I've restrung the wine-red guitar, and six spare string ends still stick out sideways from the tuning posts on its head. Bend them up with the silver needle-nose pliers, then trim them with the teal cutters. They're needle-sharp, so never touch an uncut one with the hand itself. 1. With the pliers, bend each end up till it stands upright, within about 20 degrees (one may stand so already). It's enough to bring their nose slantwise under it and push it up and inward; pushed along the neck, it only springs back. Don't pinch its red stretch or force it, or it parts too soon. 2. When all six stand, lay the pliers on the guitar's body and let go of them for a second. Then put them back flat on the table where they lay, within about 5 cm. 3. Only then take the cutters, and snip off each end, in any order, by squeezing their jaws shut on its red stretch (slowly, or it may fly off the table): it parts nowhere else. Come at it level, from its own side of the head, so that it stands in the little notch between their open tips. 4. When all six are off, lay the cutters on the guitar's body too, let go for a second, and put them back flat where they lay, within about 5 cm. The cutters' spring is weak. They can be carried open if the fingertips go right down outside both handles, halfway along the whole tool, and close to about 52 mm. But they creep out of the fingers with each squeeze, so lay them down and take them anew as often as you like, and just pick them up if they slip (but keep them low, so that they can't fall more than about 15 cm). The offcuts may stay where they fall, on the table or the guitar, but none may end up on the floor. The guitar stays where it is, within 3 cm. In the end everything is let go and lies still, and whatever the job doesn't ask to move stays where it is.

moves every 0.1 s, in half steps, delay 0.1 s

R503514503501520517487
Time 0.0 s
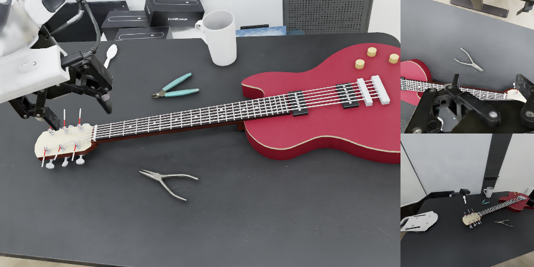C551 R436620357515599497402515490088e448510249

R508530508500538535487
R517548515503562532490
R528562519504576520500
R528570521503586507500
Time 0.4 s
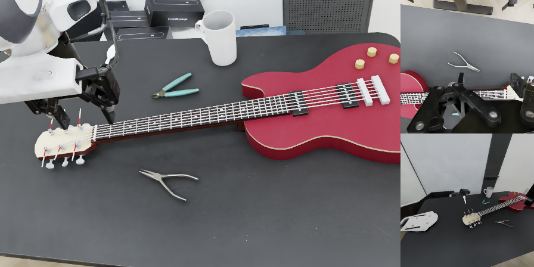C551 R438625358501600496401502513075e449509252

R521574519503590503500
R519572520503592501500
R521572519503592501500
R521570519503592501500
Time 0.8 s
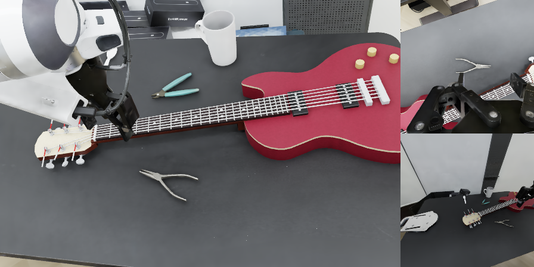C551 R441635361500600497416501555075e449509259

R524570520503592501500
R524570520502592499500
R524572520500592500500
R524572520500592500500
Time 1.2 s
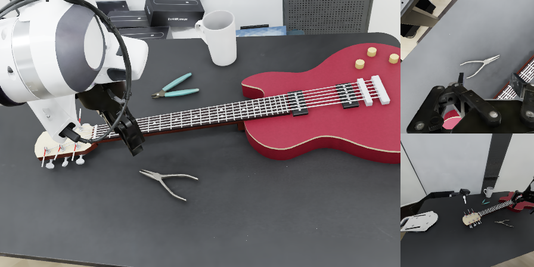C551 R445645364498600499450500586075e450510268

R526572521501592497500
R529572522500592496500
R529572522500590496500
R530572524500590496500
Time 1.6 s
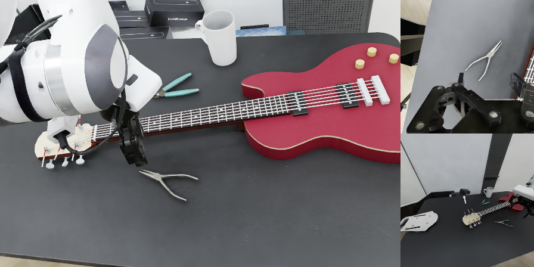C551 R449656366499600499494500600075e452512279

R529572527499590498500
R529574527499584498500
R529576527499576498500
R521574524499552498500
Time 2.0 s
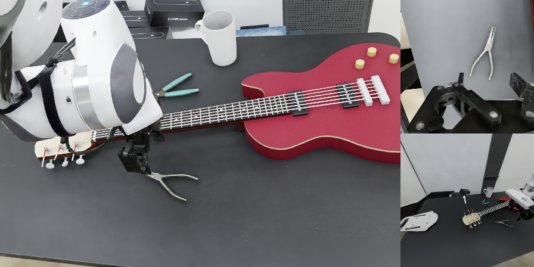C551 R452666367499600499536501593075e455515289

R512570519501530497500
R504550516501514497500
R501528513501508497500
R503510512
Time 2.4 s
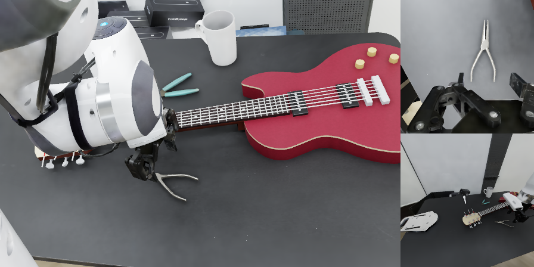C551 R453675368499600499547501588075e457519297

R505500511
R507498510
R505498507
R504500505
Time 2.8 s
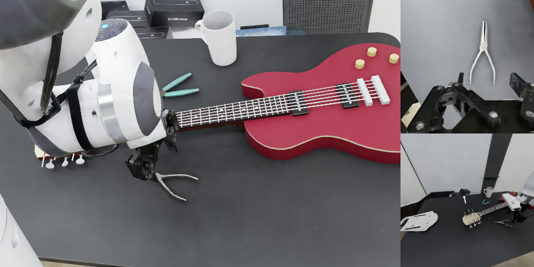C551 R454675369500600499548501588075e458519298

hold
hold
hold
hold
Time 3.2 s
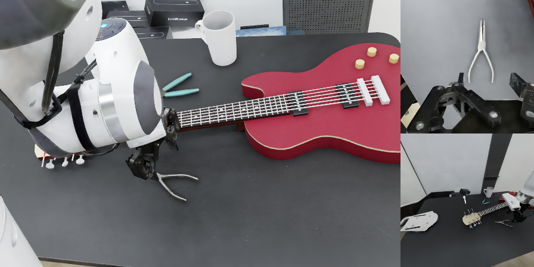C551 R454675370501600500548500588075e458520298

R502520499
R504538500501498502500
R506560498
R506574498
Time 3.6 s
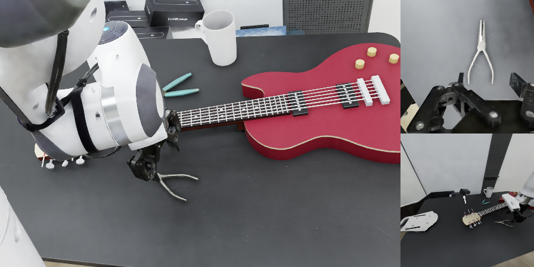C551 R454678370500600500548499588075e458522301

R502578499
R499576503
R498562505
R499550507
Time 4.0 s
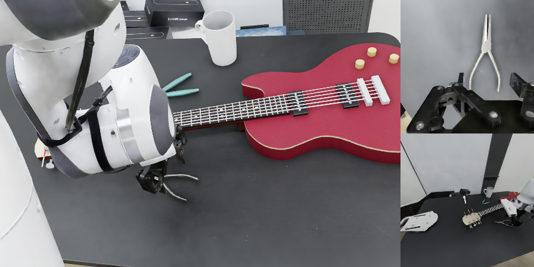C551 R455689369500600500547500588075e459527309

R501538506
R501532506
R502520504
R502510504
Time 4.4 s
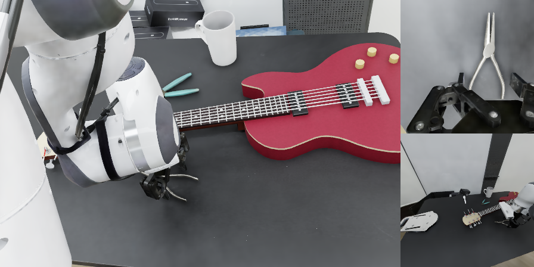C551 R455694369500600500547500588075e459531313

R502504504
hold
hold
hold
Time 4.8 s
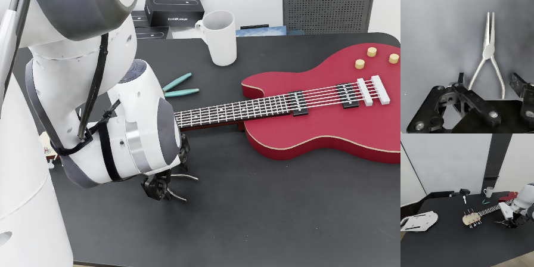C551 R455695370500600500547500588075e459532314

hold
hold
R500498500500498500460
R499498498500498500460
R499496498500498500460
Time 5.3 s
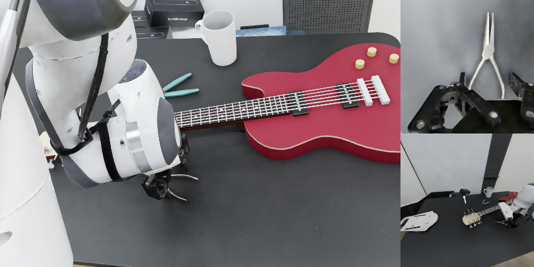C551 R455694370500600500547500588061e459532314

R498496494498500501460
R497492488497500499460
R498490486496500500460
R498490486496500500460
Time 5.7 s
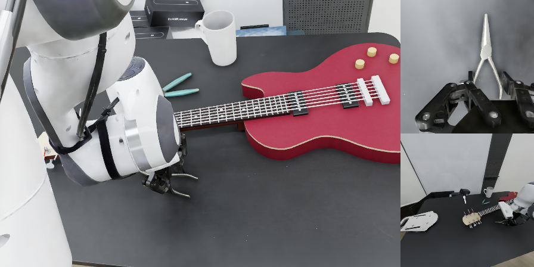C551 R455694371500600501547499588048e458531314

R498490486497500499460
R498458486
R498428486
R498378486
R497336484
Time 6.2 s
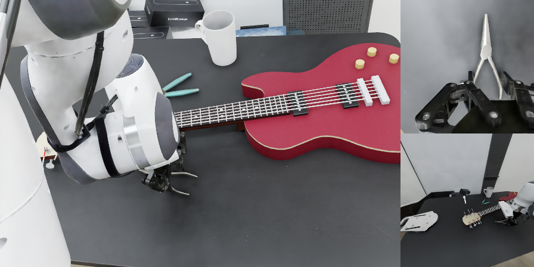C551 R455689372501600501547499588048e458527309

R493308479496494502490
R491298473496484502490
R473326468497458499490
R455362465497436497490
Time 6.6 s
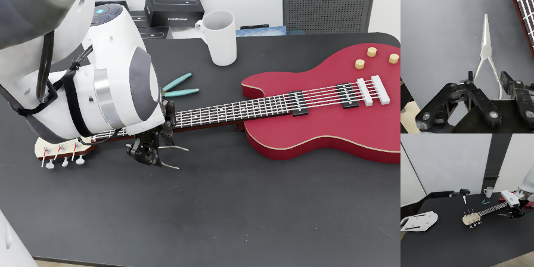C551 R453664374502600500541499591048e455517293

R438414466496418495490
R428454470493410494490
R426480475495404493490
R430490480496402491490
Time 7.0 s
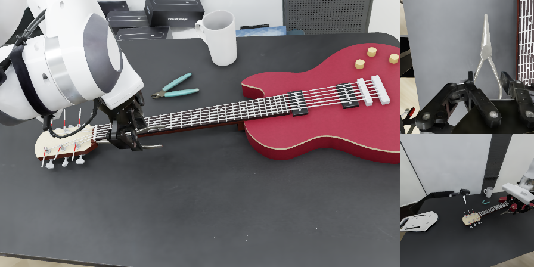C551 R443654372505600502501498600048e451513282

R435492484498400490490
R436492488501400491490
R436492492503400492490
R434494493503398492490
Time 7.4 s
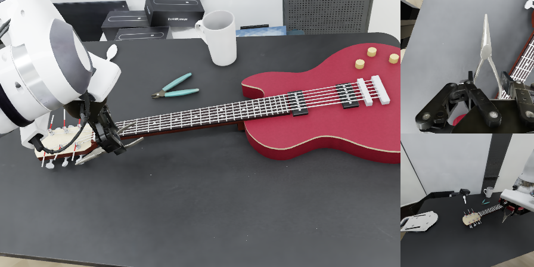C551 R433654372509599505454500589048e449513282

R434494493505398491490
R434496493506398493490
R456496493505428496490
R477498492501456497490
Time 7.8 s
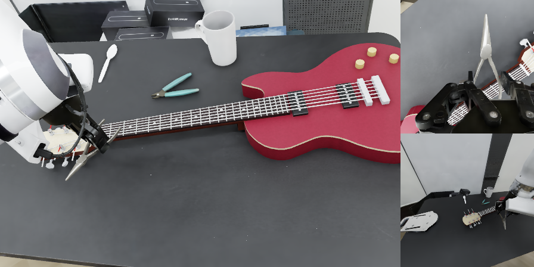C551 R422653372508599512419500558048e448513281

R495496493499478498490
R502496495499486498490
R502496495500490500490
R502496495500492500490
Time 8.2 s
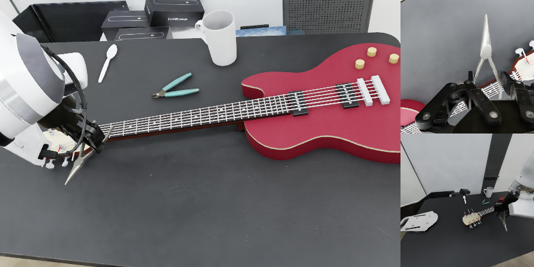C551 R421653372508599512415500552048e447513281

R502496495
R502496495
R502496495
R502494495
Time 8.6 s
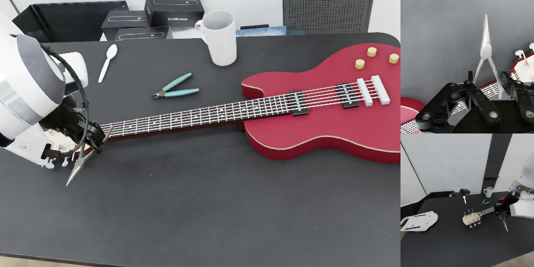C551 R421654372508599513413500550048e447513281

R500494496
R501496497
R499496498
hold
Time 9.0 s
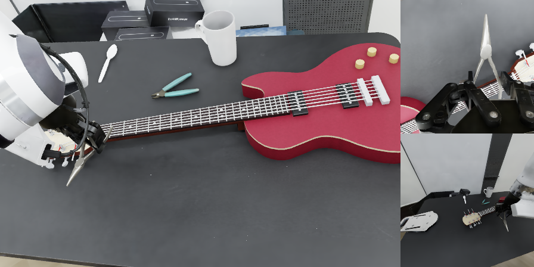C551 R422653372508599513413500550048e447512280

hold
hold
hold
hold
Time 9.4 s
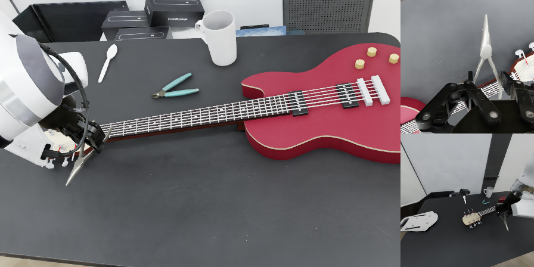C551 R422653371507599513414500550048e447512280

R477506503502470499490
R457510507506442498490
R439510509507422497490
R430510508507412497490
R425512508510406498490
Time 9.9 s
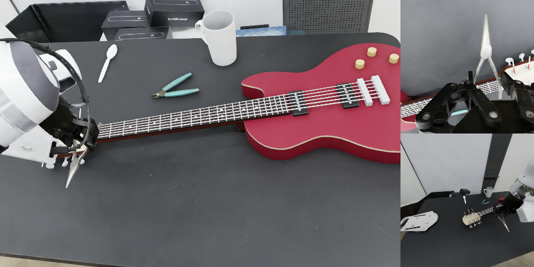C551 R415652372503598518402499520048e447512280

R423512509510404498490
R423514509509404501490
R423514509508404503490
R421512509506406504490
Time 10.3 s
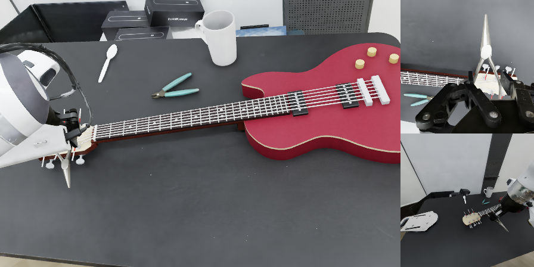C551 R404652372494597523405501470048e446513281

R424512511507406506490
R421512514507406506490
R419510519506404508490
R414508522505404511490
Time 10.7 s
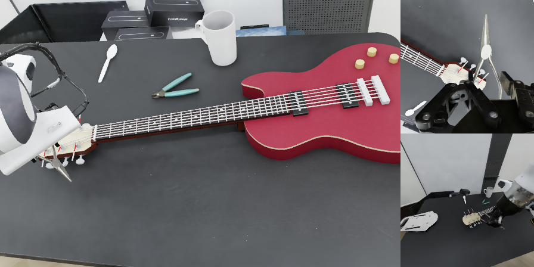C551 R395653371482596520430502429048e446514285

R412508522504404514490
R409508521500404515490
R409506521498404516490
R407504522494406518490
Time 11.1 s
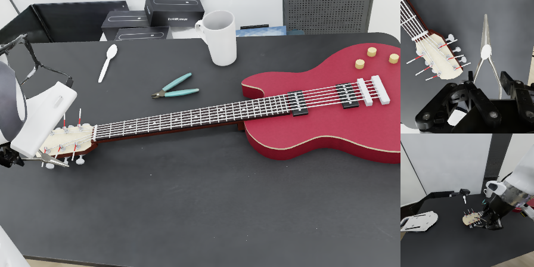C551 R384653372472595511473503404048e450517293

R405502523494406518490
R408504524494404516490
R410506523494404516490
R420538521494416516490
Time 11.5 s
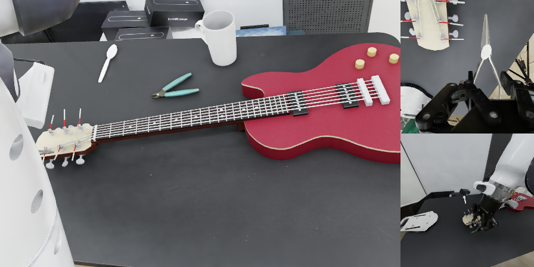C551 R373653372467594493521501402048e456523304

R430570519493426514490
R451600512493452509490
R471620508493472505490
R493606509494488502490
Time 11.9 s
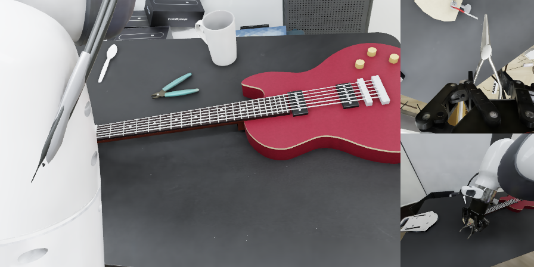C551 R366661372465592481549500413048e459533316

R506584515498494501490
R507554521
R502534521
R497522519
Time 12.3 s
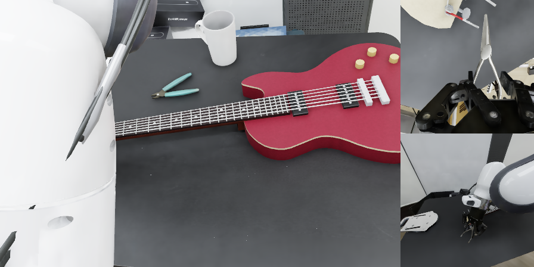C551 R367669372464591478551499414048e460539321

R495520515
R497520512
R497522512
R496520510
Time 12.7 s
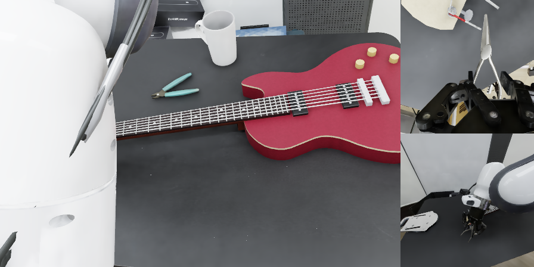C551 R367669373465591479552500415048e460540322

R497516508
R498510505
R499504503
hold
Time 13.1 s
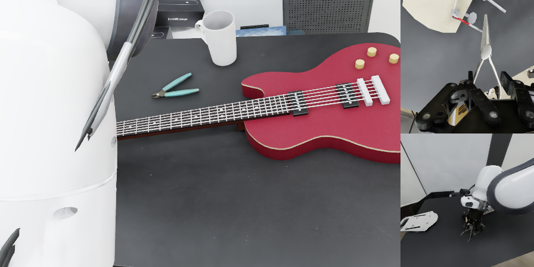C551 R367672374465591479552500415048e459542323

hold
R502496499
R501496497
R501496497
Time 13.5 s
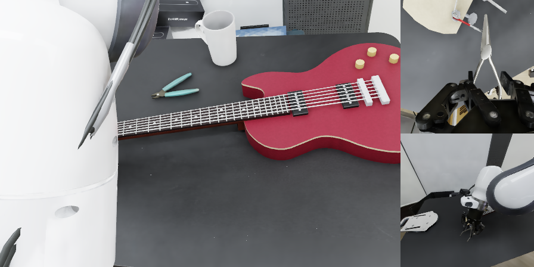C551 R367672374465591479551500414048e459542323

R501496497
R502496499
R502496499
R502496499
R502496499
R502496499
R502496499
R502498499
R501498497
R501498497
R500500496
R502500495
R502500495
R529506503499508498490
R556508513501514497490
R556496515501514497490
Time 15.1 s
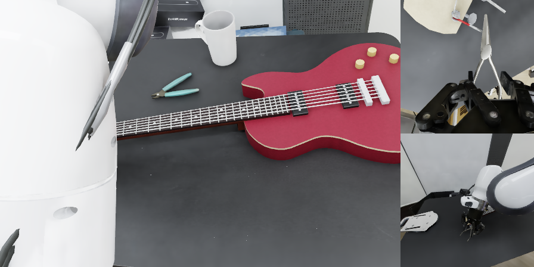C551 R368672374466592480549500413048e460541323

R547480515501510497490
R528464521
R509450527
R499452533
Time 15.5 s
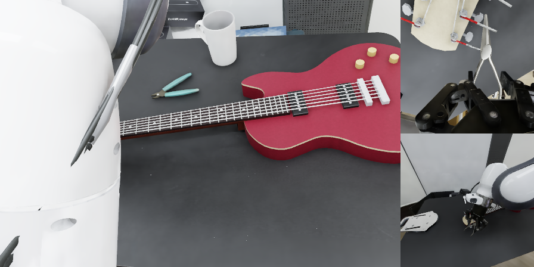C551 R374669378466593483546501411048e462539321

R494460542
R493474540
R493488534495502504490
R490496524493500505490
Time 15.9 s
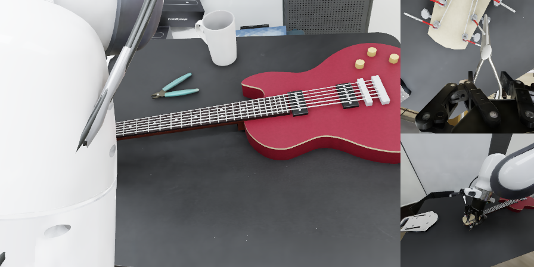C551 R375664383468593485546501411048e461538320

R489502515493500505490
R490510487493500505490
R491516463493500505490
R498540444493500505490
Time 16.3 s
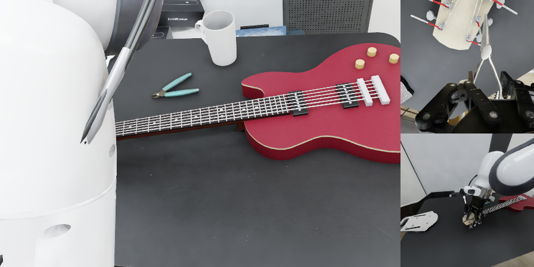C551 R375664383468593484546500411048e461538320

R502556434496502506490
R511558450496504506490
R523556466498504505490
R542542497498504505490
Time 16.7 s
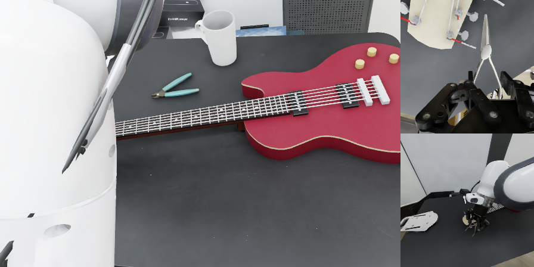C551 R376671374468593482546499411048e462538320

R556530520501502506490
R549504523501500506490
R534484518501498508490
R512464519501496506490
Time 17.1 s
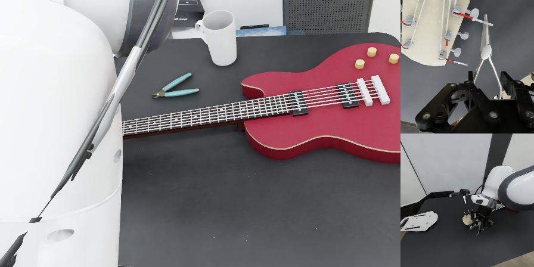C551 R384673376468593483544499410048e465538319

R500446520499494507490
R494446533498494505490
R494450546498496505490
R494466546498496505490
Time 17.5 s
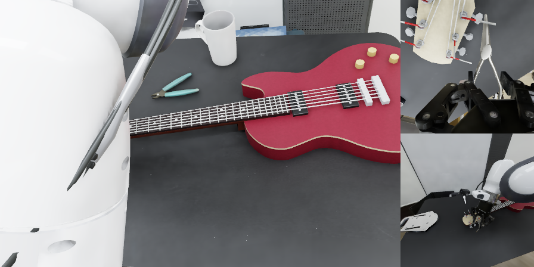C551 R384666380467593484544500410048e467536318

R493480540496496506490
R492490527496496506490
R488498518496496506490
R452500484496496506490
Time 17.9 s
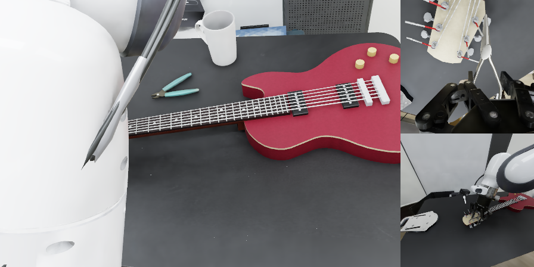C551 R384663384468593484544500410048e465536318

R414500452496496506490
R359516438496498506490
R316530435496500506490
R357560454496502506490
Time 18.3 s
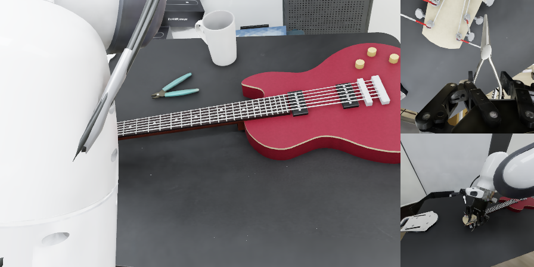C551 R369664376468593483547500412048e460537319

R414588478496502506490
R469580504496504506490
R499560522498504505490
R502538525498504505490
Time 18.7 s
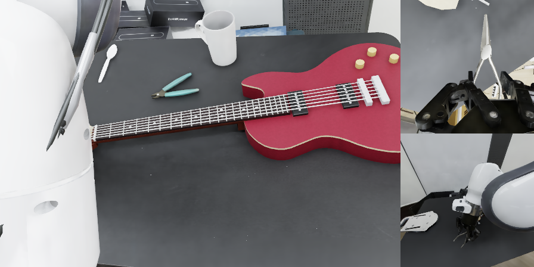C551 R359672371468593482546499411048e452540322

R497520523
R492512517
R491512515
R491512510
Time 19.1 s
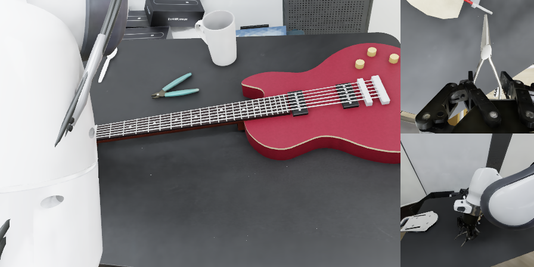C551 R359673373467593482545499411048e452543324

R494512507
R497510503
R499504503
hold
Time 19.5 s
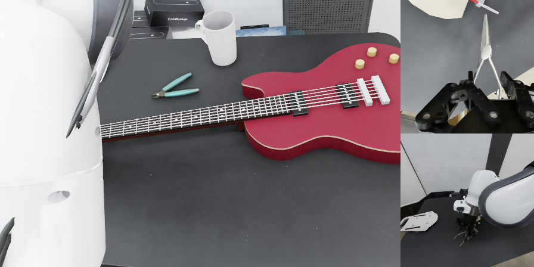C551 R358675373466592482545499411048e453545326

hold
R504496498
R504498498
R503498497
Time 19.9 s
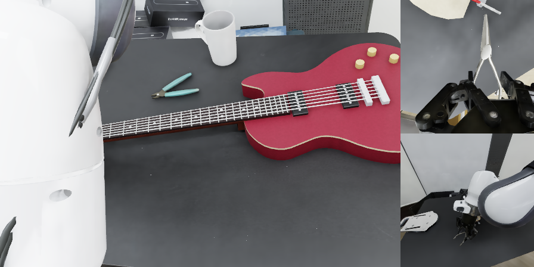C551 R358675374465592482545499411048e453545326

R503498497
R503498497
R503498497
R503498497
R503498497
R503498497
R503498497
R503498497
R504496498
R502496499
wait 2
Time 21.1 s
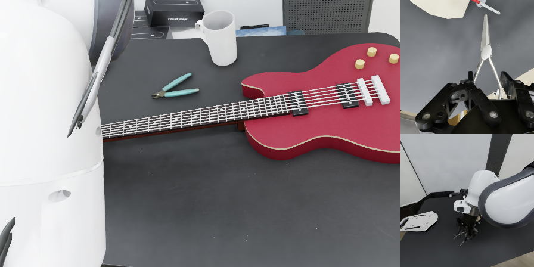C551 R358675374466592482546500411048e453545326

hold
hold
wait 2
R524504510
R550508520501500497490
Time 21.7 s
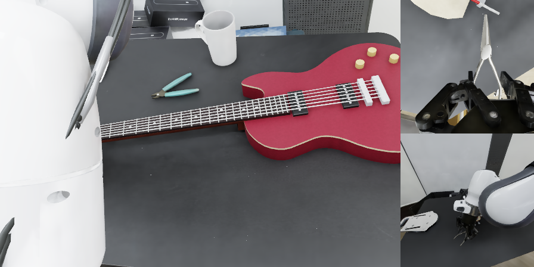C551 R358675374466592482546500411048e453544325

R550490516
R540472507
R520448507
R504430509
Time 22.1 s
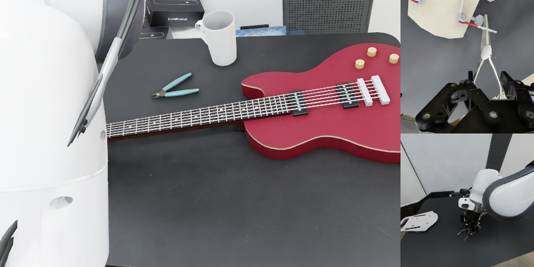C551 R365673377466593484544501410048e456543324

R497432523
R492442538
R491462541
R490480537495498504490
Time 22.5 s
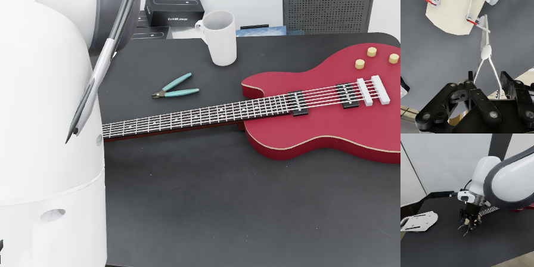C551 R366665382468594485545501411048e456539322

R487492525495498504490
R487500514493496505490
R487478499493496505490
R486456487493498505490
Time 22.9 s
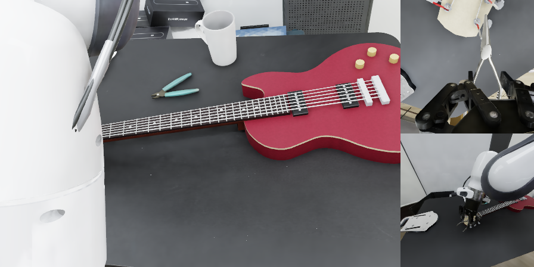C551 R366663384468594485545501411048e456539321

R485438517493518505490
R490426552494536502490
R495444591496560500490
R495464615496578500490
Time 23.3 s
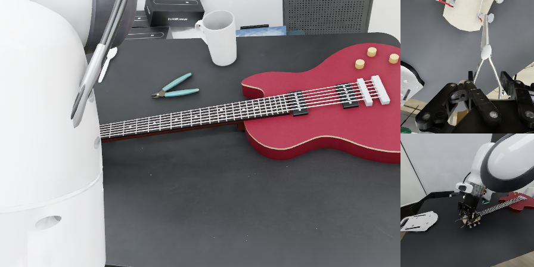C551 R364655389465593489533502406048e455537320

R493488631496588502490
R486502636494592502490
R480506637495594504490
R475508641495594504490
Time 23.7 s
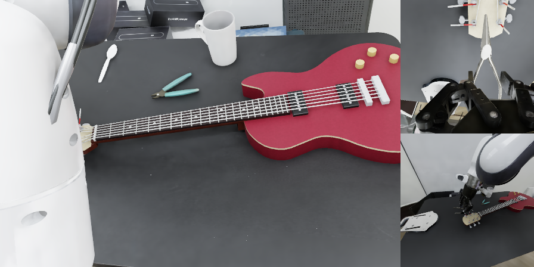C551 R366652408464593506489502401048e450538320

R473540625495582504490
R475574610496568506490
R478606577495544504490
R483624553495526504490
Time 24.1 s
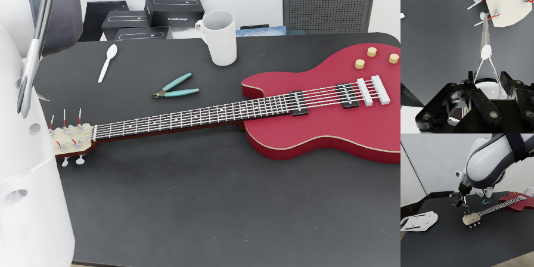C551 R365656423468593519455502411048e443543323

R493612534495514504490
R503590523497508503490
R503560516496506502490
R498536512
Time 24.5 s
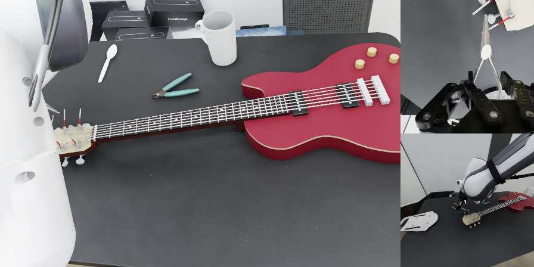C551 R366668426468593520450501413048e440550328

R493524509
R492520508
R492524506
R493524503
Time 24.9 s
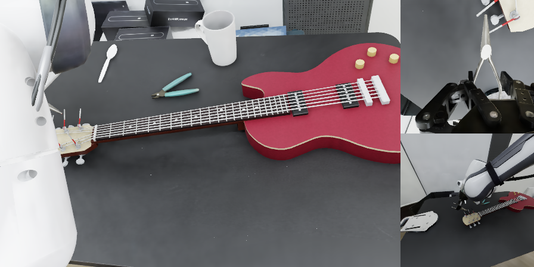C551 R366668427467592520450501414048e440551328

R492524501
R492520501
R494512501
R496504500
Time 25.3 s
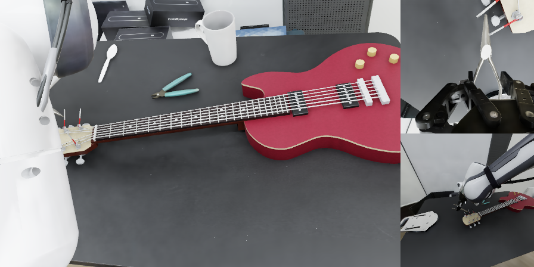C551 R365671427468593519449500414048e440553329

R497496499
R499494498
R501494497
R503496497
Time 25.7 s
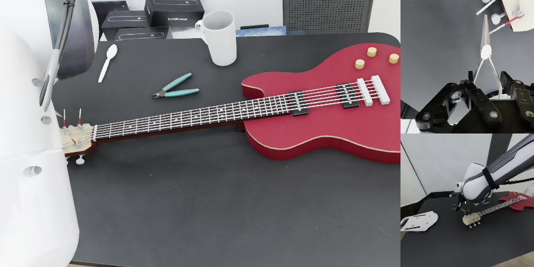C551 R365671428468593519449500414048e440554330

R503498497
R503498497
R503498497
R503498497
R503498497
R503498497
R503498497
R503498497
R503498497
R503498497
R503498497
R530502489
R555506481499498498490
R555492481
R541476485
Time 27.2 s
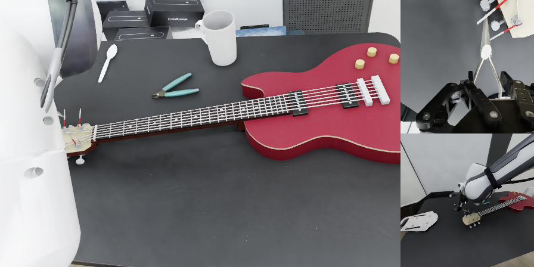C551 R370672426469593517448498415048e442552329

R518458477
R503448466504496500490
R496456454504496500490
R495464448
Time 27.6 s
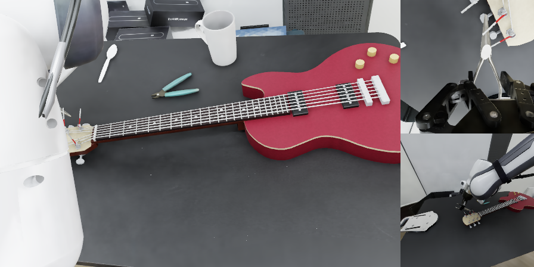C551 R372666423469594517449499414048e445547326

R498480455
R502490464
R502494480
R501496491
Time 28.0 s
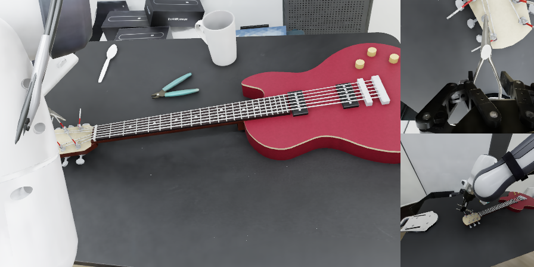C551 R372665416470594517451500413048e445542323

R498498520
R494502548
R497522569
R499544585
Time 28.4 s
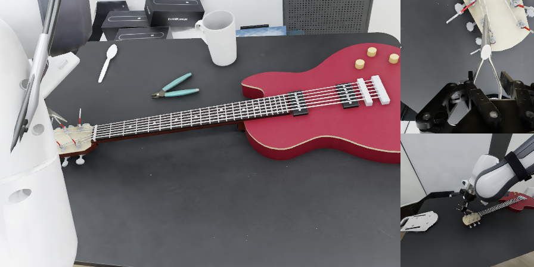C551 R373664418470594518450501414048e445543324

R504560576
R508566564
R525556539
R544542521
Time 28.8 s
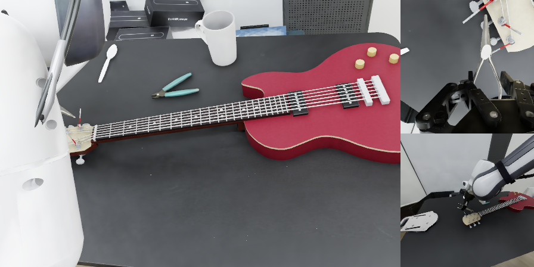C551 R376671424470594517448499415048e446548327

R539510516503496503490
R528484514505496502490
R509460501505494502490
R499444483505494502490
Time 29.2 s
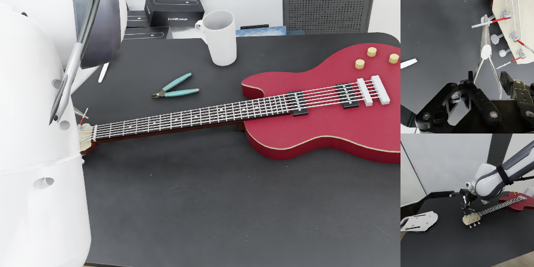C551 R383671425470594518448499415048e449548327

R495446463503494501490
R496456450
R500472450
R502486458
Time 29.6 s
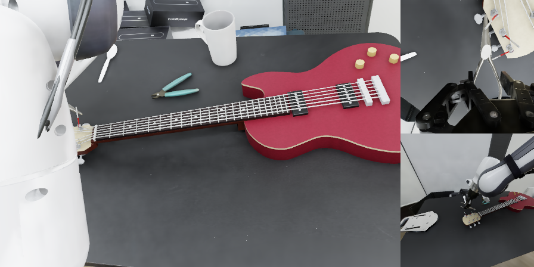C551 R381665420470594517450500413048e450543324

R502492473
R502494488504502505490
R460490524504504505490
R419488554504504505490
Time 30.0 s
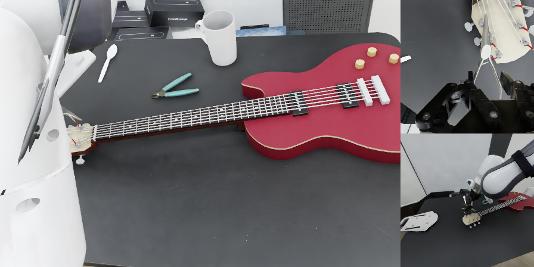C551 R382665416470594516451500413048e449541322

R355502568502504506490
R307526573
R345568564
R402600555
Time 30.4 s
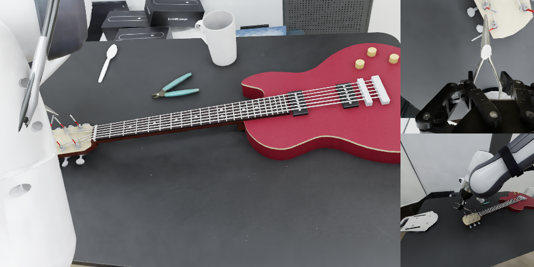C551 R361662420469594517450499413048e441546325

R460592550
R494568548
R500534546505502502490
R492514538507502501490
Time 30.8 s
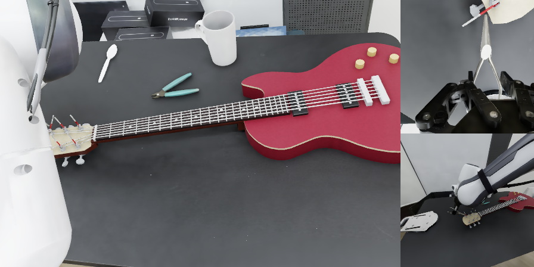C551 R358673423470594516450498414048e435555329

R488506529505500502490
R489508524
R488512518
R492514512
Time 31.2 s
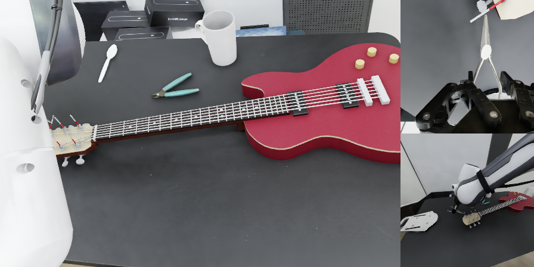C551 R357673426469594517449499414047e435557330

R494510507
R498504505
hold
R503496501
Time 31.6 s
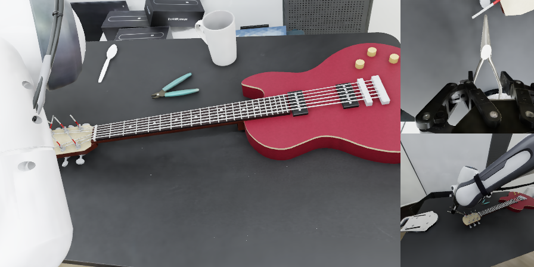C551 R356675427469593518449499414047e434559331

R502496499
R503498497
R503498497
R503498497
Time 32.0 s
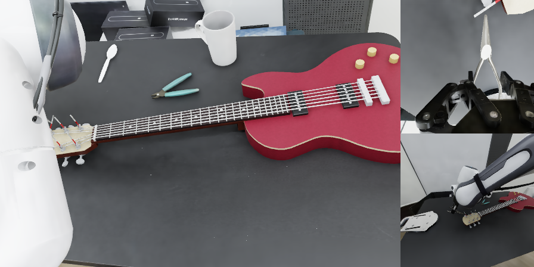C551 R356674427469593518450500414047e434559331

R502498495
R502498495
R502498495
R502498495
R502498495
R502498495
R502498495
R503498497
R503496497
R501496497
R502496499
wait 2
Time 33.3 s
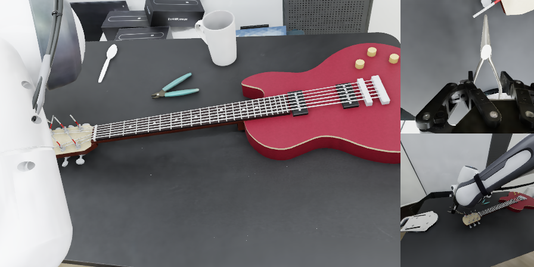C551 R356674427469593518450500413047e434558331

hold
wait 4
R524504490
R547508482
R547492487
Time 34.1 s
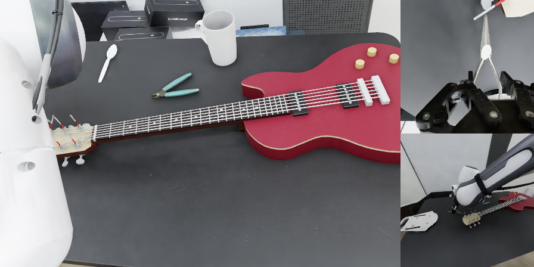C551 R358675426469593518450500414047e435557330

R535472491
R515448485
R500432474
R493440462
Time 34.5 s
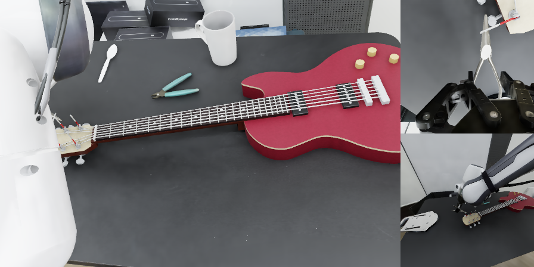C551 R364671426470593519449501414047e438553329

R493456457
R494472459
R496482465
R495486472
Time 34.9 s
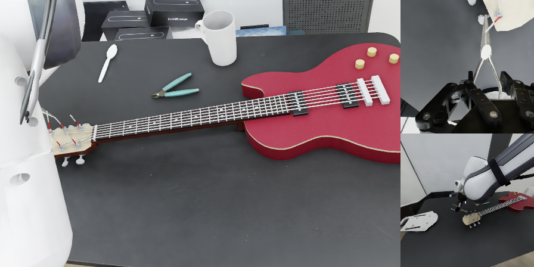C551 R363665421470594518451501413047e439547326

R494488476
R492490477
R491492478
R490492482
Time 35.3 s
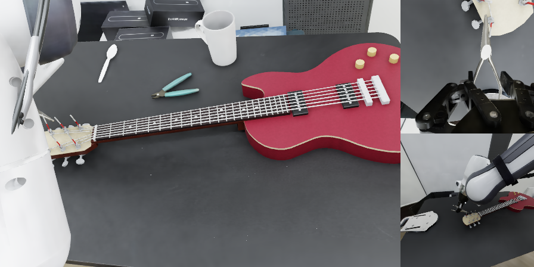C551 R364665418470594518452501412047e440545324

R489490489499504503490
R490490496499506503490
R488490498499506503490
R489492500498506505490
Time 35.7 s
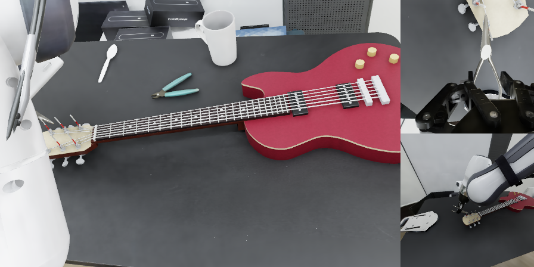C551 R364665416471594518452501412047e440544324

R489492500497506503490
R489494500
R492494501
R494496501
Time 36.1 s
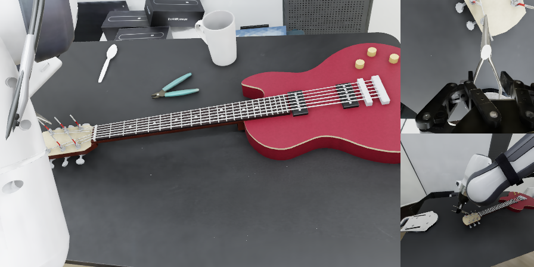C551 R363664416470594518450500413047e440544323

hold
hold
hold
hold
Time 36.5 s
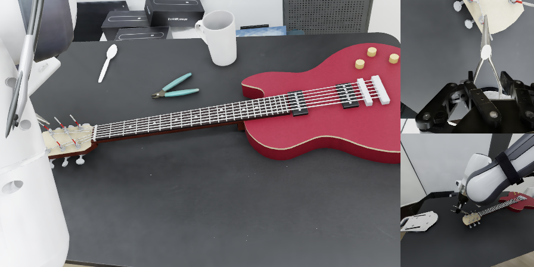C551 R363664416470594518449500414047e440543323

hold
hold
hold
hold
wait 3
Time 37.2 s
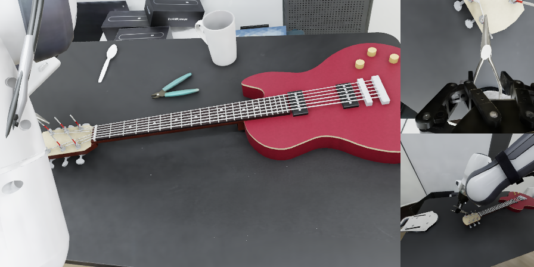C551 R363664416470594517449500414047e440543323

R499488513497498493490
R499470524492498486490
R530468520489514479490
R563474510486530473490
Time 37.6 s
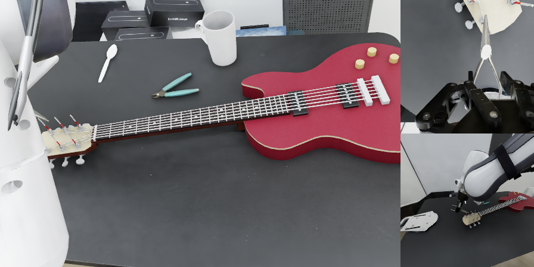C551 R363661417474596513449497414047e439543323

R613492491490554476490
R651504477492570482490
R681512465496580486490
R696514454497586488490
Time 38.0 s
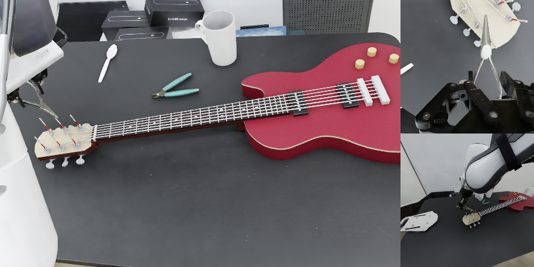C551 R381661417487598512425497434047e439539319

R696510445497590493490
R690506441498590494490
R686504441498590496490
R684504442499590498490
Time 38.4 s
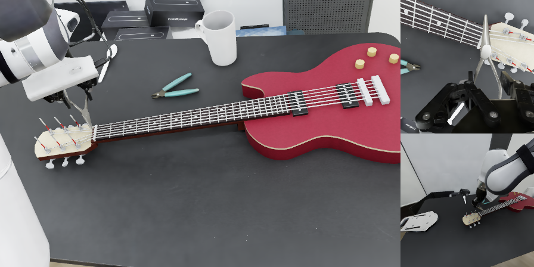C551 R411664412497599512403500475047e443532314

R680504443498590501490
R678506444498590501490
R677506446498590501490
R676508449499590503490
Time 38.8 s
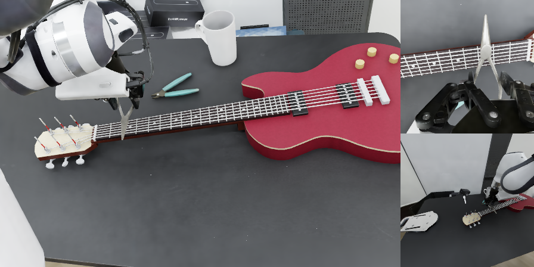C551 R439666405503600508402501522047e447528310

R674508450499590503490
R673508453499590503490
R674510454500590504490
R672510455500590504490
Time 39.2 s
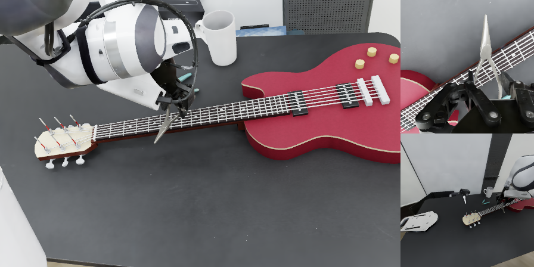C551 R467668399505600504423501564047e453526308

R674510454500590504490
R673514457498590505490
R666516460498586505490
R660520467498582505490
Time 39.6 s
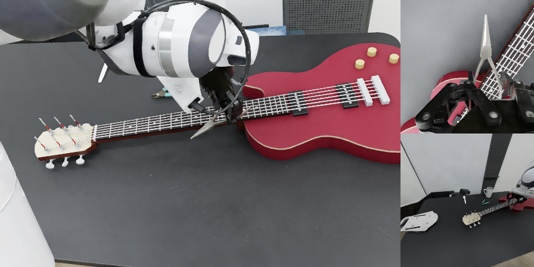C551 R494669392502600501461500592047e460527308

R642522477497572503490
R628524485497566503490
R591542494499546503490
R562560502498532501490
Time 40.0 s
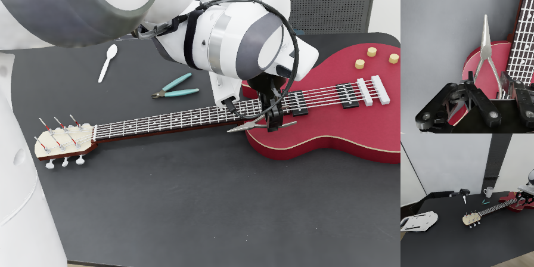C551 R514671387500600500494500600047e466529311

R533568506497516499490
R515568511499508498490
R511554515
R509538516
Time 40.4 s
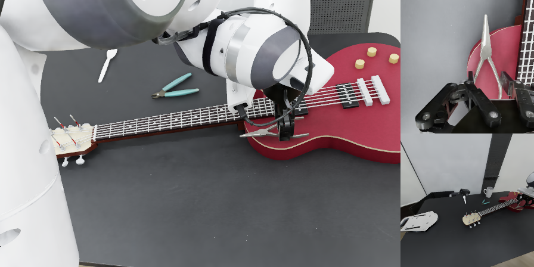C551 R516679386498600498501502600047e468533314

R513524514
R514514513
R514508512
R514508512
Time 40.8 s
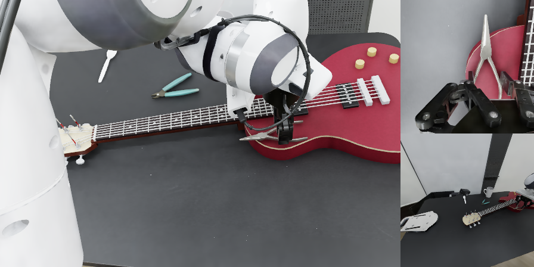C551 R516681386499600498501502600047e468535316

R511508511
R510510509
R509510507
R507508506
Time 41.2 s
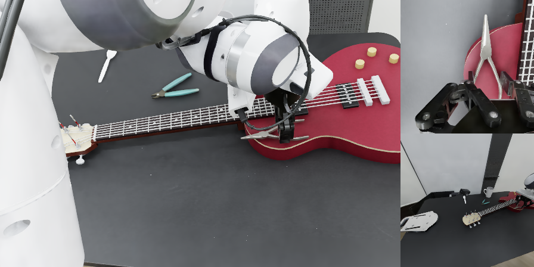C551 R517681387499600500502500600047e469536316

R503506503
hold
hold
hold
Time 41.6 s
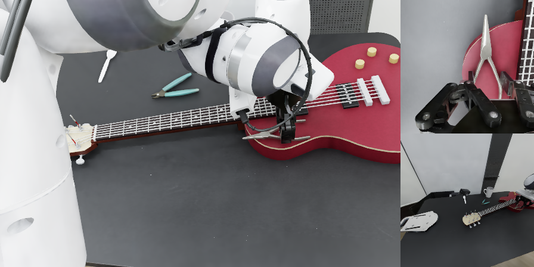C551 R518682387500600500502500600047e469536317

hold
R500500500500500500522
R500500500500500500522
R500500500500500500522
R500500500500500500514
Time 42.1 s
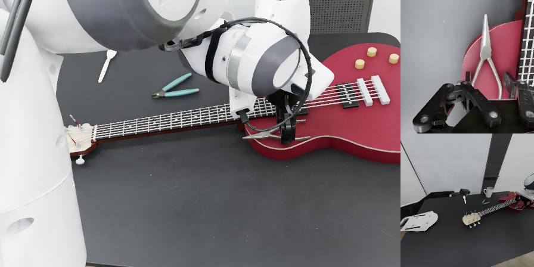C551 R518682388500600500502500600065e469536317

hold
R499502498
hold
R499504498
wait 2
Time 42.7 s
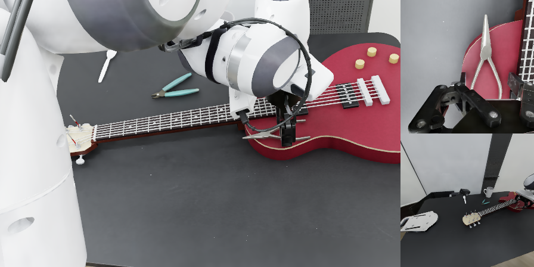C551 R518682388500600500502500600069e469537317

hold
hold
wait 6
R500498500500500500460
R500498500500500500460
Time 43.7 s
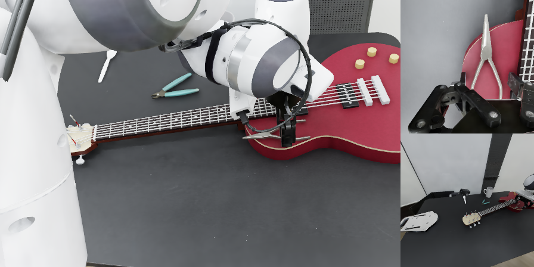C551 R518682387500600500502500600066e469537317

R500498500500500500460
R500498500500500500460
R500500500498500501460
R498500501498500501460
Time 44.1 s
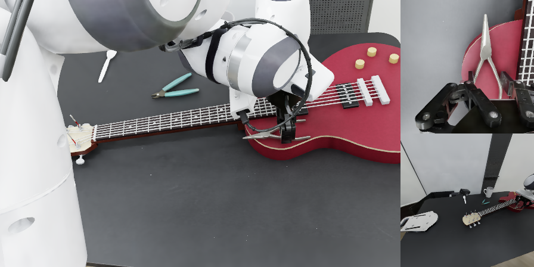C551 R518682388500600500502500600048e469536317

R498500501498500501460
hold
R498476501
R496452500
R460432489498508501490
R426416475497514499490
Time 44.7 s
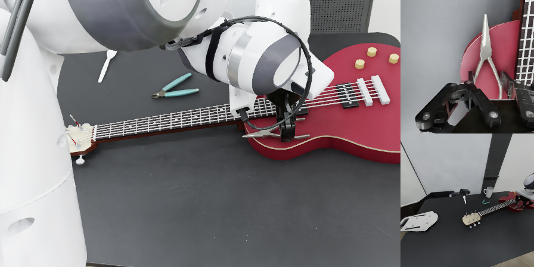C551 R517680389499600500503500600048e468535316

R377430457497524499490
R341450437497528499490
R321470422497532499490
R321480417498534496490
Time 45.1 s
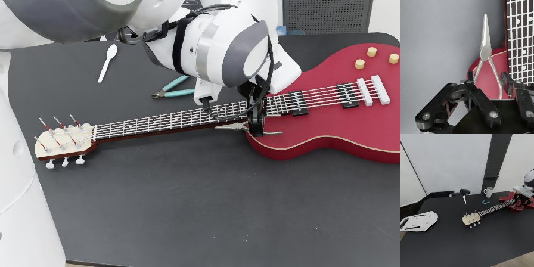C551 R497674386498600500517501598047e460528310

R328484417500536496490
R333484419500536496490
R344488425502534495490
R353494430503534497490
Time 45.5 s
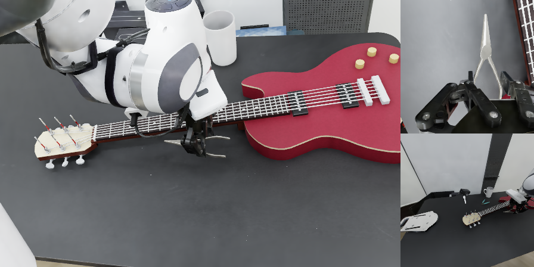C551 R469675377499600498536502593047e450524304

R396526444503526497490
R434556458503518497490
R474574474504510498490
R499584487501506497490
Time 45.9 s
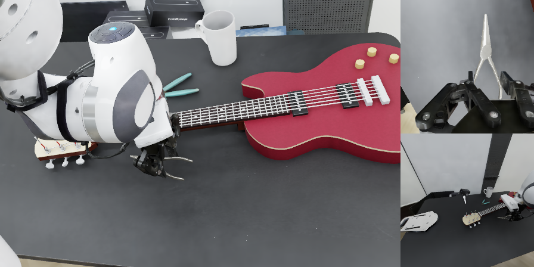C551 R453681370499600499545501589047e444524304

R511574495
R514562503
R510542509
R507526512
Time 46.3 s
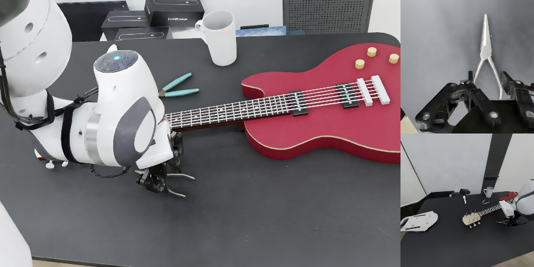C551 R454691368501600498548501588047e442529311

R505512511504496500490
R504502509504494500490
R505498507503494501490
R507496506503494501490
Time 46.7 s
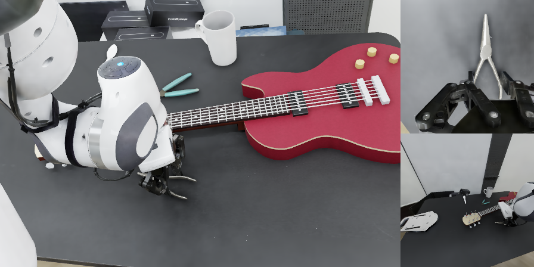C551 R454693369501600498548501588047e443531313

R507496506
R506496504
hold
hold
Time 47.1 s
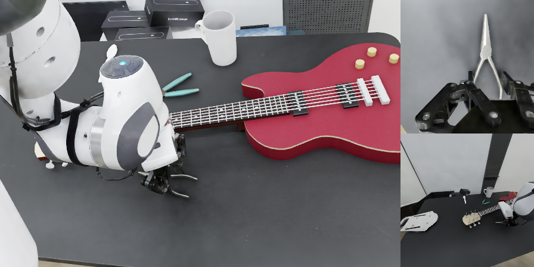C551 R455693370500600499546500589047e443531313

hold
hold
hold
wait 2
R499498498500502500522
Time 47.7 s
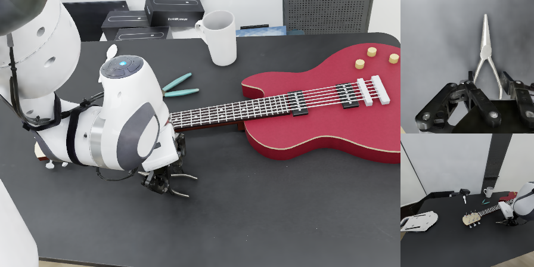C551 R454693370500600500546500589047e443531313

R499498498500502500522
R499498498500500500522
R499498498500500500514
R499476498
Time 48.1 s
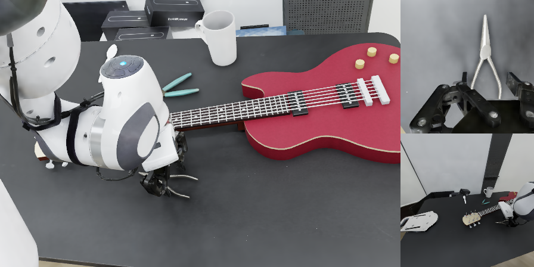C551 R454693370500600500546500589070e443531312

R499456498
R499416498
R499384492
R496368517496490500507
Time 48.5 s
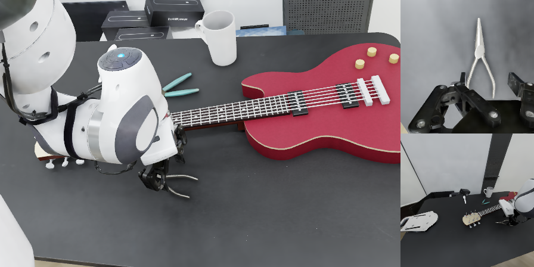C551 R455685373500600501546499589070e444527308

R494364542496482500507
R496402582496472500500
R500444617497464497500
R506484641496456495500
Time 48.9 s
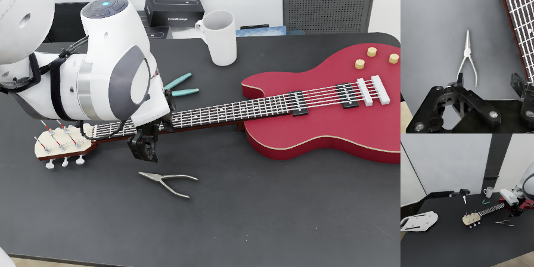C551 R452667383497600503535498594077e445521300

R511512654495450493500
R513530664492448492500
R512538671492448492500
R511540674492448492500
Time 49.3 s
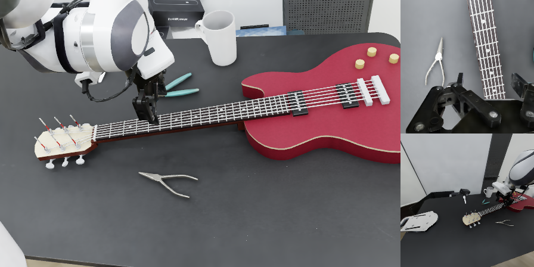C551 R452664405497600503511497599077e445528309

R509538674492446492500
R509536665492450492500
R509536659494452492500
R510544637494460492500
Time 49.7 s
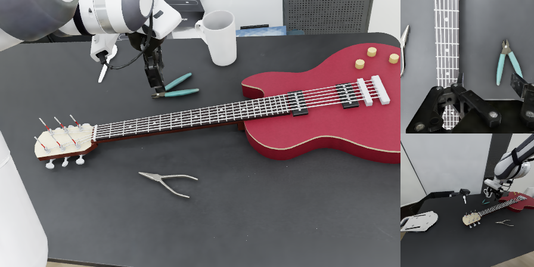C551 R452664428497600503486497599077e446540322

R509552618494464492500
R508566579494476492500
R508578549494484492500
R508566525494490492500
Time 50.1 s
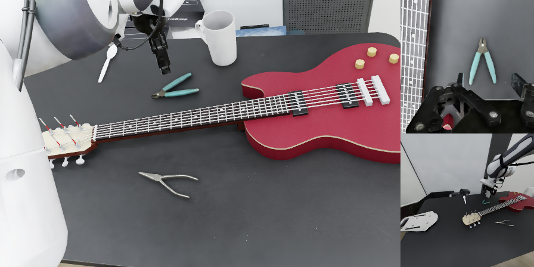C551 R452669441497600502474497596077e447553330

R507550512492494492500
R507530506495496493500
R508520503495496493500
R506518499495496493500
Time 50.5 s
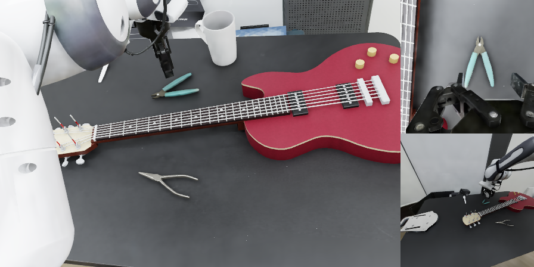C551 R452673443497600502473497596077e447558333

R507518497493496494500
R506520498496498495500
R504516500
R503510501
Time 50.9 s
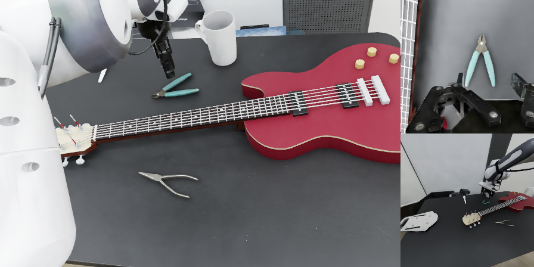C551 R453675443499600500470500595077e447559333

hold
hold
R497496499
R498496496
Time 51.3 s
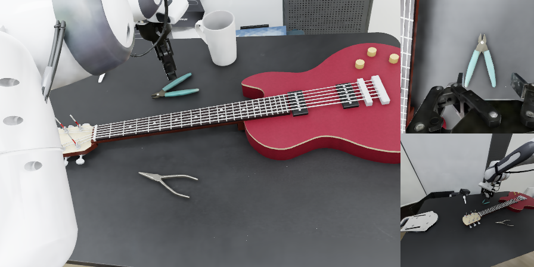C551 R453676443500600500470500595077e447560334

R498498496
R500498496
R500498496
R500498496
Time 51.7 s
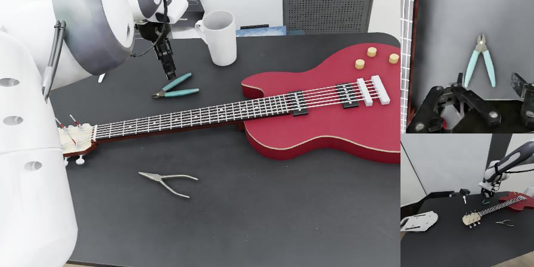C551 R453676443500600500471500596077e447560334

R500498496
R500498496
R500498496
R500498496
R500498496
R500498496
R500498496
R498496496
R499496498
R499496498
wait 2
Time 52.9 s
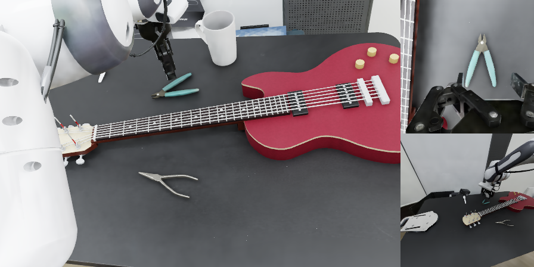C551 R453675443500600500471500596077e447560333

hold
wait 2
R499520503
R499540503
R500562504500498500500
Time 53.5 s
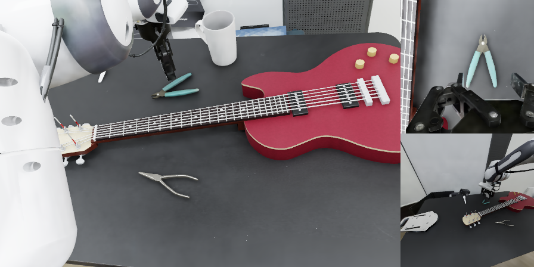C551 R453676442500600499471501596077e447560334

R499580509
R502586514
R502584519
R504570524
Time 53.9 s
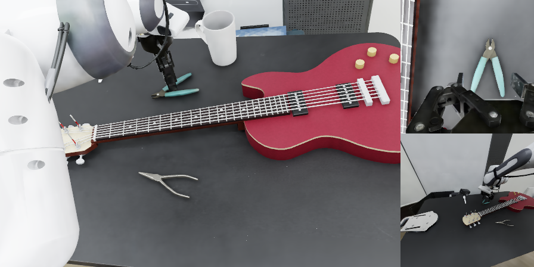C551 R452686439500600497471503596077e447564335

R504556529
R504546531
R504542529
R504534529
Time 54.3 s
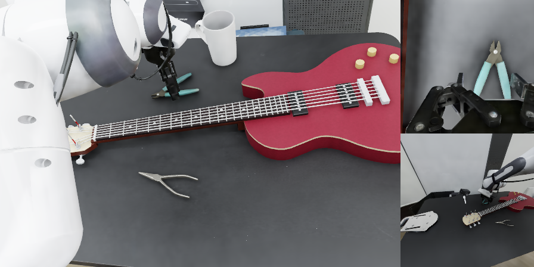C551 R452691439500600497471503596077e447567336

R503526527
R503520527
R503516527
R502516525
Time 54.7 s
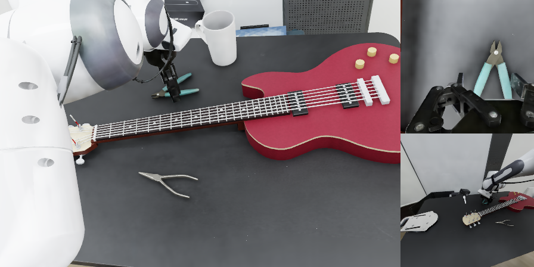C551 R452693440501600497471503596077e447569337

R502516525
R503516523
R501512517
R500506511
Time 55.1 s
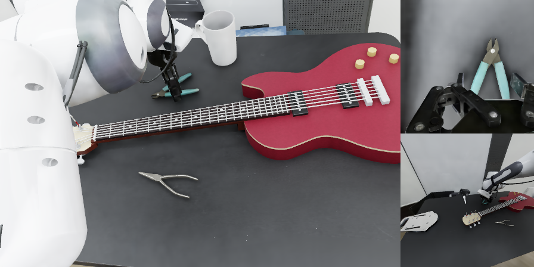C551 R453695442500600499471501596077e448571337

R498500505
R496496502
R497496499
R498498496
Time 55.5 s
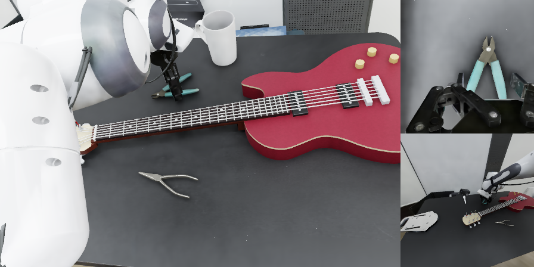C551 R453695443500600500471500596077e448573338

R498498496
R498498494
R498498494
R498498494
R498498494
R498498494
R500498496
R500498496
R500498496
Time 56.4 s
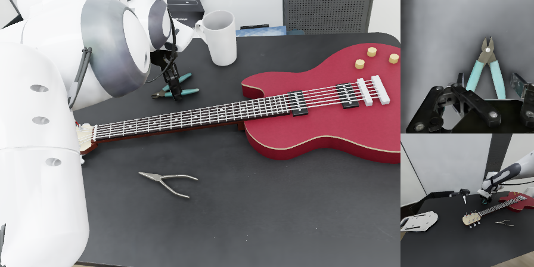C551 R452695443500600500471500596077e448573338

R500498496
R500498496
R500498496
R500496496499500498460
R500496496499500498460
R501494497499500498460
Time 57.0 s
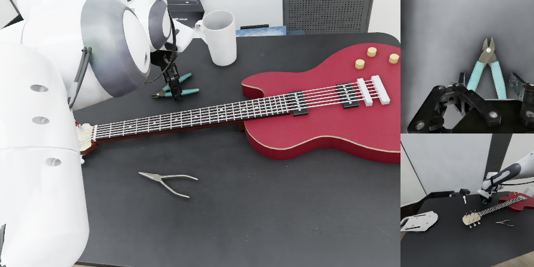C551 R452694443500600500470500596063e448573338

R500498496499500498460
R500500496499500498460
R502496495499500498460
R502496495499500498463
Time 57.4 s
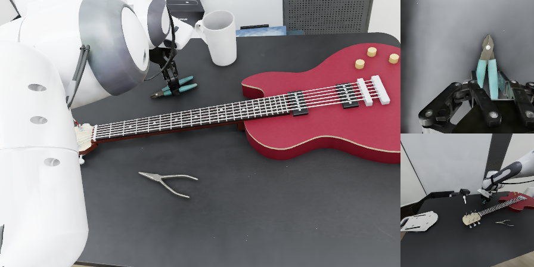C551 R452693443500600500470500596037e448572337

R502496495499500498463
R502474495499500498463
R501450497
R500408496
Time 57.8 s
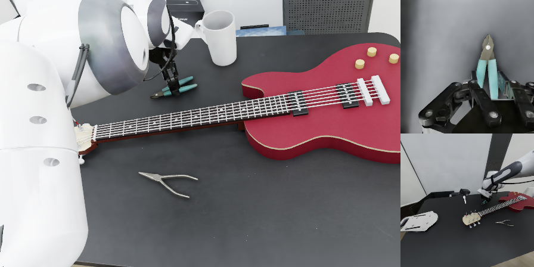C551 R452692443499600499471500596037e448569337

R499372494
R478370457499506498490
R457382420499514498490
R433424378498522496490
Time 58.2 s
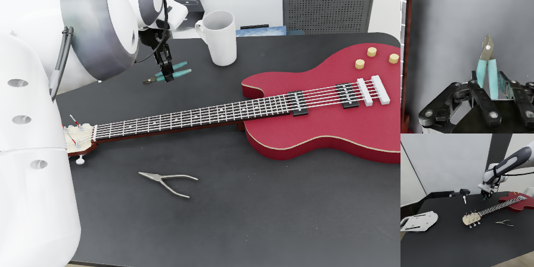C551 R449676442498600500471500596037e446559332

R420458353498528496490
R415482345502530495490
R419490345503532497490
R430490360505530496490
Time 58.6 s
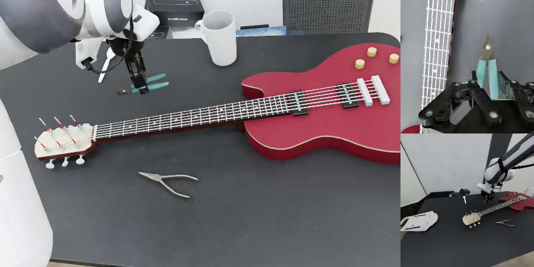C551 R435672421499600497482503598037e440543323

R441484375506528498490
R460494411506524498490
R474504439506520499490
R490516472508516499490
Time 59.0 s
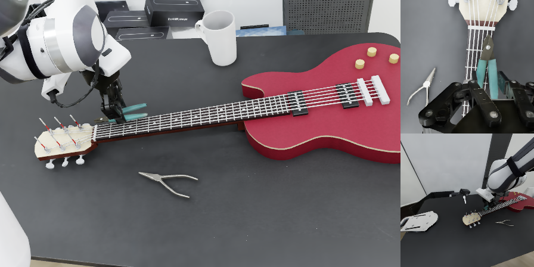C551 R426673404500600496491504600037e436535315

R500526496508512499490
R505522511508508499490
R502516521506508499490
R500510526506506499490
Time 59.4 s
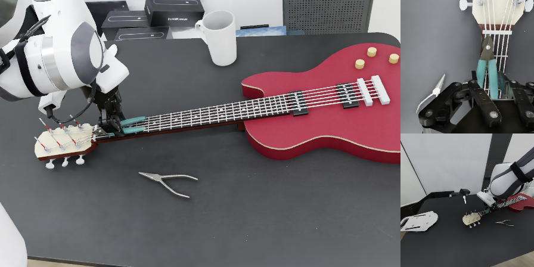C551 R426677400500600497493503600037e435533314

R499506529506506499490
R499504529506506499490
R499504529508506499490
R499504529508506499490
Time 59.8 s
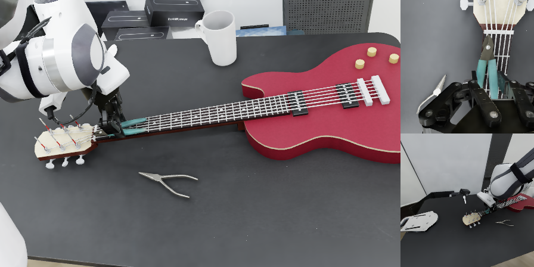C551 R426677400500600497494503600037e435534314

R499504524506504498490
R499504518
R500502515
R500502511
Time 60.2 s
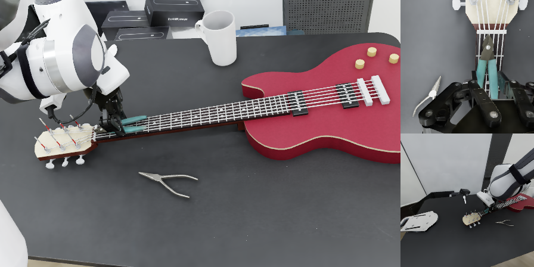C551 R426677403500600499496501600037e435535314

R501500506
hold
hold
R503498497
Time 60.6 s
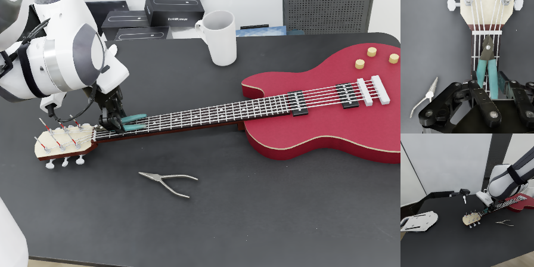C551 R425678404500600500496500600037e435535315

R503498497
R503498497
R503498497
R502498495
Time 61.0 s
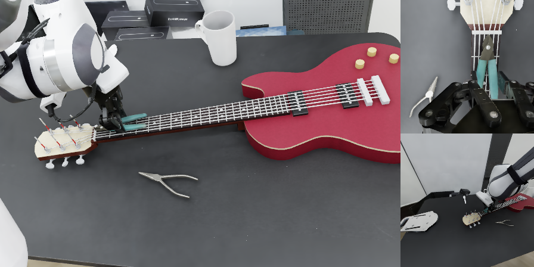C551 R426678404500600500496500600037e434535315

R500498496
R500498496
R500500496
R500500496
R500500496
R500500496
R500498496
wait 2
R501502497500500500520
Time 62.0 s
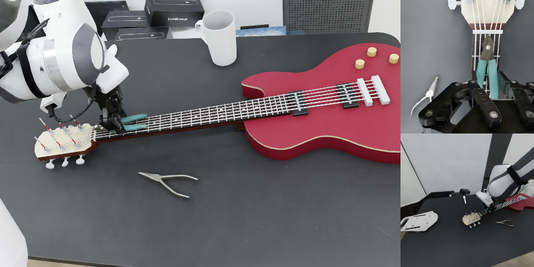C551 R426678403501600500496500600037e434535315

R503504497500500500520
R504510498500500500526
R502514499501500502518
R501520502501500502510
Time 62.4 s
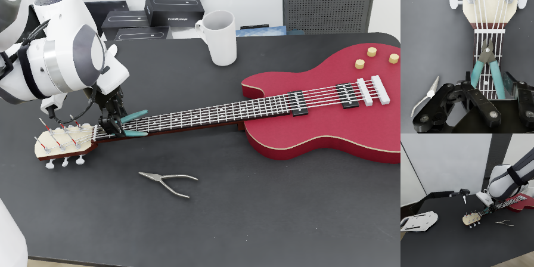C551 R426678403501600499496501600063e434535315

R502524504
R501528506
R499530509
R498528512
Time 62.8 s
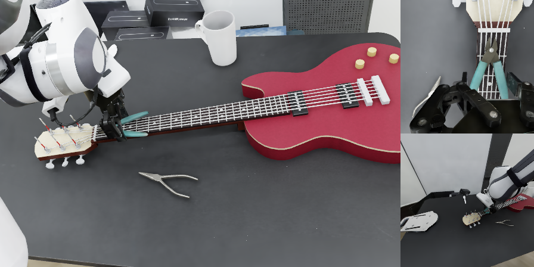C551 R427680401501600498496502600065e434536316

R497524512
R495518515
R495514515
R494512516
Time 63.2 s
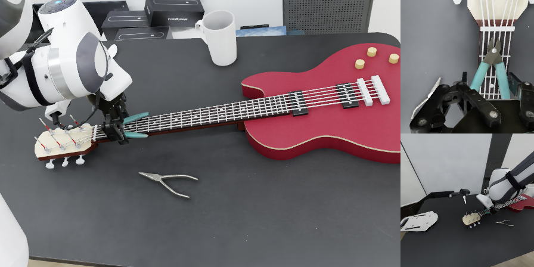C551 R427682401502600498496502600065e434537316

R494510516
R494510516
R495510513
R496508510
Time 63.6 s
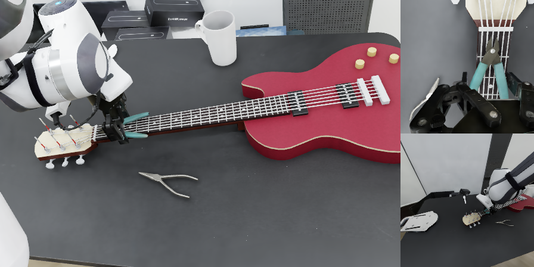C551 R427683402501600499496501600065e434537317

R497506508
R495502504
R496500502
hold
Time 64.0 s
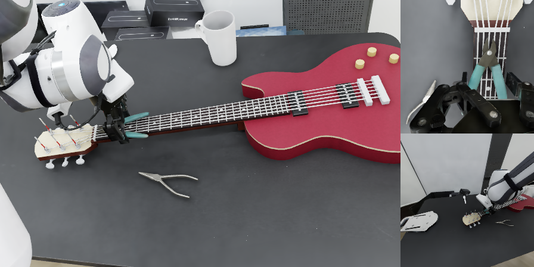C551 R426684403500600500497500600065e434538318

hold
hold
hold
R501498497500500500489
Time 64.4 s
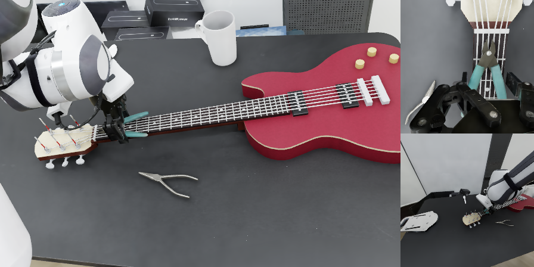C551 R426684403500600500496500600065e434538318

R501498497500500500489
R501498497500500500492
hold
hold
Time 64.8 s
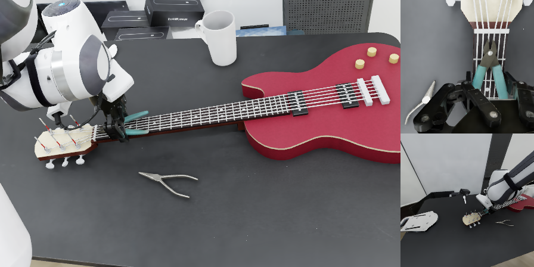C551 R426684403500600500496500600054e434538318

hold
R501484497
R500470496
R499452494
R501438491
R492434508497482499500
R482434525497464497500
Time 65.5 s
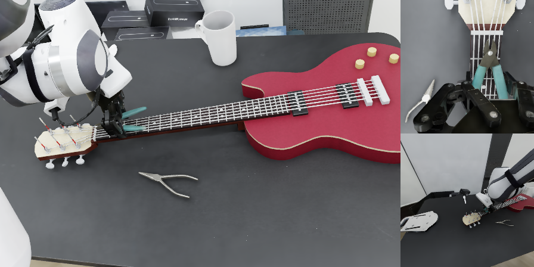C551 R425679405499600501494499600054e435537317

R471452554498438496500
R461470577498420494500
R455490593498410494500
R456506606498406494500
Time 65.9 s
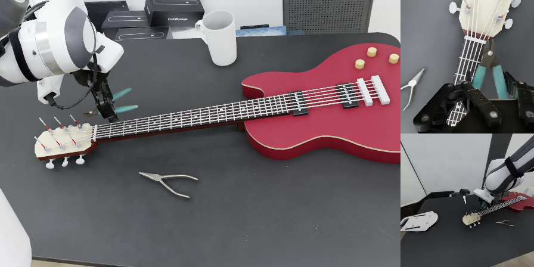C551 R418671413498600501460498592054e436538318

R449520606498404494500
R442526605498404494500
R422532587498406494500
R404534571499408494500
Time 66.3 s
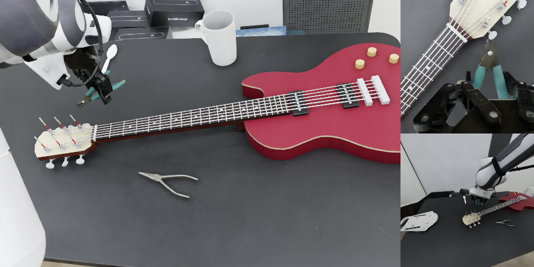C551 R409672426497600500421497562054e435547324

R390536547499416494500
R383538530499422492500
R390536518501430491500
R398532515501436491500
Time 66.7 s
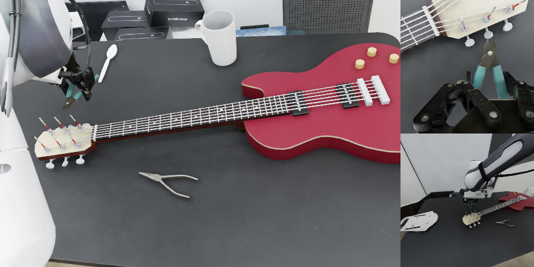C551 R390676430496600499403497525054e432557329

R417528509501446491500
R434524504501454491500
R463518494502470490500
R485512485502480490500
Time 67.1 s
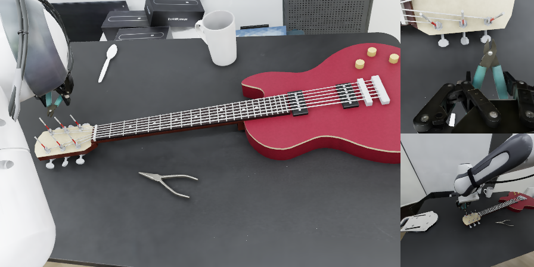C551 R377679429496600499400496501054e427564331

R501508478501490491500
R508504473501494491500
R511502476503496492500
R511498480503496492500
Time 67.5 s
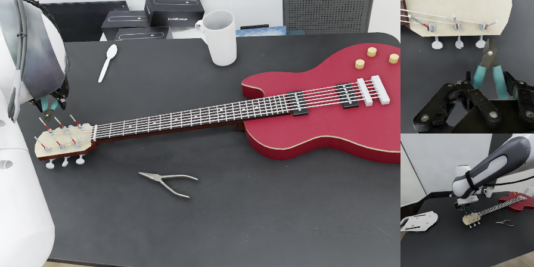C551 R376681427497600498400497498054e426564331

R513494484503496492500
R513492486503496492500
R512490488503498492500
R513492490503498492500
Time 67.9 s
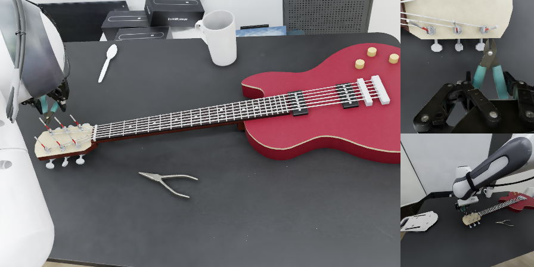C551 R376681426497600499400497497054e426563330

R511492491501498493500
R508494492
R504498494
R501500497
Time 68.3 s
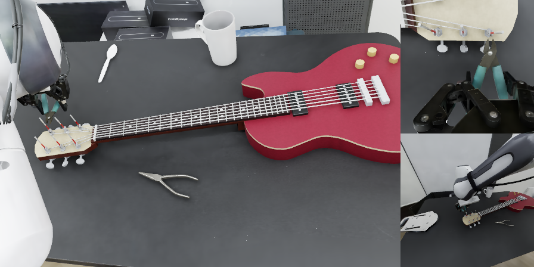C551 R378680425500600499400500494054e427561330

hold
R499502503
R500502504
R500502504
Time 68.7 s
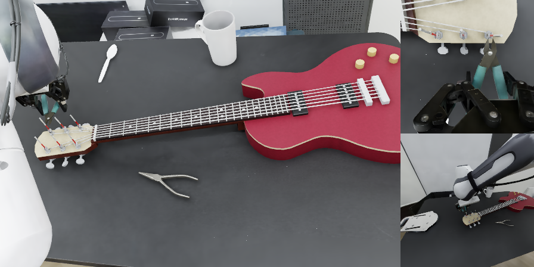C551 R378680425500600499400500496054e427561329

R500502504
R500502504
R500502504
R500502504
R500502504
R500502504
R500502504
R500502504
R499502503
R499502503
R499504503
R498504501
R496504500
R491504499
R493504499
R496502500
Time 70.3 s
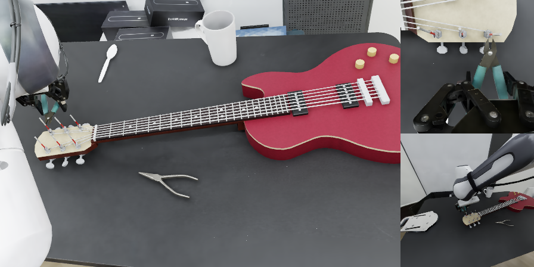C551 R377680425500600500400500495054e426561329

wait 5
R501500497
R500498496
R501498493
R501498491
R501498491
R502498488
R503498486
R503498486
R503498486
R503498486
R503496488
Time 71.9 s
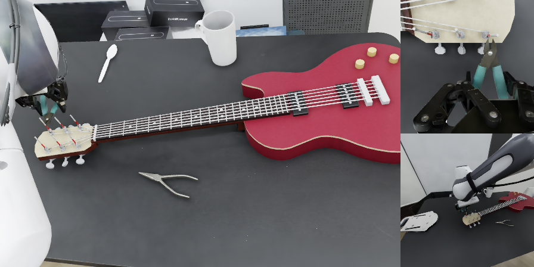C551 R377681425500600499400500496054e426562329

R503496488
R503492492
R502490495
R503490497
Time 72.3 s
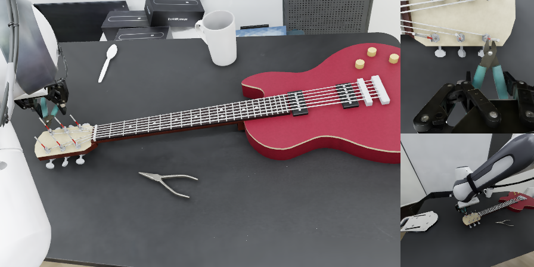C551 R377681423500600499400500496054e426561329

R501494497
hold
hold
hold
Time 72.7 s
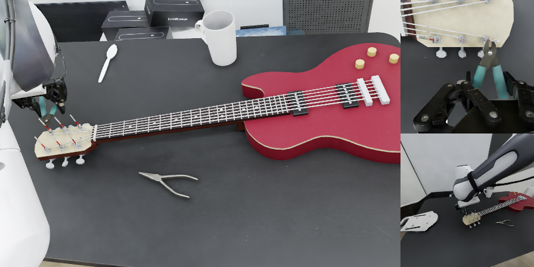C551 R377680423500600500400500496054e426560329

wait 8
R499502503
hold
R499502503500500500494
R499502503500500500494
R499502503500500500494
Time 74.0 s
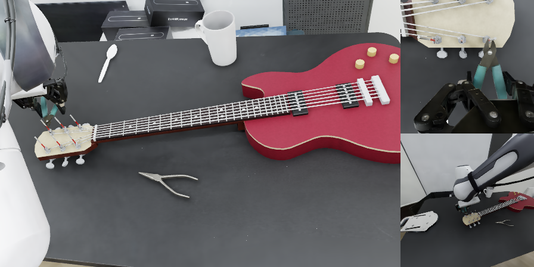C551 R377680423500600499400500496047e426560329

hold
hold
hold
hold
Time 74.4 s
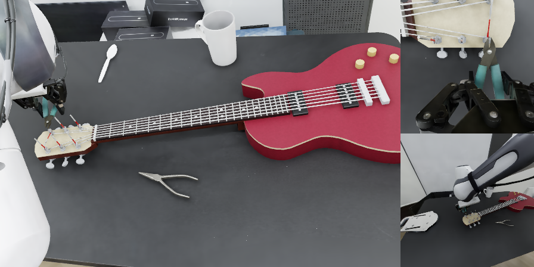C551 R377680423500600499400500496045e426560329

hold
hold
R498500505
R504498514500500500507
R508498525500502500507
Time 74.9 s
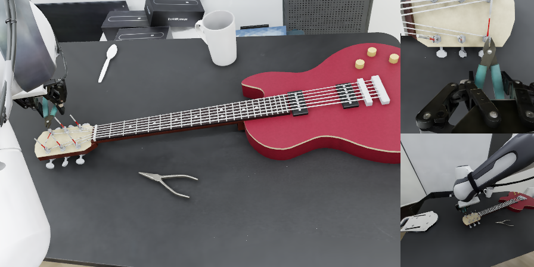C551 R377680424500600500400500496048e427560329

R524498520500502500505
R536498513
R538498503
R534496499
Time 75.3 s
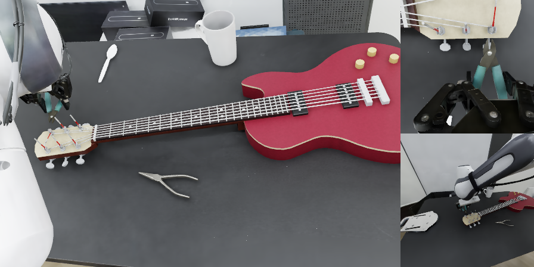C551 R381680427500600501400500499053e428561330

R529496492
R526496489497496499500
R527494486
R524494485
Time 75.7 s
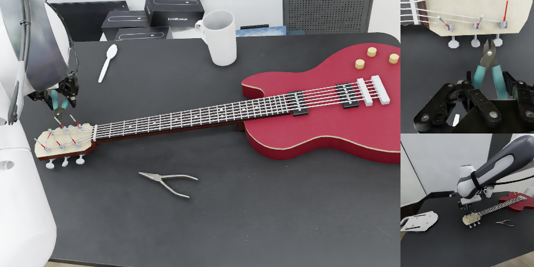C551 R384681428500600501400500500053e429561330

R521492478
R519490472
R512490473
R511486476
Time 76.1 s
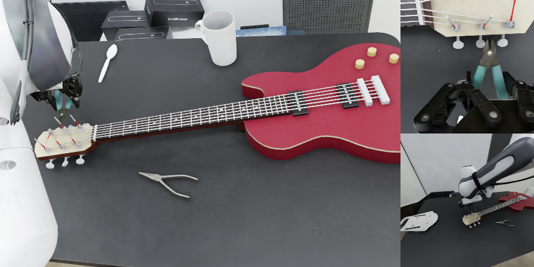C551 R385682428500600500400500500053e430561331

R510484478
R511484480
R509484481
R511488480
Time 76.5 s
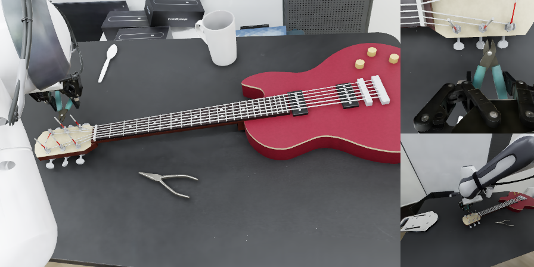C551 R385680427500600501400500499053e430560330

R509494481
R506502484
R502506490
R498506496
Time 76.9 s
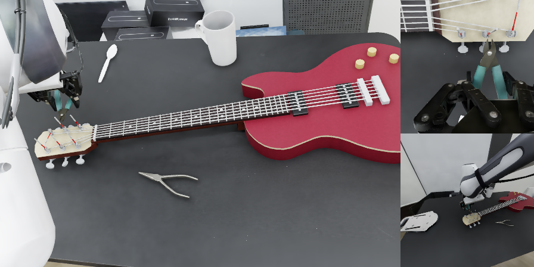C551 R387679425500600500400500497053e431557329

R496504502
R495502504
R496500506
R496500506
R496502506
R496502506
R496502506
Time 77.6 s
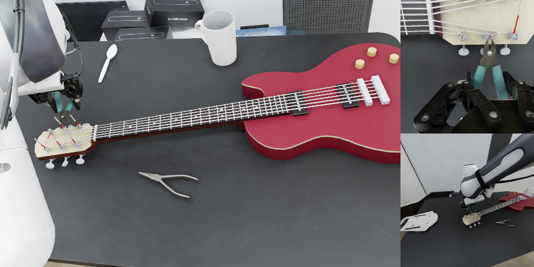C551 R387679424500600500400500497053e431557329

R498502505
R497502503
R499504503
R498504501
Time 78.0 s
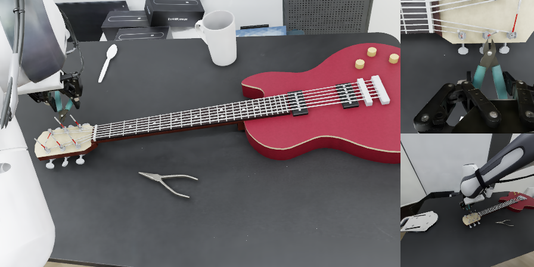C551 R387679425500600500400500498053e431557329

R498506501
R498504501
R498504501
hold
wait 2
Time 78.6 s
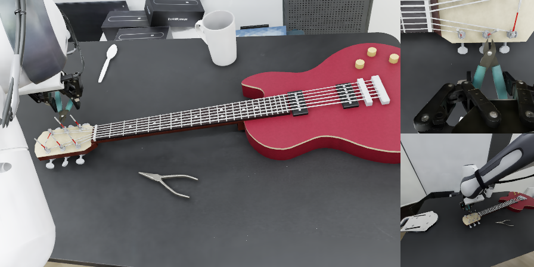C551 R387680425500600500400500498053e430557329

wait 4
R503500497
R502500495
R501500493
R501500491
R502500488
R501500487
R503500486
R505500485
R505500485
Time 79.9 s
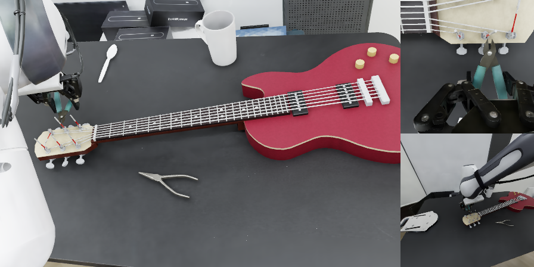C551 R386680425500600499400500497053e430557329

R503498488
R503496488
R504496490
R504496490
R502494490
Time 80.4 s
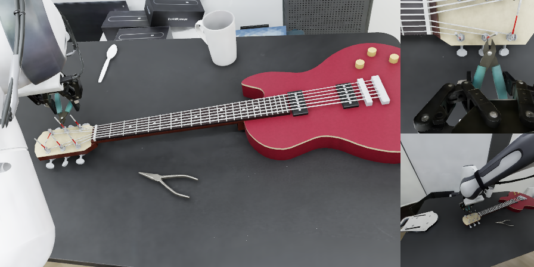C551 R386681424500600499400500497053e430557329

R501492493
R502492495
R501494497
R502496499
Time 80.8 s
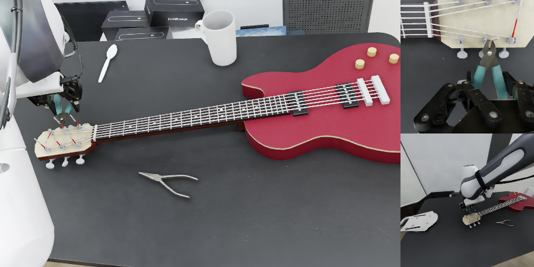C551 R387680423500600499400500497053e430556328

hold
hold
hold
hold
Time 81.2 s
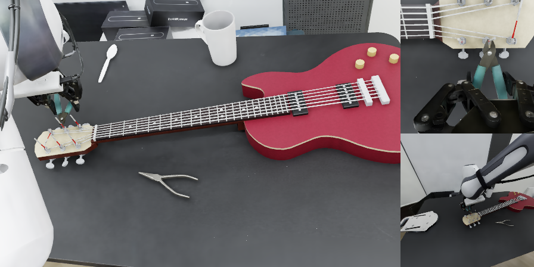C551 R387679423500600500400500497053e431555328

hold
hold
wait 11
R499502503500502500494
R499502503500502500494
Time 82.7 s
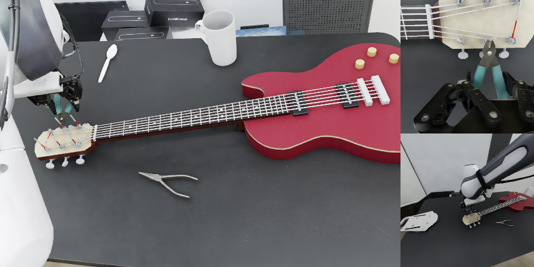C551 R387679423500600500400500498053e431555328

R499502503500502500492
hold
hold
hold
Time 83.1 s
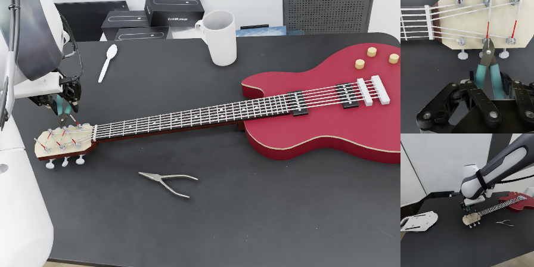C551 R387680423500600500400500499045e431555328

hold
hold
hold
R499500503
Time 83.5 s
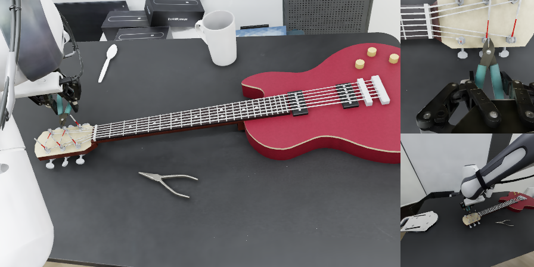C551 R387680423500600500400500499045e431556328

R505500513500500500508
R509500522500500500508
R524498520499500498506
R536498513
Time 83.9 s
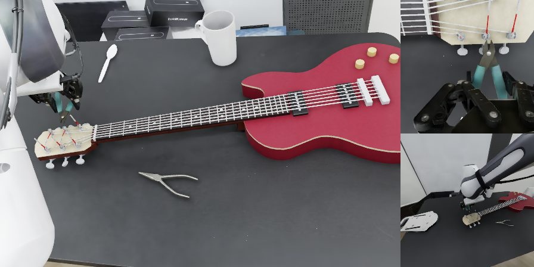C551 R387679426500600501400500500053e431557329

R537498506
R537496500
R533494495497494499500
R529494492497492499500
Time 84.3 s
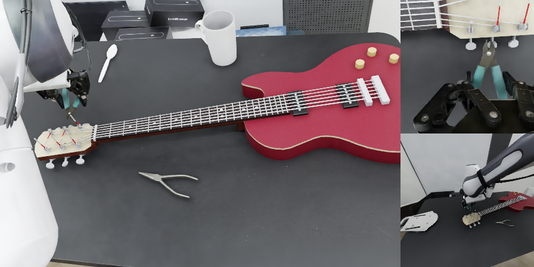C551 R392680428500600501400500502053e433557330

R528494490497492499500
R525494487497494499500
R520494481497494499500
R517494473497494499500
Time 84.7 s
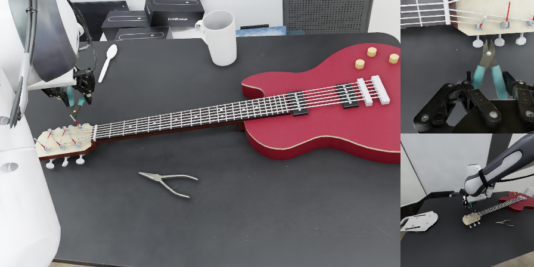C551 R394680428500600501400500502053e434557330

R514492472497492499500
R511490476497492499500
R511486480500492500500
R510484483500492500500
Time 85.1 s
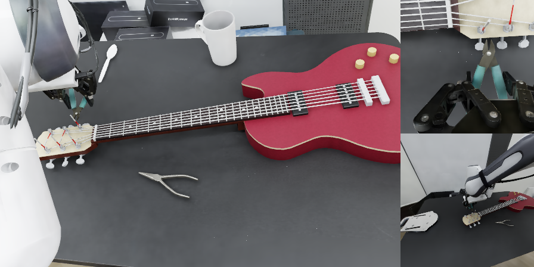C551 R395681427500600500400500502053e434557330

R510484483500494500500
R512484482500494500500
R509486481
R508492483
R503498488
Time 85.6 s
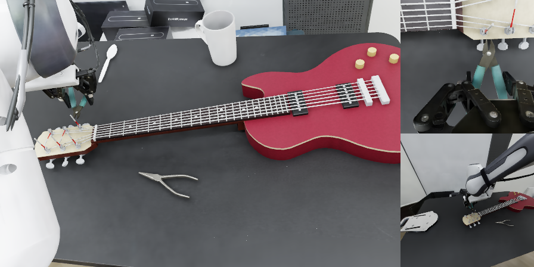C551 R396678426500600500400500499053e434555329

R501504493
R499506498
R499506503
R498502505
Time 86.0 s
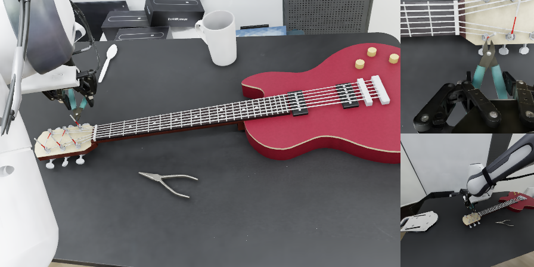C551 R396679424500600500400500499053e435553328

R498502505
R498502505
R498502505
R498502505
R498502505
R498502505
R498502505
R498502505
R500502504
R499504503
R499504503
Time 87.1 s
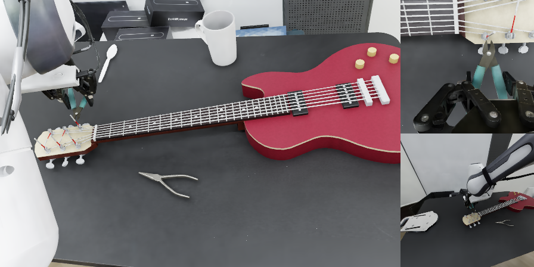C551 R396678425500600500400500499053e435553328

R500504500
hold
hold
hold
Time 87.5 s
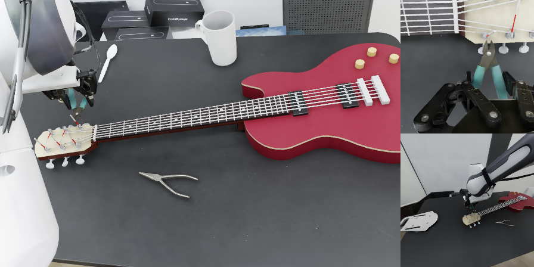C551 R396679425500600500400500499053e435554328

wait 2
R499500498
R500500496
R499502494
R501502491
R500502489
R501502487
R502500484
R502500484
R503500486
R503498488
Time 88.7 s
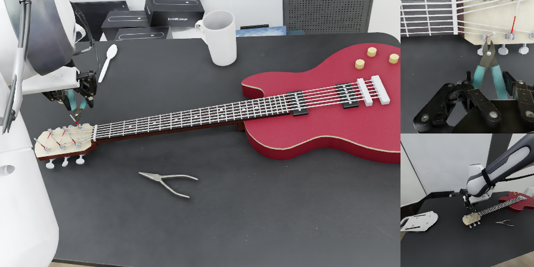C551 R396679424500600500400500499053e434554328

R503498488
R502496488
R502496488
R502496490
R501494493
R502492495
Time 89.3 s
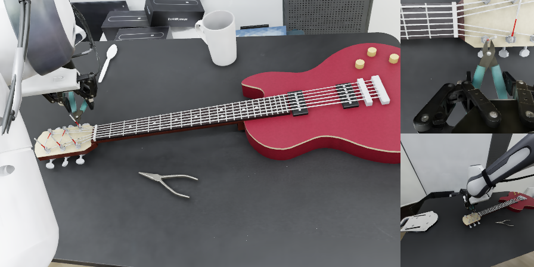C551 R396680423500600500400500499053e434553328

R503492497
R501494497
hold
hold
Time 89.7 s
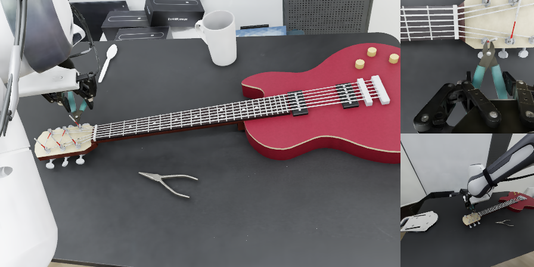C551 R396679423500600500400500498053e435552328

hold
hold
hold
hold
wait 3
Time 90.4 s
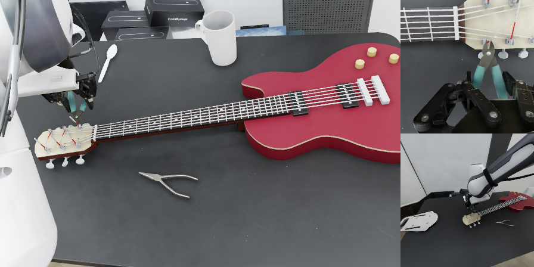C551 R396679423500600500400500499053e435552327

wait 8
R499502503500500500494
R499502503500500500494
R499502503500500500494
hold
hold
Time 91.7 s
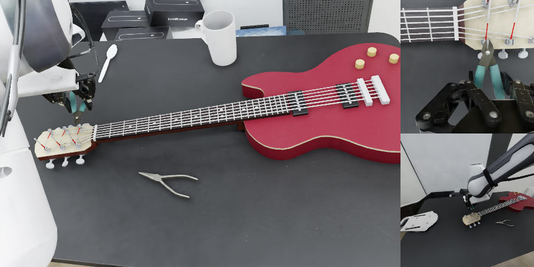C551 R396679422500600500400500499045e435552328

hold
R500500504
hold
hold
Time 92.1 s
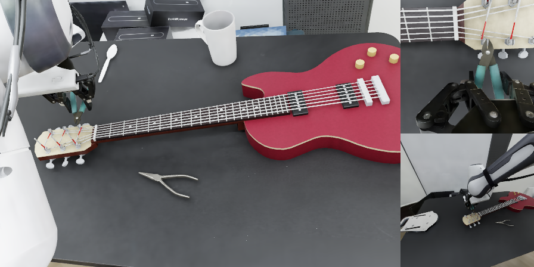C551 R396679423500600500400500499045e435552328

R502500504
R502498510499500498507
R502498514499498498507
R502496514
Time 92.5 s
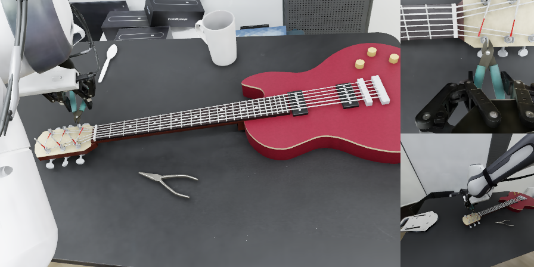C551 R396679424500600501400500499052e434553328

R503488512
R503478507
R503480503
R504484498
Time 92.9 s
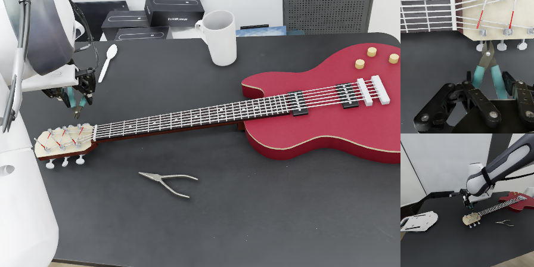C551 R395677427500600501400500500052e434554328

R504490494
R505494491
R504496494
R504496494
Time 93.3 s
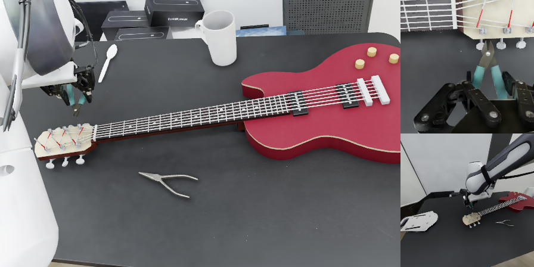C551 R396677426500600500400500500052e434554328

R503496497
R504496498
R504496498
R504496498
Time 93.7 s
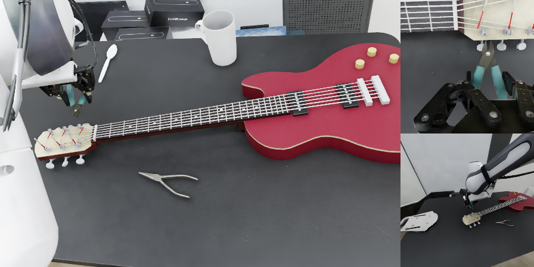C551 R396676426501600500400501498052e434554328

R504496498
R504496498
R504496498
R504498498
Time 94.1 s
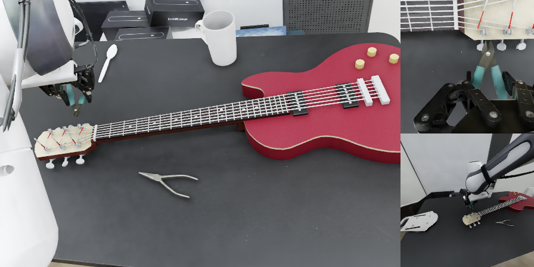C551 R396676426501600500400501498052e434553328

hold
hold
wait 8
R513496499501482502500
R528496499501462502500
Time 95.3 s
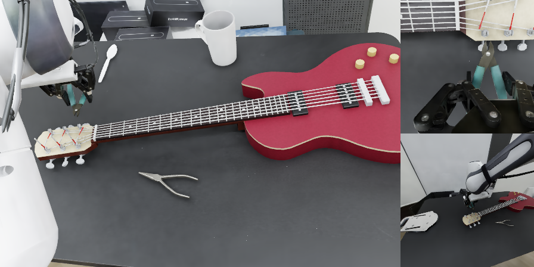C551 R397676426501600500400501496052e435553328

R549492497499436503500
R559490497499418503500
R565488490500406504500
R565488483500400504500
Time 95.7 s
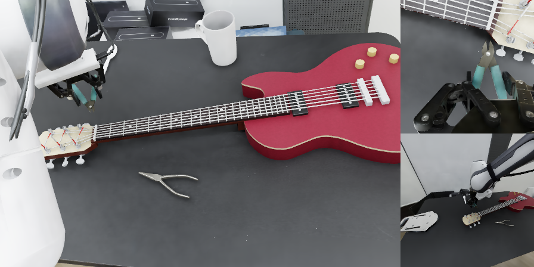C551 R406675425502600499408501460052e441550328

R557488465501396506500
R551488452502396506500
R545490431502394506500
R539488414502394504500
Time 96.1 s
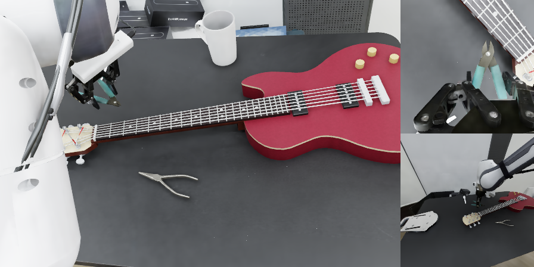C551 R416674420502600498442499418052e450545326

R530488402502394504500
R524488398502396506500
R511488398504396505500
R500490398504396505500
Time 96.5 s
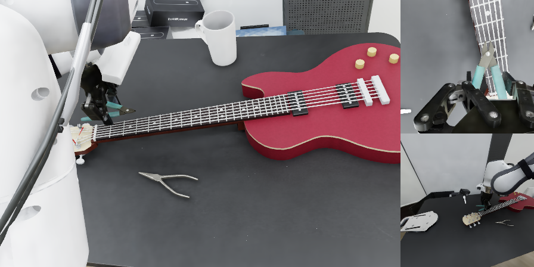C551 R421674405501600497494497400052e456537320

R484492400504396505500
R472492403504396505500
R463492407504396505500
R462492410505396507500
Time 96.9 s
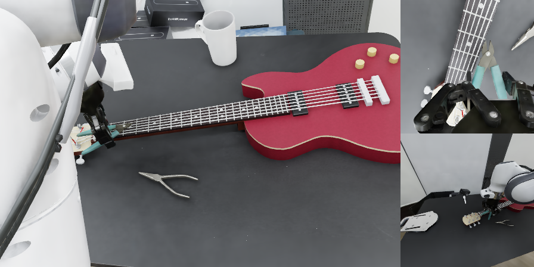C551 R419675388502600497547496412052e459531314

R457494420505396507500
R454494428505396507500
R439498454505400507500
R425502477505402507500
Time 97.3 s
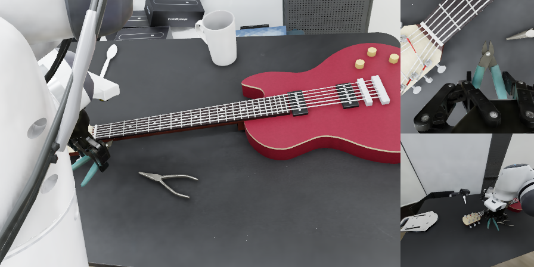C551 R413676373503600497587496450052e460528310

R418506502506414508500
R415510519506424508500
R425514534504444509500
R433514548502460510500
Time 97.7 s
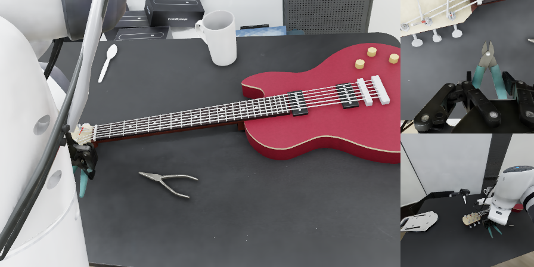C551 R405677370504600500599496491052e459528311

R448510561499478509500
R461508567499490509500
R468506557499498507500
R471506545501500506500
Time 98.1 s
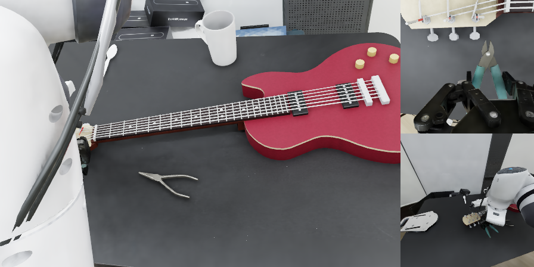C551 R402677374503600500600497501052e458531313

R474506535501502506500
R474504531501502506500
R476504530501502506500
R476502530501502506500
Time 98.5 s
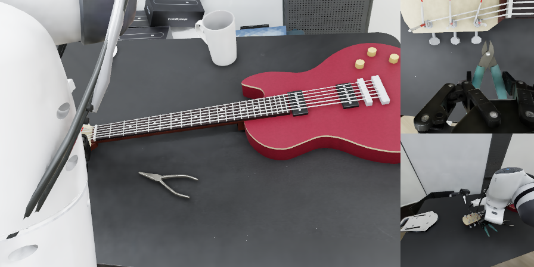C551 R401678375502600500600498501052e459532315

R479504526501502506500
R484504520
R491502510
R497500503
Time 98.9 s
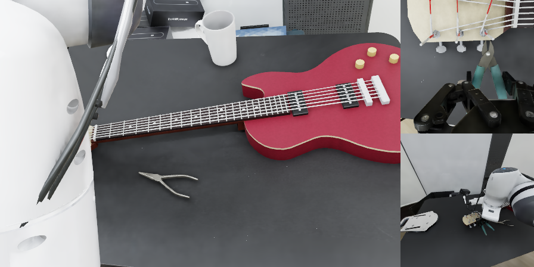C551 R399678379500600500600500501052e459534317

hold
R501496497
R503496497
R503496497
R503496497
R506496498
R506496498
R506496498
R506496498
R504496498
R503496497
R503496497
R503498497
R503498497
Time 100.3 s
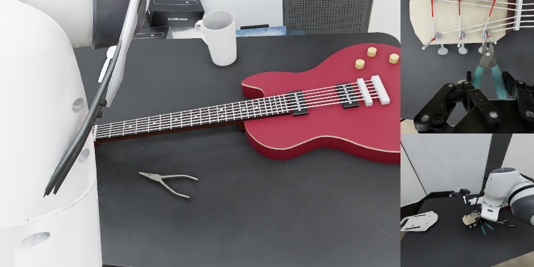C551 R398678379500600500600500501052e459535317

hold
hold
hold
hold
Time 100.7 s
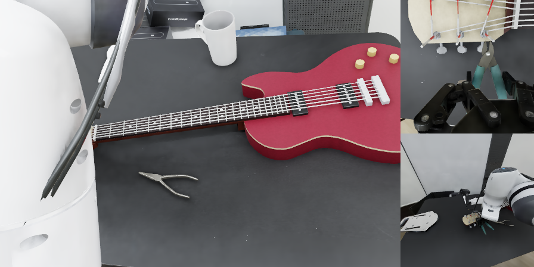C551 R399678379500600500600500501052e459534317

hold
R496500502
R497500503
R496500506
R497500508
R496500510
R497500512
R495500515
R495502515
R497502512
R496504510
R498504510
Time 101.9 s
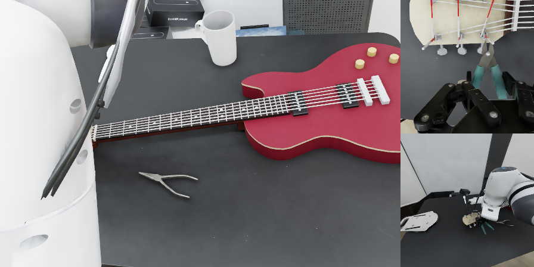C551 R399678379500600501600500501052e459534317

R498504510
R497504508
R496506506
R494506502
R494508502
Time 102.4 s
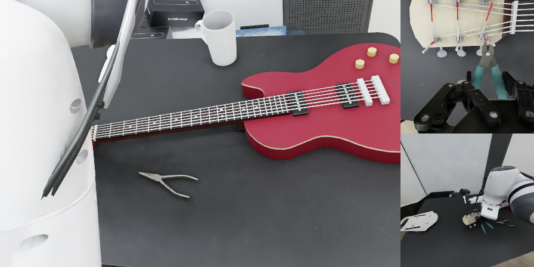C551 R399677381500600501600500501052e460534317

R494506501
R496504500
hold
hold
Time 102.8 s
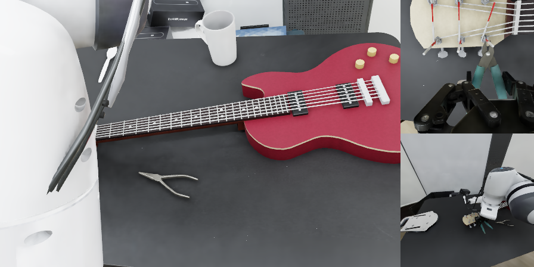C551 R398678381499600500600501500052e460535318

hold
hold
hold
hold
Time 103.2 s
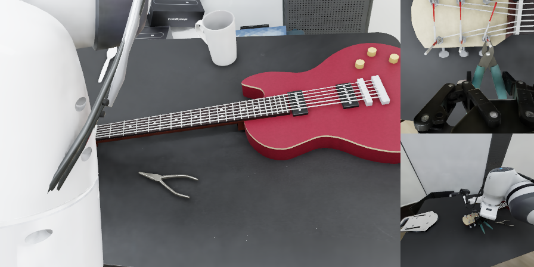C551 R398678381500600500600500501052e460535318

hold
hold
R503500501
hold
R503500503
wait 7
R500498500499500498494
R500498500499500498494
R500498500500500500494
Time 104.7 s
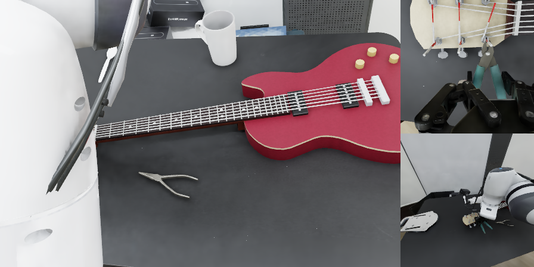C551 R398678381500600500600500501046e459535318

hold
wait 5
R499500498
R494500485500500500507
R491500473500500500507
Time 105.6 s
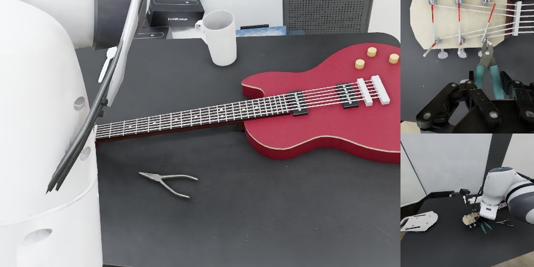C551 R398678381500600500600500500046e459535318

R476498473502500499505
R467496479
R464494487
R466492493504504500500
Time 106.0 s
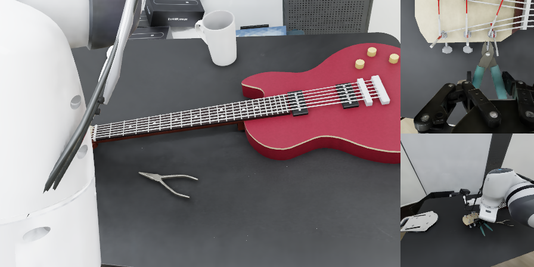C551 R395679378500600499600500503052e458535318

R472492496504506500500
R476494499504506500500
R477494503504506500500
R480496504504506500500
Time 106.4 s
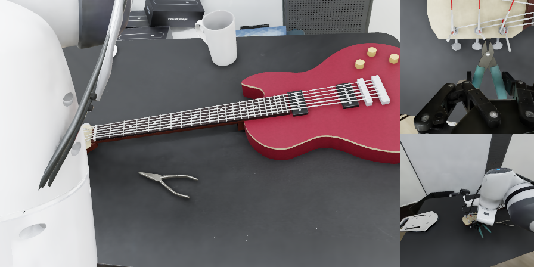C551 R391678377500600500600500503052e456535318

R482496510504506500500
R487498514504506500500
R490498513504506500500
R493500509504506498500
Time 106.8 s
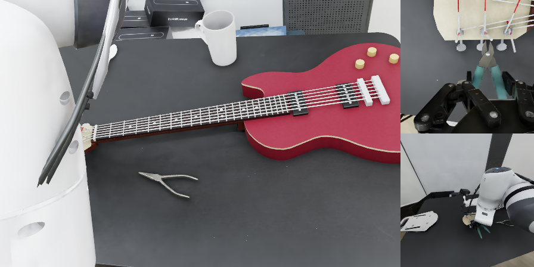C551 R390677378500600501600500502052e455535318

R494504507
R495504504
R495504504
R498504505
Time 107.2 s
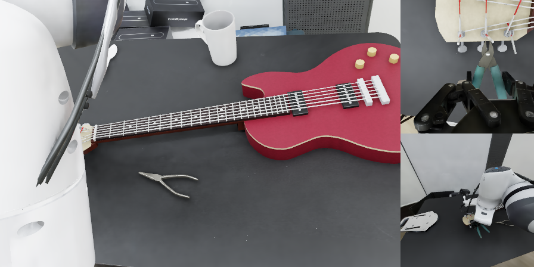C551 R389677378500600501600500501052e455535318

R498504505
R500504504
R500504504
hold
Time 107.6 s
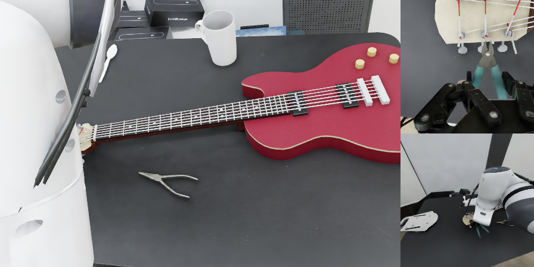C551 R389677379501600502600499499052e454535318

hold
hold
hold
hold
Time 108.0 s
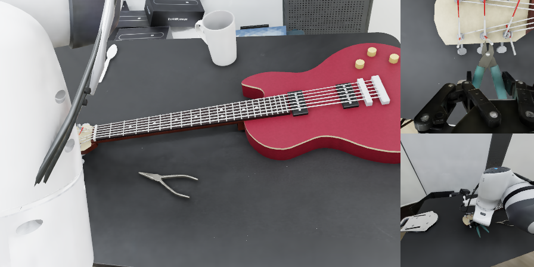C551 R389677379501600503600499500052e454535318

R498504501
R498506501
R499504503
R500504504
R501502506
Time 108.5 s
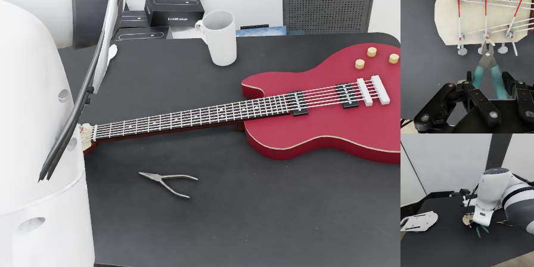C551 R389678379500600502600500500052e454536319

R501500506
R501500506
R500500504
hold
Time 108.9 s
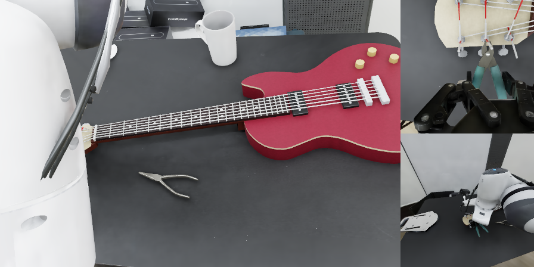C551 R389678380500600502600500499052e454537319

hold
hold
hold
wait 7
R503498501501498502494
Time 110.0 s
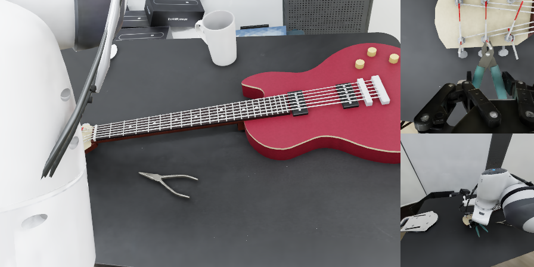C551 R389678380501600502600499499052e454537319

R503498501501498502494
R503498501501498502494
hold
hold
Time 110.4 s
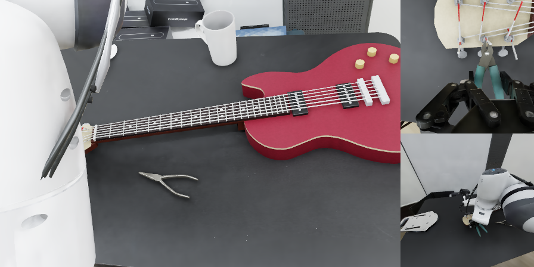C551 R389679380501600502600499500044e454537319

hold
hold
hold
R498498496
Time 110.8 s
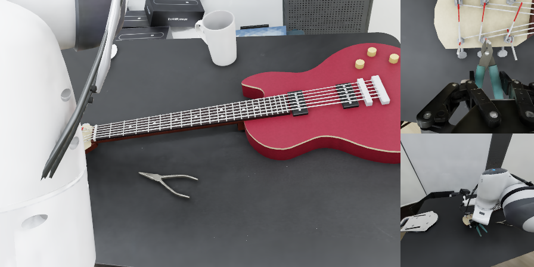C551 R389678381500600503600500500044e454537319

R498498494
R494498481498500501508
R489498470498500501508
R477496471497500499505
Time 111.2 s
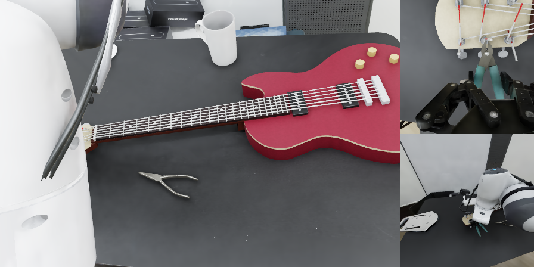C551 R388679380500600502600500501052e454537319

R469494478
R469492487
R468492492
R470494495498506496500
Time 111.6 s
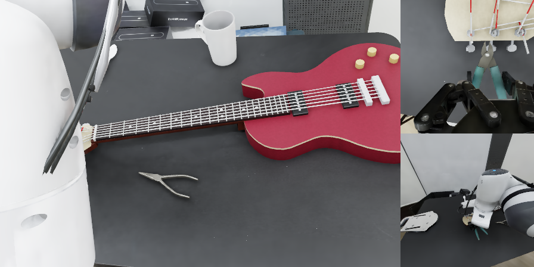C551 R385678377499600502600501503052e453537319

R471494499497508497500
R474496500497508497500
R478498499497508497500
R481500502495508498500
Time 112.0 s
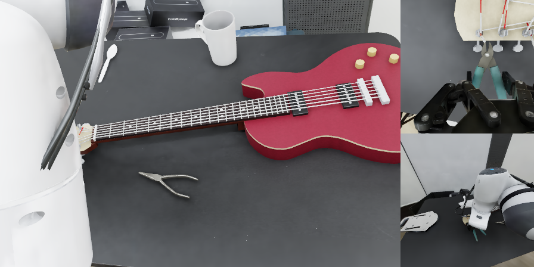C551 R382677378499600503600501504052e452537319

R483502505495508498500
R484502504495508498500
R486504502495508498500
R488506497495508498500
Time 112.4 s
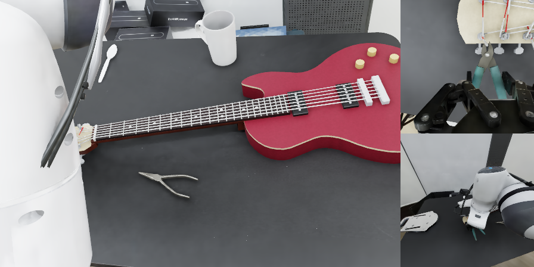C551 R381677379499600504600501504052e452537319

R487506495494508496500
R489506494494508496500
R490506496495508498500
R488506497496506500500
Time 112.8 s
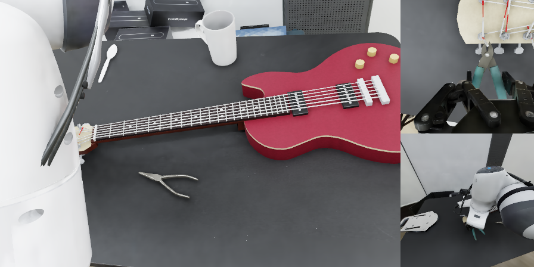C551 R381677379500600503600500502052e451537320

R493504499496504500500
R497504499
hold
hold
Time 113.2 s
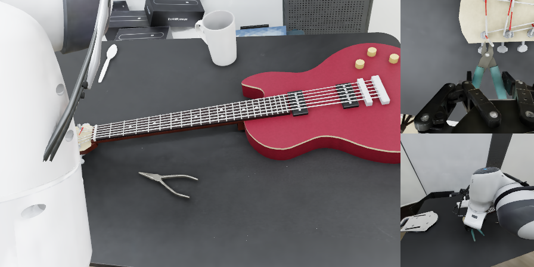C551 R379678379500600501600500500052e451538321

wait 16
R503500501
hold
R502500504
R502500506
R501500508
R501500508
R500500511
R500500511
R500500511
R500500511
R499500509
R499502507
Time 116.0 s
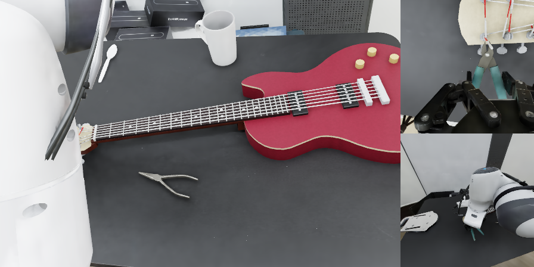C551 R380677380500600501600500500052e451538321

R498504505
R497504503
R497504503
R496504502
R496504502
R496504502
R498504501
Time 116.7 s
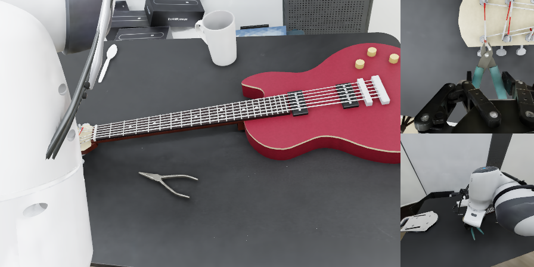C551 R380677380500600501600500501052e451539321

hold
hold
hold
hold
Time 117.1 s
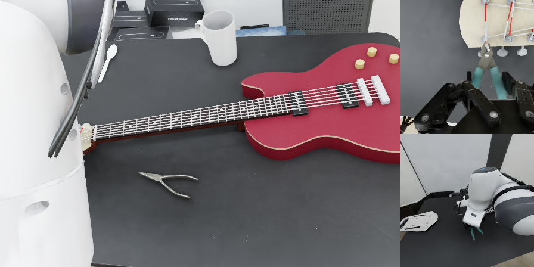C551 R380678380500600501600500501052e451539321

hold
hold
R503500501
R501500502
R502500504
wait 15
R500500500500500500494
R500500500500500500494
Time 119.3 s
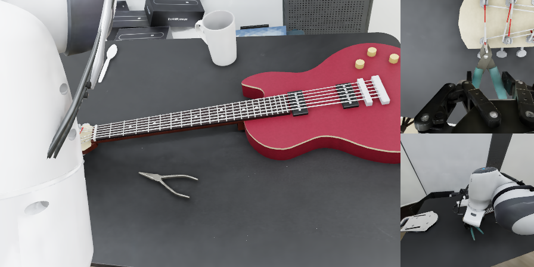C551 R380678381500600501600500501050e451539321

R500500500500500500494
hold
hold
hold
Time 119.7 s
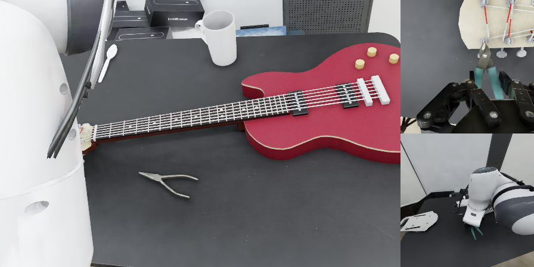C551 R380678381500600501600500501044e451539321

hold
hold
R501502497
hold
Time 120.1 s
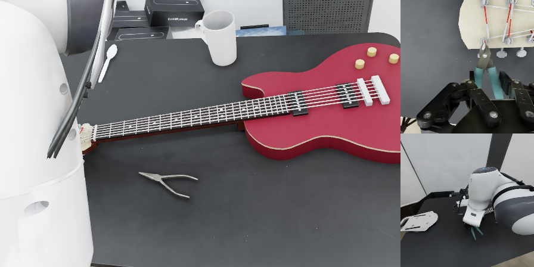C551 R380678381500600501600500501044e451539321

R502500488500500500506
R502498484500500500506
R503498481
R502486480
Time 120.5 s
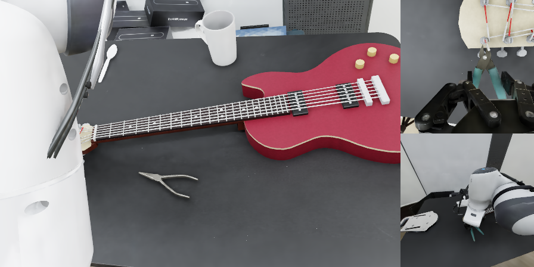C551 R380678380500600501600500501050e451539321

R503474481
R502472484
R505474485
R509478485
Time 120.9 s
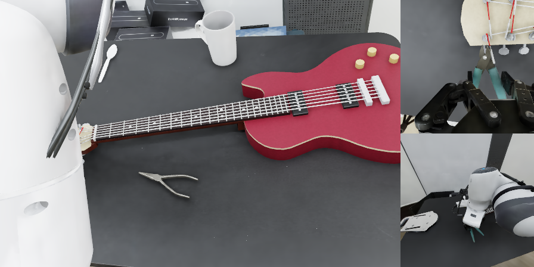C551 R379677380500600500600500501050e451539321

R512482486
R512484488
R509488492
R505494496
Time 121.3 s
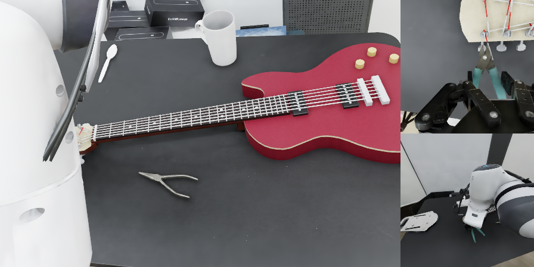C551 R380675378500600501600500501050e451537319

hold
R496502502
R494502502
R493502503
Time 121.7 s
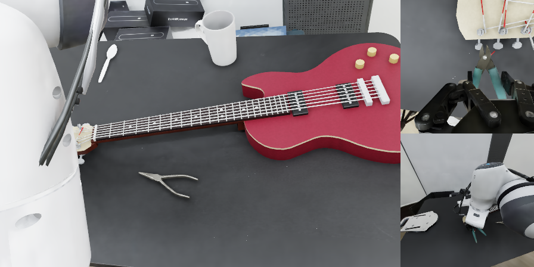C551 R381674377501600501600499501050e451536318

R493502503
R495502504
R495504504
R495504504
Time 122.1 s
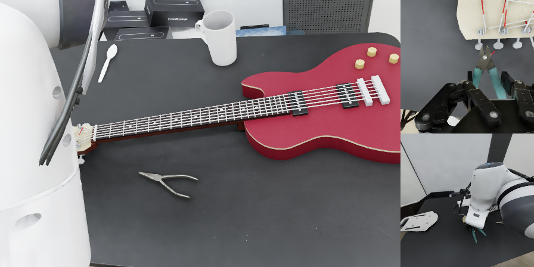C551 R380674377500600501600500501050e451536318

R495504504
R497504503
R497504503
R497504503
R497504503
R497504503
R499504503
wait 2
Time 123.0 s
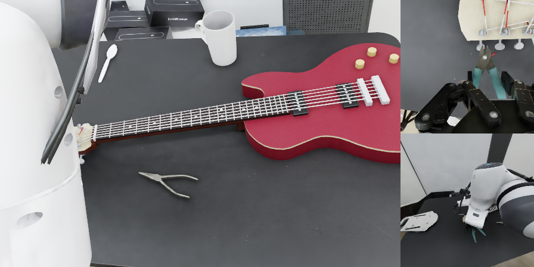C551 R380675378500600501600500501050e451536319

hold
hold
hold
R511480500500504500460
R520458500500506500460
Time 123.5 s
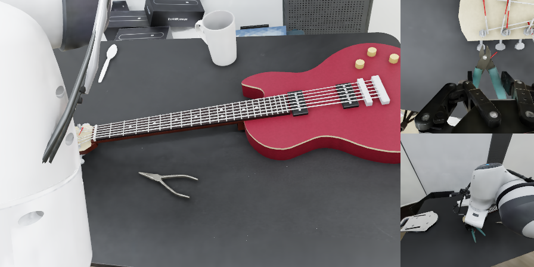C551 R380675378500600501600500500046e452536319

R564458503500522500460
R610462503501534497465
R660476499500548496475
R686484493500556496485
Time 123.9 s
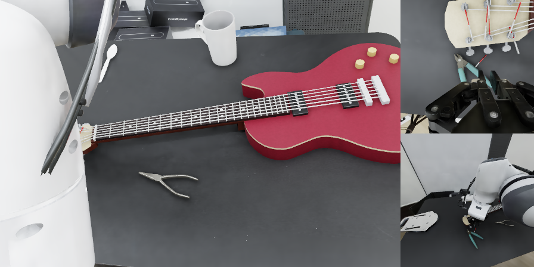C551 R391671381498600500599502486005e456533316

R698490490500562496495
R699490487502564495500
R694490487502564495500
R690488487502564495500
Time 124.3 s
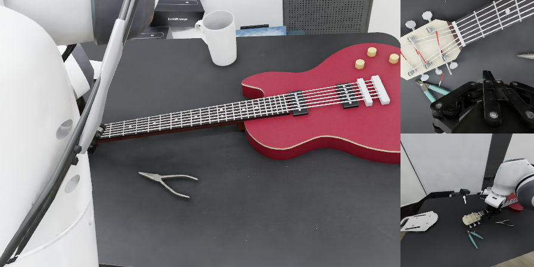C551 R420672384499600499589501455000e465528309

R687488486501564497500
R686488488501564497500
R684488489501566497500
R683490492500566496500
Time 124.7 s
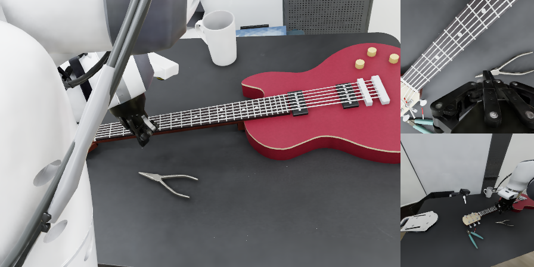C551 R450672385499600500570501429000e472526304

R679490491501566497500
R676490495501564497500
R675490502501564497500
R674492506499564498500
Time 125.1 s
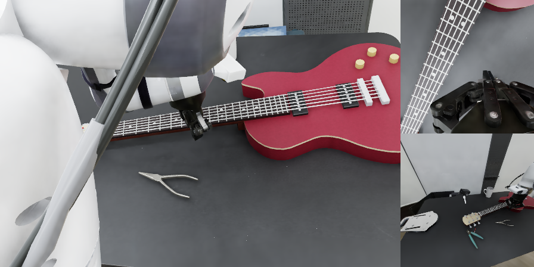C551 R479672385500600500543500410000e478526301

R669494509500562500500
R661500510498560501500
R643506509496556502500
R626510510495550504500
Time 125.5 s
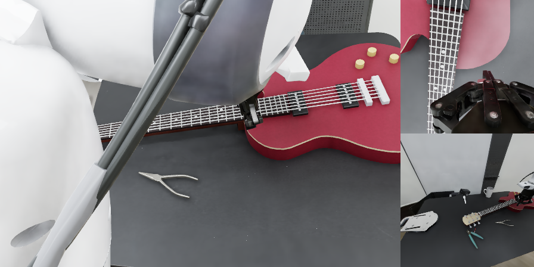C551 R506671386502600502513502401000e484528300

R584532508495536504500
R551550507495526504500
R518560506495514504500
R500560504495508504500
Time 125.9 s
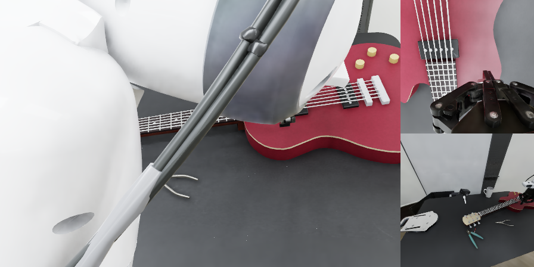C551 R518675386500600501497501400000e490532302

R496544506
R497530508
R499516507
R500506504
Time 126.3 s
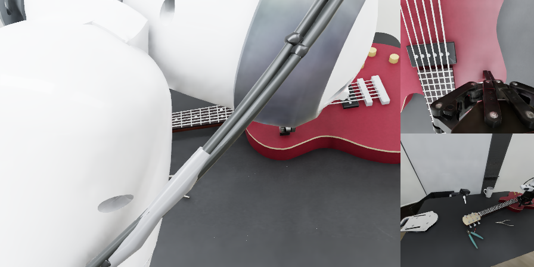C551 R518681386498600500496500400000e492536304

R502502504
hold
hold
hold
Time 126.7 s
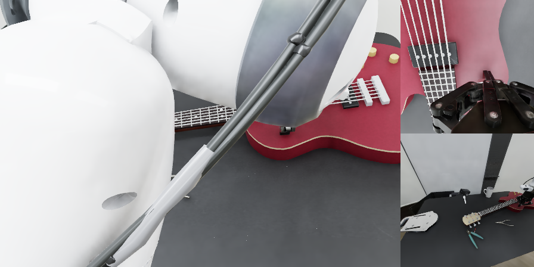C551 R518681387498600500495500400000e493536305

hold
hold
hold
hold
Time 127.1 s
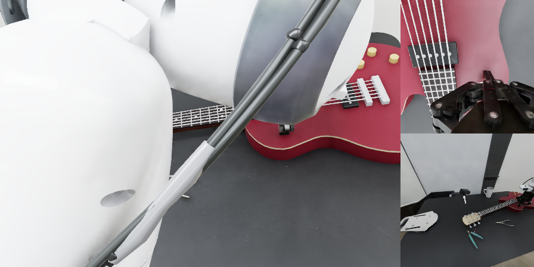C551 R518681387499600500495500400000e492536305

hold
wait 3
R497476499
R495452498
R460428493500484500540
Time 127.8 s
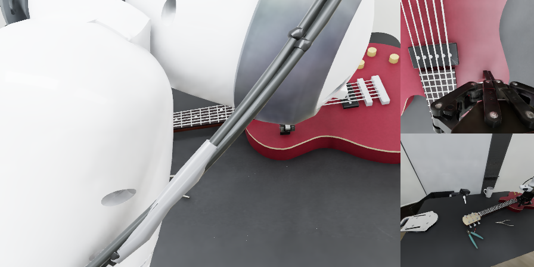C551 R518681388500600500495500400000e491535305

R425406486498470501540
R373420471498448501540
R338442456498434501540
R318468445496424500540
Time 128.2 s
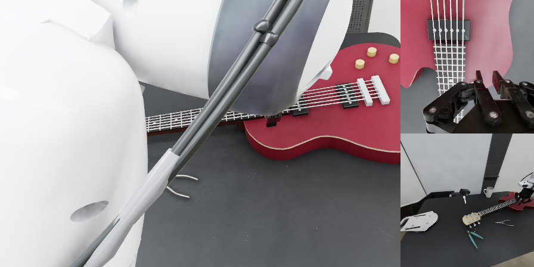C551 R504671390499600501514501401032e486531302

R314482440497418499540
R316488446499416498540
R320488450501416497530
R326488452501416497521
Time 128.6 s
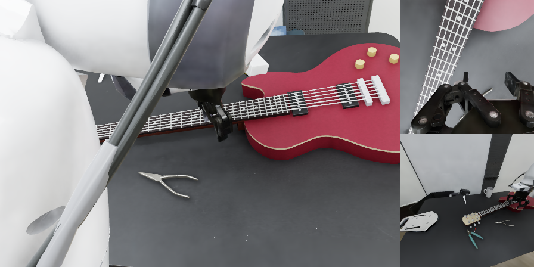C551 R474671385499600499552499414071e478526301

R329488455501416497511
R330488459501416497500
R331488461504416498500
R332490463504416498500
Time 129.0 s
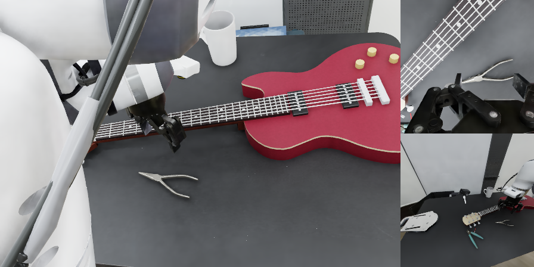C551 R446671381500600498582499442082e471524302

R333492465502416499500
R331494465502416499500
R330498468500416500500
R331502470497418499500
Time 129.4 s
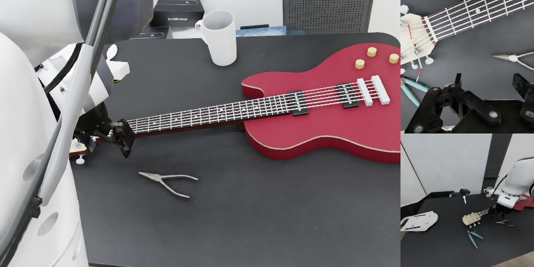C551 R418670376501600501598500480082e463525305

R330504474496418500500
R340504481496422500500
R349506486496428502500
R372510489494438502500
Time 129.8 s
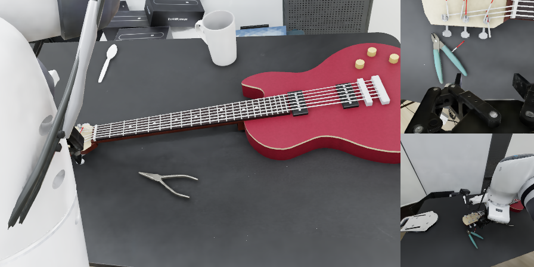C551 R393670372501600502598498518082e457528310

R388514491494444501500
R429532496494460501500
R458548498496474500500
R486542502496484502500
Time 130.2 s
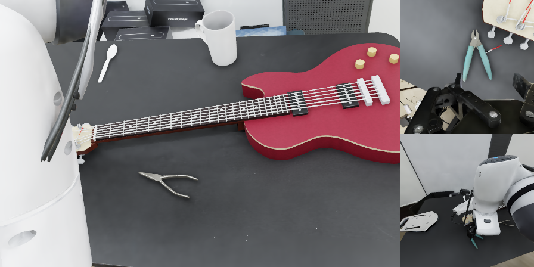C551 R378672371501600501592498538082e453533316

R499530503496490502500
R499514503496494502500
R497502503498494501500
R498498501498494501500
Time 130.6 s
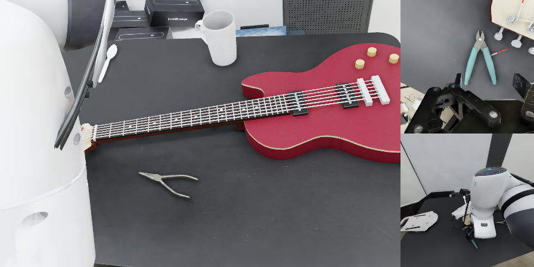C551 R378676371501600500592499540082e452536319

hold
hold
R500500496
R500500496
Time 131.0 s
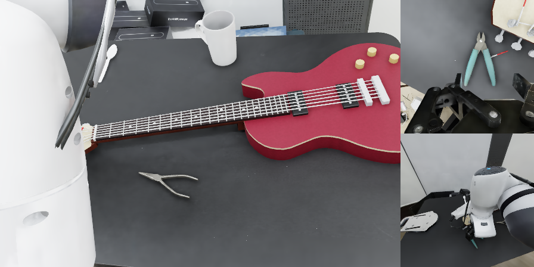C551 R378676372501600500591499542082e452537319

R500500496
R500500496
R500500496
hold
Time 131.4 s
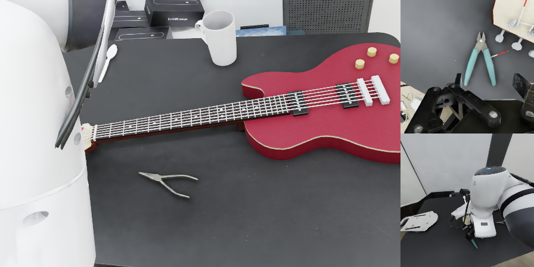C551 R378676372501600500591499542082e452537319

hold
hold
hold
hold
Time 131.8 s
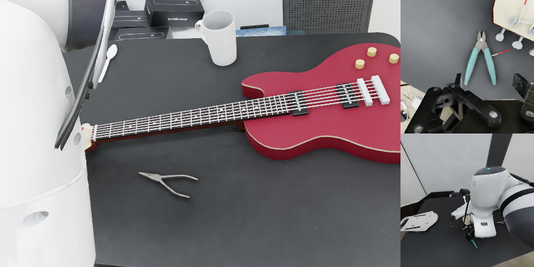C551 R378677371501600499591499542082e452537320

R501518497
R502538495501498502500
R502560495
R498576496
R496578502
R492574508
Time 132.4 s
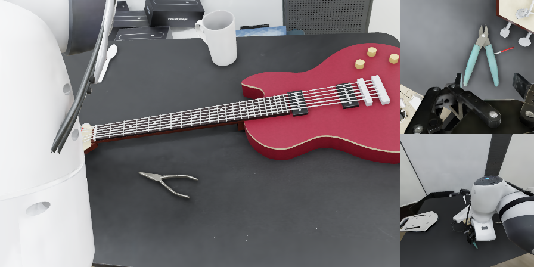C551 R380685369502600497590500544082e451541322

R489560511505502502500
R490548513505502502500
R488538514508502503500
R491534515508504503500
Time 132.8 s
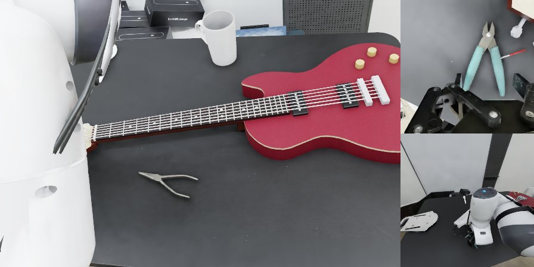C551 R380693369502600496590500544082e449546326

R492524512508504503500
R494516511506504504500
R493508509506504504500
R494506511507502501500
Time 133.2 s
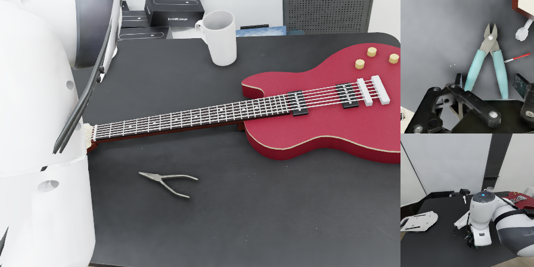C551 R379695369502600497590500544082e448548327

R493504509507502501500
R493504509507502501500
R494504507505502502500
R497504503
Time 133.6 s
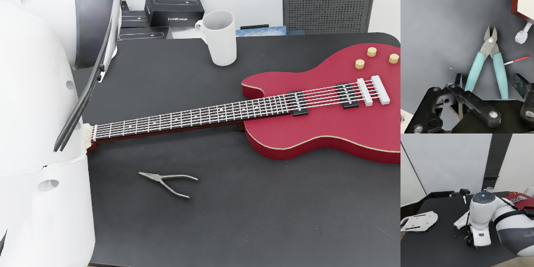C551 R379695370501600499590499544082e448548327

hold
hold
hold
hold
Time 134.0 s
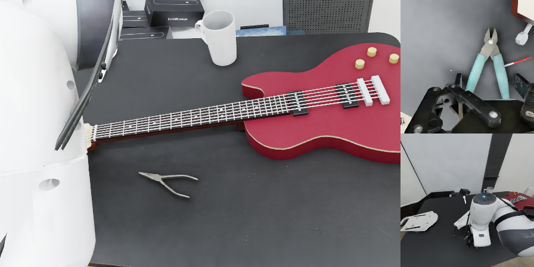C551 R379696370501600500590500543082e448548328

hold
R500498500500500500460
R500498500500500500460
R504496498500500500460
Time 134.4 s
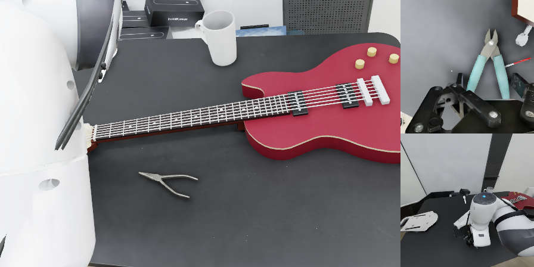C551 R378695371500600501590500543068e448548328

R508498494497500499460
R512492488497500497460
R513492486495502498460
R515494485495502498461
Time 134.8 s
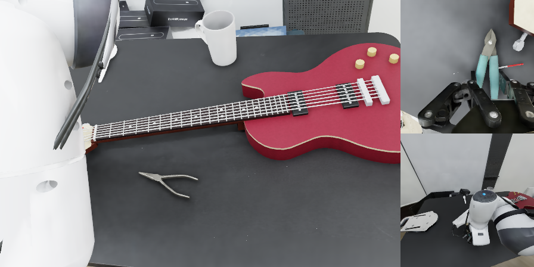C551 R377694372499600502590500543039e448547327

R515494485495502498461
R515472485495502498461
R515448485
R515414485
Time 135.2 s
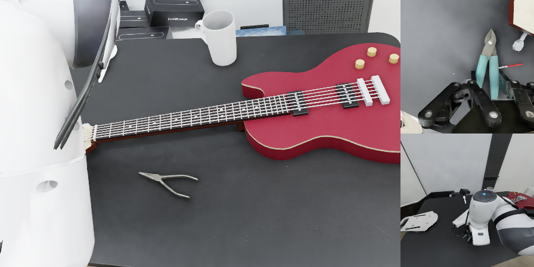C551 R377693372499600502590500543039e449546326

R518384481496500495490
R522376480496498495490
R526378478497496493490
R528414475495494493490
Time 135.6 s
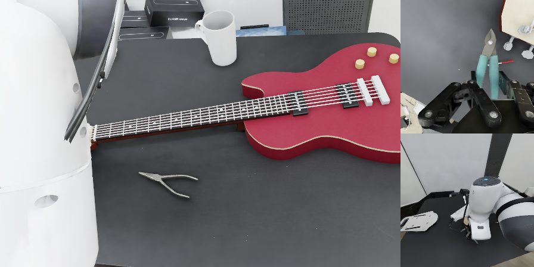C551 R375679374498600502591501541039e452540322

R530448472495494493490
R527474471494494496490
R523486473494496496490
R520488476492496497490
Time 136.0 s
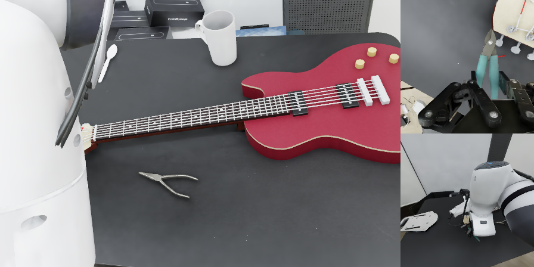C551 R377674373499600502591500541039e453535318

R517486480495496498490
R515486485
R512486488
R508490492
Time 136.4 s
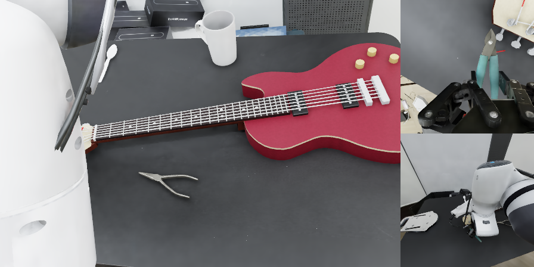C551 R378673371500600500590500543039e453534317

R503494497
hold
R499502503
R497504503
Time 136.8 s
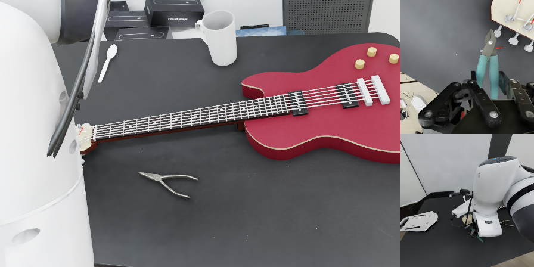C551 R379671370501600500590499543039e453533316

R497504503
R497504503
R497504503
R497504503
R497504503
R497504503
R497504503
R497504503
R497504503
R497504503
R496504502
R496502502
hold
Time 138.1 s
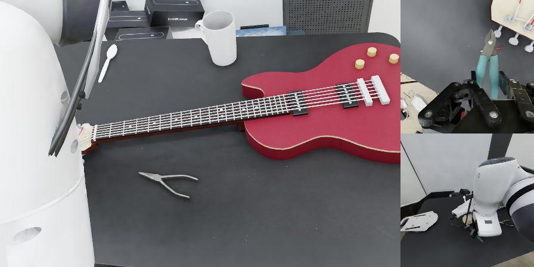C551 R379672370500600500590500543039e453533316

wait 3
R514488503500506500490
R530478505500512500490
R576478509500530500490
R616480512501546497490
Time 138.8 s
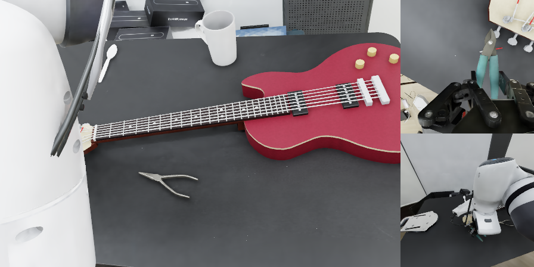C551 R381672372500600499592501539039e455532315

R658482509501562497490
R682486505504572498490
R695488504504578498490
R699488503505580496490
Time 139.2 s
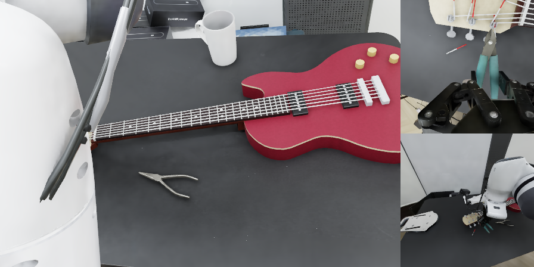C551 R405671376499600497600502509039e463529310

R696488501505580496490
R690486502505582496490
R687486501505582496490
R685488502505582496490
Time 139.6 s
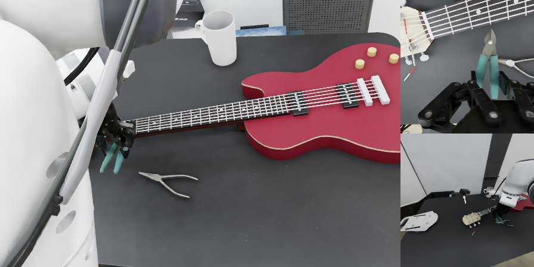C551 R435672379499600498595501469039e470525304

R684488504505582496490
R682490505503582497490
R679490507503582497490
R677490514503582497490
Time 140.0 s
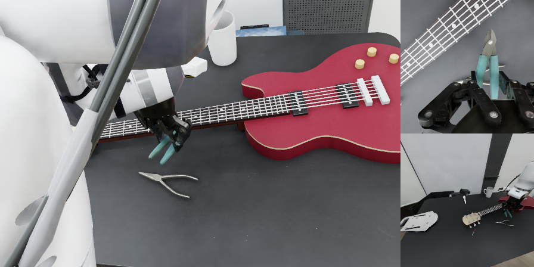C551 R465672381499600498576499435039e475524300

R677490518504582498490
R676492521502580499490
R668496522500578500490
R661502521499576503490
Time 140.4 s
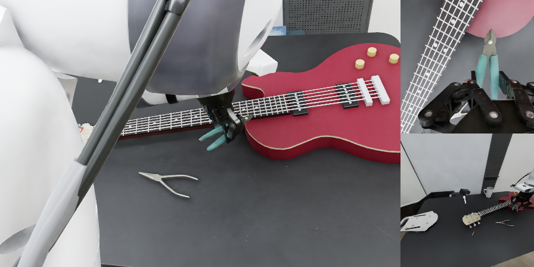C551 R494670383501600500545500411039e481526299

R640506523499570503490
R627510522499564503490
R586530518499548503490
R554548514499534503490
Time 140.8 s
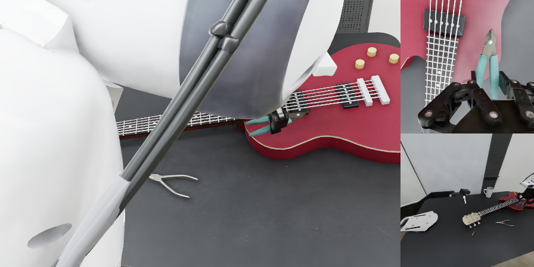C551 R515671386502600501516500401039e488530300

R521558508499522503490
R503556507499514503490
R499542509500508500490
R500528511501506497490
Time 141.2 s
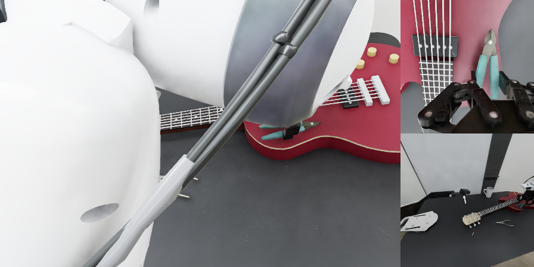C551 R518679386499600499509499400039e492534303

R502514510501506497490
R503506507501504497490
R504500505
R504500505
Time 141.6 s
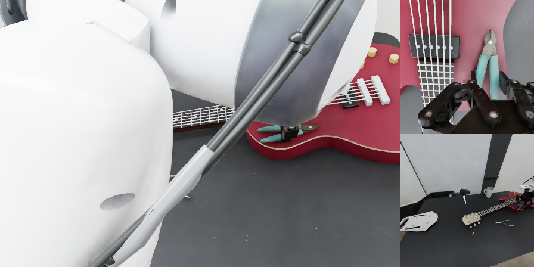C551 R517681386498600499509500400039e492536305

R503500503
hold
hold
hold
hold
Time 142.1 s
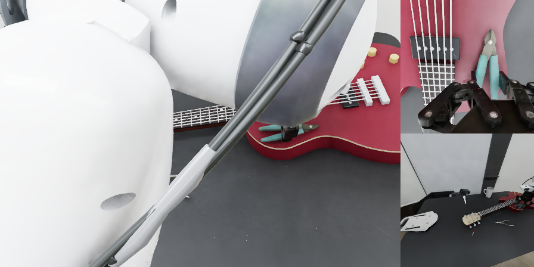C551 R518681387499600500507500400039e492536305

hold
hold
hold
hold
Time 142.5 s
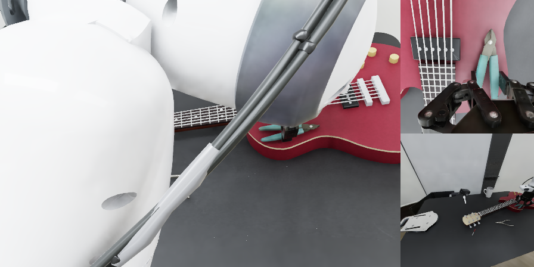C551 R518681387500600500507500400039e492536305

R502500499499500498535
R502500499500500500535
R500500500500500500535
R500498500500500500526
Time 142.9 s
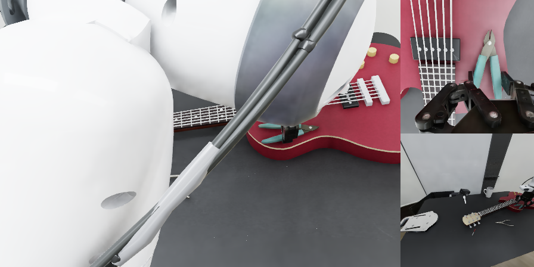C551 R518681387500600500507500400058e492536305

R500500500500500500517
R500500500500500500507
R499502498
R499504498
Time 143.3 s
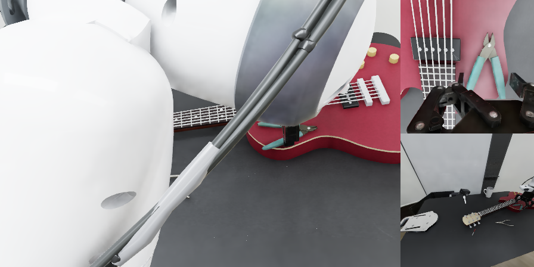C551 R518681387500600500507500400074e492536305

hold
R499502498
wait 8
R500504500
R500508500
R500508500500500500460
R500506500500500500460
R500502500500500500460
R500500500500500500460
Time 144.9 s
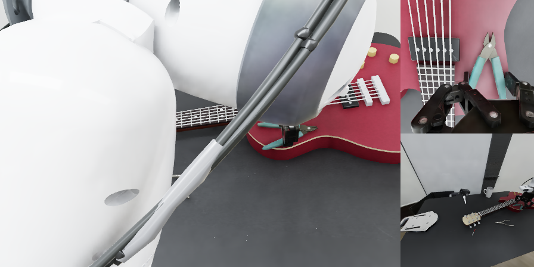C551 R518682387500600500507500400050e493537305

R500500500500500500460
R500496496500500500460
R500498496500500500461
R500498496500500500461
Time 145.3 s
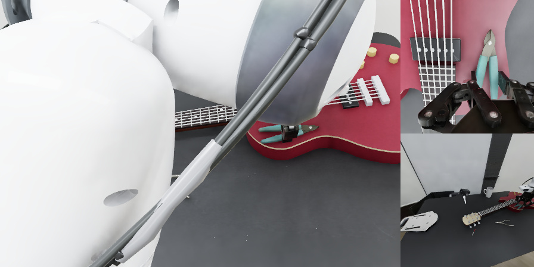C551 R518682387500600500507500400039e493537305

R500498496500500500461
R500498496
R500498496
R500498496
R500498496
R499498494
R499498494
R499496494
R499496494
R499494494
R499494494
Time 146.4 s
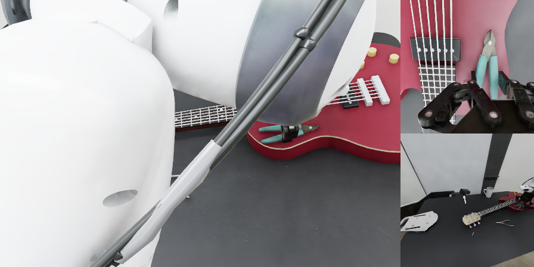C551 R518682387500600500507500400039e493536305

R497470497498502501490
R496446500
R479426518500524500490
R459414531498548501490
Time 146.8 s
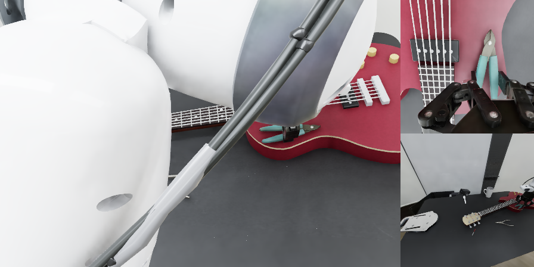C551 R519679387501600501505501400039e491535304

R434430545499570503490
R419454556499582503490
R415476562498588505490
R419490565498592505490
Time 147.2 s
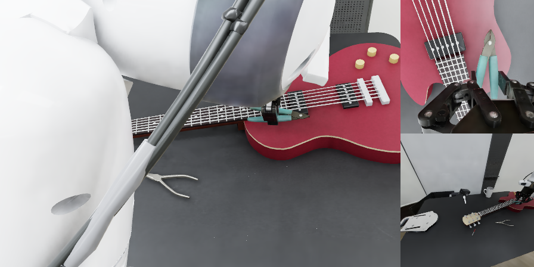C551 R510671393502600502468502405039e485531305

R428494570498594505490
R432496575500594504490
R431500577498594505490
R430504580498594505490
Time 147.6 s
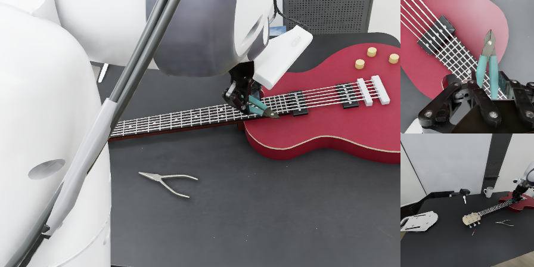C551 R499670401502600502428503431039e478532309

R428508581498594505490
R427510583498594505490
R424510582498594505490
R424510582498594505490
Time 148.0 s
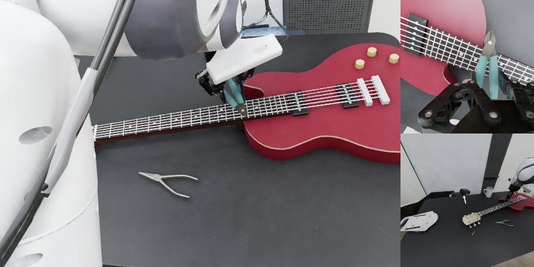C551 R489670411503600502404503472039e472535315

R424508582498594505490
R424508582498594505490
R424510582498592505490
R421510581498592505490
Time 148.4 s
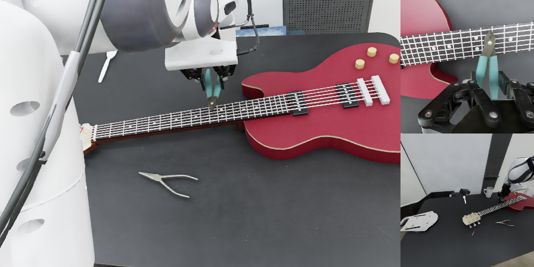C551 R479670420503600502402502520039e465539321

R420512582498592505490
R420512582498592505490
R417512581498592505490
R415512582498592505490
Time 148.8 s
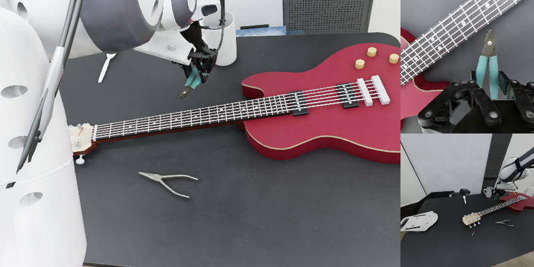C551 R470670430503600502422501563039e458545326

R415518582498592505490
R413524582498592505490
R427556568496574506490
R439588556496554506490
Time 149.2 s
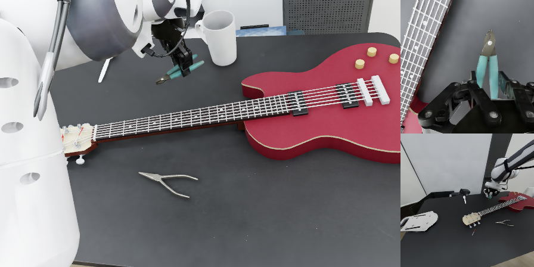C551 R460672439503600502458500591039e452553331

R457602538496532506490
R470606526495516504490
R474586522498506505490
R475564524
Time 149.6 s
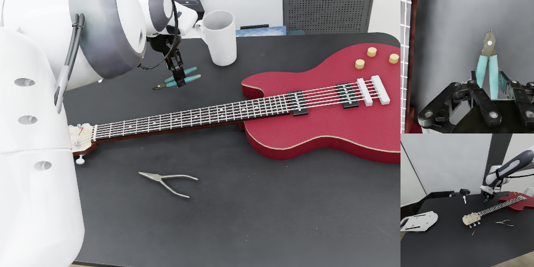C551 R458686441503600499470502595039e450564335

R473542522
R472526521501502506490
R473514518501502506490
R472510516501502506490
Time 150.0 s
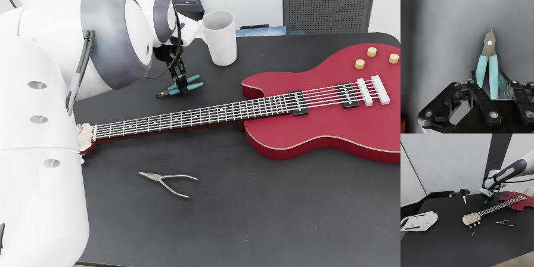C551 R458691442504600500471501596039e450568337

R473508514501500506490
R472508512501500506490
R472508512501500506490
R472508512501500506490
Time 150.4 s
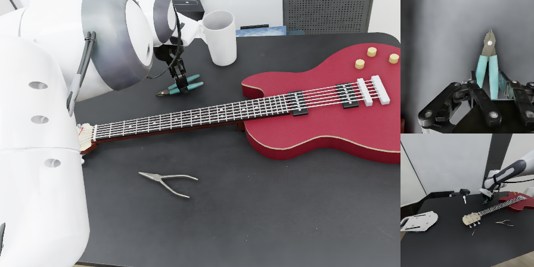C551 R458691442503600500471501596039e450569337

R476508510
R481506506
R490504502
hold
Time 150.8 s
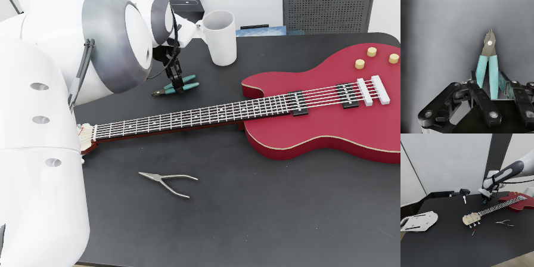C551 R455692444501600501472499596039e449571337

R503498497
R505496496
R503496497
R500498496
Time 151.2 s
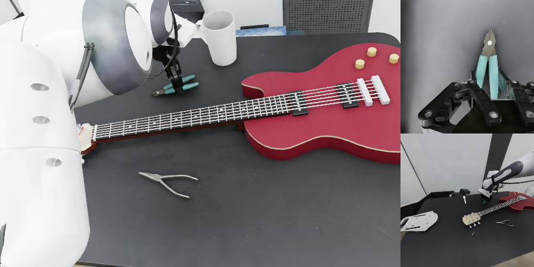C551 R455692444501600500471500596039e449571337

hold
hold
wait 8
R499498498498500501537
R499498498498500501537
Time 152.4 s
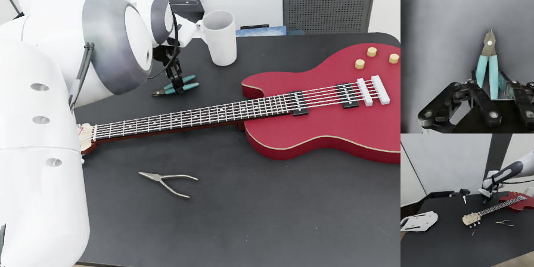C551 R455692444501600500471500596039e449571337

R500496500500500500537
R500496500500500500528
R499472503500500500519
R499450503500500500509
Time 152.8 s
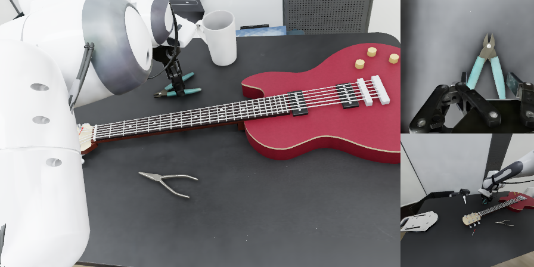C551 R455692444501600500471500596076e449570337

R500414500
R500386496
R501374491
R503374488
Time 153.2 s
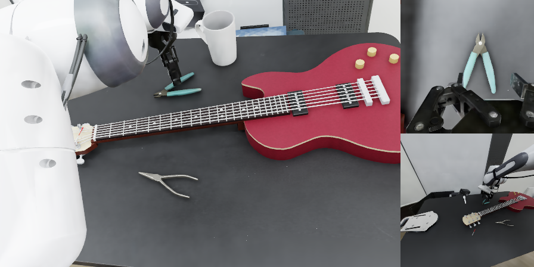C551 R454678446500600501471499596076e449564335

R506394484
R508412483
R510450483
R511480485498500494500
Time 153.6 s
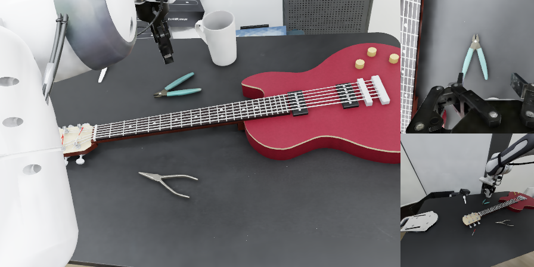C551 R453662445498600500471499596076e449556332

R512500488498498494500
R511508491499498494500
R512508493499498494500
R512504497499500494500
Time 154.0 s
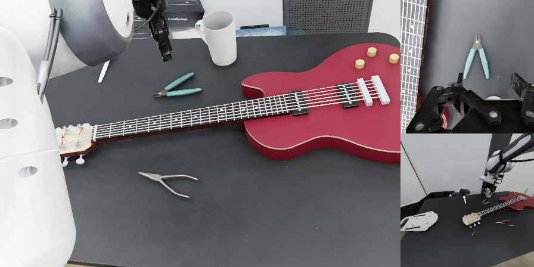C551 R453662444498600499471500596076e449554331

R511502500501500493500
R510500502
R505500502
hold
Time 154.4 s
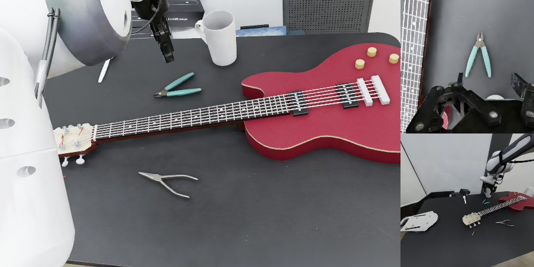C551 R455662444501600499470501595076e449554331

hold
hold
hold
hold
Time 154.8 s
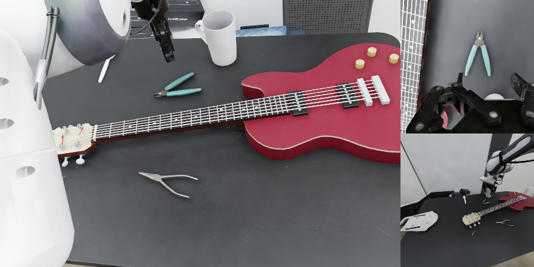C551 R455662444501600500470501596076e449554331

hold
hold
hold
hold
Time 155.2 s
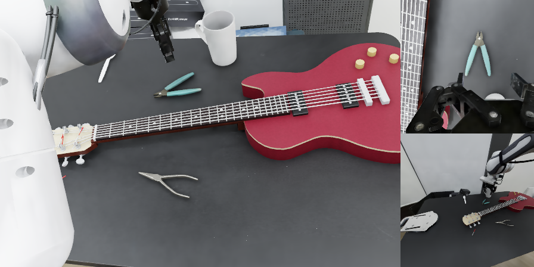C551 R455662444501600500471501596076e449554331

hold
hold
hold
hold
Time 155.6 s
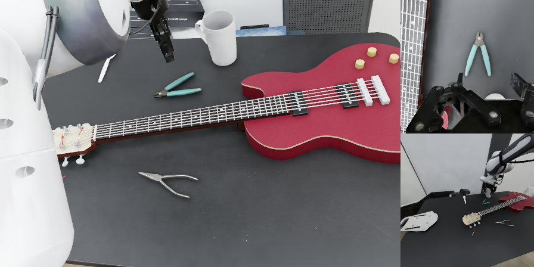C551 R455662444501600500471501596076e449554331

hold
hold
hold
hold
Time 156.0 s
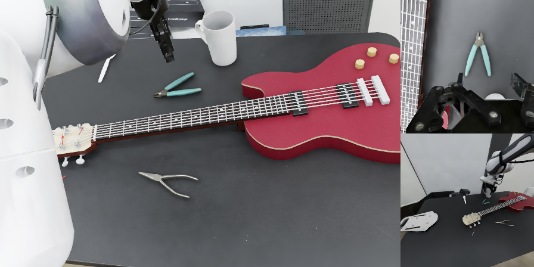C551 R455662444501600500471501596076e449554331

hold
hold
hold
hold
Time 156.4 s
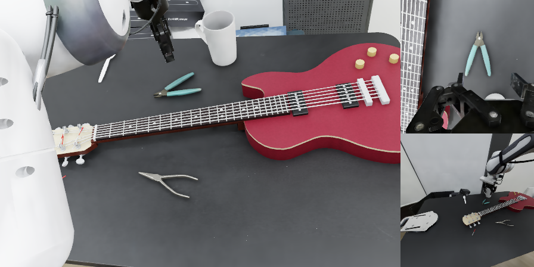C551 R455662444501600500471501596076e449554331

done
